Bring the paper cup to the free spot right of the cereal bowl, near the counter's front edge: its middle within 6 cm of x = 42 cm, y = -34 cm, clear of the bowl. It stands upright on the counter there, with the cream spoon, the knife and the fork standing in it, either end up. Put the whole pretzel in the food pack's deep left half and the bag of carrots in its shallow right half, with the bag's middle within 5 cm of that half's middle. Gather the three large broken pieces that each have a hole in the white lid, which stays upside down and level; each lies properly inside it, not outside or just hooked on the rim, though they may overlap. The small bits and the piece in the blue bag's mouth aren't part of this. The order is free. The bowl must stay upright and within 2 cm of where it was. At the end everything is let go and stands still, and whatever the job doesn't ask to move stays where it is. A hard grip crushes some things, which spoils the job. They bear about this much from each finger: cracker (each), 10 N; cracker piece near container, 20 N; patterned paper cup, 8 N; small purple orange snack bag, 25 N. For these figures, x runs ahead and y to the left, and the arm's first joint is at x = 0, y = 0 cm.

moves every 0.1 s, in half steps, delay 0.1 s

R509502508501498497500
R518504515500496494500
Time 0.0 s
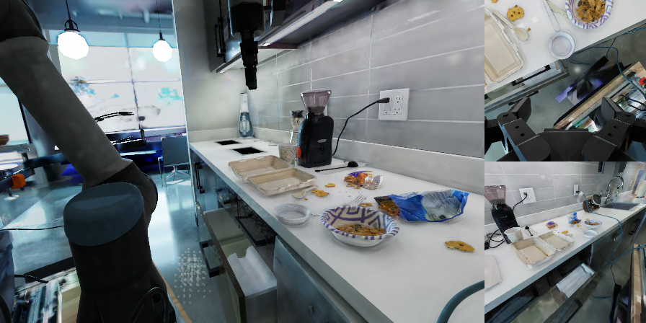C513 R507490390502600499492499400085

R544508536501490485500
R566514554501486477500
R598520579502480468500
R622524601501474460500
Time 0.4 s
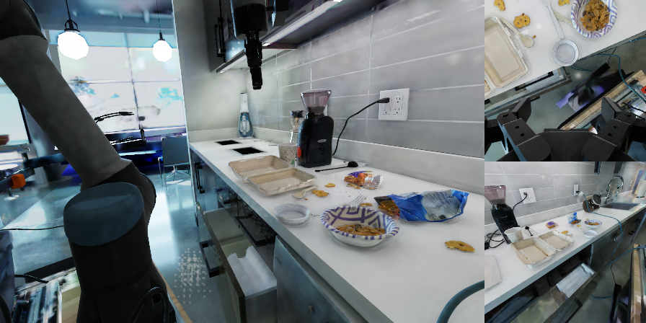C513 R512490393508600500495500400085

R628526605501474458500
R626526606501474458500
R600522587501478466500
R577520567502482474500
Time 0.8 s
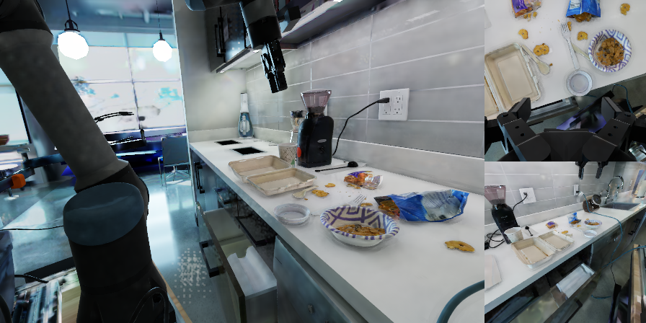C513 R527492405525597502506501400085

R549516545501488483500
R528512527499492492500
R513510515
R504508507
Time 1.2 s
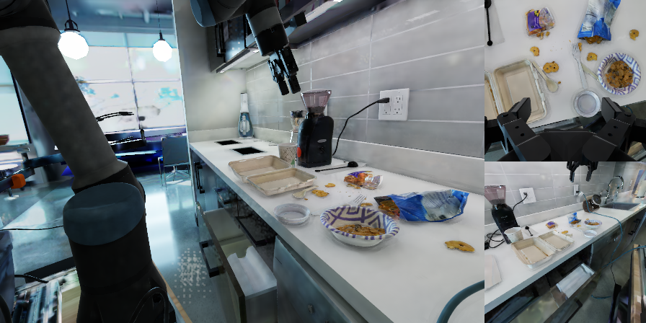C513 R534493411534594504511501401085

R501508504
R501506502
R498506501
R498504501
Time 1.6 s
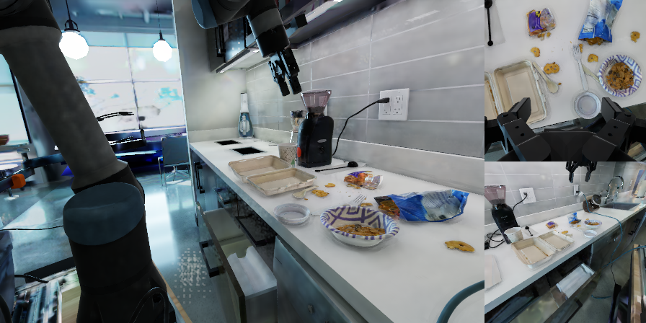C513 R535494412534594504512500401085

hold
hold
hold
hold
R506510504500500500472
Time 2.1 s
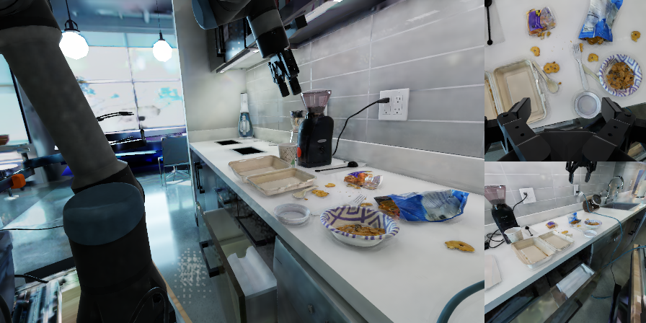C513 R535494412534594504512500401085

R514520510501500502472
R532550527500500506472
R551576544497500511490
R572610565497498518485
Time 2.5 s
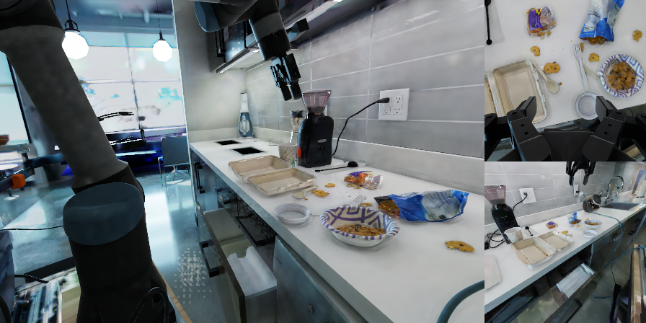C513 R536497413532595504513500401065

R587634579497498522500
R599652589497496524500
R605662596498496526500
R609666599498496526500
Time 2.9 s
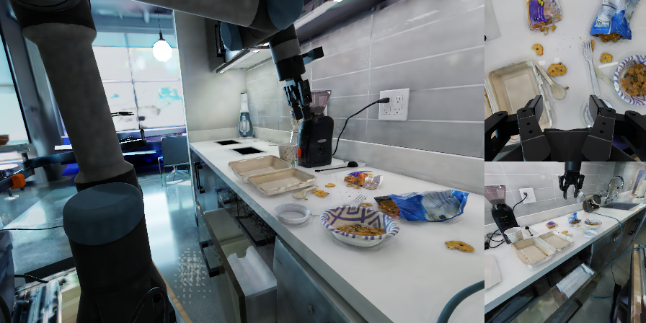C513 R546512422524597503514499401057

R611668600498496526500
R611670600496496527500
R612670602496496527500
R605660596497498524500
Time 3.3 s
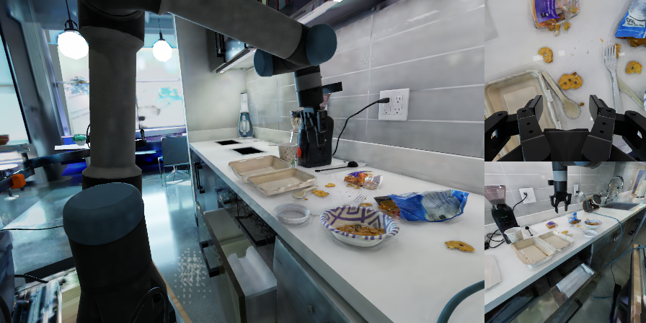C513 R559532433513599501515500401057

R599650589497498524500
R578620571497498518500
R561592556499498515500
R539560535499498509500
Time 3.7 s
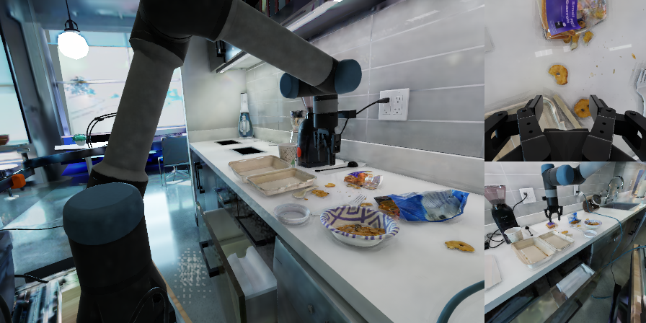C513 R570550444503600500516500401057

R524534522
R513518513
R507508508
R504502505
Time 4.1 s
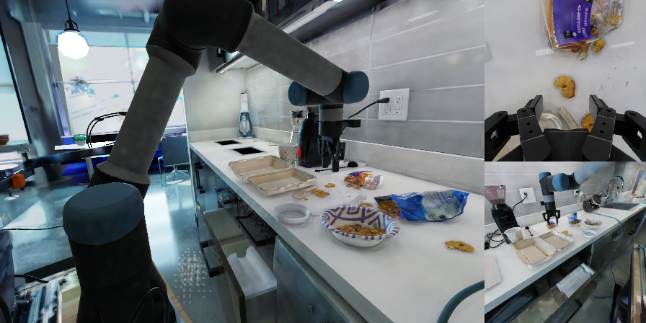C513 R574556447500600499517499401057

R503500503
R503498503
hold
hold
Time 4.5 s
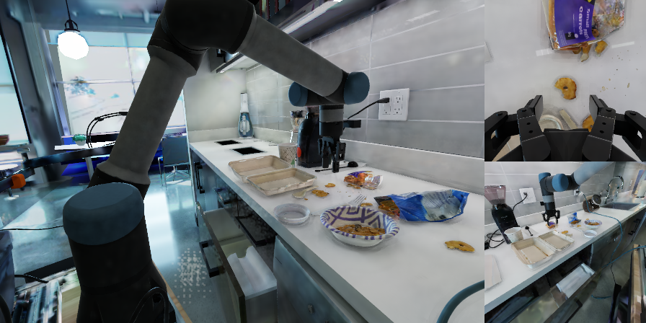C513 R574556447500600500517500401057

hold
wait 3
R499510498500502500494
R502520499500504500494
R502544499500506500494
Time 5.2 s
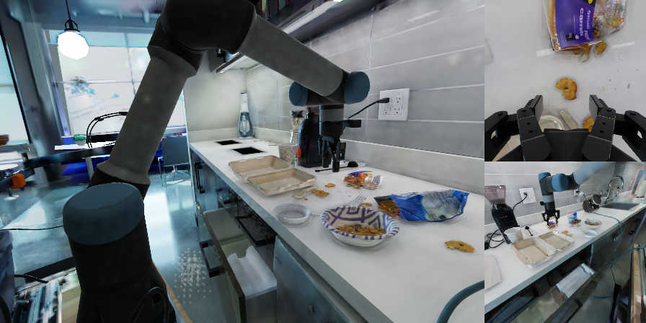C513 R574556448500600500517500401057

R504564499500506500490
R504568499
R501564497
R501546497500502500493
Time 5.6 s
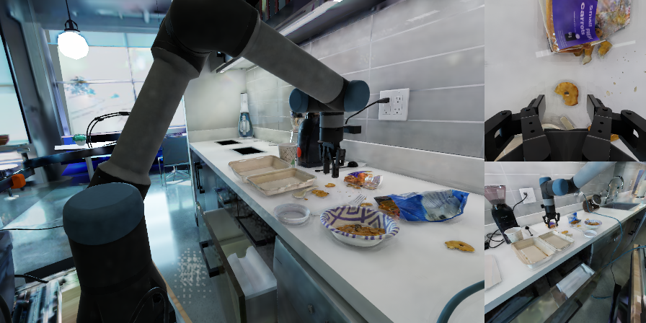C513 R575562448500600500515500401049

R499530498
R499518498
R499510498
R499508498
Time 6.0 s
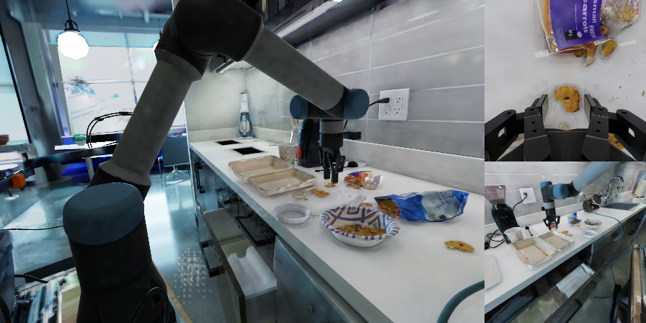C513 R575566448500600500515500401044

R499504498
hold
hold
hold
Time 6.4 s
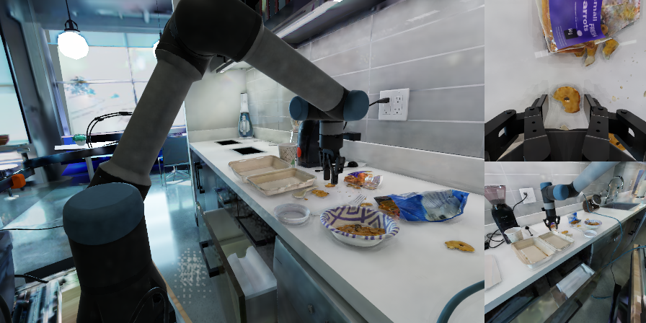C513 R575567448500600500514500401044

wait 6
R502500499
R502502499
R502504499
R502506499
R500508500
R500510500
R500510500
R500510500
R500512500
R500512500
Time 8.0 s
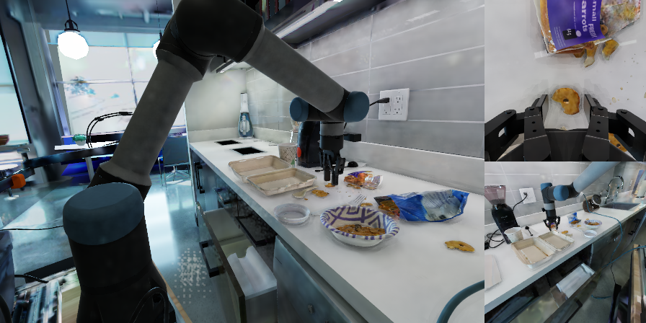C513 R575568448500600500514500401044

R498512501
R498512501
R498512501
R498512501
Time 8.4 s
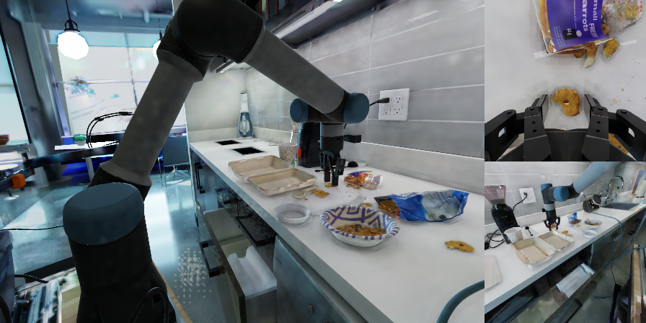C513 R575569448500600500514500401044

R498512501
R498512501
R498512501
R498512501
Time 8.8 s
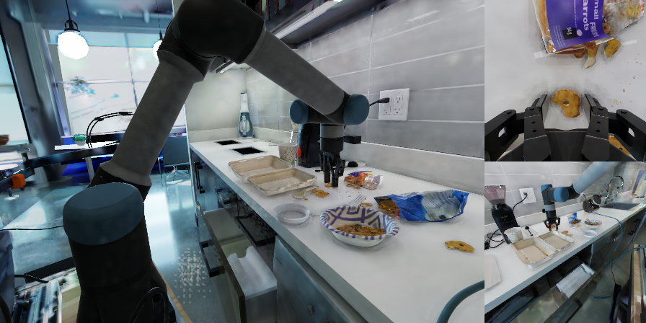C513 R575570448500600500514500401044

R498512501
R498512501
R500500500
hold
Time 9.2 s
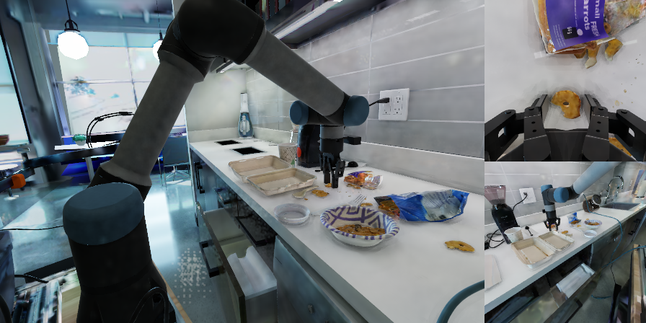C513 R575570448500600500514500401044

R500498500
R497496499
R498498501
R500498500
R498496501
R498492501
R498492501
R498494501
R501494502
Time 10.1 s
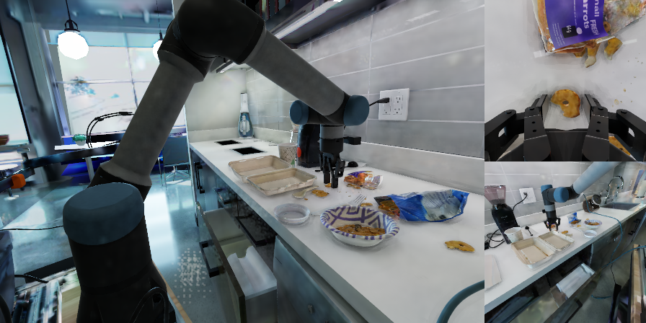C513 R575570447500600500514500401044

R501494502
R501494502
R501494502
R501496502
hold
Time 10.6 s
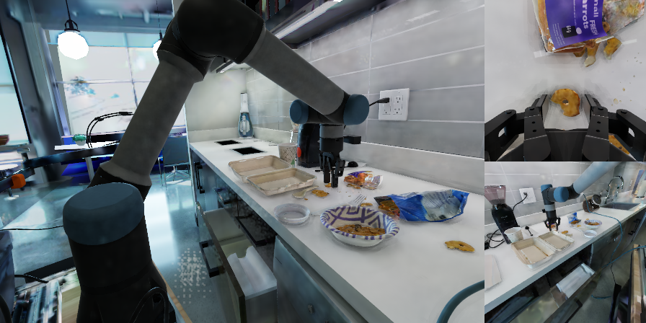C513 R575569447500600500514500401044

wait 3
R500502500
R500504500
R500504500500500500491
R500504500500500500491
R500504500500500500491
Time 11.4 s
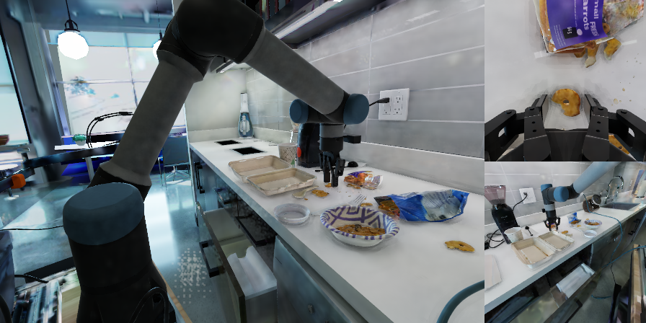C513 R575569448500600500514500401044

R500504500
R499504498
R497504499
R497506499
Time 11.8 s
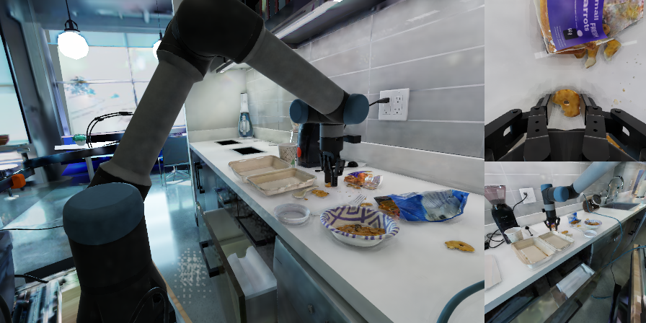C513 R575569448500600500514500401035

R497504499
R499504498
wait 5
R500488500
R500472500
R500458500
R500444500
R503448501
R503456501
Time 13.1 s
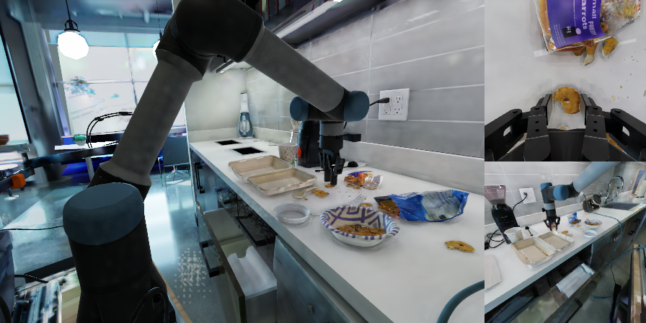C513 R574567447499600499515500401035

R505468503
R505476503
R505480503
R505482503
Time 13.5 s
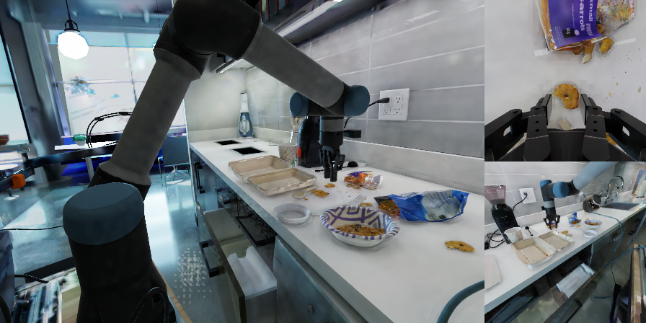C513 R574564447499600499515499401035

R503484503
R503488501
R503494501
R500498500
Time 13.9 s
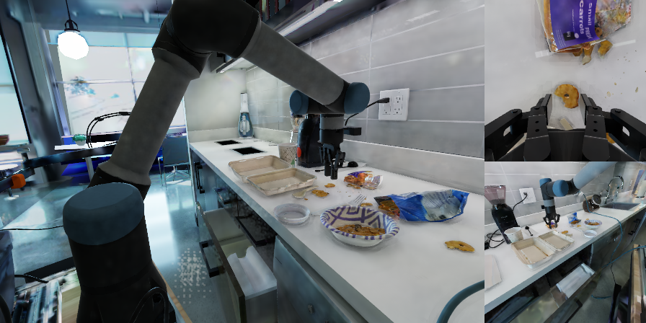C513 R575562448500600500515500401035

hold
hold
hold
R500504500
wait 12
R500490500500500500521
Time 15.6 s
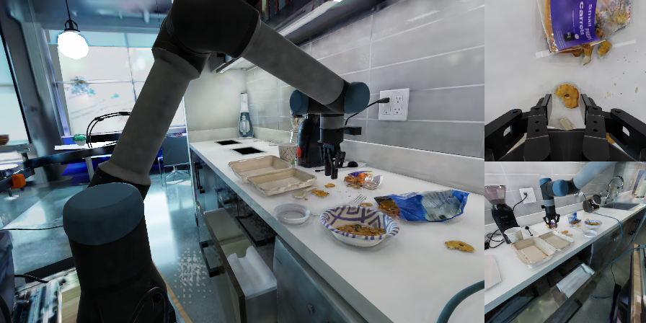C513 R575562448500600500514500401035

R500480500500500500521
R500470500500500500521
R500460500500500500521
R500462500500500500509
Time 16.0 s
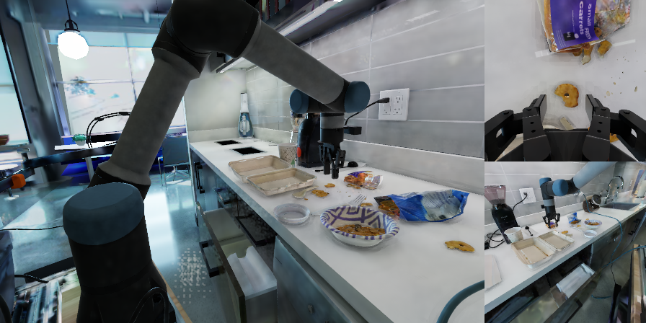C513 R575561448500600500514500401052

R500468500
R500476500
R500482500
R503484501
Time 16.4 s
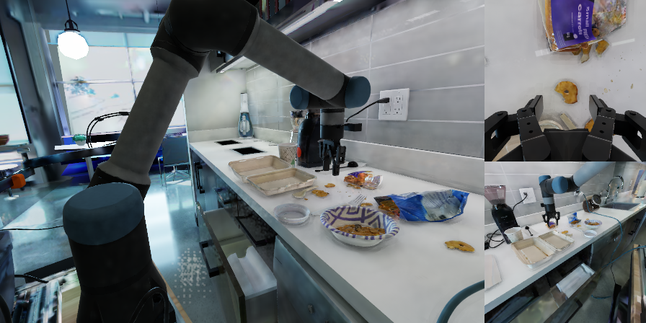C513 R575559447499600499514499401057

R503486501
R503490501
R500494500
hold
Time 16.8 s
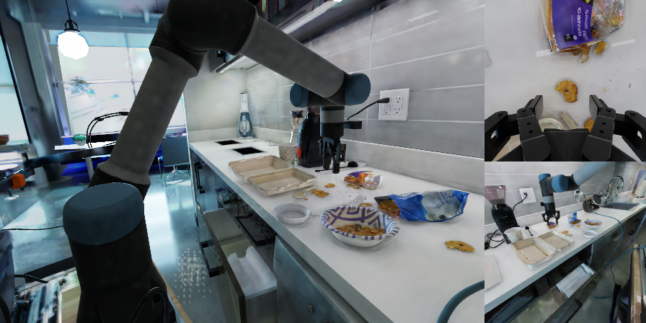C513 R575557448500600500514500401057

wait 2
R500506500
R500506500
R500506500
R500506500
R500504500
R500504500
R500504500
R500504500
hold
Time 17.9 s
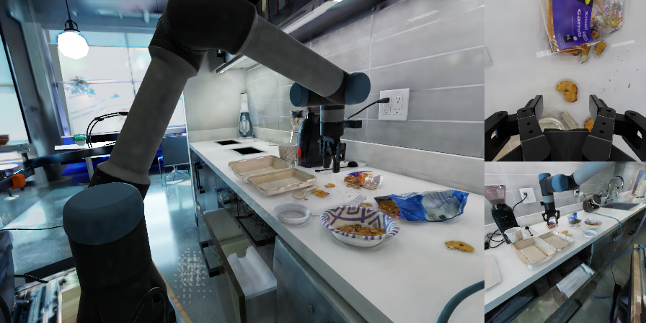C513 R575557448500600500514500401057

hold
hold
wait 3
R497514499502502499495
R495530497502502499495
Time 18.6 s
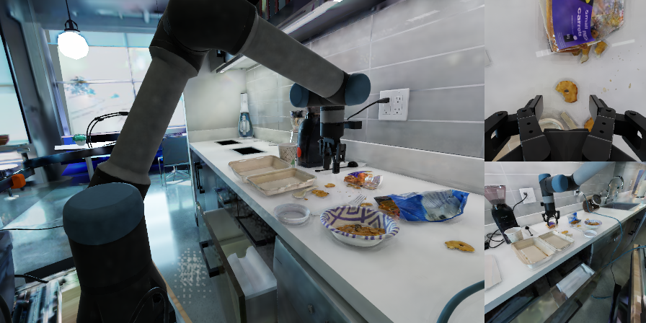C513 R575557448500600500514500401057

R495556497502502499495
R494578496
R496574495
R497566497
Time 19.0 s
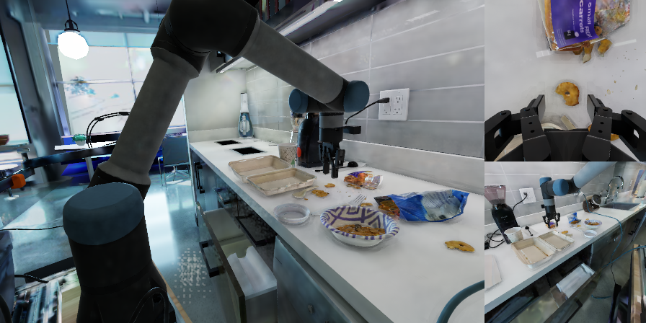C513 R574563448500600500514500401052

R499546496500502500492
R499530496500502500492
R499516496500502500492
R501510497
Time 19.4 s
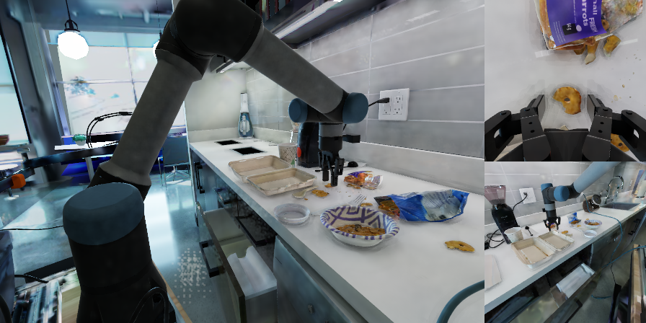C513 R574569448500600500514500401048

R501506497
R501504497
hold
hold
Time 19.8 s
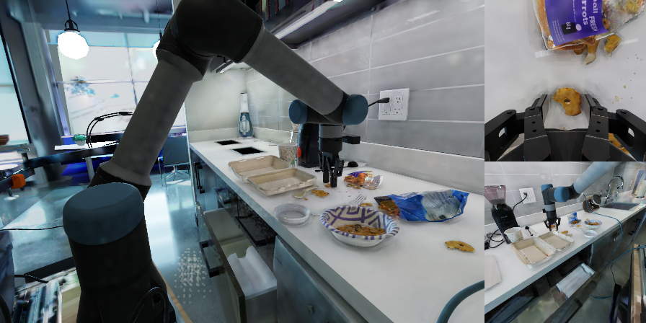C513 R574569447500600500513500401044

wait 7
R500498500500500500491
R500498500500500500491
R500500500500500500491
hold
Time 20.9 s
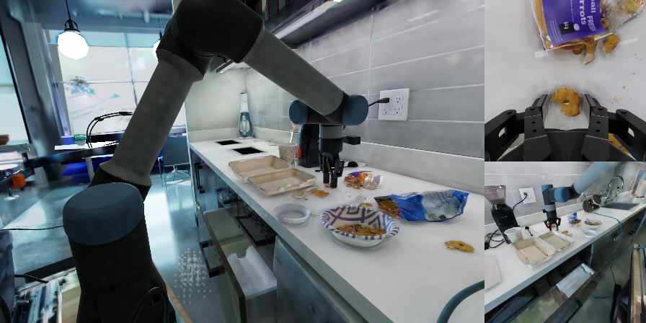C513 R574570447500600500513500401040

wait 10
R500484500
R500468500
R500454500
R500442500
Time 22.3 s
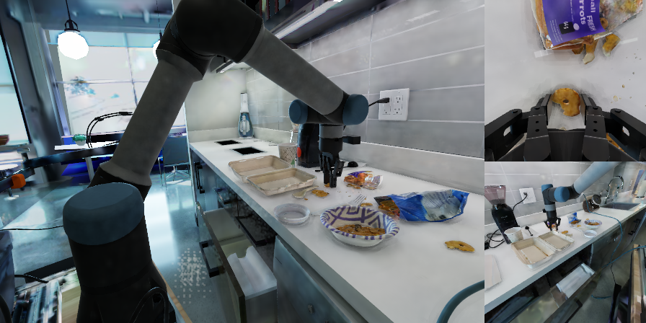C513 R574569447500600500513500401035

R501450502
R501462502
R501474502
R501482502
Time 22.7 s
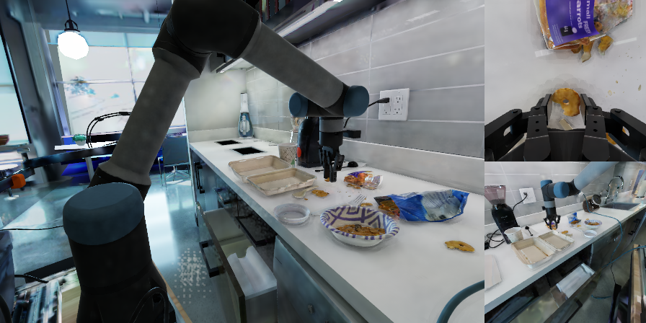C513 R574564447499600500513500401035

R501486502
R500488500
R500492500
hold
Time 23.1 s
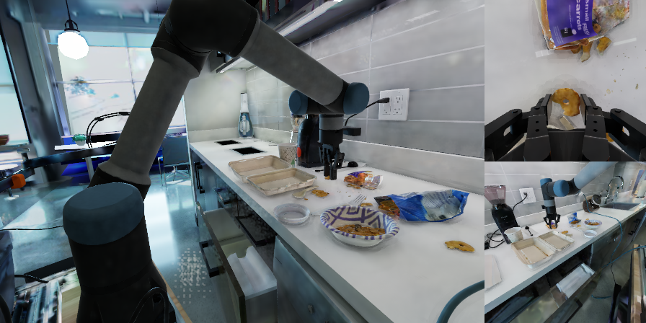C513 R574562447500600500513500401035

hold
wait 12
R492502490
R483500480498498501500
R461496452498496501500
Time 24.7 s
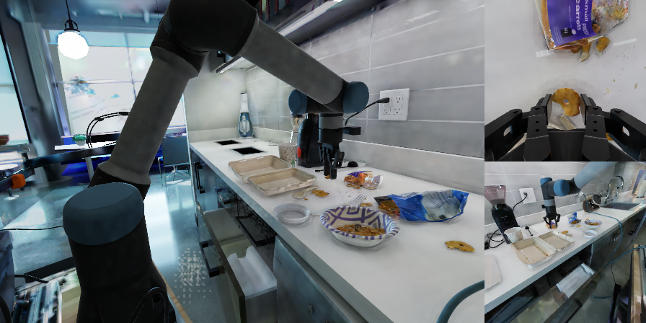C513 R574562447500600500513500401035

R439490425
R413482390499492498500
R391478363499492498500
R377476345501490497500
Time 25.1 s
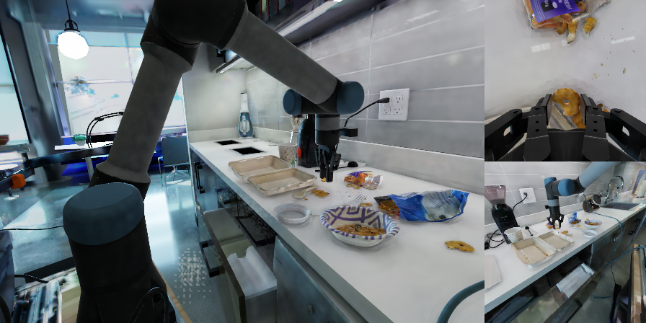C513 R567562439499600500515500401035

R367476335501490497500
R362476331502490499500
R359476330500490500500
R359478330500490500500
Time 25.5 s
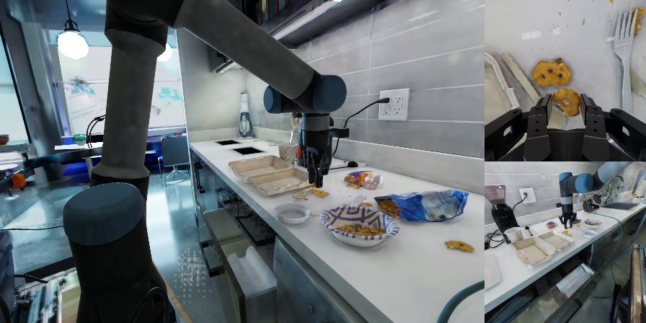C513 R551559420500600500519500402035

R360480332499490498500
R380506354499492498500
R398530378499492498500
R430548416
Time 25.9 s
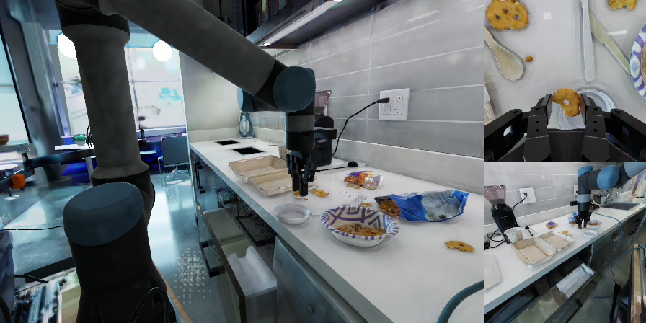C513 R535558400499600500523500403035

R457556447
R478554472
R491548484
R497534492500500500506
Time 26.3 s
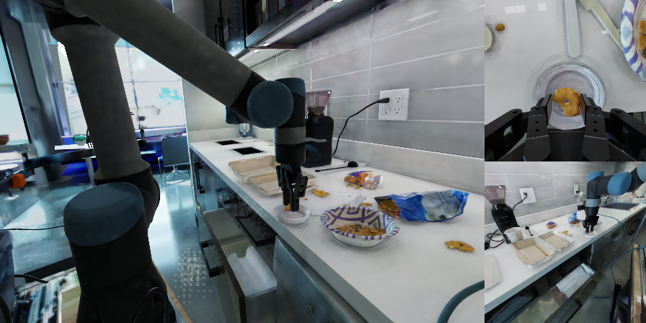C513 R528564392500600500525500403035

R499522496500502500506
R501512497500502500506
R501506497500502500506
hold
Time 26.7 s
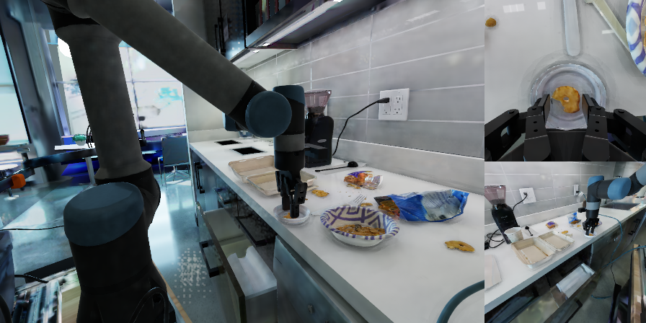C513 R528567392500600500525500403040

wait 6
R501484502
R501470502
R532458525500498500500
R563448551502496499500
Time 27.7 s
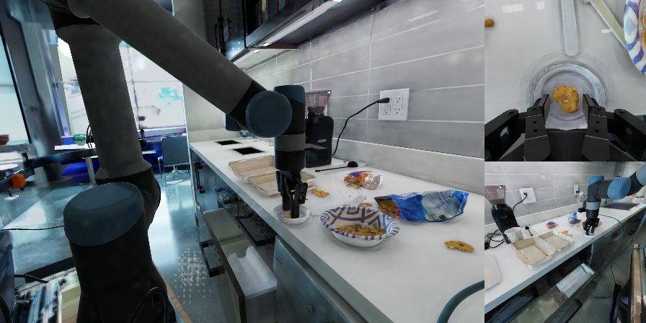C513 R528567392499600500524500403041

R604450584501494497540
R636454611502492499540
R659460631500492500540
R671464641500492500540
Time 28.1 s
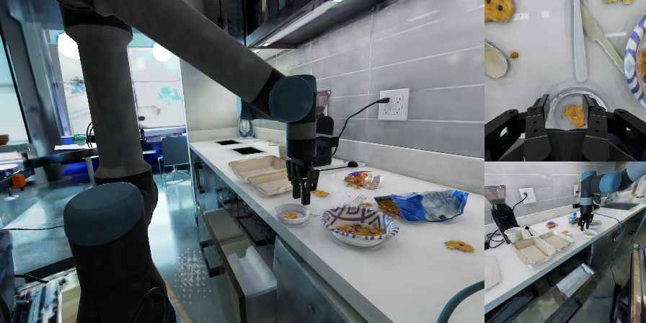C513 R539561399500600500526500403047

R677468648500490500531
R679468651500490500517
R679470651500490500500
R679470651500490500500
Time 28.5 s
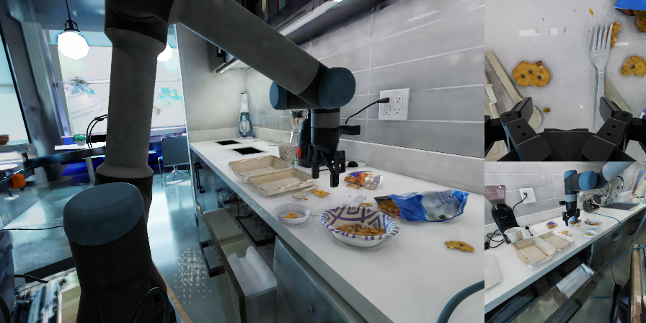C513 R560557416500600500529500404083

R679470651500490500500
R679470651500490500500
R670472644500492500500
R659474635500492500500
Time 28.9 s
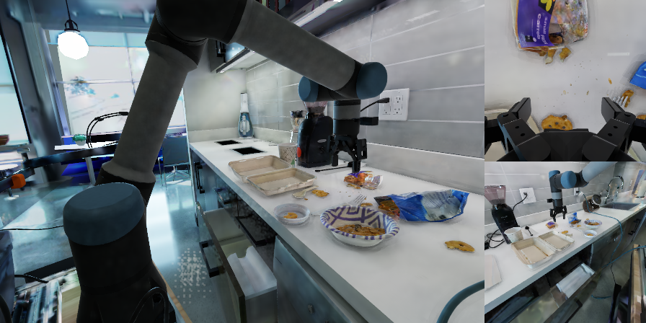C513 R582553434500600500533500406085

R625480610500494500500
R596484586
R559490558
R533494537
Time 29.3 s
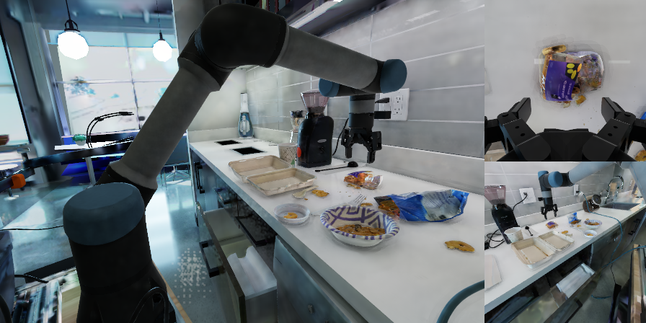C513 R599551447500600500535500406085

R516496522
R506498513
R501498508
R497500505
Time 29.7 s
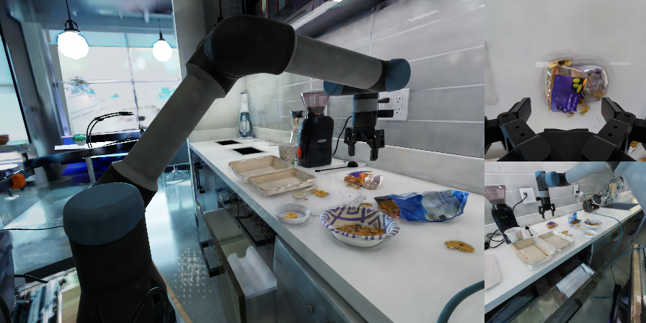C513 R603550450500600500536500407085

R496500501
R496500499
R497500497
R497500497
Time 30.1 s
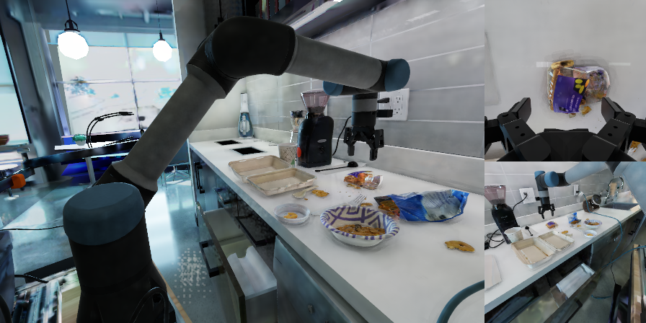C513 R602550451500600500536500407085

R499500496
R499496496
R501494497
R501494497
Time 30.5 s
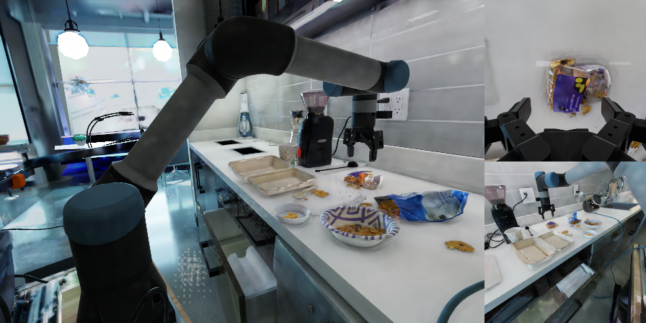C513 R602551451499600500536500407085

R502494499
R502496499
hold
hold
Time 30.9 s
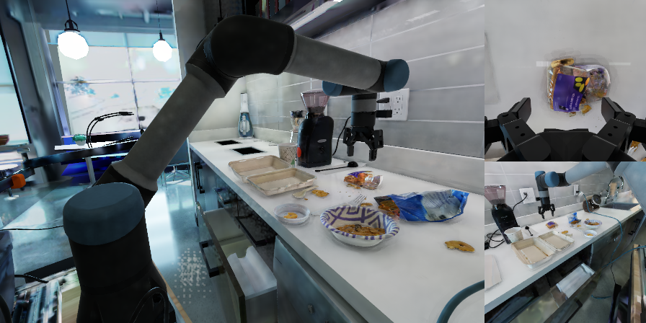C513 R602550451500600500536500407085

hold
R501510497
R499520496
R498542494
R496562493
R496574493
R496584495
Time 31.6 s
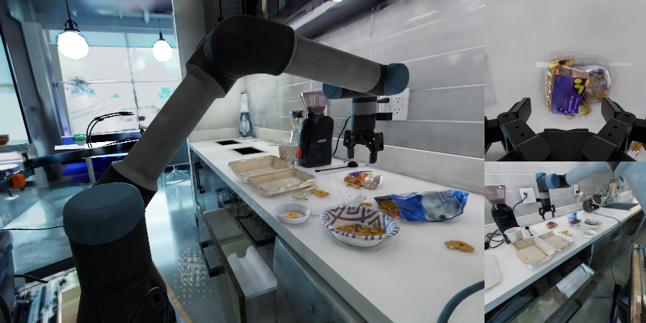C513 R602553450500600500536500407085

R497584497
R496584499
R496572499
R496562499
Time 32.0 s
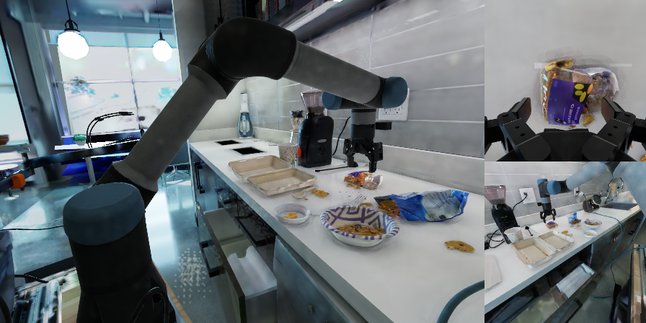C513 R602561450501600501536500407085

R496546499
R497536499
R497526499
R497522499
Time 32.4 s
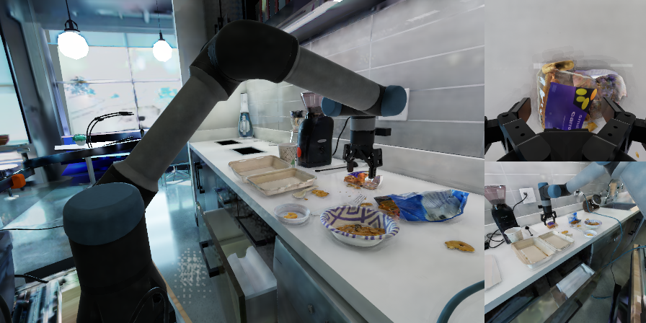C513 R602566450501600501536500407085

R497518499
R496518499
R496516499
R498512501
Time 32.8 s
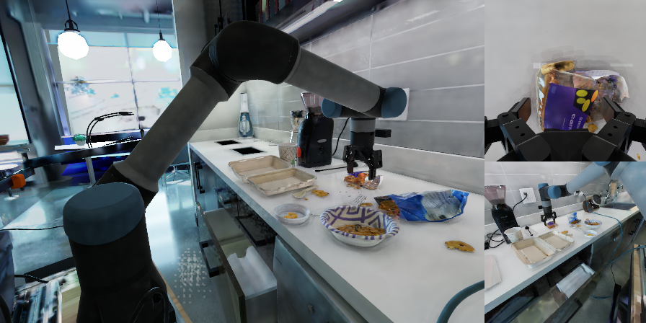C513 R602567450500600500536500407085

R498508501
hold
hold
hold
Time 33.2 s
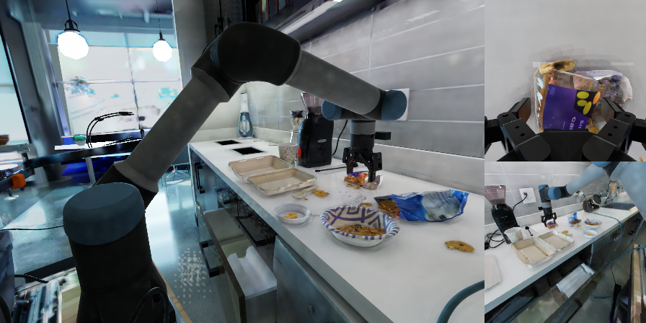C513 R601569450499600500536500407085

R501496502
R500496500
R500496500
R500496500
R500496500
R500496500
R500496500
R500496500
R500496500
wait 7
R500500500500500500478
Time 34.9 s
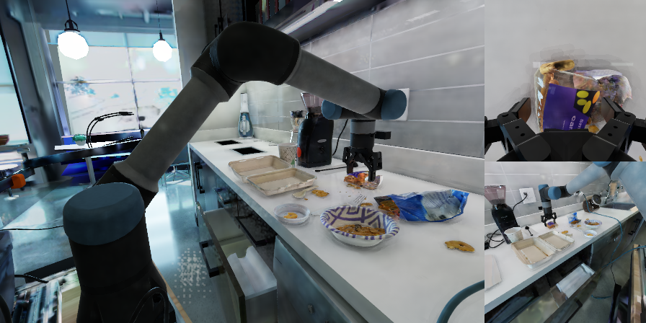C513 R601568450500600500536500407085

R500502500500500500478
R500502500500500500478
hold
R500500500500500500491
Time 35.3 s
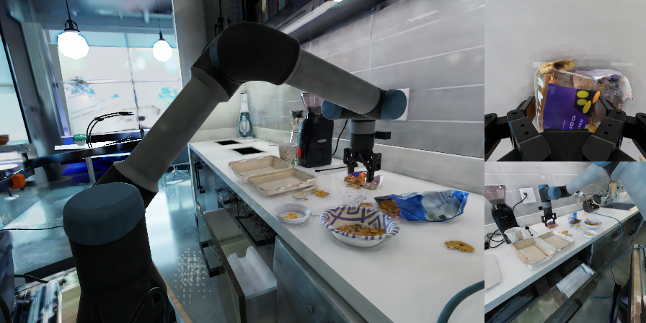C513 R601568450500600500536500407067

hold
R500486500
R500470500
R500456500
R501444502
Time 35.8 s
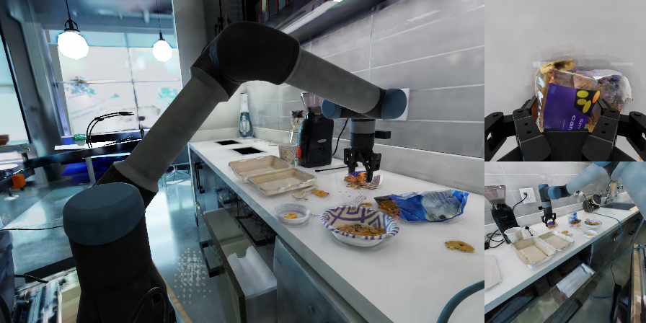C513 R601567449499600500536500407063

R503452501
R503464501
R503476501
R503484501
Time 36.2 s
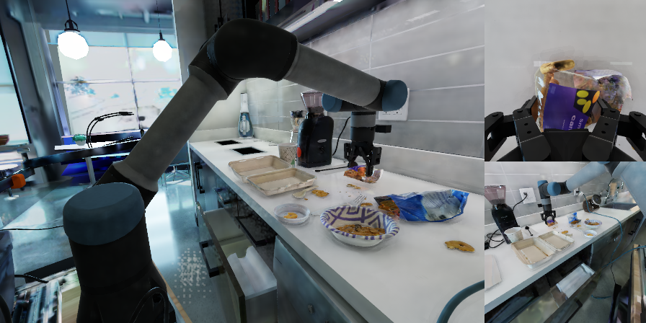C513 R601562449499600500536500407063

R503490501
R503492501
R501496502
hold
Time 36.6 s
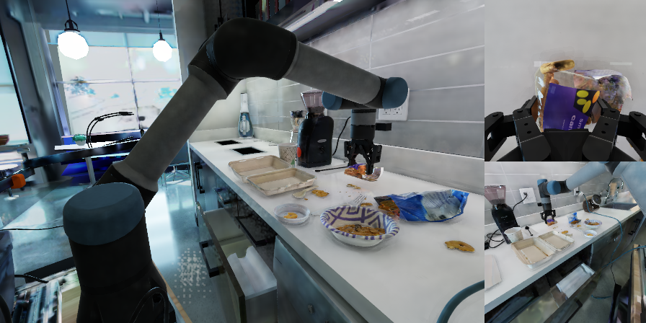C513 R601561450499600500536500407063

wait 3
R492490501
R484480501
R449460504500512500500
R416446507500524500500
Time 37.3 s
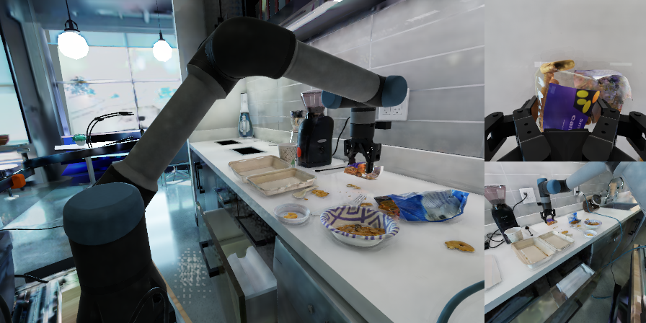C513 R601559450500600500536500407063

R373452511500560500500
R338462514500592500500
R312478516500620500500
R295490517500636500500
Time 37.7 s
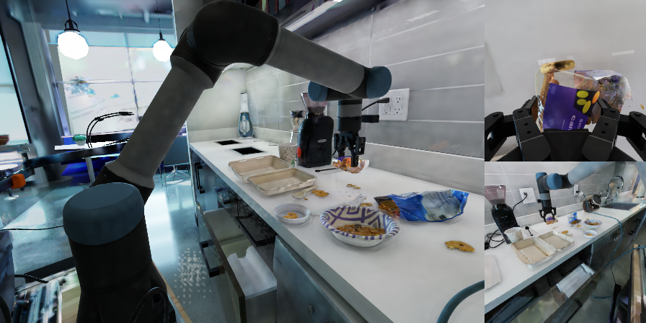C513 R588553451500600500515500401063

R286498516500644500500
R282502515500648500500
R284504515501650502500
R286506514501652502500
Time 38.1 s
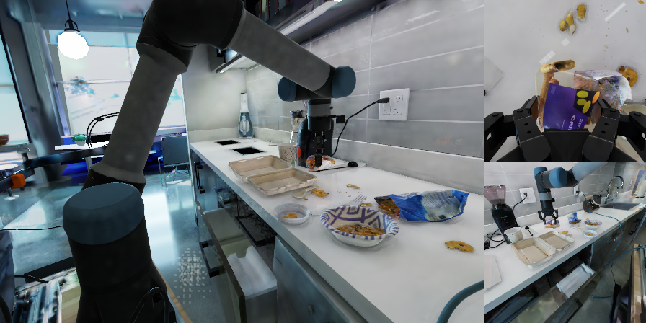C513 R563552454501600500458501409063

R313526514499630503500
R339544511499608503500
R386560506498574501500
R427570503500546500500
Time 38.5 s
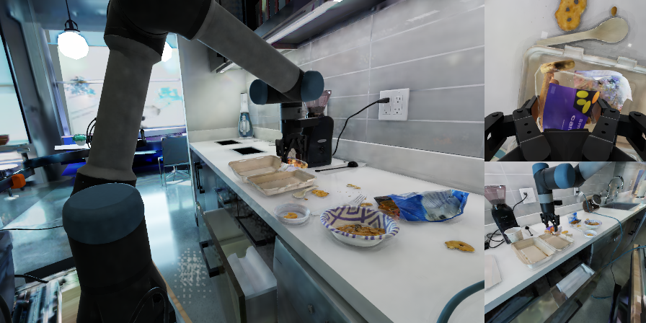C513 R540554456500600500417500444063

R460566501500524500500
R478562499500512500500
R489546499498506501517
R493534498498502501517
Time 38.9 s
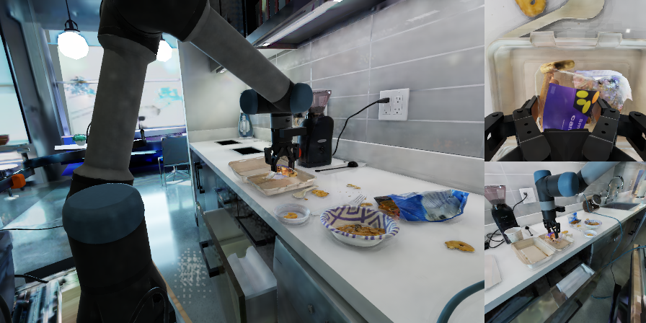C513 R534560456501600501410501457063

R496524499499502503517
R497518497499500503517
R497514497499500503505
R497514497
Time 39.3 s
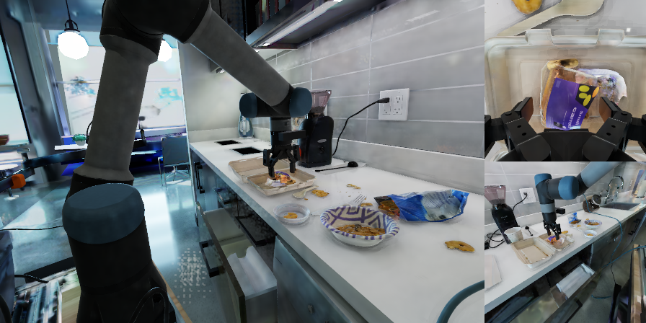C513 R534563456501600501409501458080

R499512496
R499510498
R499506498
hold
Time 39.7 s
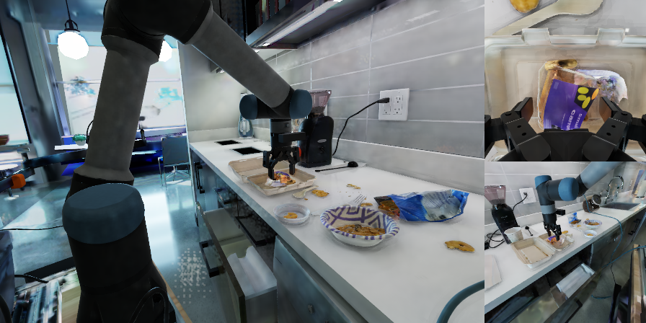C513 R533564456500600500409500458080

hold
hold
R502496499
R503496501
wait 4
R500486500
R500472500
R505458528499498498505
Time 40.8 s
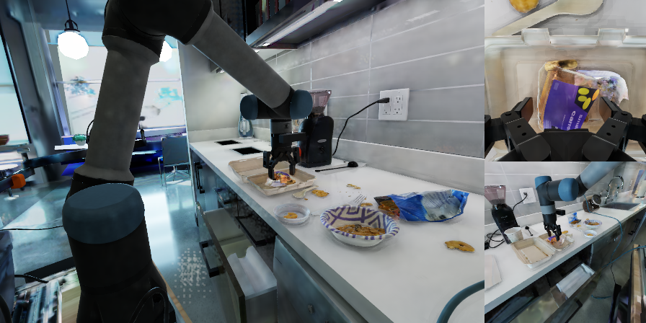C513 R533564456500600500409500458080

R512446555499494496505
R516446575495466478505
R518452585490436463505
R519456595486410450500
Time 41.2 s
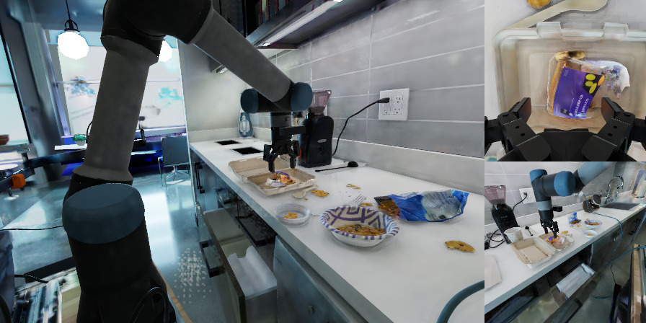C513 R535558461503600499411502454085

R521458601482392441500
R521456609481384435500
R521454615479380431500
R521452621481378430500
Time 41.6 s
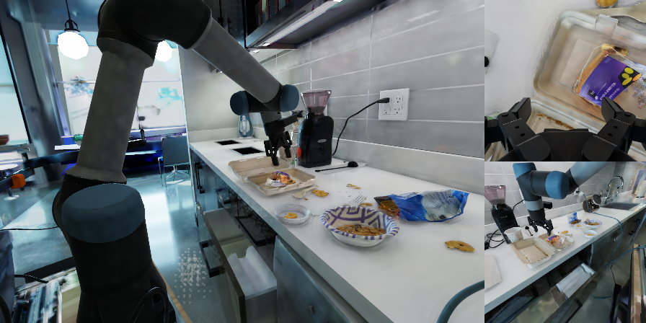C513 R538553472526597499440516422085

R519452622479378431500
R519454622479378431500
R518454623479378429500
R516456619479382431500
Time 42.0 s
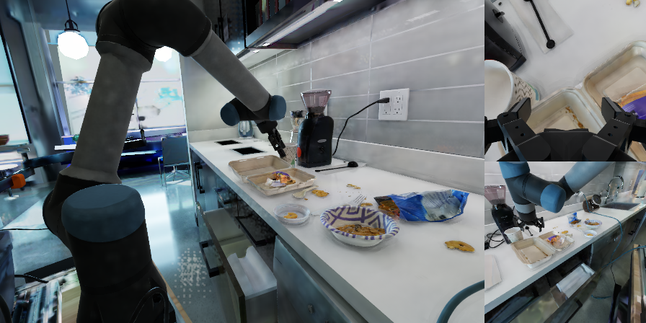C513 R541547487550586513491519402085

R515458615480386433500
R510468594484406444500
R506476574487424456500
R501486548491450472500
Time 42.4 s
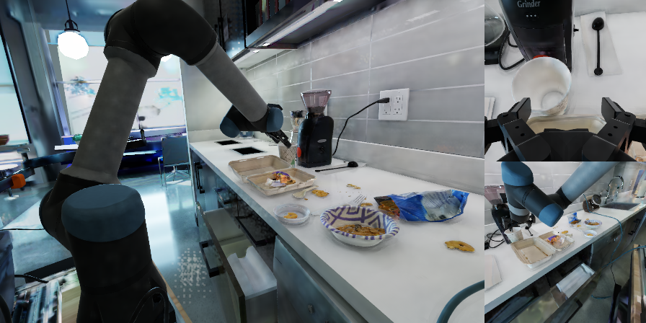C513 R544541500561572533540508409085

R497496530494470483500
R499502515497484491500
R498504507499492496500
R499506503
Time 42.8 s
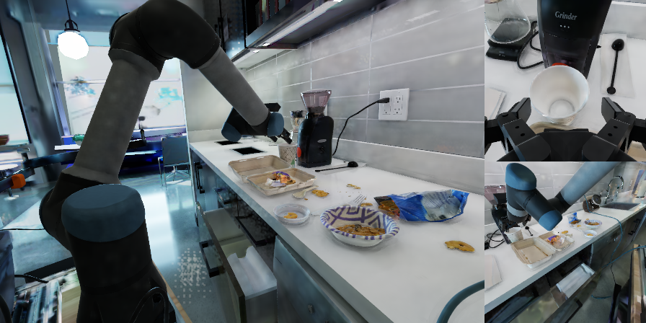C513 R544539505562567541555501417085

R498506501
R498506501
R499506498
R499504498
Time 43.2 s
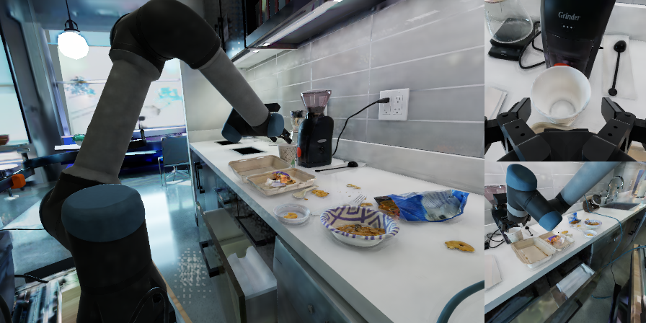C513 R544539505562567542556500417085

hold
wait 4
R488502496
R474506492
R476524497
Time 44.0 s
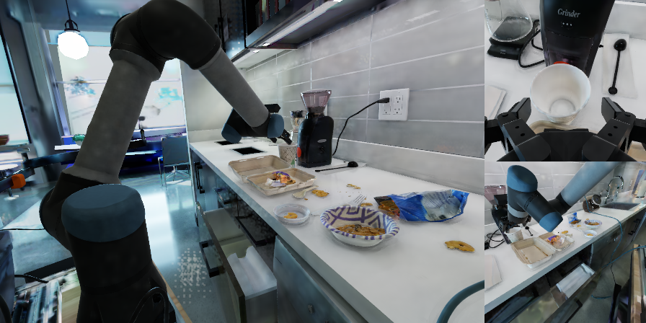C513 R544540505561567542556500417085

R478540505
R499550517
R520562529
R535564535
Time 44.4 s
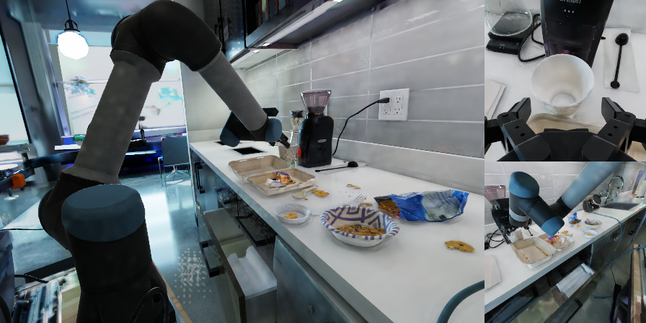C513 R542545505561567542556500417085

R544562538
R543552534
R539542529
R528526520
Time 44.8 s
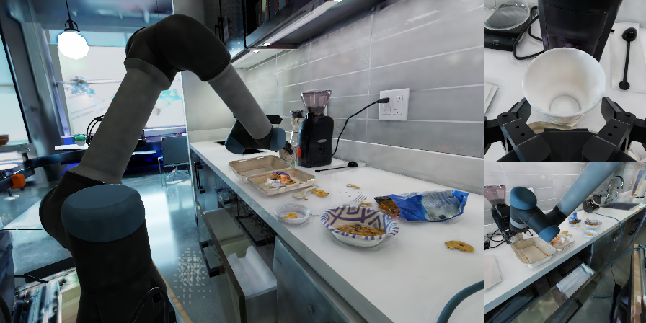C513 R546552509561567542556500417085

R518514515
R509506510
R506502506
R504500505
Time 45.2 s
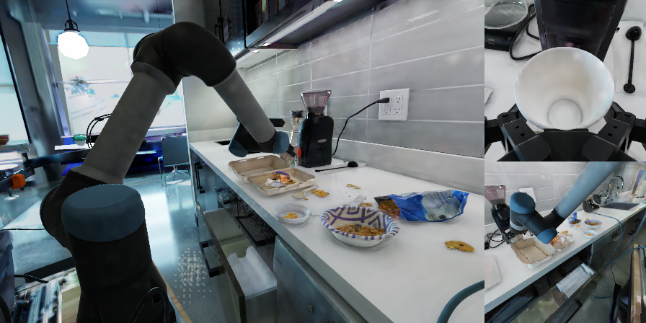C513 R549555510561567542556500417085

R503498503
hold
hold
hold
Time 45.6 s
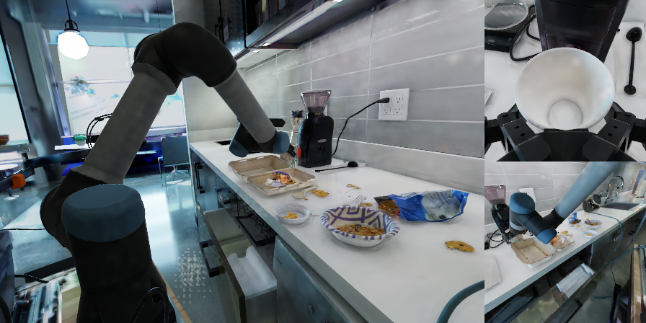C513 R549555511561567542556500417085

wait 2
R498500501500500500495
R498500501500500500495
R498500501500500500495
hold
R498492501
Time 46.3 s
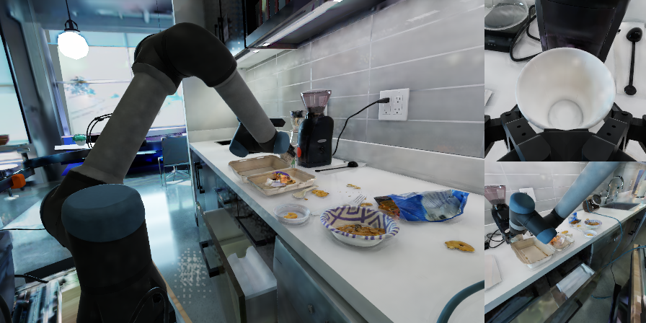C513 R549555511561567542556500417080

R500484500
R500470500
R500454500
R500446500
R498442501
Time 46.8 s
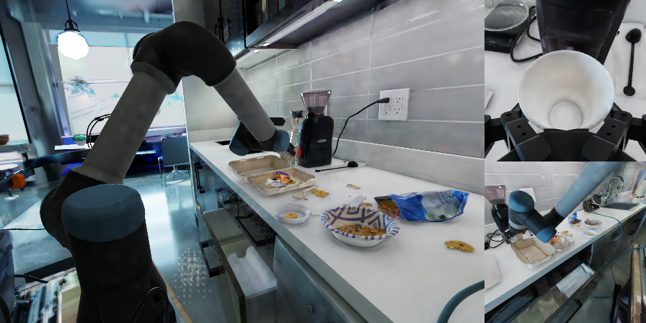C513 R549553511561567542556500417080

R498452501
R500462500
R500474500
R500480500
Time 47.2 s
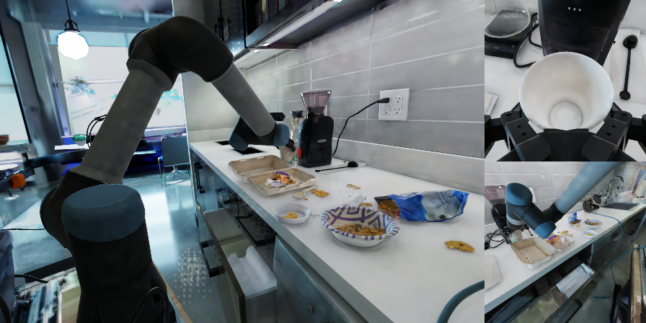C513 R549549511561567542556500417080

R500484500
R500486500
R500488500
R500492500
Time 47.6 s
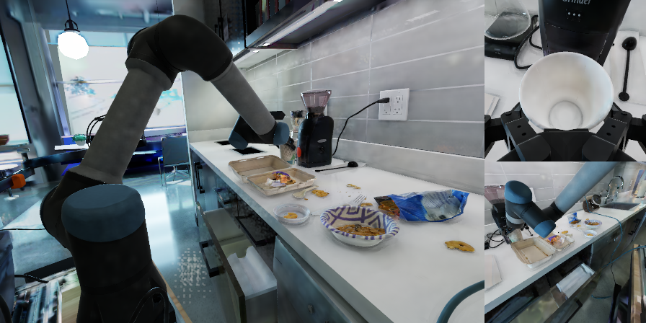C513 R549547511561567542556500417080

R500496500
hold
hold
hold
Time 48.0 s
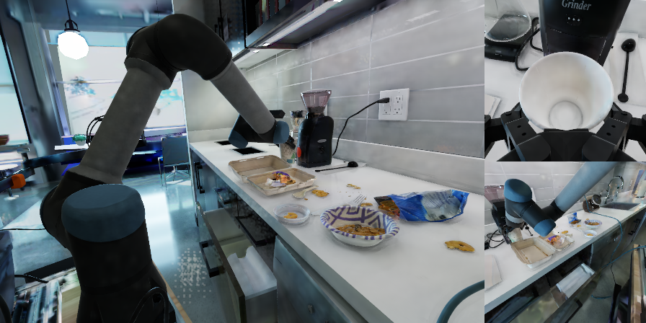C513 R549546511561567542556500417080

hold
R500490494
R501480485
R506446460
R509418438
R515396398498502501500
R519382365
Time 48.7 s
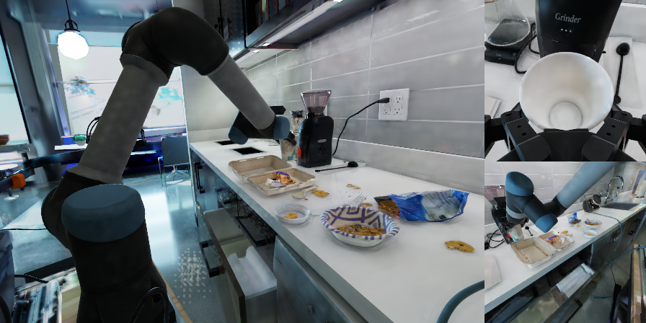C513 R550540507562567542556500417080

R524400330498508501500
R528420305498512501500
R528450286500516500500
R529474277500518500500
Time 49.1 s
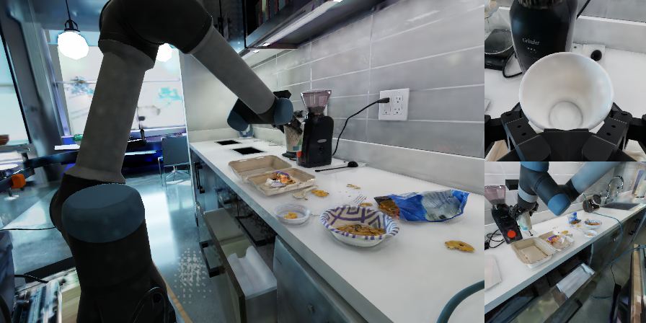C513 R553527489563567540554500416080

R529490271500520500500
R531498269500520500500
R531502269500520500500
R531504269500520500500
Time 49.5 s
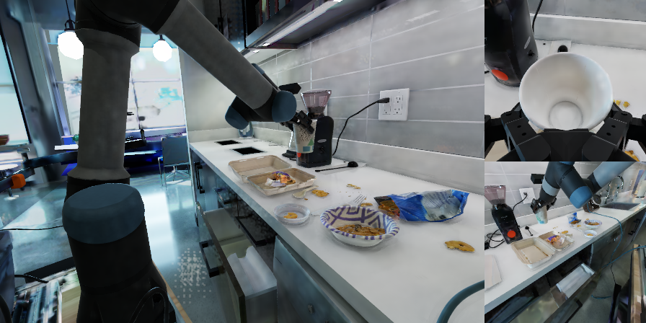C513 R557525462566567535547500412080

R531504269500518500500
R531504269500518500500
R531504269498518501500
R529504269498520501500
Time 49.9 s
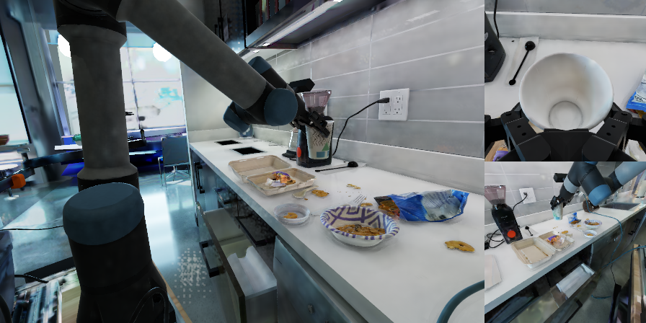C513 R561525434568567530540500408080

R529504269498520501500
R529506269501520502500
R529506269501520502500
R529506269501518502500
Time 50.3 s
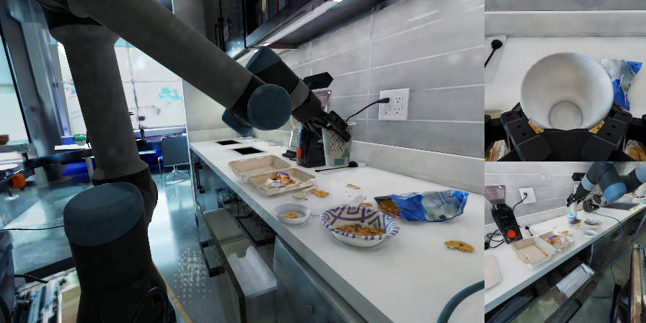C513 R565524406571567524532500405080

R529506269500518500500
R529506269500518500500
R529506269500520500500
R529506269500520500500
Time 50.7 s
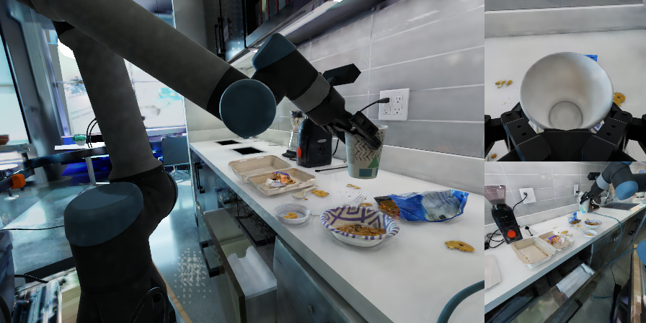C513 R569524379572567519525500403080

R528512272501520502500
R528520274501520502500
R524548305501516502500
R519576334501514502500
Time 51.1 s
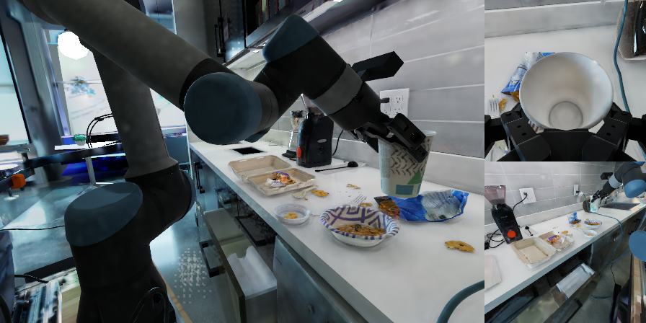C513 R573525351574567512517500401080

R512610384501508502500
R507636426
R504634461
R500624481
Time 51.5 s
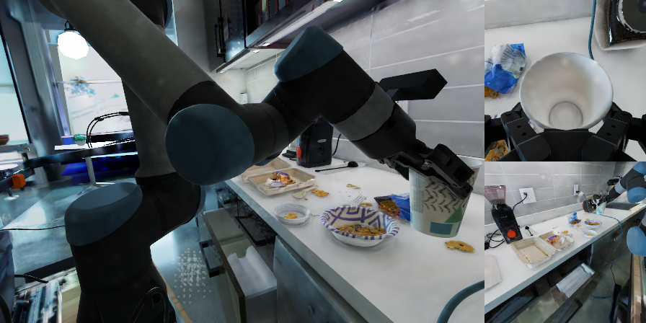C513 R575536335574567509513500401080

R497602492
R497584497
R496570499
R498560501
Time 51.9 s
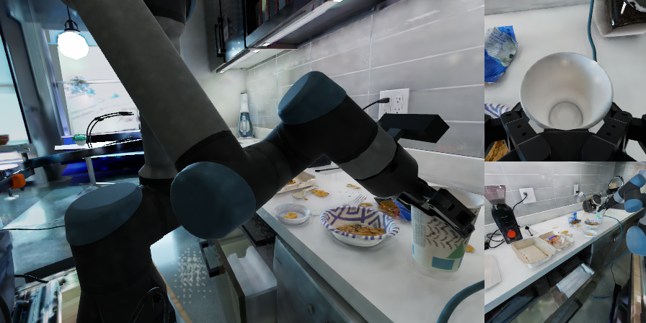C513 R576548334574567509513500401080

R498544501500500500505
R498532501500500500505
R496520501500500500505
R496514501501500502505
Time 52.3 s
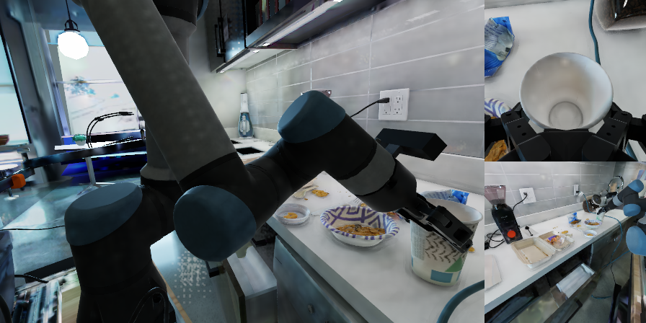C513 R576553334574567509513499401082

R496510501
R498510501
R498508501
R498508501
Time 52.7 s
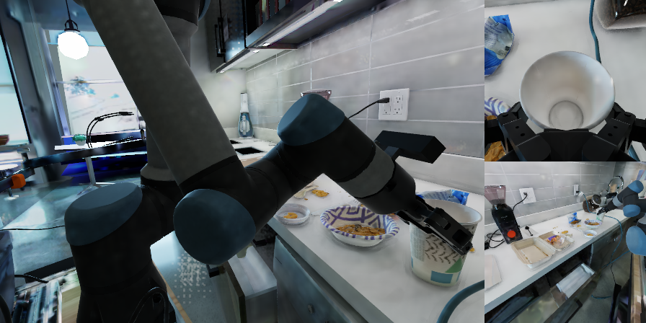C513 R576554334574567509513499401085

R498504501
hold
hold
hold
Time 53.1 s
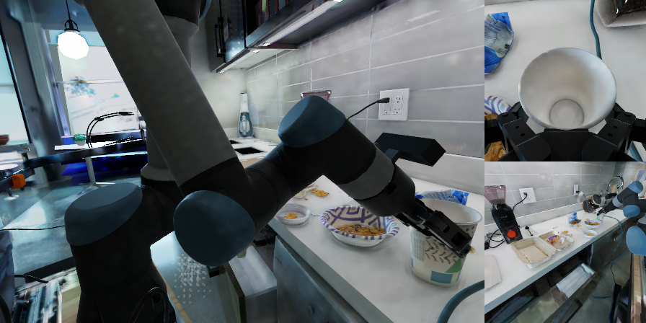C513 R575555334573567509513500401085

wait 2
R489496497
R475496496
R449488494
R427480490
R417440490
R415400490
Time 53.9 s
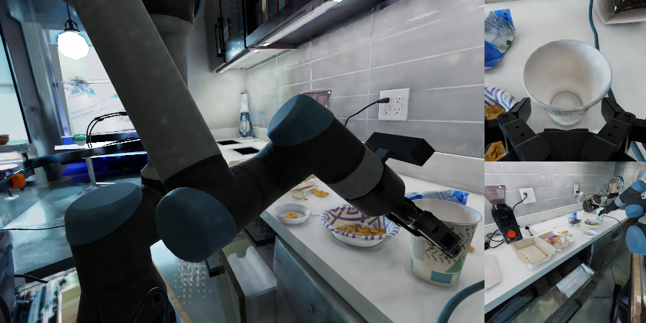C513 R570554333573567509513500401085

R461384504504512513500
R508378518507524527500
R573406541511542553472
R621430561516556575472
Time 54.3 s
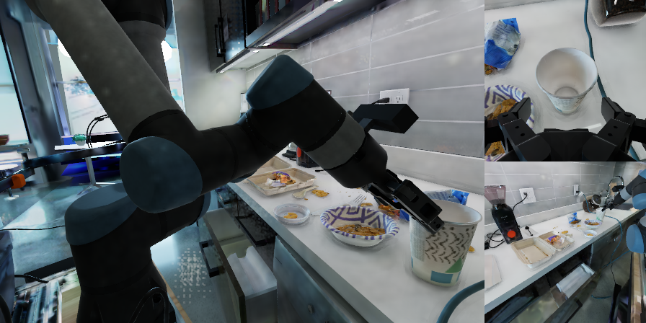C513 R565542333570571507508502400085

R655452575517568589472
R674466588518574599490
R674486588518578606486
R668504588517578608500
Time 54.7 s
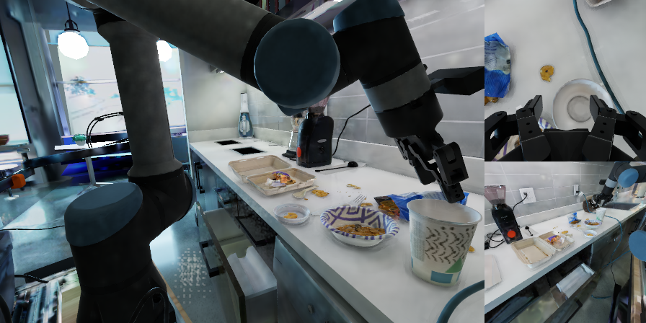C513 R581536340542591500480509402057

R636544573513560584500
R606578560507542559500
R568608541503524535500
R542628526502512518500
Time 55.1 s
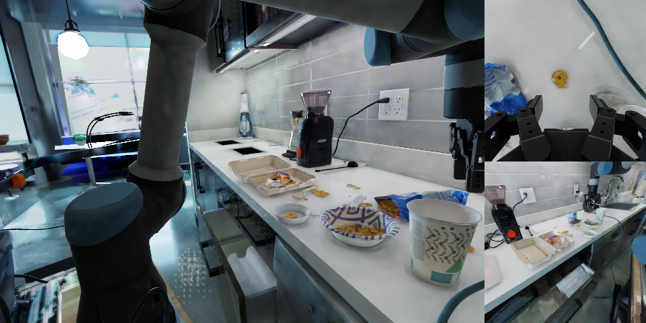C513 R599540348506600500453503412057

R524616515501506508500
R511600509
R506568506
R504544505
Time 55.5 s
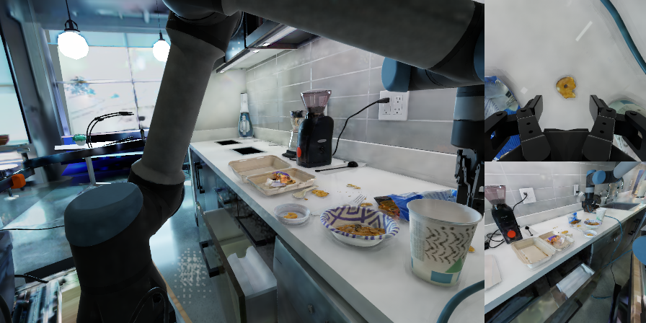C513 R603553350500600500449500414057

R501526504
R501514504
R501508504
R501506504
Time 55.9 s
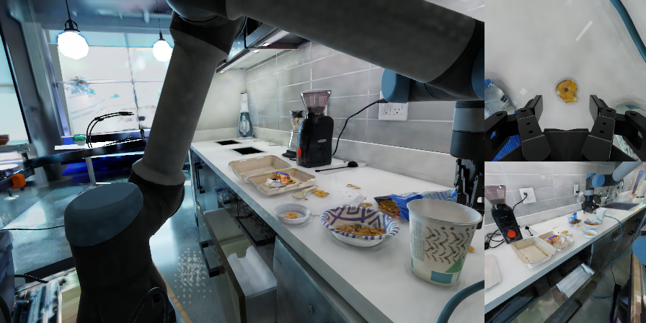C513 R603557350500600500449500414057

R501504504
R501504502
hold
hold
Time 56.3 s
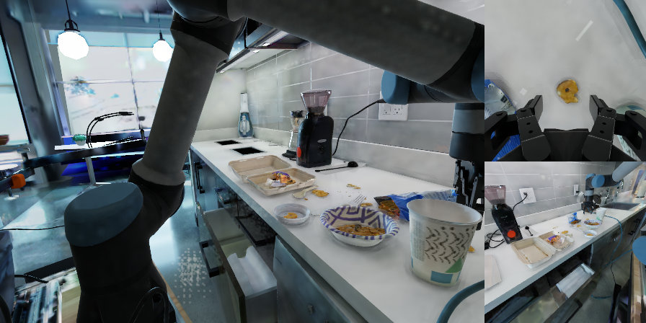C513 R603557351500600500449500414057

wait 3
R497514499500500500495
R497528497500500500495
R495554497500500500495
R495576497
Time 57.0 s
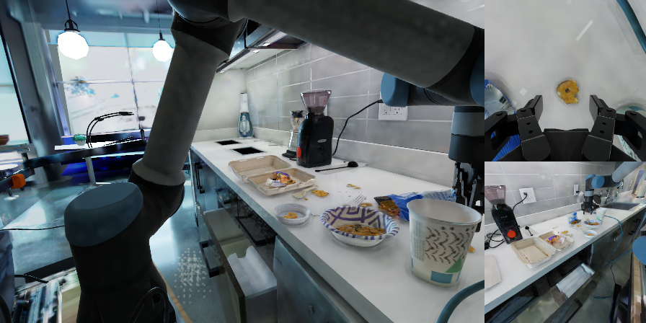C513 R603559351500600500449500414055

R497574497
R499564496
R499544496500500500490
R499528496500500500490
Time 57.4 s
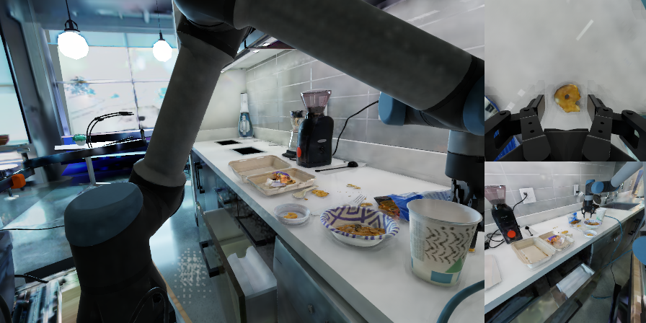C513 R602567351500600500449500414052

R499514496500500500490
R501508496
R501504496
R501502496
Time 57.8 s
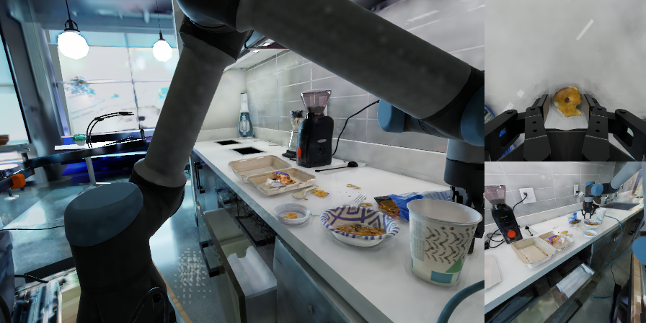C513 R602570351500600500450500414042

hold
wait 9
R501500502500500500493
R501500502500500500493
R501500502500500500493
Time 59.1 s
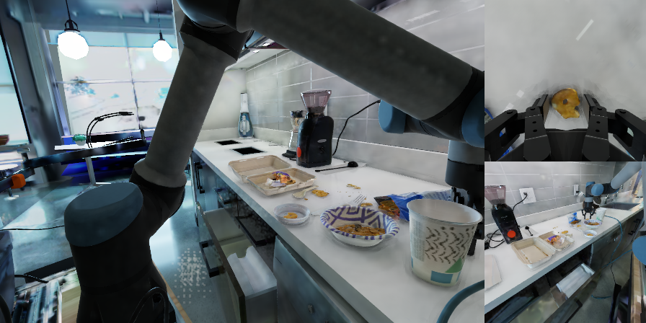C513 R602570350500600500449500414042

hold
R501484502
R501470502
R501454502
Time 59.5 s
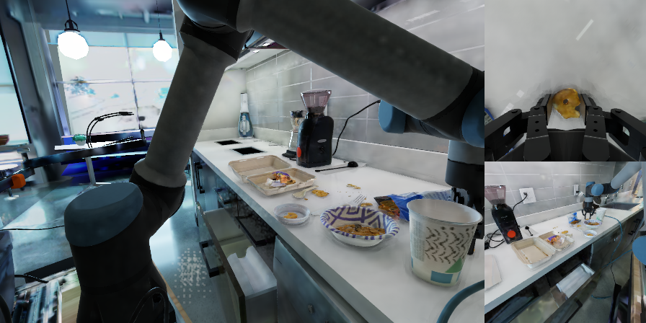C513 R602570350500600500449500414036

R501442502
R503448501
R503460501
R503472501
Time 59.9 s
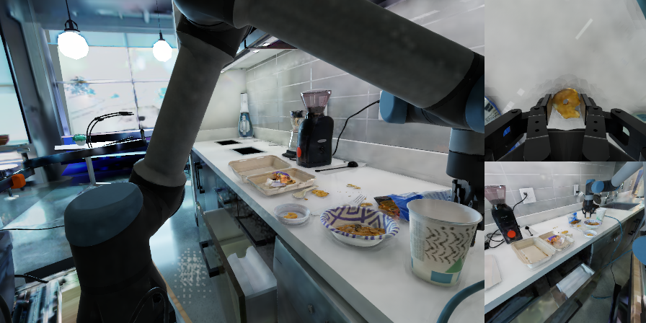C513 R602565350499600500449500414036

R503480501
R503486501
R503488501
R503492501
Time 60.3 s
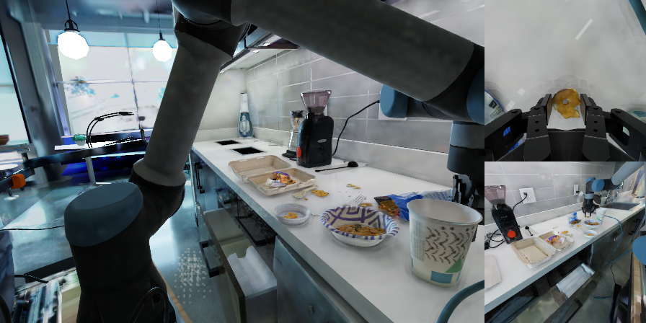C513 R602563350500600500449500414036

R501496502
hold
hold
hold
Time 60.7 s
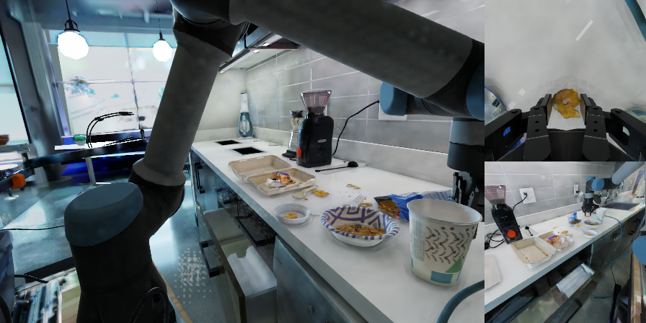C513 R602562351500600500449500414036

hold
R496490501
R491478503
R475440513
R461406521
R420396544500488500500
R384396564500478500500
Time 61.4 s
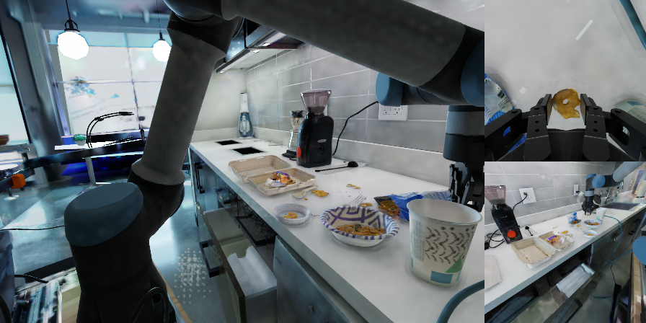C513 R600556352500600500450500414036

R349424584500464500500
R323452596500454500500
R308476606501448502500
R300490608501444502500
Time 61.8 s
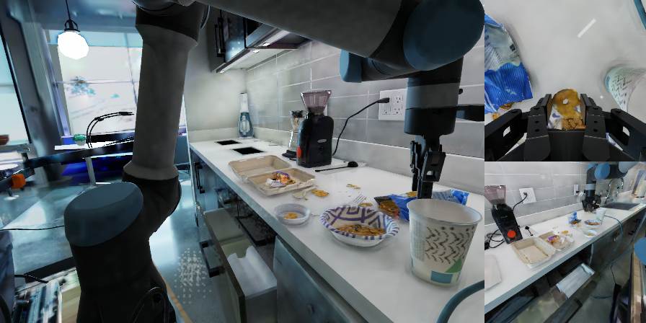C513 R584545361501600500461500408036

R297498612501444502500
R295500612500442500500
R295502612500442500500
R295504612500442500500
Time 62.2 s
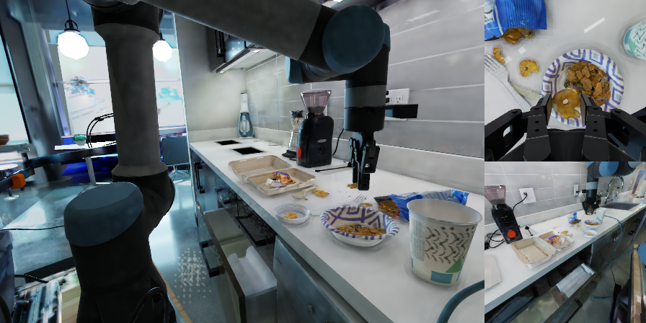C513 R560544374500600500483500401036

R314528600500448500500
R334552589500452500500
R380588563500466500500
R419616542500478500500
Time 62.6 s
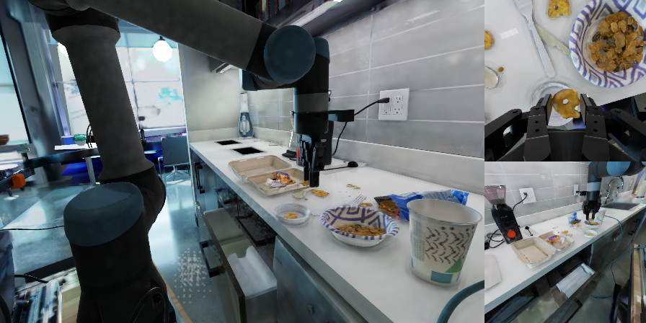C513 R538547387500600500505500400036

R453616522501488502500
R476606510
R487588504
R492572503
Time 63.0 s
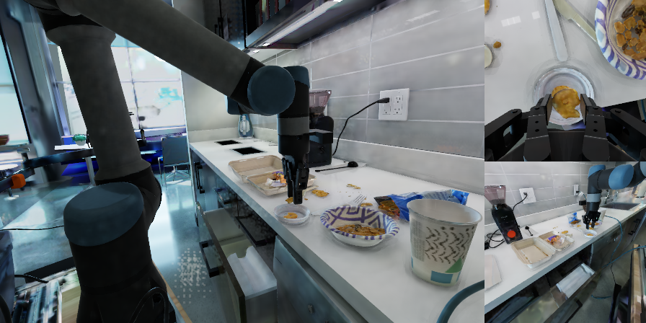C513 R531559391501600500512500401036

R494550502501500502506
R496534501501500502506
R496520501500500500506
R498512501498500501506
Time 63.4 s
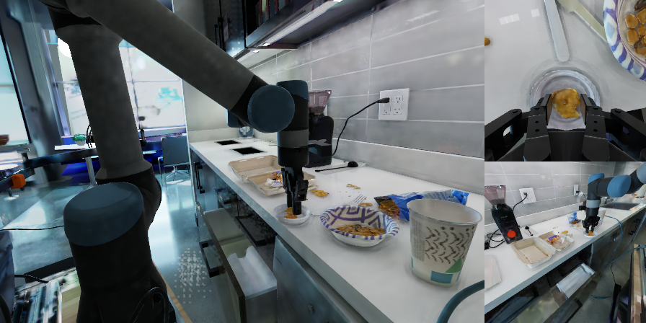C513 R530565391501600500513500401038

R498508501
R497508499
R497506499
R497504499
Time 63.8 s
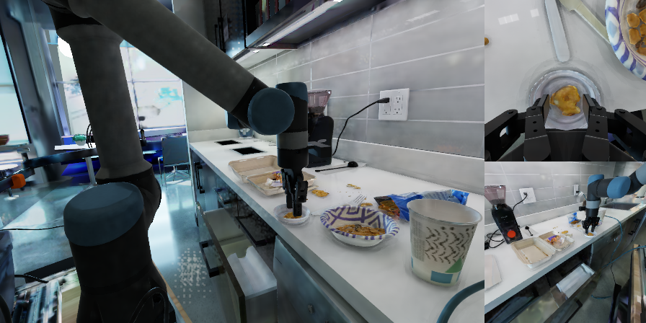C513 R530566391501600500513500401042

hold
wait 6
R501486502
R501474502
R510456530508482487500
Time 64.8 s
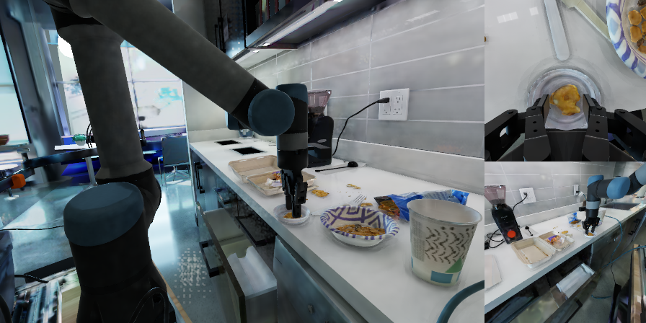C513 R530567391500600499513500401042

R518442559516464472500
R528438598526438451505
R536436629533420434505
R540440645535410427505
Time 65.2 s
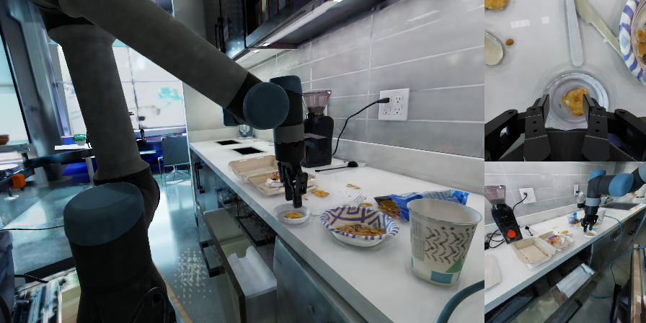C513 R531561397509599506525503403042

R538442654536406425505
R531452631531420435500
R523462606525434448500
R515474571516456465500
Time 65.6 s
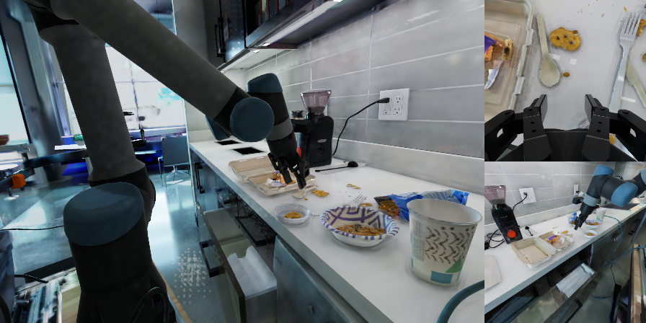C513 R536555414531591527559504420047

R508484542510474478500
R503492522504486488500
R502496512503494495500
R500498506
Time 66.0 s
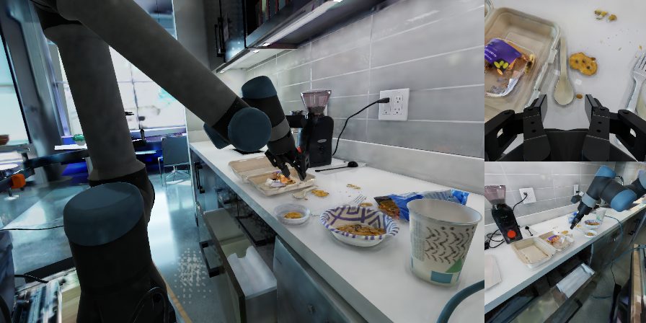C513 R538552420537585537570500429047

hold
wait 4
R502516499
R502530499
R499558498
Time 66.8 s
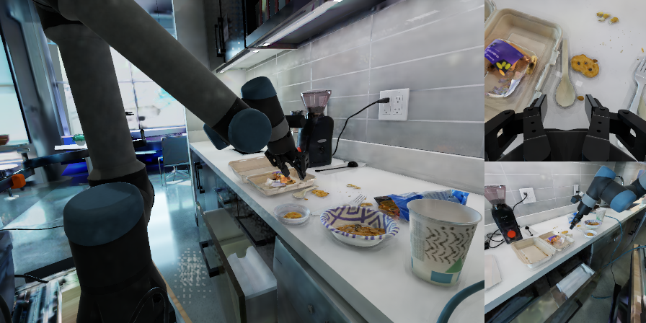C513 R538553421537585538571500430047

R499582498
R501588502
R503588503
R512568511
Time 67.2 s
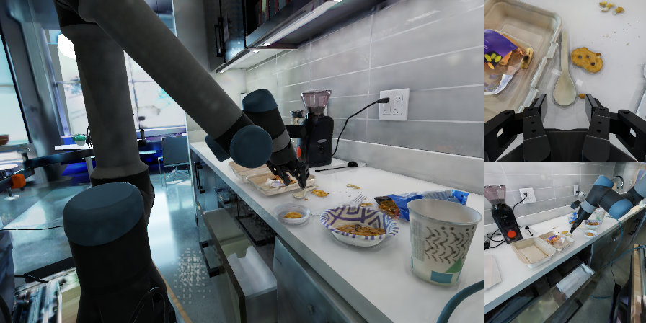C513 R538561421537585538571500430047

R518548517
R522530522
R525518525
R521510520
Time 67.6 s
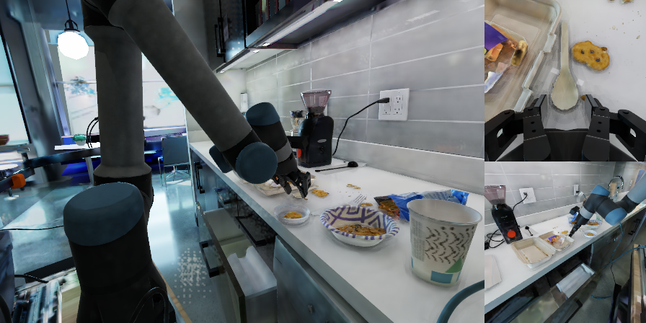C513 R540567423537585538571500430047

R515504514
R511502507
R507500502
R504500501
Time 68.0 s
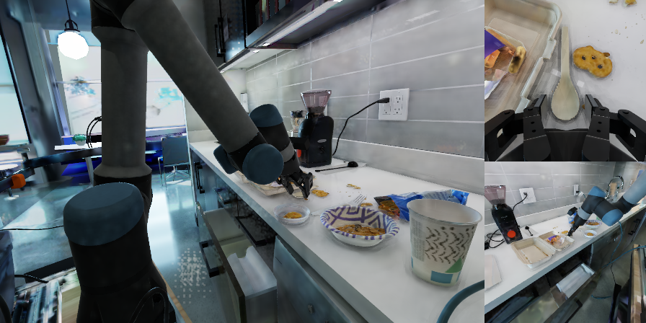C513 R541568425537585538571500430047

hold
hold
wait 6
R500500500500500500460
R500500500500500500460
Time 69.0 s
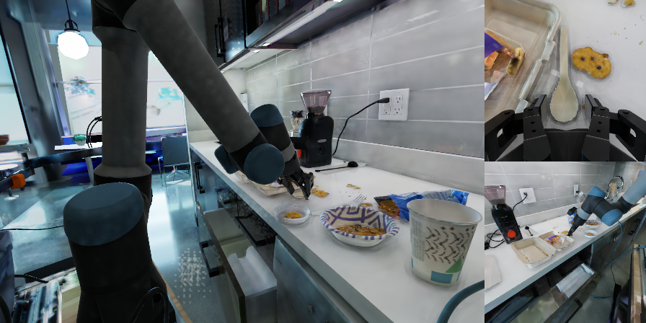C513 R542568425537585537571500429047

R500500500500500500460
hold
R498500501500500500466
R498500501500500500467
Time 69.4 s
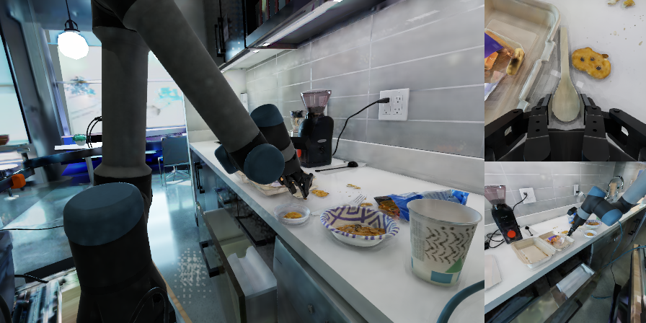C513 R542568425537585537571500429033

R498500501500500500467
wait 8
R505488496
R511474494
R511458494
R511444496
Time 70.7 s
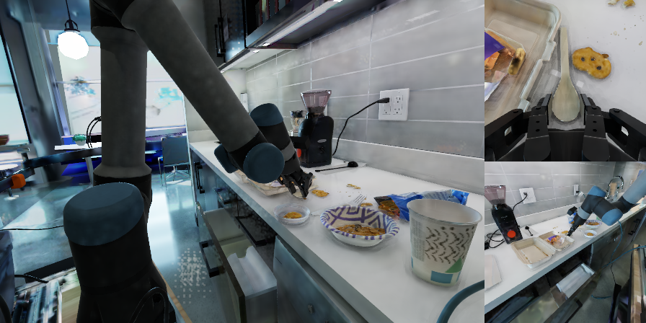C513 R542567425537585537571500429033

R509450497
R508462497
R508476497
R506486498
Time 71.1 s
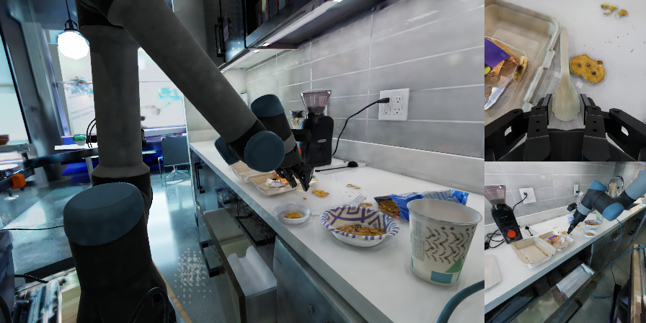C513 R542562425537585537571500429033

R506490498
R506494500
R504496501
hold
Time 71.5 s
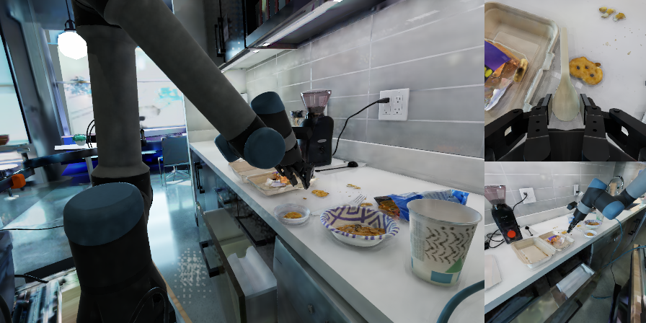C513 R543561425537585537571500429033

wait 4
R499488498
R499474498
R506436479
R514402460
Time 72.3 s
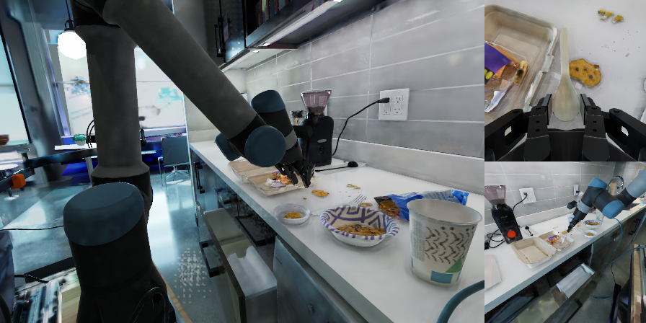C513 R543559424537585538571500429033

R527382415492504513490
R539372375484510527490
R548378341473516545490
R553386316465522560490
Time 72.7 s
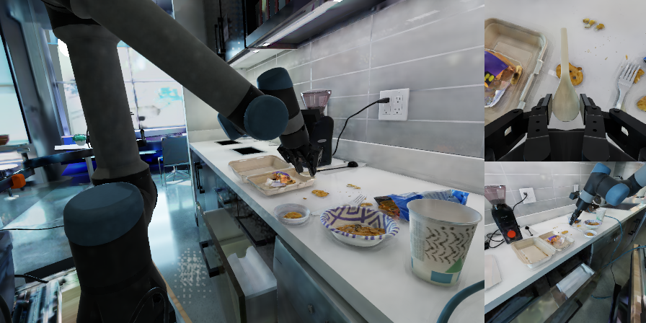C513 R547547416534588534570501428033

R554394301458526571490
R553398293456528576490
R555400290452528579490
R554402288453528581490
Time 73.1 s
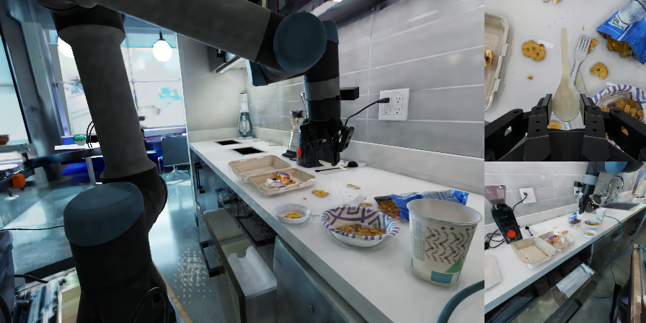C513 R554535393511598517561507421033

R556402288453528581490
R556402288453528581490
R559402289453530581490
R559404289451530582490
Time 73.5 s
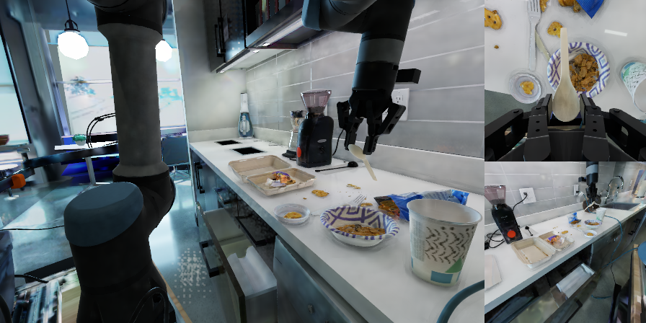C513 R562523368479598498548508413033

R557410302454528576490
R552414314456526571490
R543432351466520557490
R533448384473514545490
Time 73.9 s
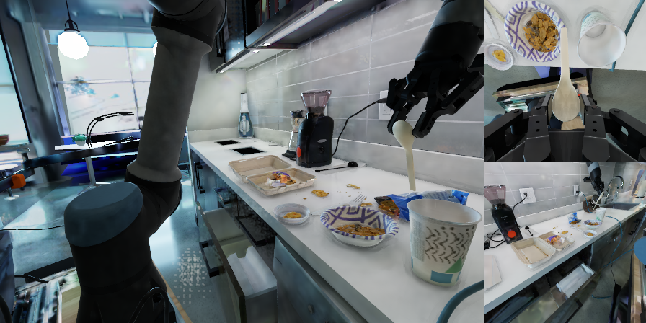C513 R569511344449584485534504406033

R521468424483510531490
R512482454489506518490
R506492475495502510490
R502498487497502505490
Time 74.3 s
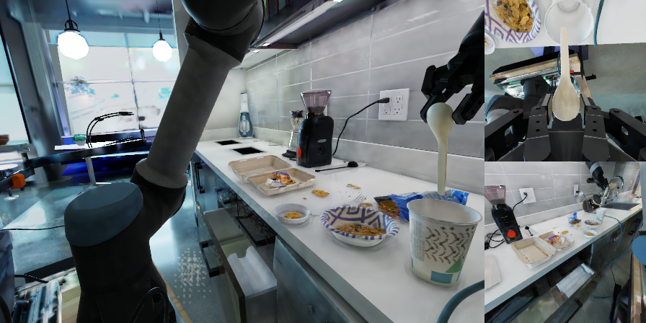C513 R572506333436574481529500404033

R500500494
R501502496
hold
hold
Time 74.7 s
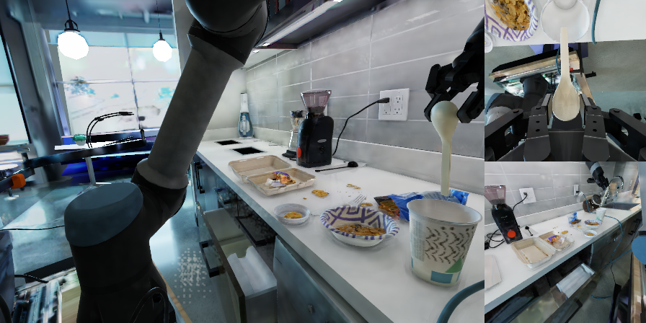C513 R572506332435573480529500404033

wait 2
R498512501
R496524501
R494556500
R492580501
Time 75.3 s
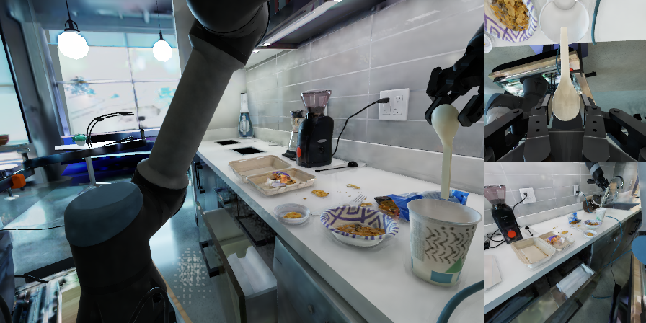C513 R572508332434573480529500404033

R492600501
R492614501
R494616500
R494612500
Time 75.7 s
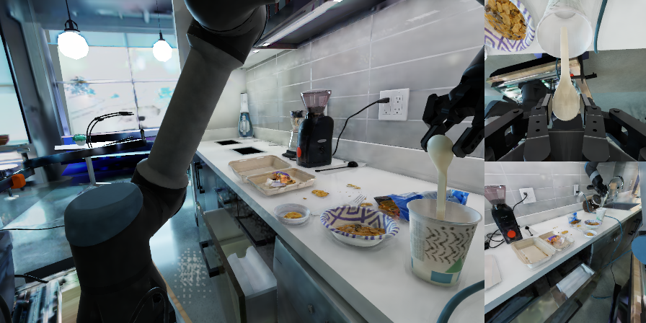C513 R572519332434573480529500404033

R496596501
R496580501
R496566501
R498556501
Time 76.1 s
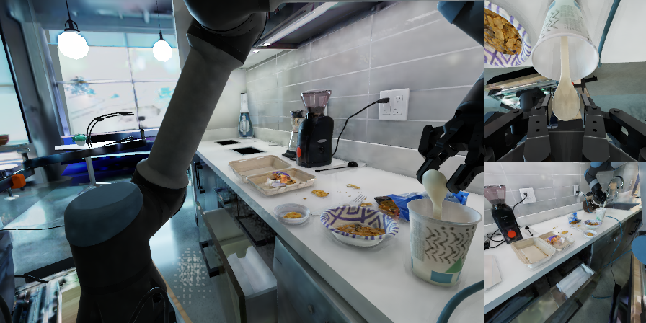C513 R571531332435573480529500404033

R498538501500498500514
R498526501500498500510
R498514501500498500510
R499508503500500500510
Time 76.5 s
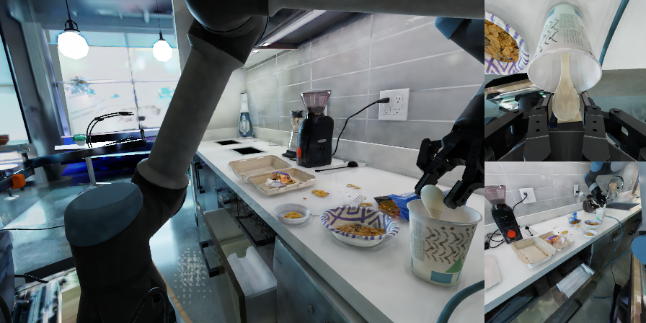C513 R571536332435573480529500404035

R499504503500500500507
R499504503
hold
hold
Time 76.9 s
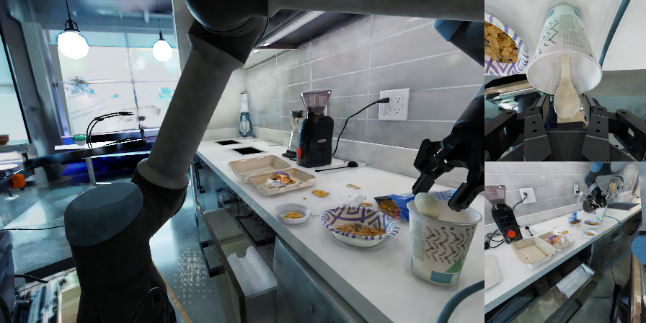C513 R571537332435573480529500404043

hold
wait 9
R507488502
R516478505
R535452510
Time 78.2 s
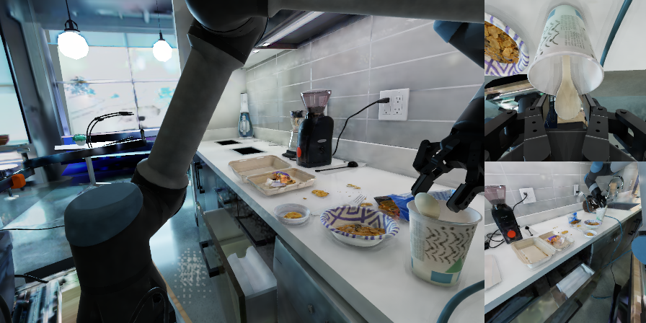C513 R571537332435573480529500404043

R551430515
R544430544506498487500
R532438572511498475500
R493480608517498454484
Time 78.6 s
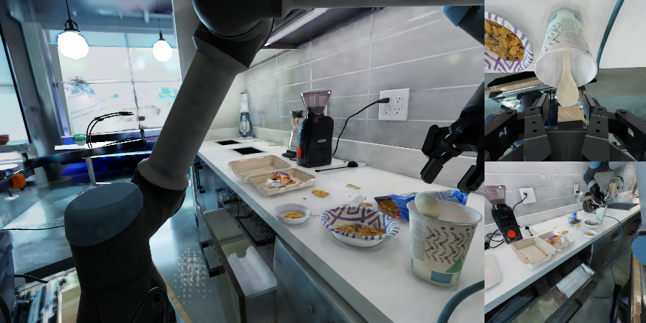C513 R576530334436574480529500404043

R461516637522496438484
R432548657525496424484
R415568669529494417490
R404578675530494412500
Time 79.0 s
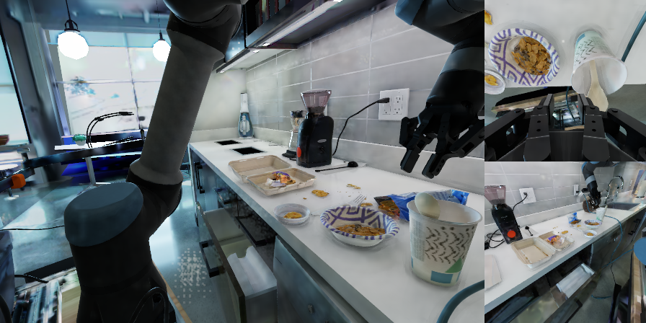C513 R573531349454588486530501405029

R400584676529494410500
R397584678531494410500
R397584678531494410500
R402578667529494417500
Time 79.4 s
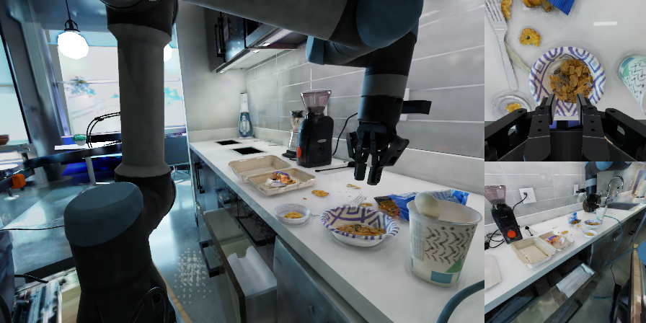C513 R562541370490599497533501405027

R408570655527494422500
R425554624522496438500
R440540594518498452500
R459524560511498469500
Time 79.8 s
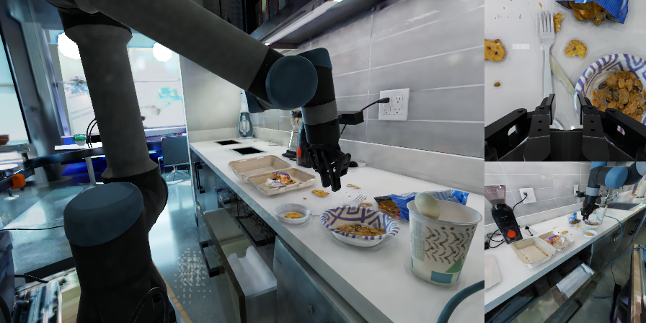C513 R552550389522597508535500406027

R476514535506498481500
R485506520503500491500
R492502509
R497500503
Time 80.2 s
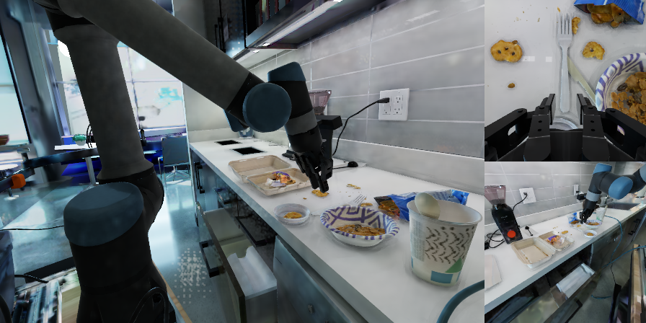C513 R548553395531594512535500406027

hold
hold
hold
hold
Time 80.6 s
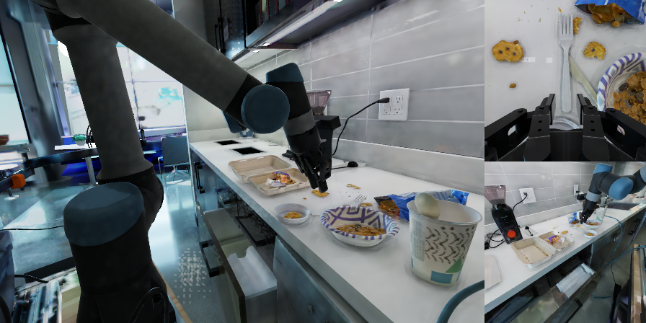C513 R548553395532594512535500406027

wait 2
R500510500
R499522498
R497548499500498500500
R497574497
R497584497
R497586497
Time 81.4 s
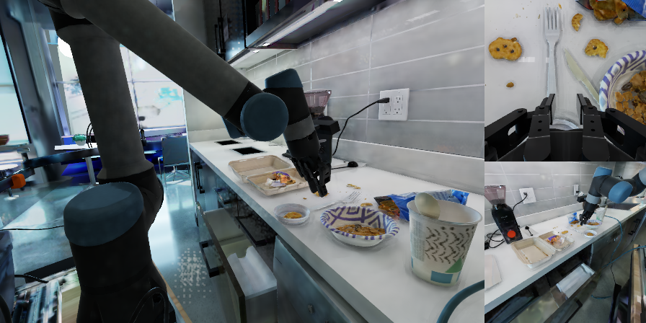C513 R548557395532594512536500407027

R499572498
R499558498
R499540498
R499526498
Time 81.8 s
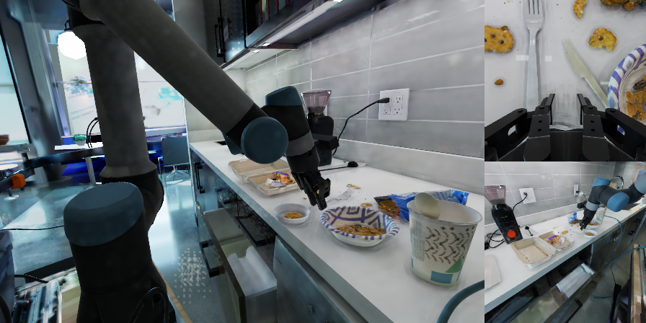C513 R547566395532594512536500407027

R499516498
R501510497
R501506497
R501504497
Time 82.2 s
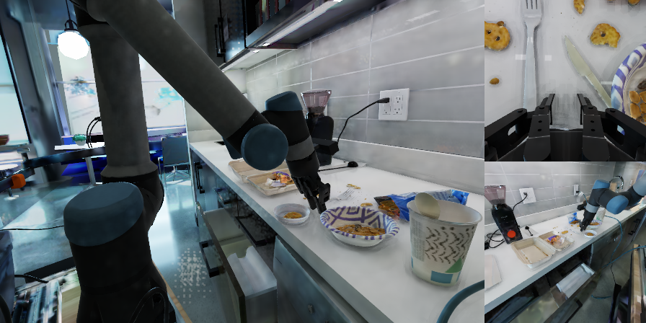C513 R547568395532594512536500407027

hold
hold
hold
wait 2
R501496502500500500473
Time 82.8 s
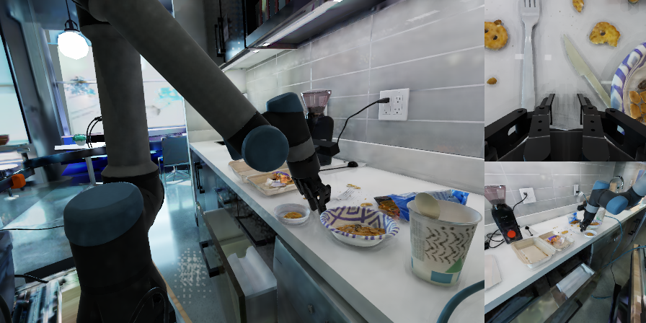C513 R547569395532594512536500407027

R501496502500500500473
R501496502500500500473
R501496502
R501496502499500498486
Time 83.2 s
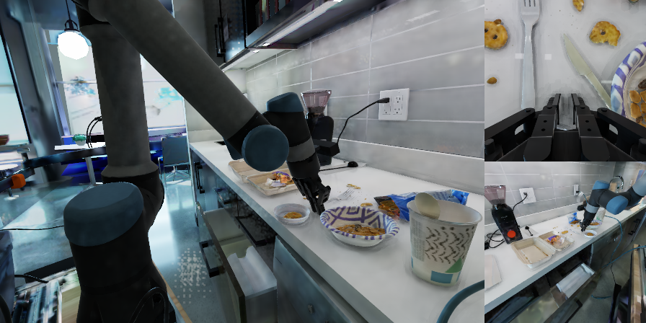C513 R547569395531594512536500407008

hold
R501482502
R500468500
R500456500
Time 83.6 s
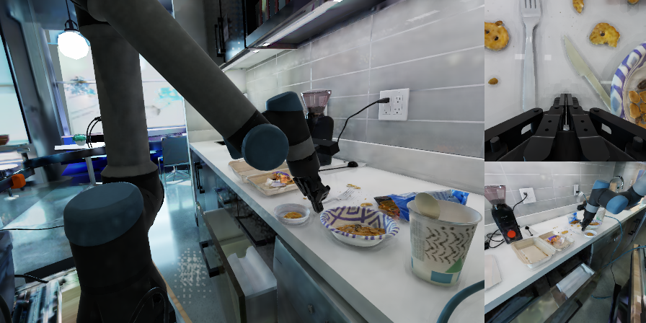C513 R547568395532594512536500407001

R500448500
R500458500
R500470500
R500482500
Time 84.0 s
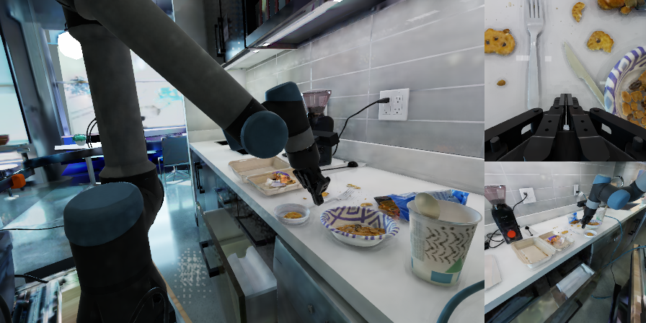C513 R547562395532594512536500407001

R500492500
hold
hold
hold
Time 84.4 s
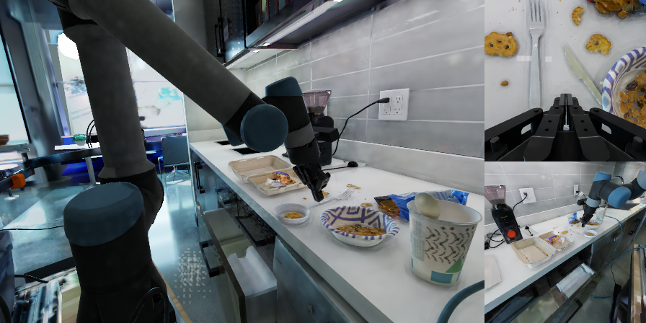C513 R547560395532594512536500407001

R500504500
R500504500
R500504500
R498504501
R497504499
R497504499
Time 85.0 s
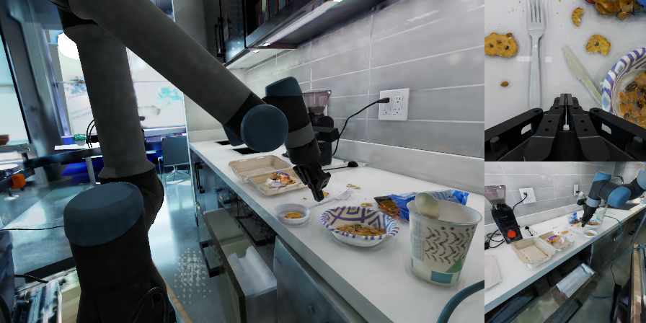C513 R548560395532594512536500407001

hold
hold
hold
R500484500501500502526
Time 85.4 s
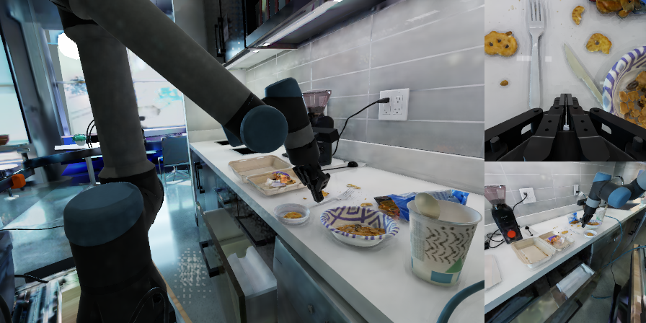C513 R547561395532594512536500407001

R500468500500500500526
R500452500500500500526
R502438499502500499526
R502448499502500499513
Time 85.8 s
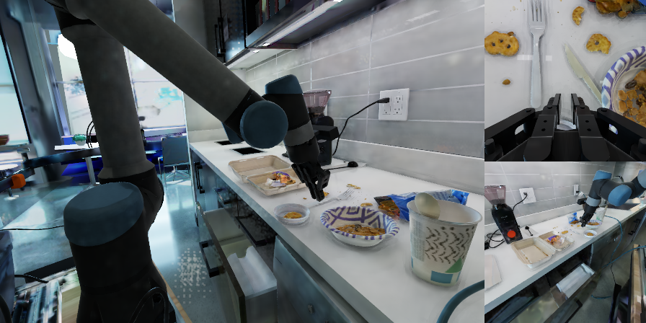C513 R547558395531594512536500407020

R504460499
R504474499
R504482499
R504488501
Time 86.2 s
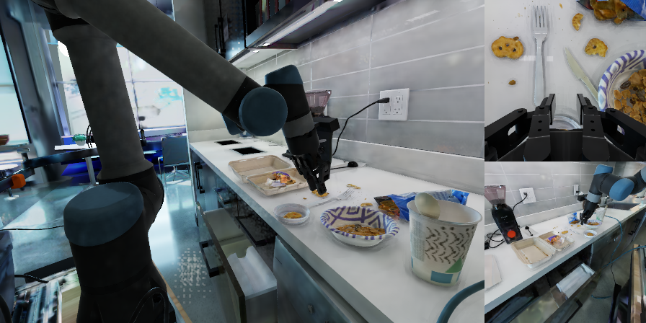C513 R547554395531594512536500407027

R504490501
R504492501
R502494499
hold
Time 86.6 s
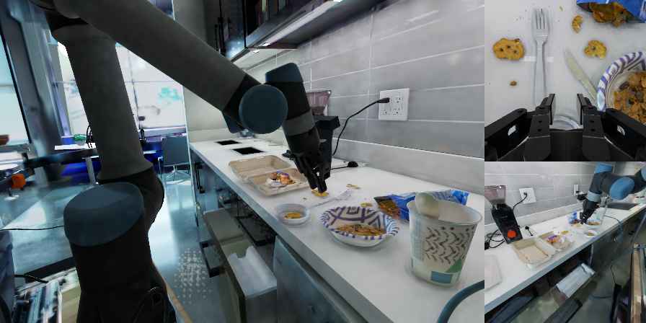C513 R547553395531594513536500407027

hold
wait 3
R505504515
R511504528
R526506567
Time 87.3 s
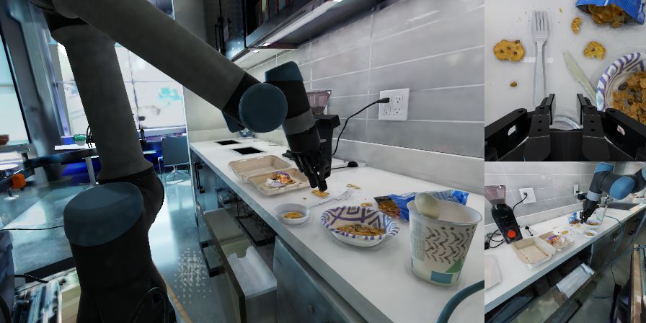C513 R548552395532594513536501407027

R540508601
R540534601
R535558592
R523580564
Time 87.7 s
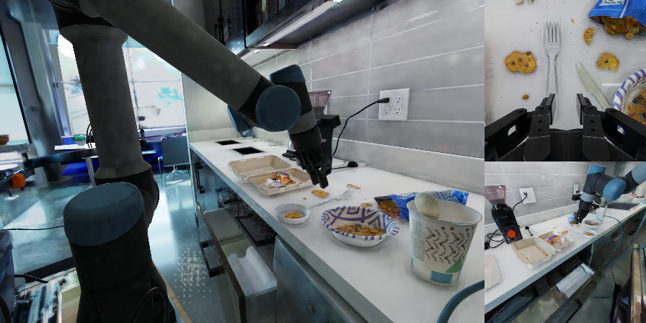C513 R551554404532594513536501407027

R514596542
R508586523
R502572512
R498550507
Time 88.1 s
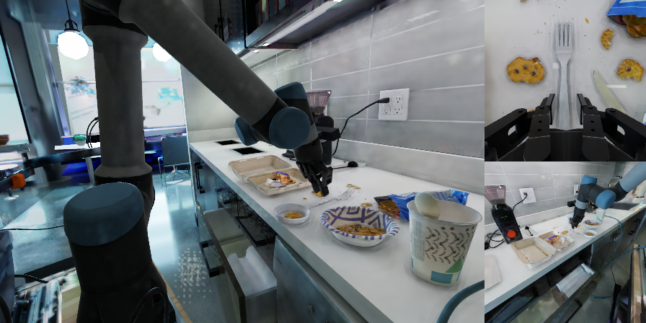C513 R554563410532594513536501407027

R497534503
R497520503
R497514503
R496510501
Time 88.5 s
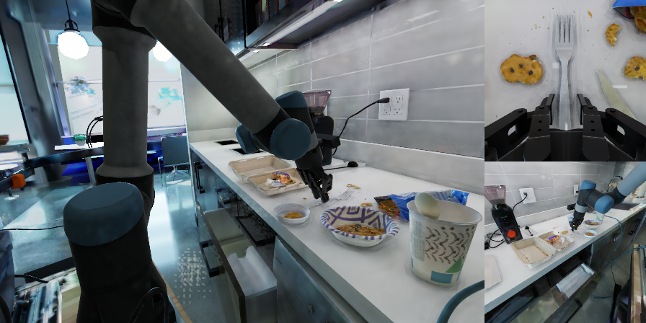C513 R554567410532594513536501407027

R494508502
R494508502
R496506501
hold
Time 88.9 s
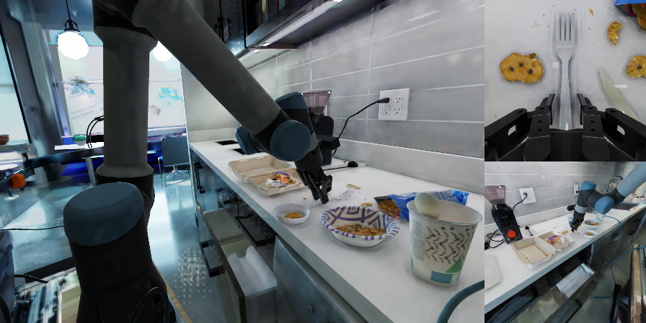C513 R554568411532594513536501407027

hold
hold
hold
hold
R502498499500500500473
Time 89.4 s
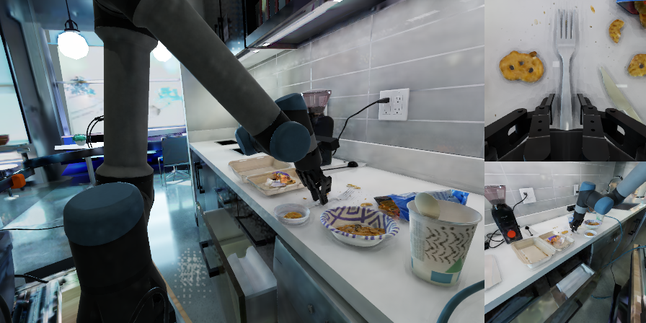C513 R554568411532594513536500407027

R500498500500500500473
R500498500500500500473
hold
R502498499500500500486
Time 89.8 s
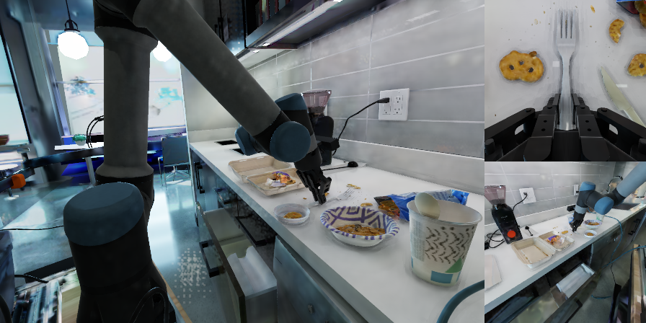C513 R554568411532594513536500407013

R502498499500500500488
R502482499499500498488
R502468499499500498488
R500454500
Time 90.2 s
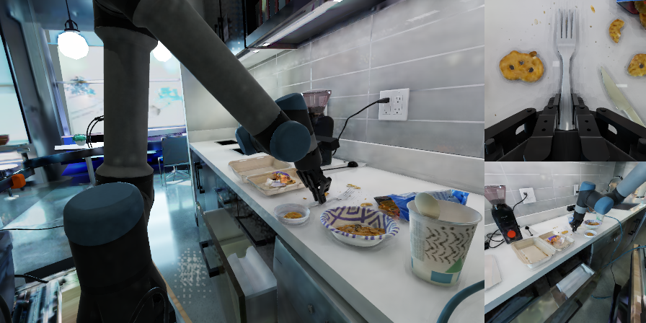C513 R554568411531594513536500407012

R501444502
R501454502
R501466502
R501478502
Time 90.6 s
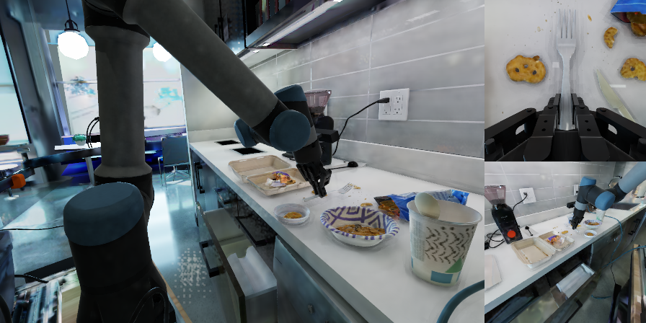C513 R554563411532594512536500407012

R501488502
R501492502
R500498500
hold
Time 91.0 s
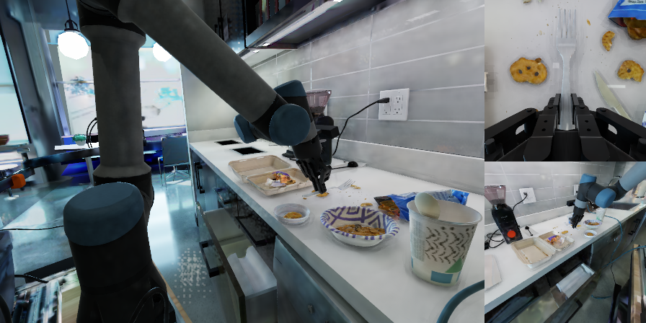C513 R554560411532594512536500407012

hold
hold
hold
R500504500
R500504500
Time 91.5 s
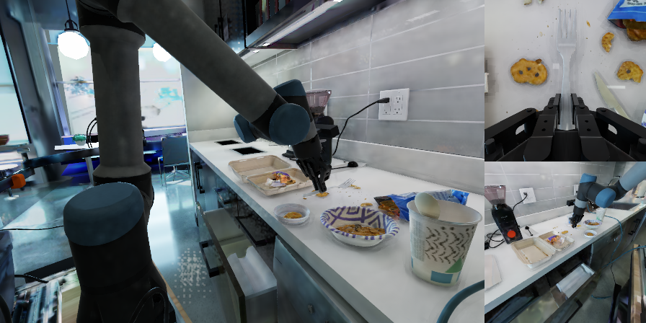C513 R554560411533594512536500407012

R500504500
R499504498
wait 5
R500488500
R501474497
R506448475496500512490
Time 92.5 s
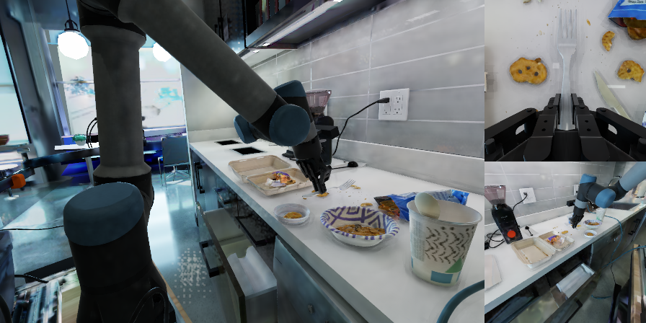C513 R554561411532594512536500407012

R513422451493500523490
R522402408485502543490
R530390374480504559490
R534384348477504571490
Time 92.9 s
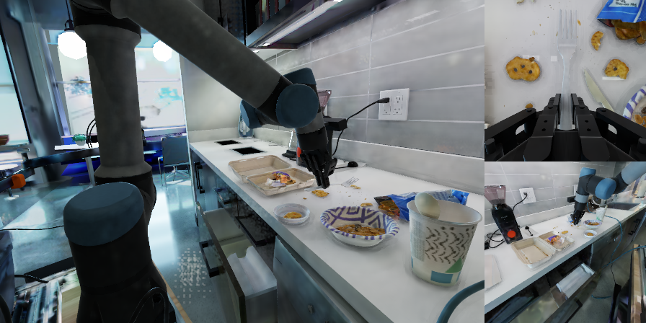C513 R555554405523597509536500407012

R536378330473504578490
R537376319473504583490
R538376315471504585490
R537376313471504585490
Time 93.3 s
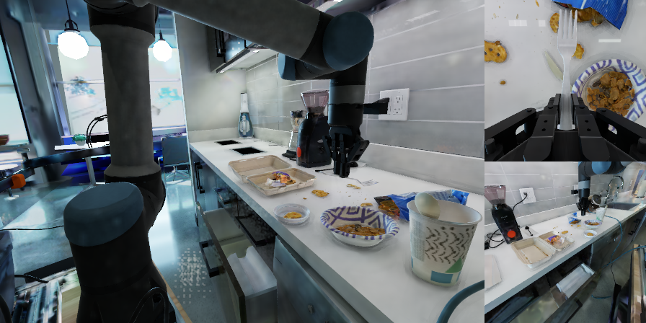C513 R560541386492600498534501406012

R537378313471504585490
R540378314471504585490
R540378314471504585490
R540384316471504585490
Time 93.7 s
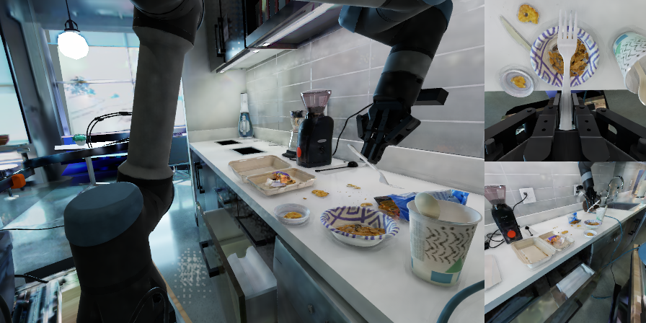C513 R565527364457589487532501405012

R540390320470504588490
R534444350475504571490
R527494379480502555490
R518550420489502535490
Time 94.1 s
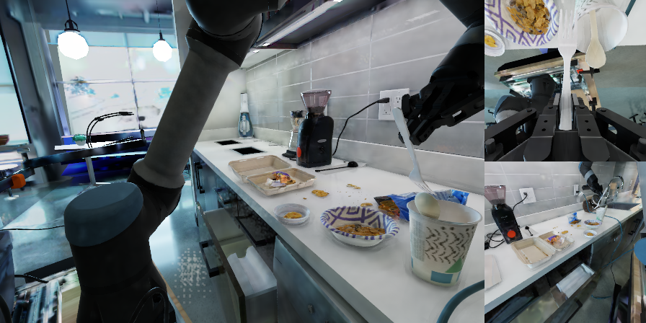C513 R569515343429567479529501404012

R511588452494500519490
R506606475497500509490
R504612486
R502600493
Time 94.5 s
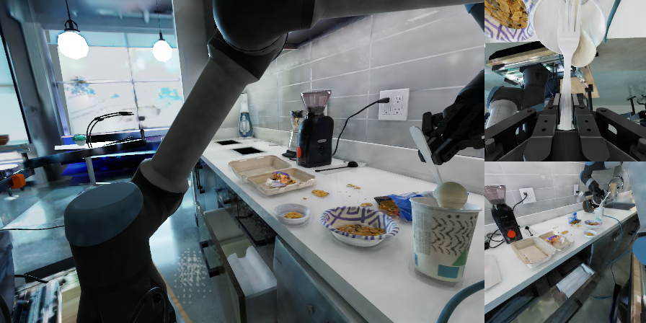C513 R571523335422558477529501404012

R501586496
R501570497
R500558500
R500540500500500500514
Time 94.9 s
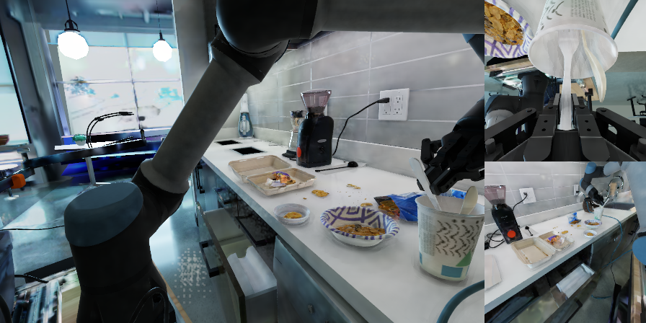C513 R571534335422557476529500404012

R502526499500500500511
R500500500500500500511
R500500500500500500511
hold
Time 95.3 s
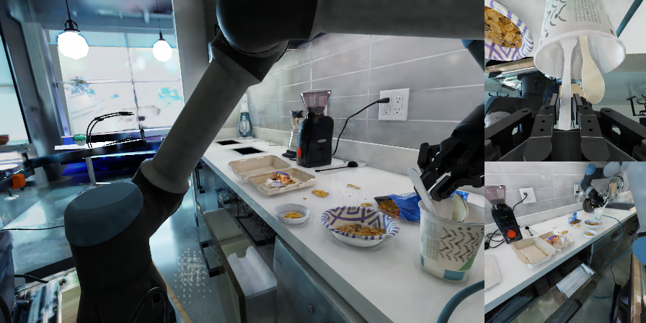C513 R571535335421557476529500404021

R500498500
hold
R500496500
R500494500
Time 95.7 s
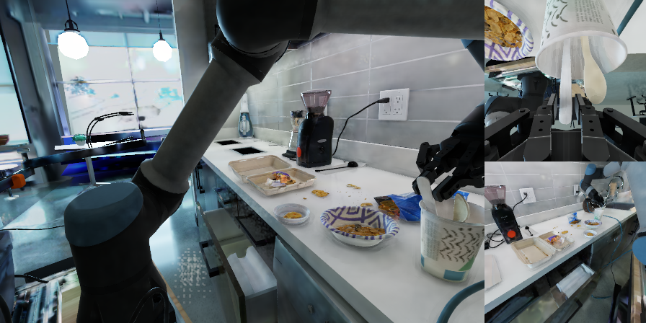C513 R571535335421557476529500404023

R500492500
R500492500
R509482503
R521474506
R535460510
R549450515
R560436529499504496500
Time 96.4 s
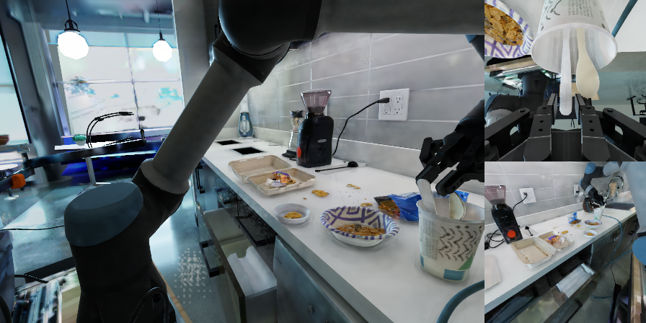C513 R572532335421557476529501404023

R568426539498506494500
R549448560492536475500
R527476575486562458500
R505508591481588443500
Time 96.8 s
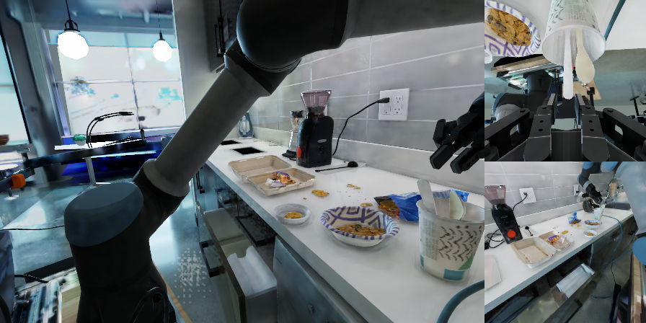C513 R579525339422560480524498403023

R489528601477604432500
R478540604475614426500
R473544608474618422500
R470548607474620422500
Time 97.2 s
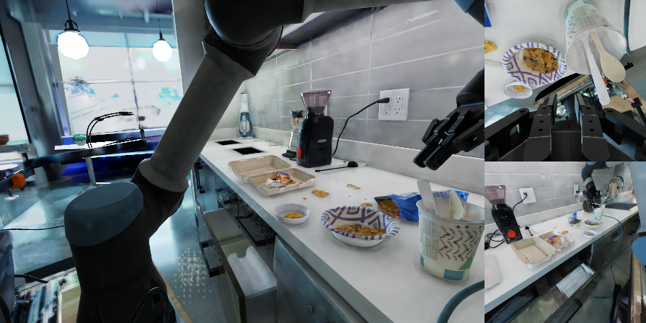C513 R579528350437578502482488402023

R468548607474622420500
R468548606465620427500
R465548604460620435500
R463546605444618451500
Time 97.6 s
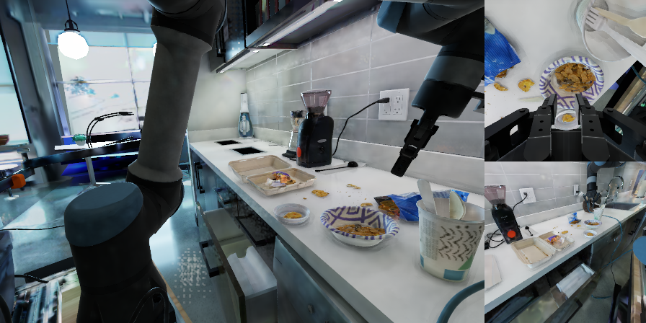C513 R576535363470594514434490425023

R461546606434618467500
R459546604426618480500
R459546604420618488500
R459546604417620492500
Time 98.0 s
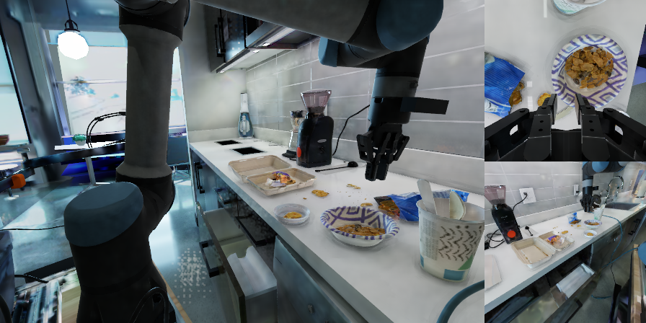C513 R571541375488599499406488468023

R459548604414622495500
R459548604414620495500
R460548602414618495500
R466540589427600495500
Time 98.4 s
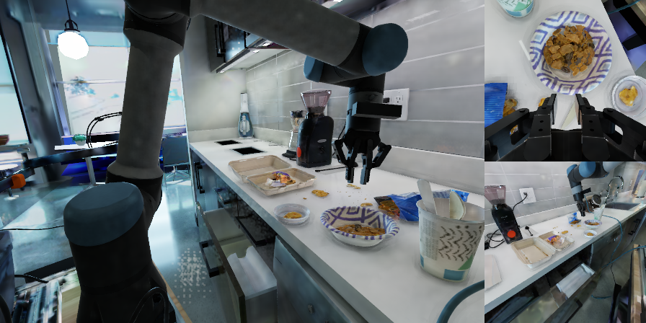C513 R566547386482595474403486518023

R472532575440582497500
R480522553457556497500
R488512533474534498500
R494506519485516499500
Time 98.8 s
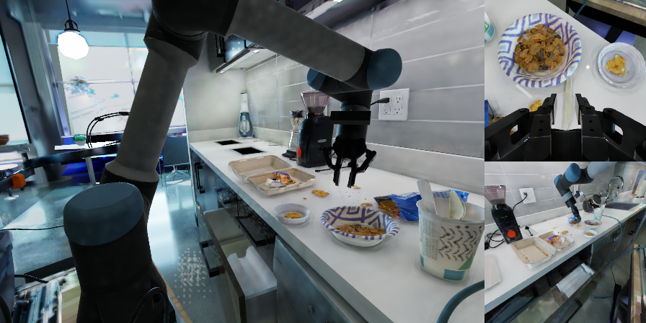C513 R563551395470586459416497554023

R497502511493508498500
R500500506
R500498506
R501498504
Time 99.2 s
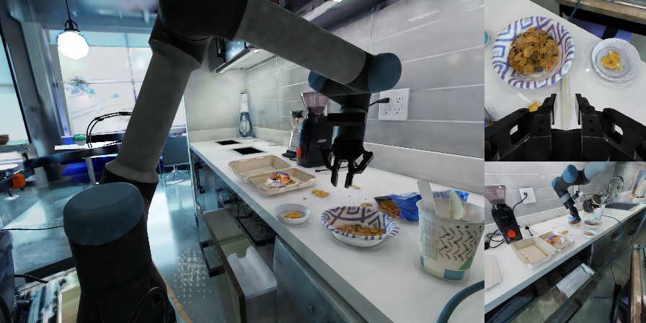C513 R562552396468584457419500559023

hold
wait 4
R500510500
R500522500500498500500
R500550500500496500500
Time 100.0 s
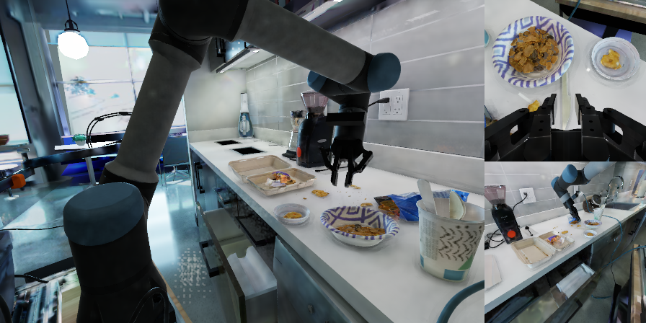C513 R562552397469585457419500559023

R498576501500494500500
R498588501
R498590501
R497576499
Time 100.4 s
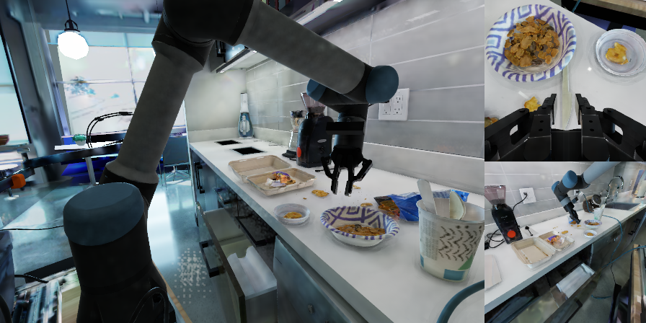C513 R563559397470585456418500557023

R497560499
R496540499
R496526499
R496514499
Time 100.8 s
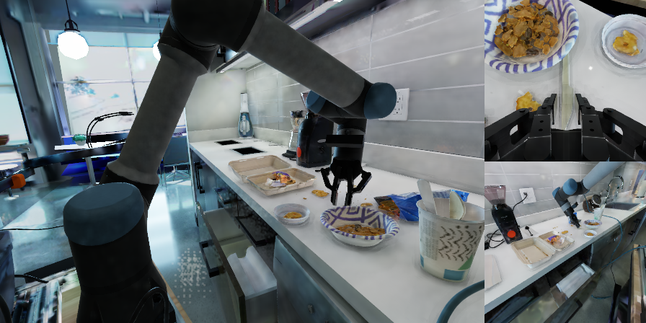C513 R563566397470585456417500556023

R497508499
R497506499
R497504499
R497504499
hold
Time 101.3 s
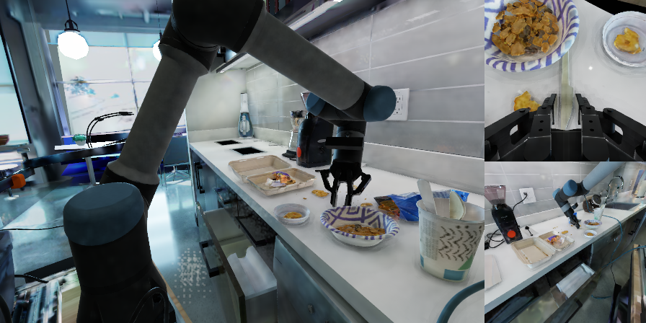C513 R563568397470585456417500556023

hold
hold
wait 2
R500500500500500500476
R500500500500500500476
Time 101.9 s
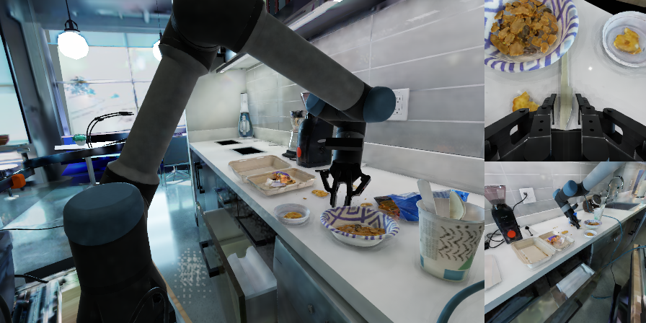C513 R562568397470585456417500556023

R500500500500500500476
hold
R500500500500500500487
R500500500500500500487
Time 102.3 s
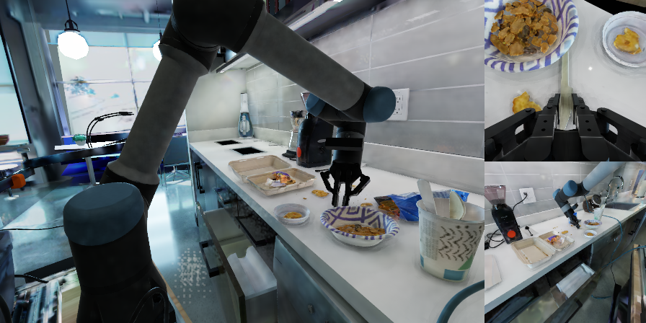C513 R562568397470585456417500556014

R496500508500500500487
R490498514
R483496525
R475496533
R478478530
R481460525
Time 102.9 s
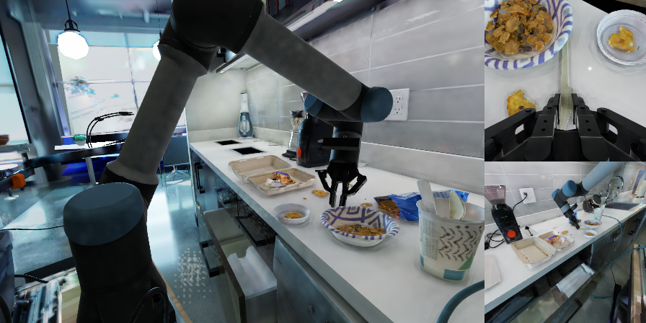C513 R561568399470584456417500556014

R489450516
R493446511
R498456507
R499466504
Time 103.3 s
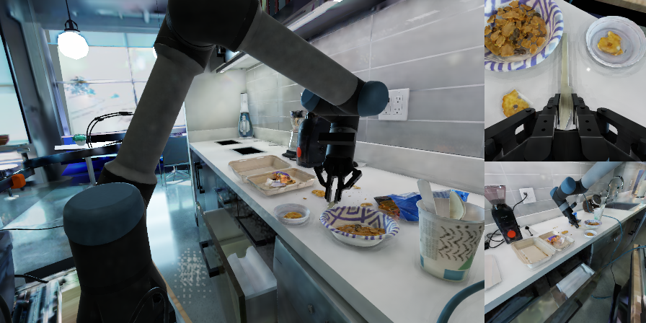C513 R559564401469584455417500556014

R501476504
R501482504
R501486502
R501488502
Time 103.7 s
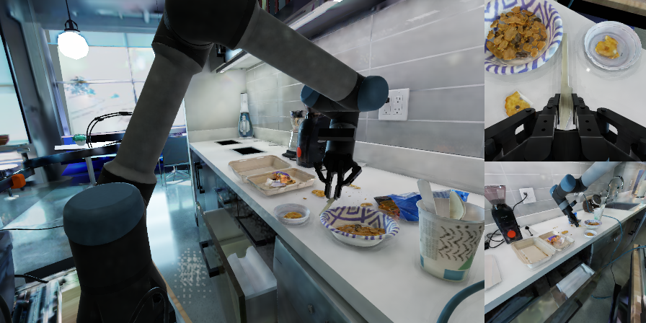C513 R559562401469584455417500556014

R501490502
R501494502
R501496502
hold
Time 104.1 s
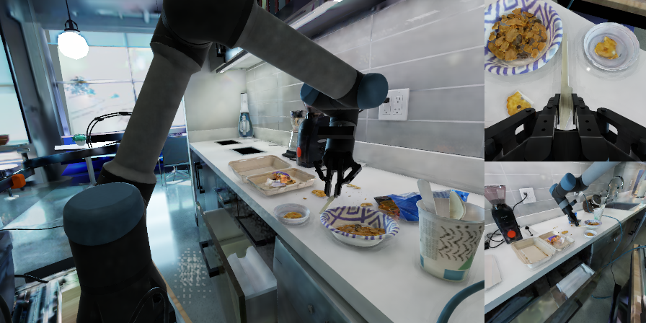C513 R559561401470585456417500556014

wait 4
R500488500
R499474498
R503432491
R507394483
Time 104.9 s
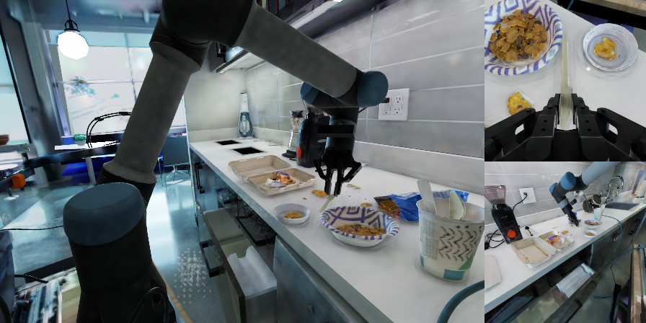C513 R559559401470585456417500556014

R513354464
R520328445
R529342427521468499490
R533366415540438501490
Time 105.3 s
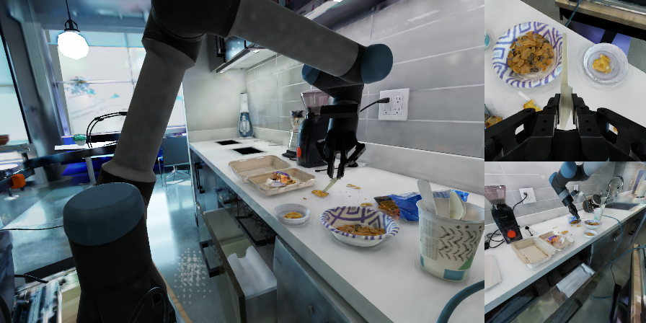C513 R560544398470585456417500556014

R539398401559410501490
R543422393570390502490
R543438387576380500490
R543446382580376499490
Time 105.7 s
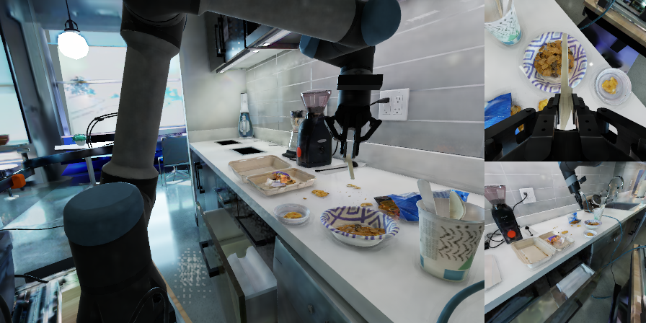C513 R564530388481593468404490526013

R544450380582372498490
R545450375583368498490
R546448371582366511490
R546448367580364524490
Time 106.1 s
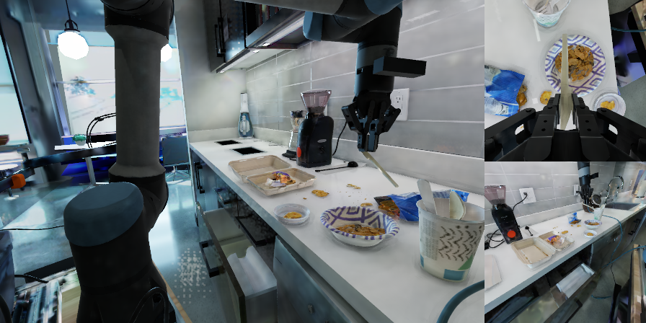C513 R569525376490599491403488477013

R545444363571362544490
R546442358562360560490
R545442355554358573490
R542444353546358582490
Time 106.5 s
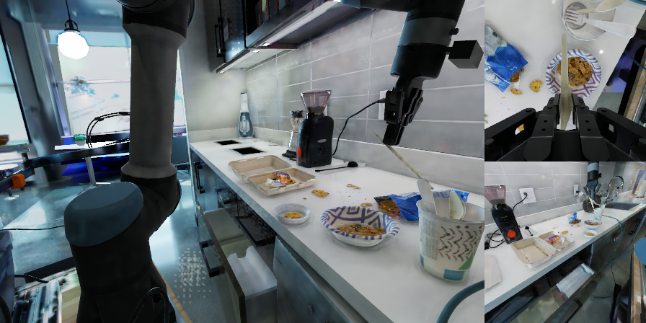C513 R574519362477597508429489431013

R541448356541360585490
R538452361535364585490
R534474375531376580490
R532492388527386575490
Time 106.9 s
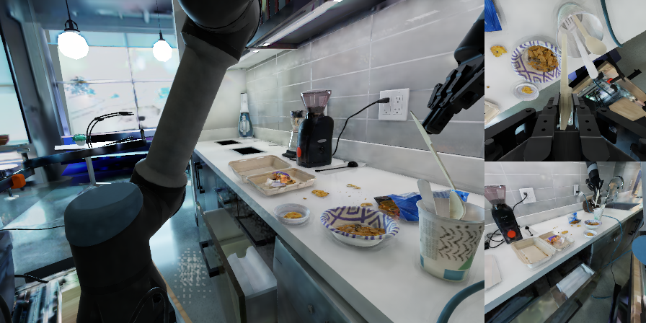C513 R579511345443582499484488402013

R525538416520416554490
R520576441513444538490
R513610464508468523490
R508630479504484511490
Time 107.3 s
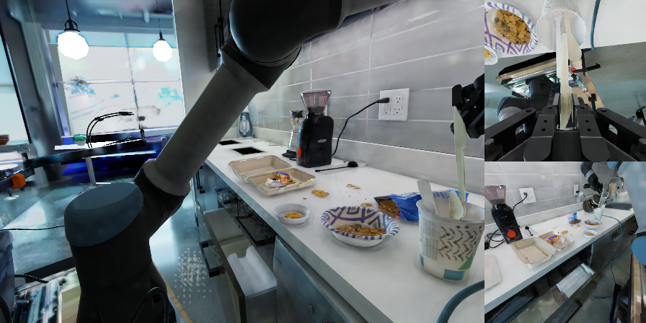C513 R582513334428567480524498403013

R504622488502494506490
R502608493
R501576496
R499548498
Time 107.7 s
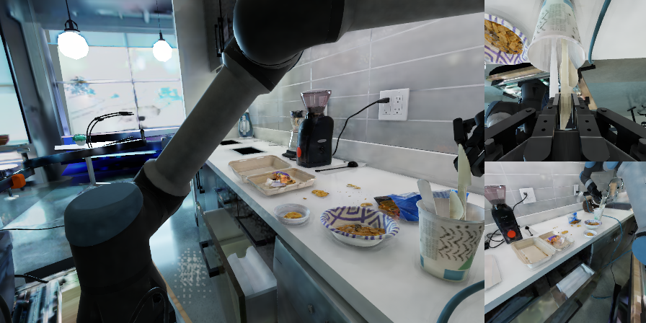C513 R583527333427565478529499404013

R499528498
R499516498
R499510498
R499506498
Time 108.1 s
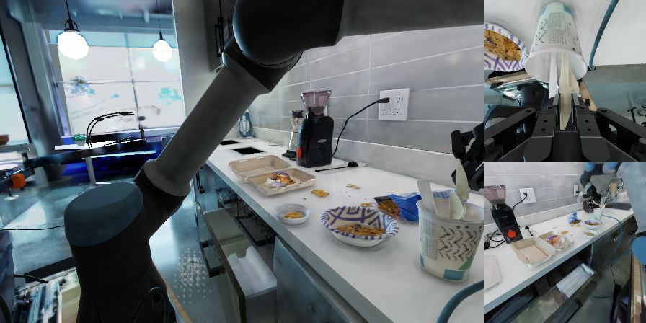C513 R583531333427565478529500404013

hold
hold
hold
hold
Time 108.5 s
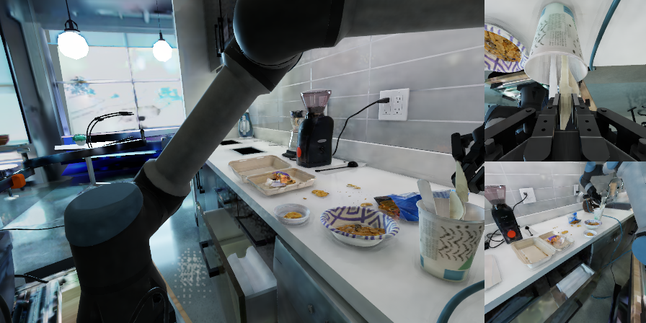C513 R583532333427565478529500404013

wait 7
R500502500
R500504500
R500506500
R500508500
R500508500
R500508500
R500510500
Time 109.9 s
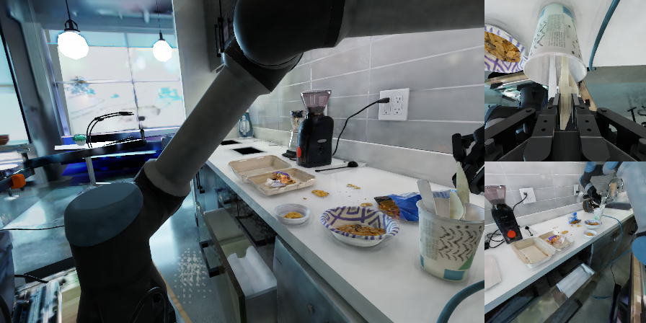C513 R583532332427565478529500404013

R500510500
R500510500
R500510500
R500510500
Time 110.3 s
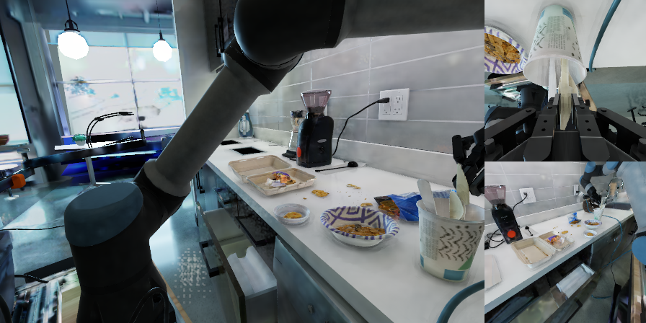C513 R583533332427565478529500404013

R500510500
R498510501
R498510501
R498510501
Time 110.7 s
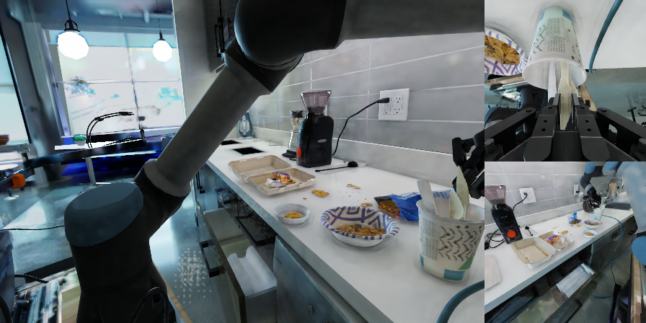C513 R583534332427565478529500404013

R500508500
R500508500
R500506500
R500508500
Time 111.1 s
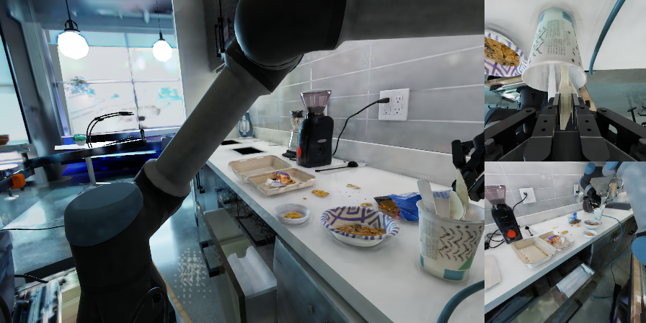C513 R583535332427565478529500404013

R500508500
R500508500
R500508500
R499508503
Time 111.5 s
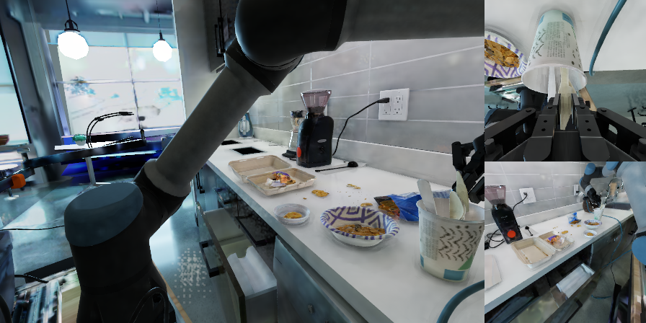C513 R584536332427565478529500404013

R499510503
R499510503
R501510502
R501508502
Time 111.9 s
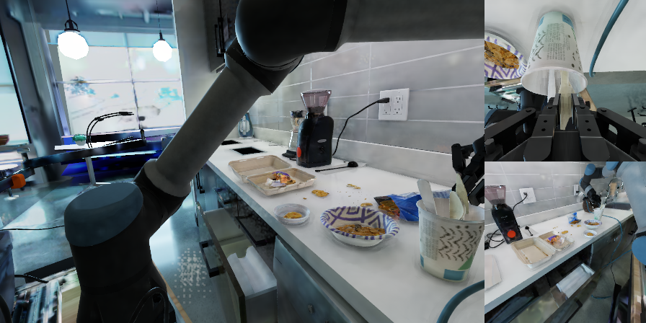C513 R584537332427565478529500404013

R501506502501500502514
R499502503501500502510
R499502503500500500510
R499500503500500500510
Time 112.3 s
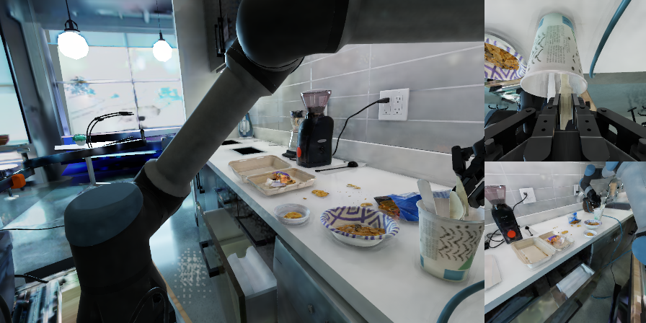C513 R584538332427564478529500404016

hold
hold
hold
hold
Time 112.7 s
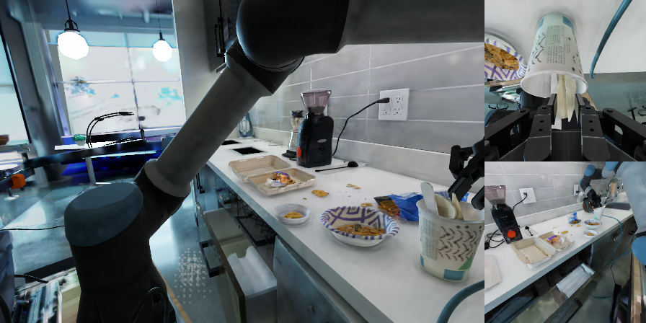C513 R584538332427564478529500404023

hold
R509488503
R519478506
R542452511
R561430518
R554444554506498485500
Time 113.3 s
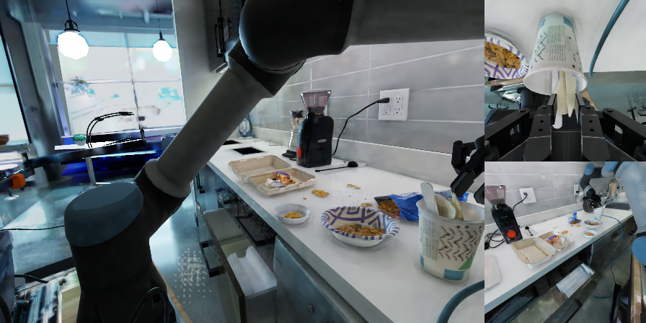C513 R586535333427565478529500404023

R542464589511496471500
R507510628518492452539
R480550656524490437539
R457578674527490428539
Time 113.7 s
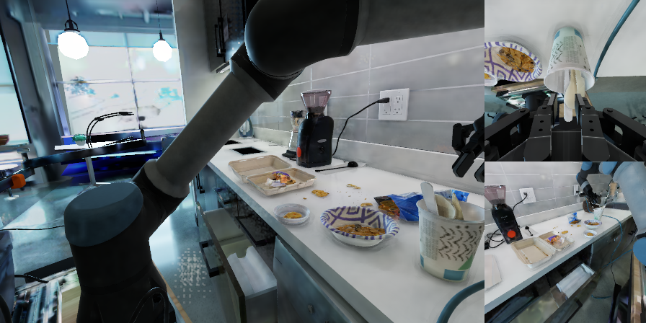C513 R591531342434572480530500405023

R441596684529488423539
R432604689530488418526
R429606692530488418512
R431600681529490423500
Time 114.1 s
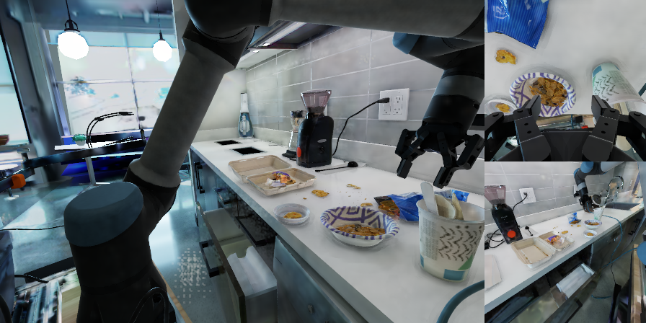C513 R585542364461591487534501406062

R434594669527490428500
R446572636523492442500
R459554604517494454500
R472534568511496469500
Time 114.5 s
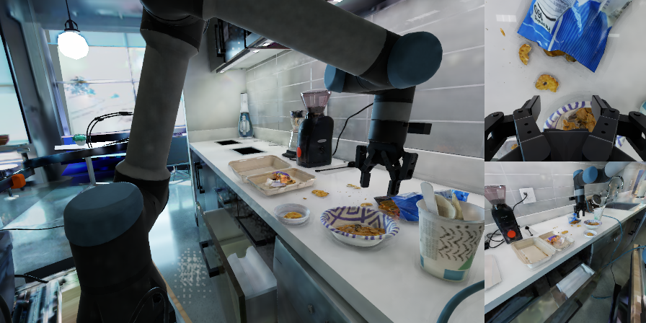C513 R578554384490599496538501408062

R483518539506498481500
R492508520503498491500
R497502509
R499498504
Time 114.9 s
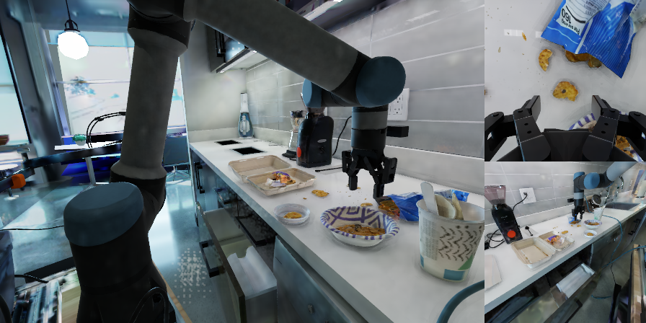C513 R575557391499600500539500408062

hold
hold
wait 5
R500516500500500500495
R502530499500498500495
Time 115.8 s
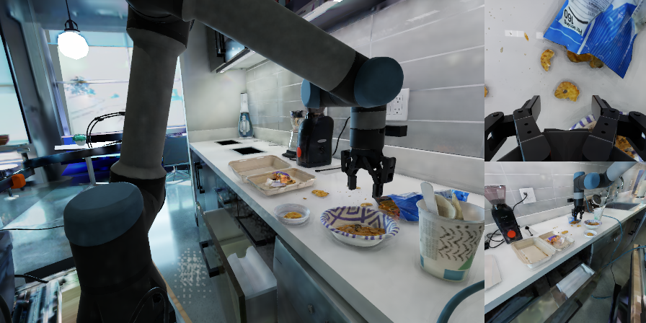C513 R575557391500600500540500408062

R502556499500498500495
R501580497
R499580498
R499572498
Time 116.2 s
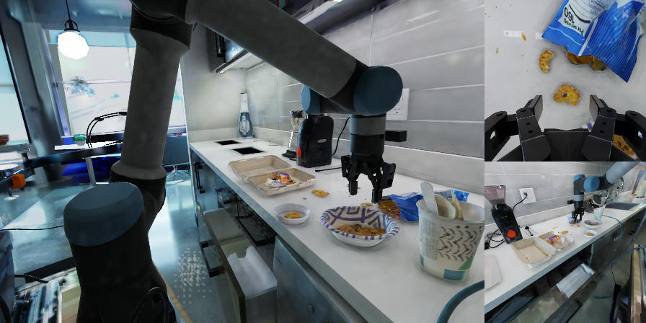C513 R576562391501600500541500409058

R499554498500498500490
R499536498500500500490
R497524499501500502490
R497516499
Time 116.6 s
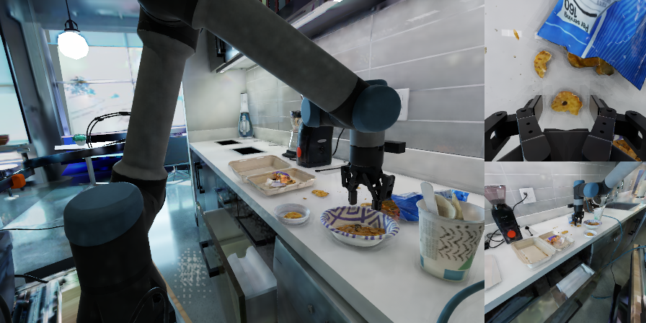C513 R576568391501600500541500409053

R497514499
R497512499
R499510496
R499508496
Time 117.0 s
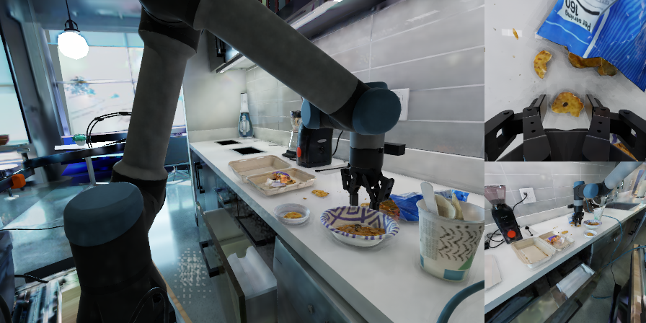C513 R575569391500600500541500409048

R499504498
hold
hold
hold
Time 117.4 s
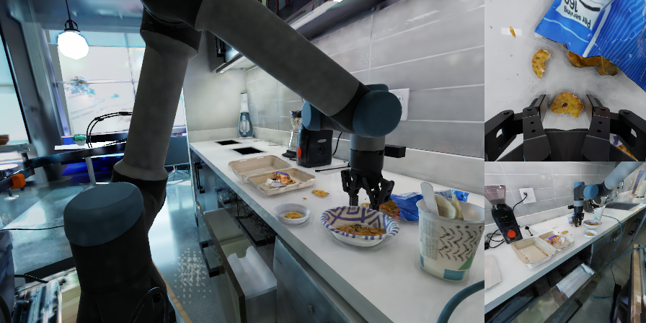C513 R575570391500600500541500409048

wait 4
R502496499499500498493
R502496499499500498493
R500496500499500498493
hold
R500482500
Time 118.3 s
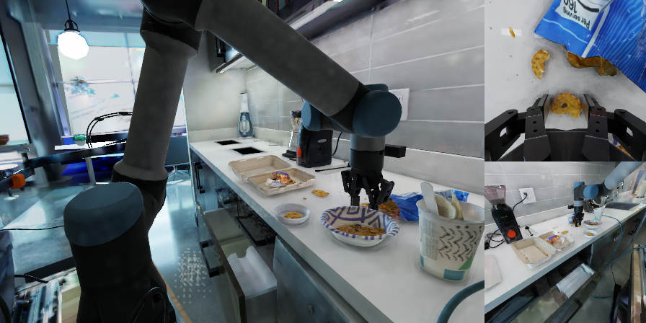C513 R575570391500600500541500409041

R500468500
R500454500
R500444500
R501454502
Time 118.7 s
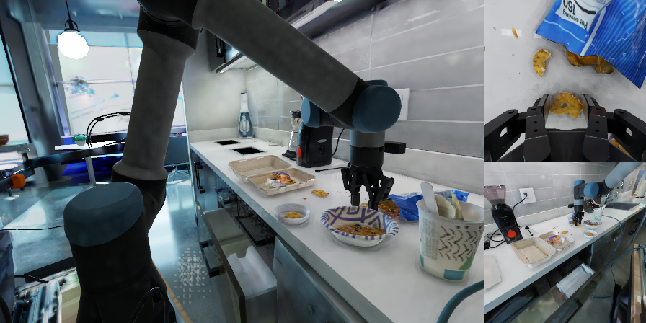C513 R575567391500600500541500409041

R501468502
R501480502
R501488502
R501494502
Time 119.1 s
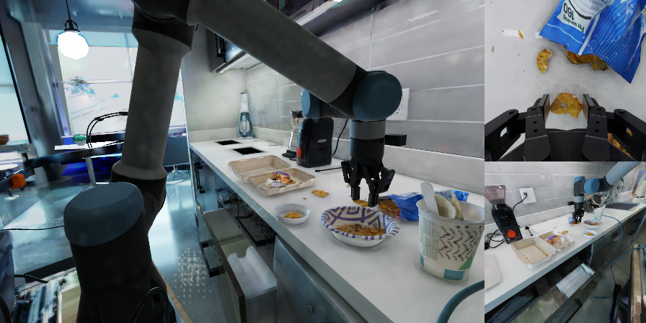C513 R575563391500600500541500409041

R501496502
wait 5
R496490499
R491478499
R468456500500504500500
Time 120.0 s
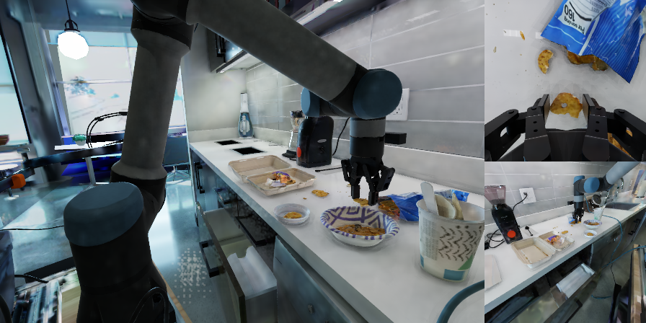C513 R575562391501600500541500409041

R445436499500510500500
R401438499500542500500
R363448499501574502500
R329466500501600502500
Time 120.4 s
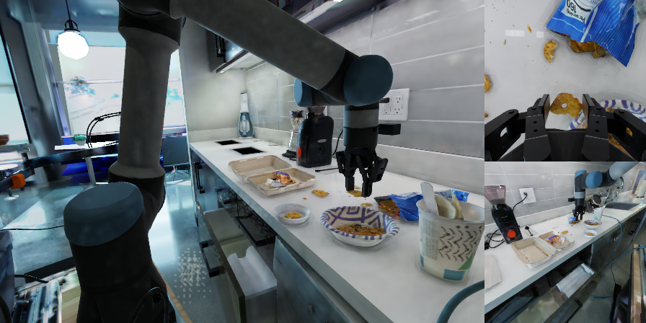C513 R569555391501600500535500406041

R306482501501616502500
R304498500501624502500
R308510500500628500500
R344540499500598500500
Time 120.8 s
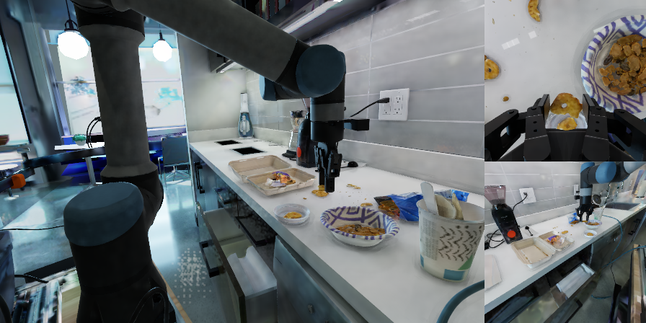C513 R548551391500600500491500400041

R380566500500568500500
R422576499500540500500
R453576499500520500500
R475566500500510500500
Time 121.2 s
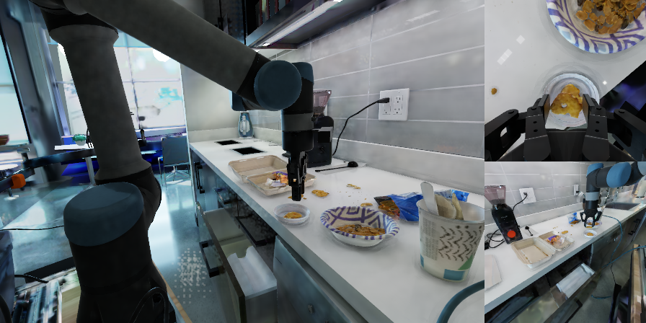C513 R533557391501600500458500409041

R487558500
R494542500501502502506
R496530499499500503506
R496520499499500503506
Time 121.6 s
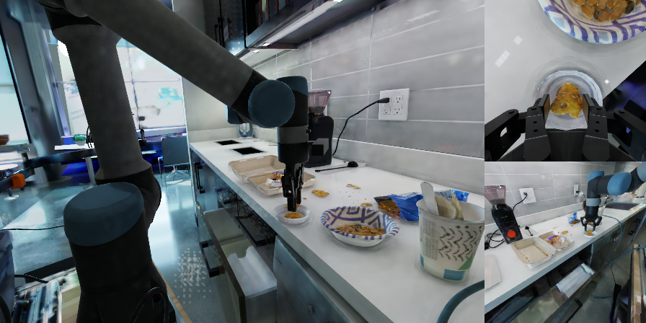C513 R531563391501600500456501410041

R496514499499500503506
R496510499
R496508499
R497508499
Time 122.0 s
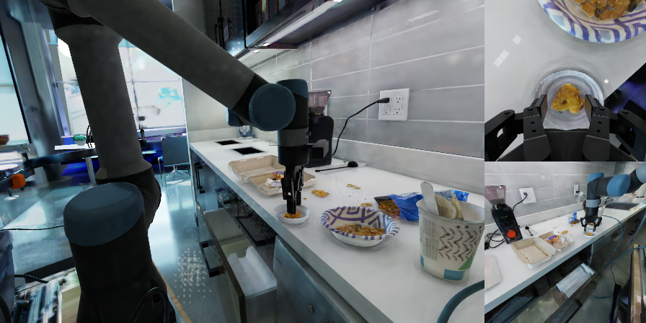C513 R531565391501600500456500410046

R497506499
hold
hold
hold
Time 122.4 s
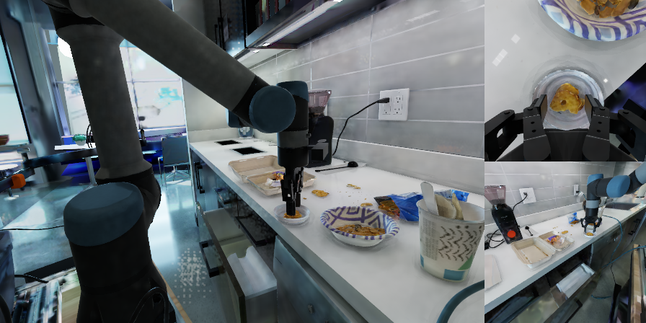C513 R530565391500600499456499410047

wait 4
R502484499
R503470501
R523460530502518499500
R545454559502538499500
R574458602501564497514
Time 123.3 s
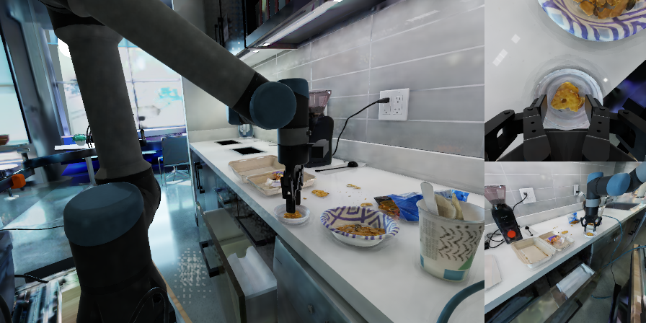C513 R531563392500600499454499411047

R596466637500586500514
R613474663500600500514
R622480677500610500514
R619486673500606500500
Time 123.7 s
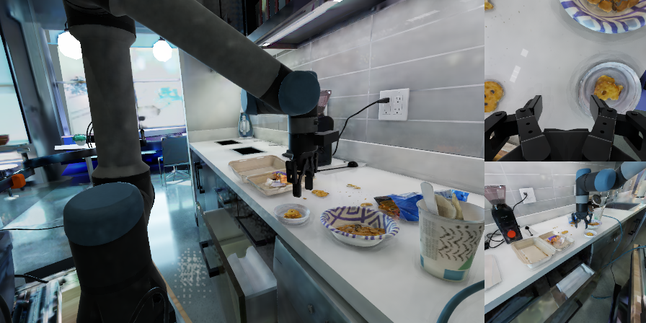C513 R541559406500600500428500430059

R611488663500600500500
R588492633500580500500
R568494604500562500500
R544498568500540500500
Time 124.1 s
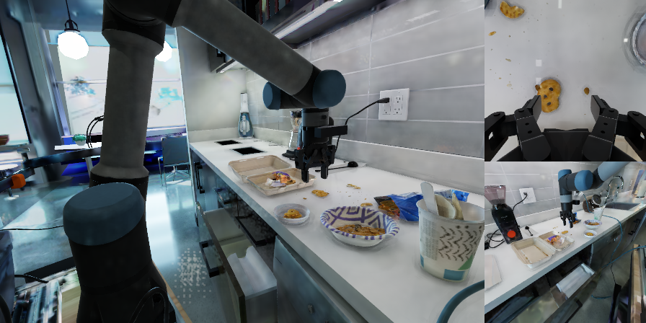C513 R555557425500600500406500465061

R526498542500524500500
R514500523500512500500
R506500513500506500500
R502500506
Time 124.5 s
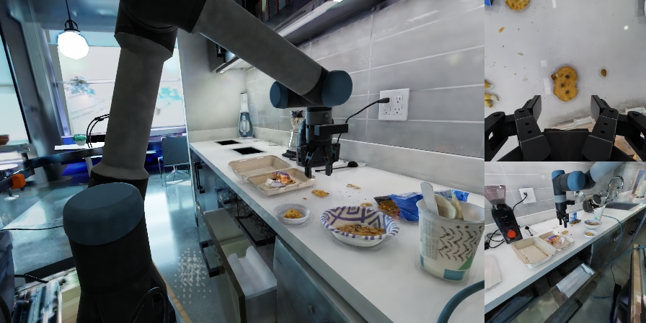C513 R559557431500600500403500478061

R499500504
hold
hold
hold
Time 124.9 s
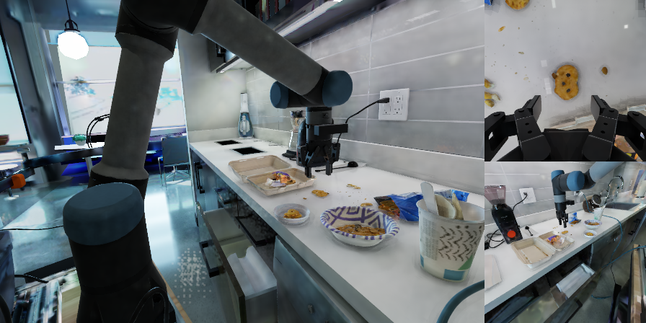C513 R559557432500600500402500479061

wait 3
R500516500500500500495
R500532500500500500495
R500558500500500500495
R500578500
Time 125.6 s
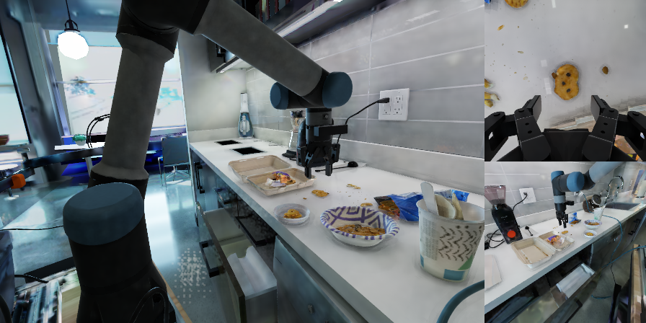C513 R559558432500600500402500479058

R500576500
R498568501
R498548501500500500493
R498530501500500500493
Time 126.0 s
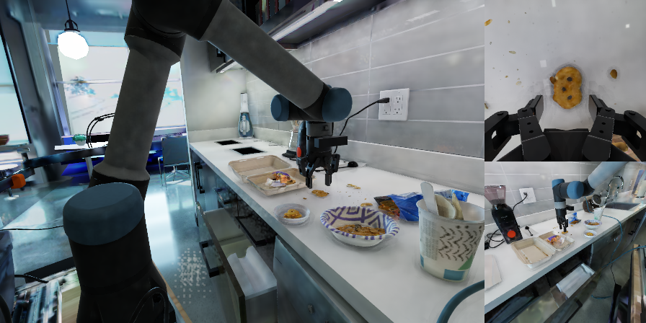C513 R559566432500600500402500479056

R497518499500500500493
R497510499
R497506499
hold
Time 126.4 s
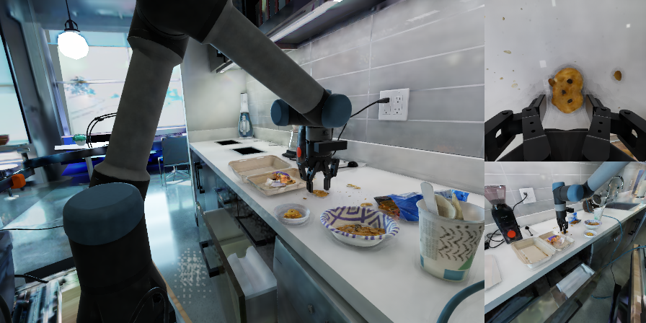C513 R559569432500600500402500479049

hold
hold
hold
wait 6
R500498500500500500490
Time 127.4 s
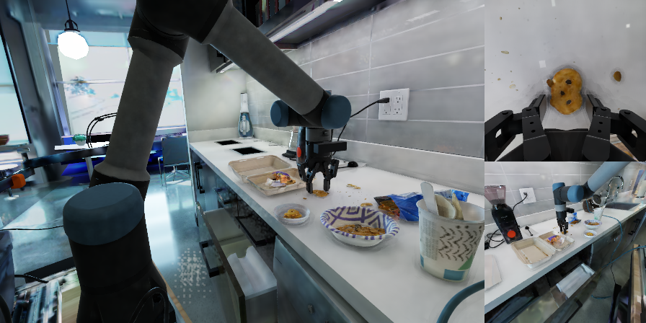C513 R559570432500600500402500479049

R502498499500500500490
R503498501500500500490
hold
R503484501
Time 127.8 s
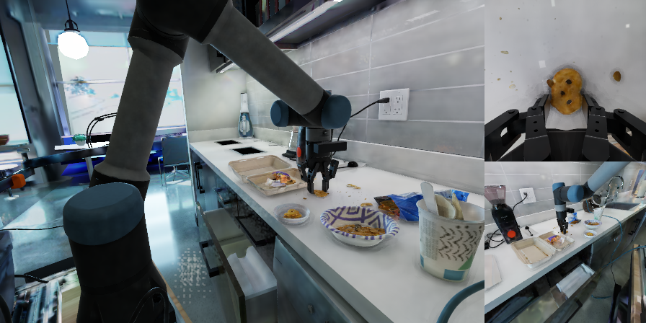C513 R559569432500600500402500479039

R500470500
R500456500
R500444500
R500452500
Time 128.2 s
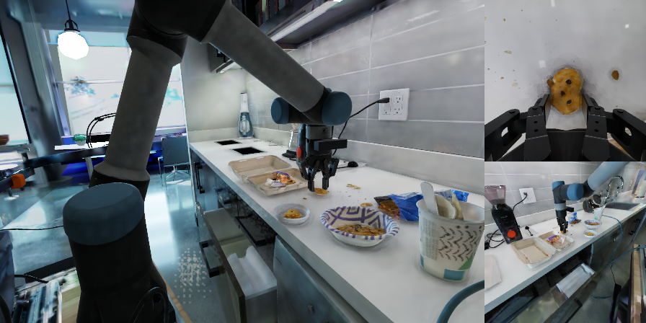C513 R559567432500600500402500479039

R500464500
R500478500
R500486500
R500492500
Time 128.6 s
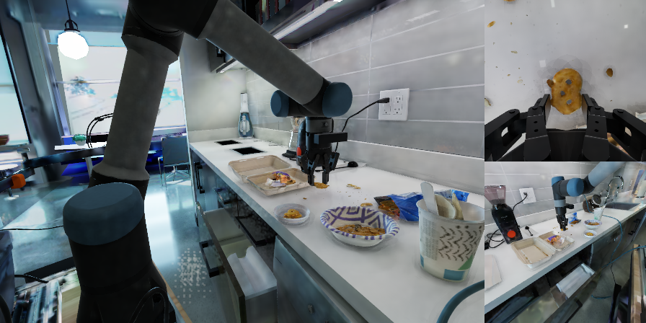C513 R559563432500600500402500479039

hold
hold
hold
hold
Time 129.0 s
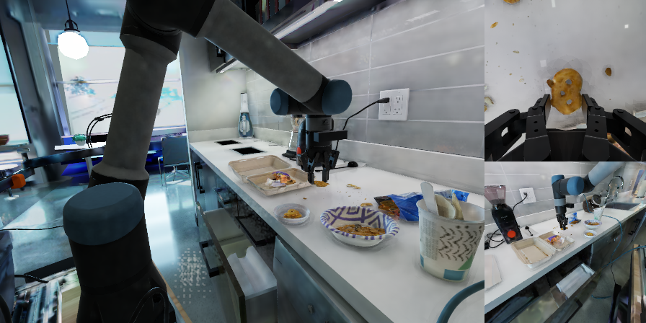C513 R559561432500600500402500479039

R500504500
R500504500
R500504500
R500504500
R500504500
R499504498
R499504498
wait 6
R497488503
R494476508
R481448525
R468418544
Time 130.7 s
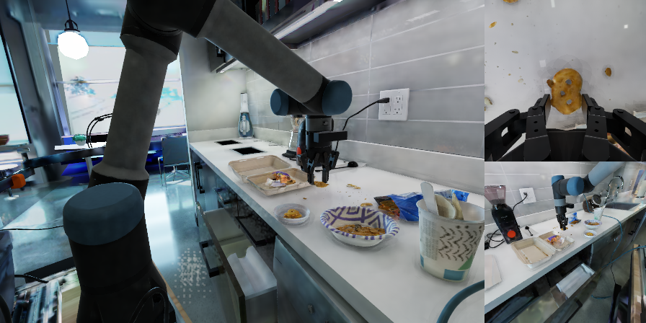C513 R559561432500600499402500479039

R440412581
R417416612
R395436640
R381454657
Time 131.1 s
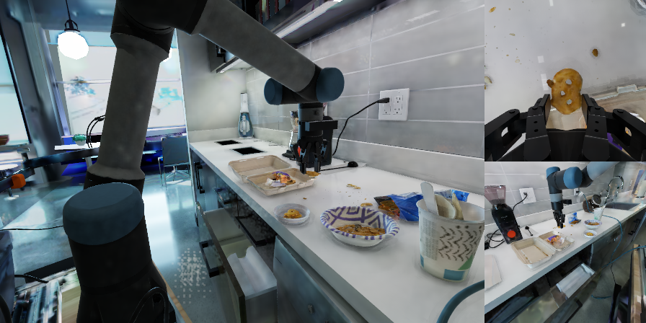C513 R553553440499600499402499479039

R373470669
R368480672
R366488675
R364492676
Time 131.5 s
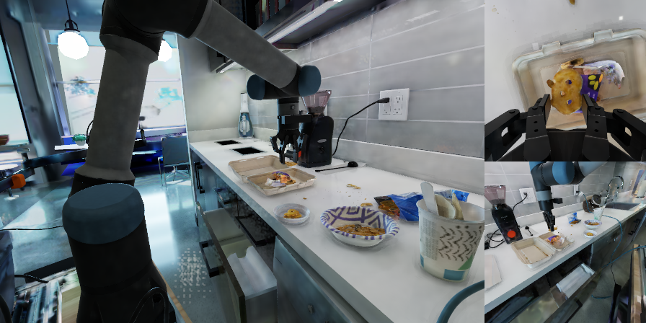C513 R538549459500600499402500479039

R371504669
R374516662
R402548625
R429576591
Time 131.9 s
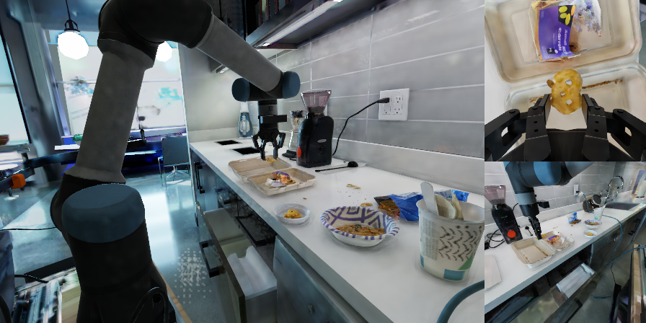C513 R523550479500600499402500479039

R456582557
R475580532
R487568517
R492556509
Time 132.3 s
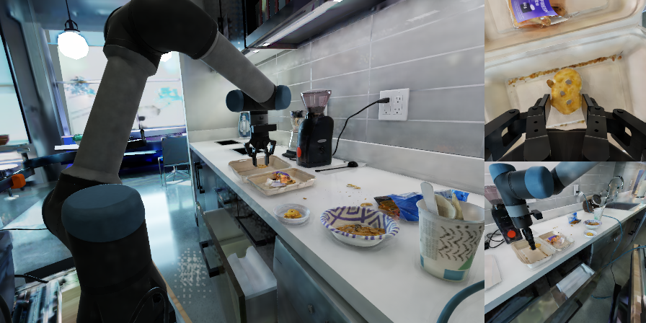C513 R516559488500600499402500479039

R496538506500500500507
R497524503500500500507
R497512503500500500507
R497506503500500500507
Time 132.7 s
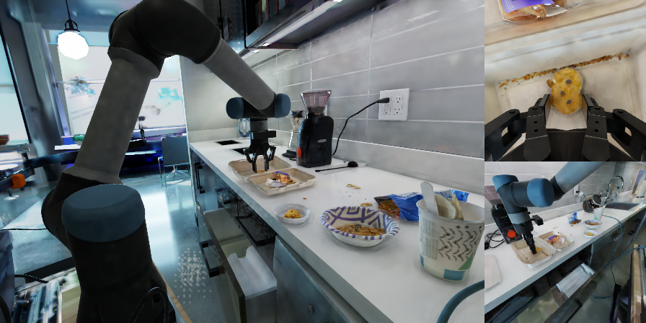C513 R516565488500600499402500479042

R497502503
R497502503
R497500503
hold
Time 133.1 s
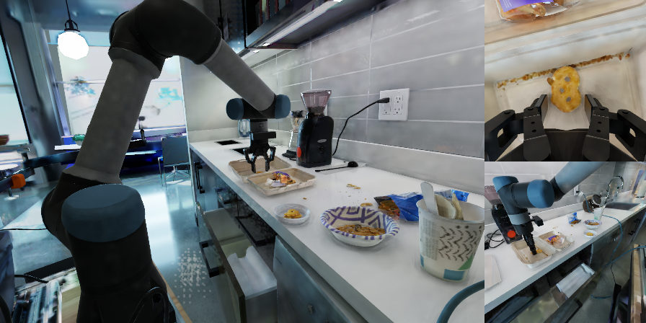C513 R516565488500600499402500479046

hold
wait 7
R502486499
R502474499
R500438500
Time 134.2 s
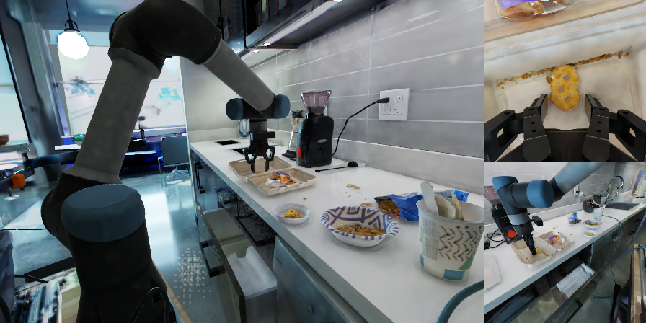C513 R516565488500600499402500479046

R500402500
R500360500
R500330500
R496312474
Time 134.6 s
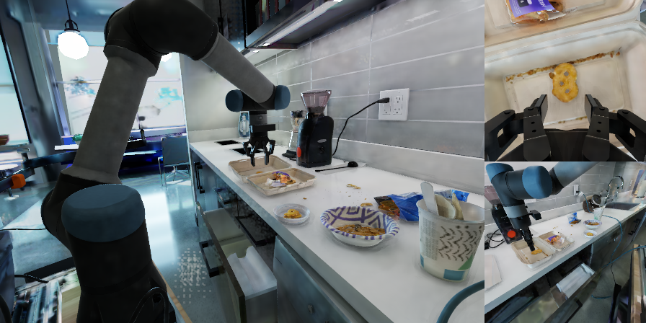C513 R516556489500600499402499479046

R492304450
R487330416502500499539
R484358389502500499539
R486396395502500499539
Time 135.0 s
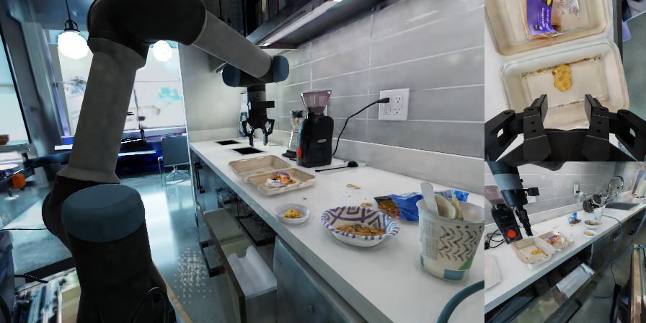C513 R515534484500600499402500479046

R488428407500500500539
R491454435500500500526
R495474460500500500512
R496484476
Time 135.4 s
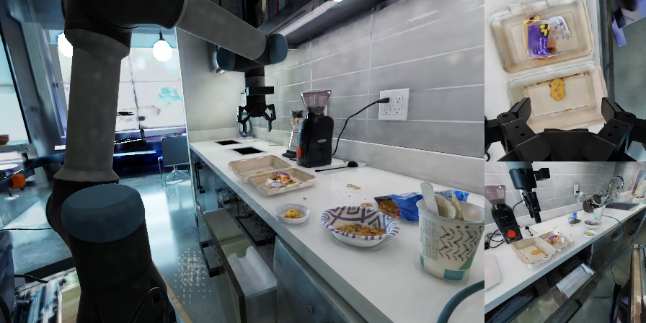C513 R513525473500600499402500478085

R499492485
R499494490
R500496494
R500496494
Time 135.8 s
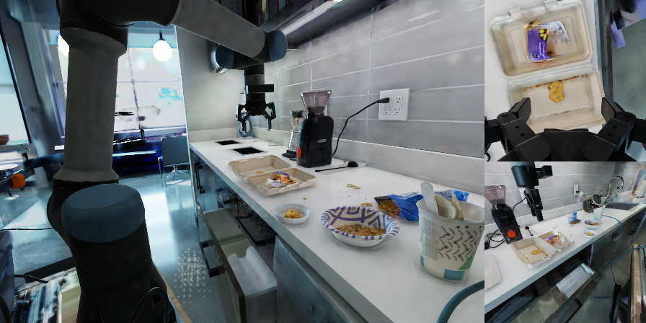C513 R513523472500600500402500478085

R501498496
hold
hold
hold
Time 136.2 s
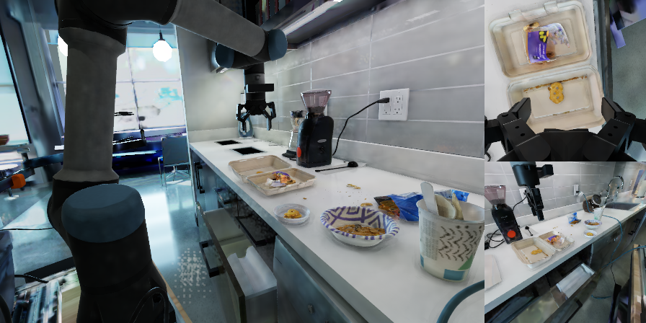C513 R513523471500600500402500478085

hold
hold
hold
hold
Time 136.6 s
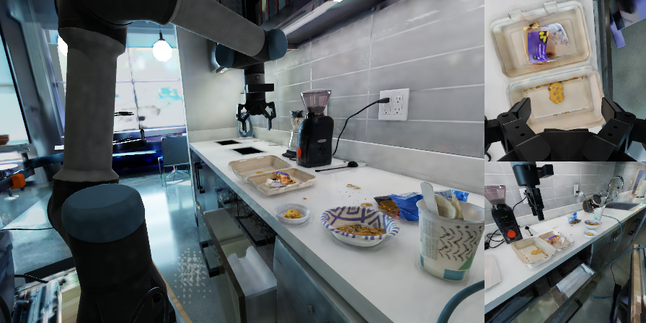C513 R513523471500600500402500478085

hold
hold
hold
hold
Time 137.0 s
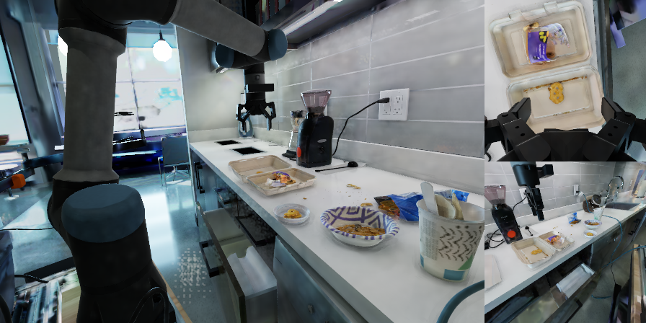C513 R513523471500600500402500478085

hold
hold
hold
hold
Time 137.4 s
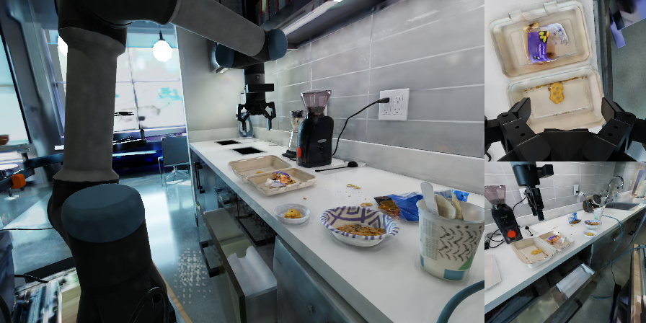C513 R513523471500600500402500478085

done
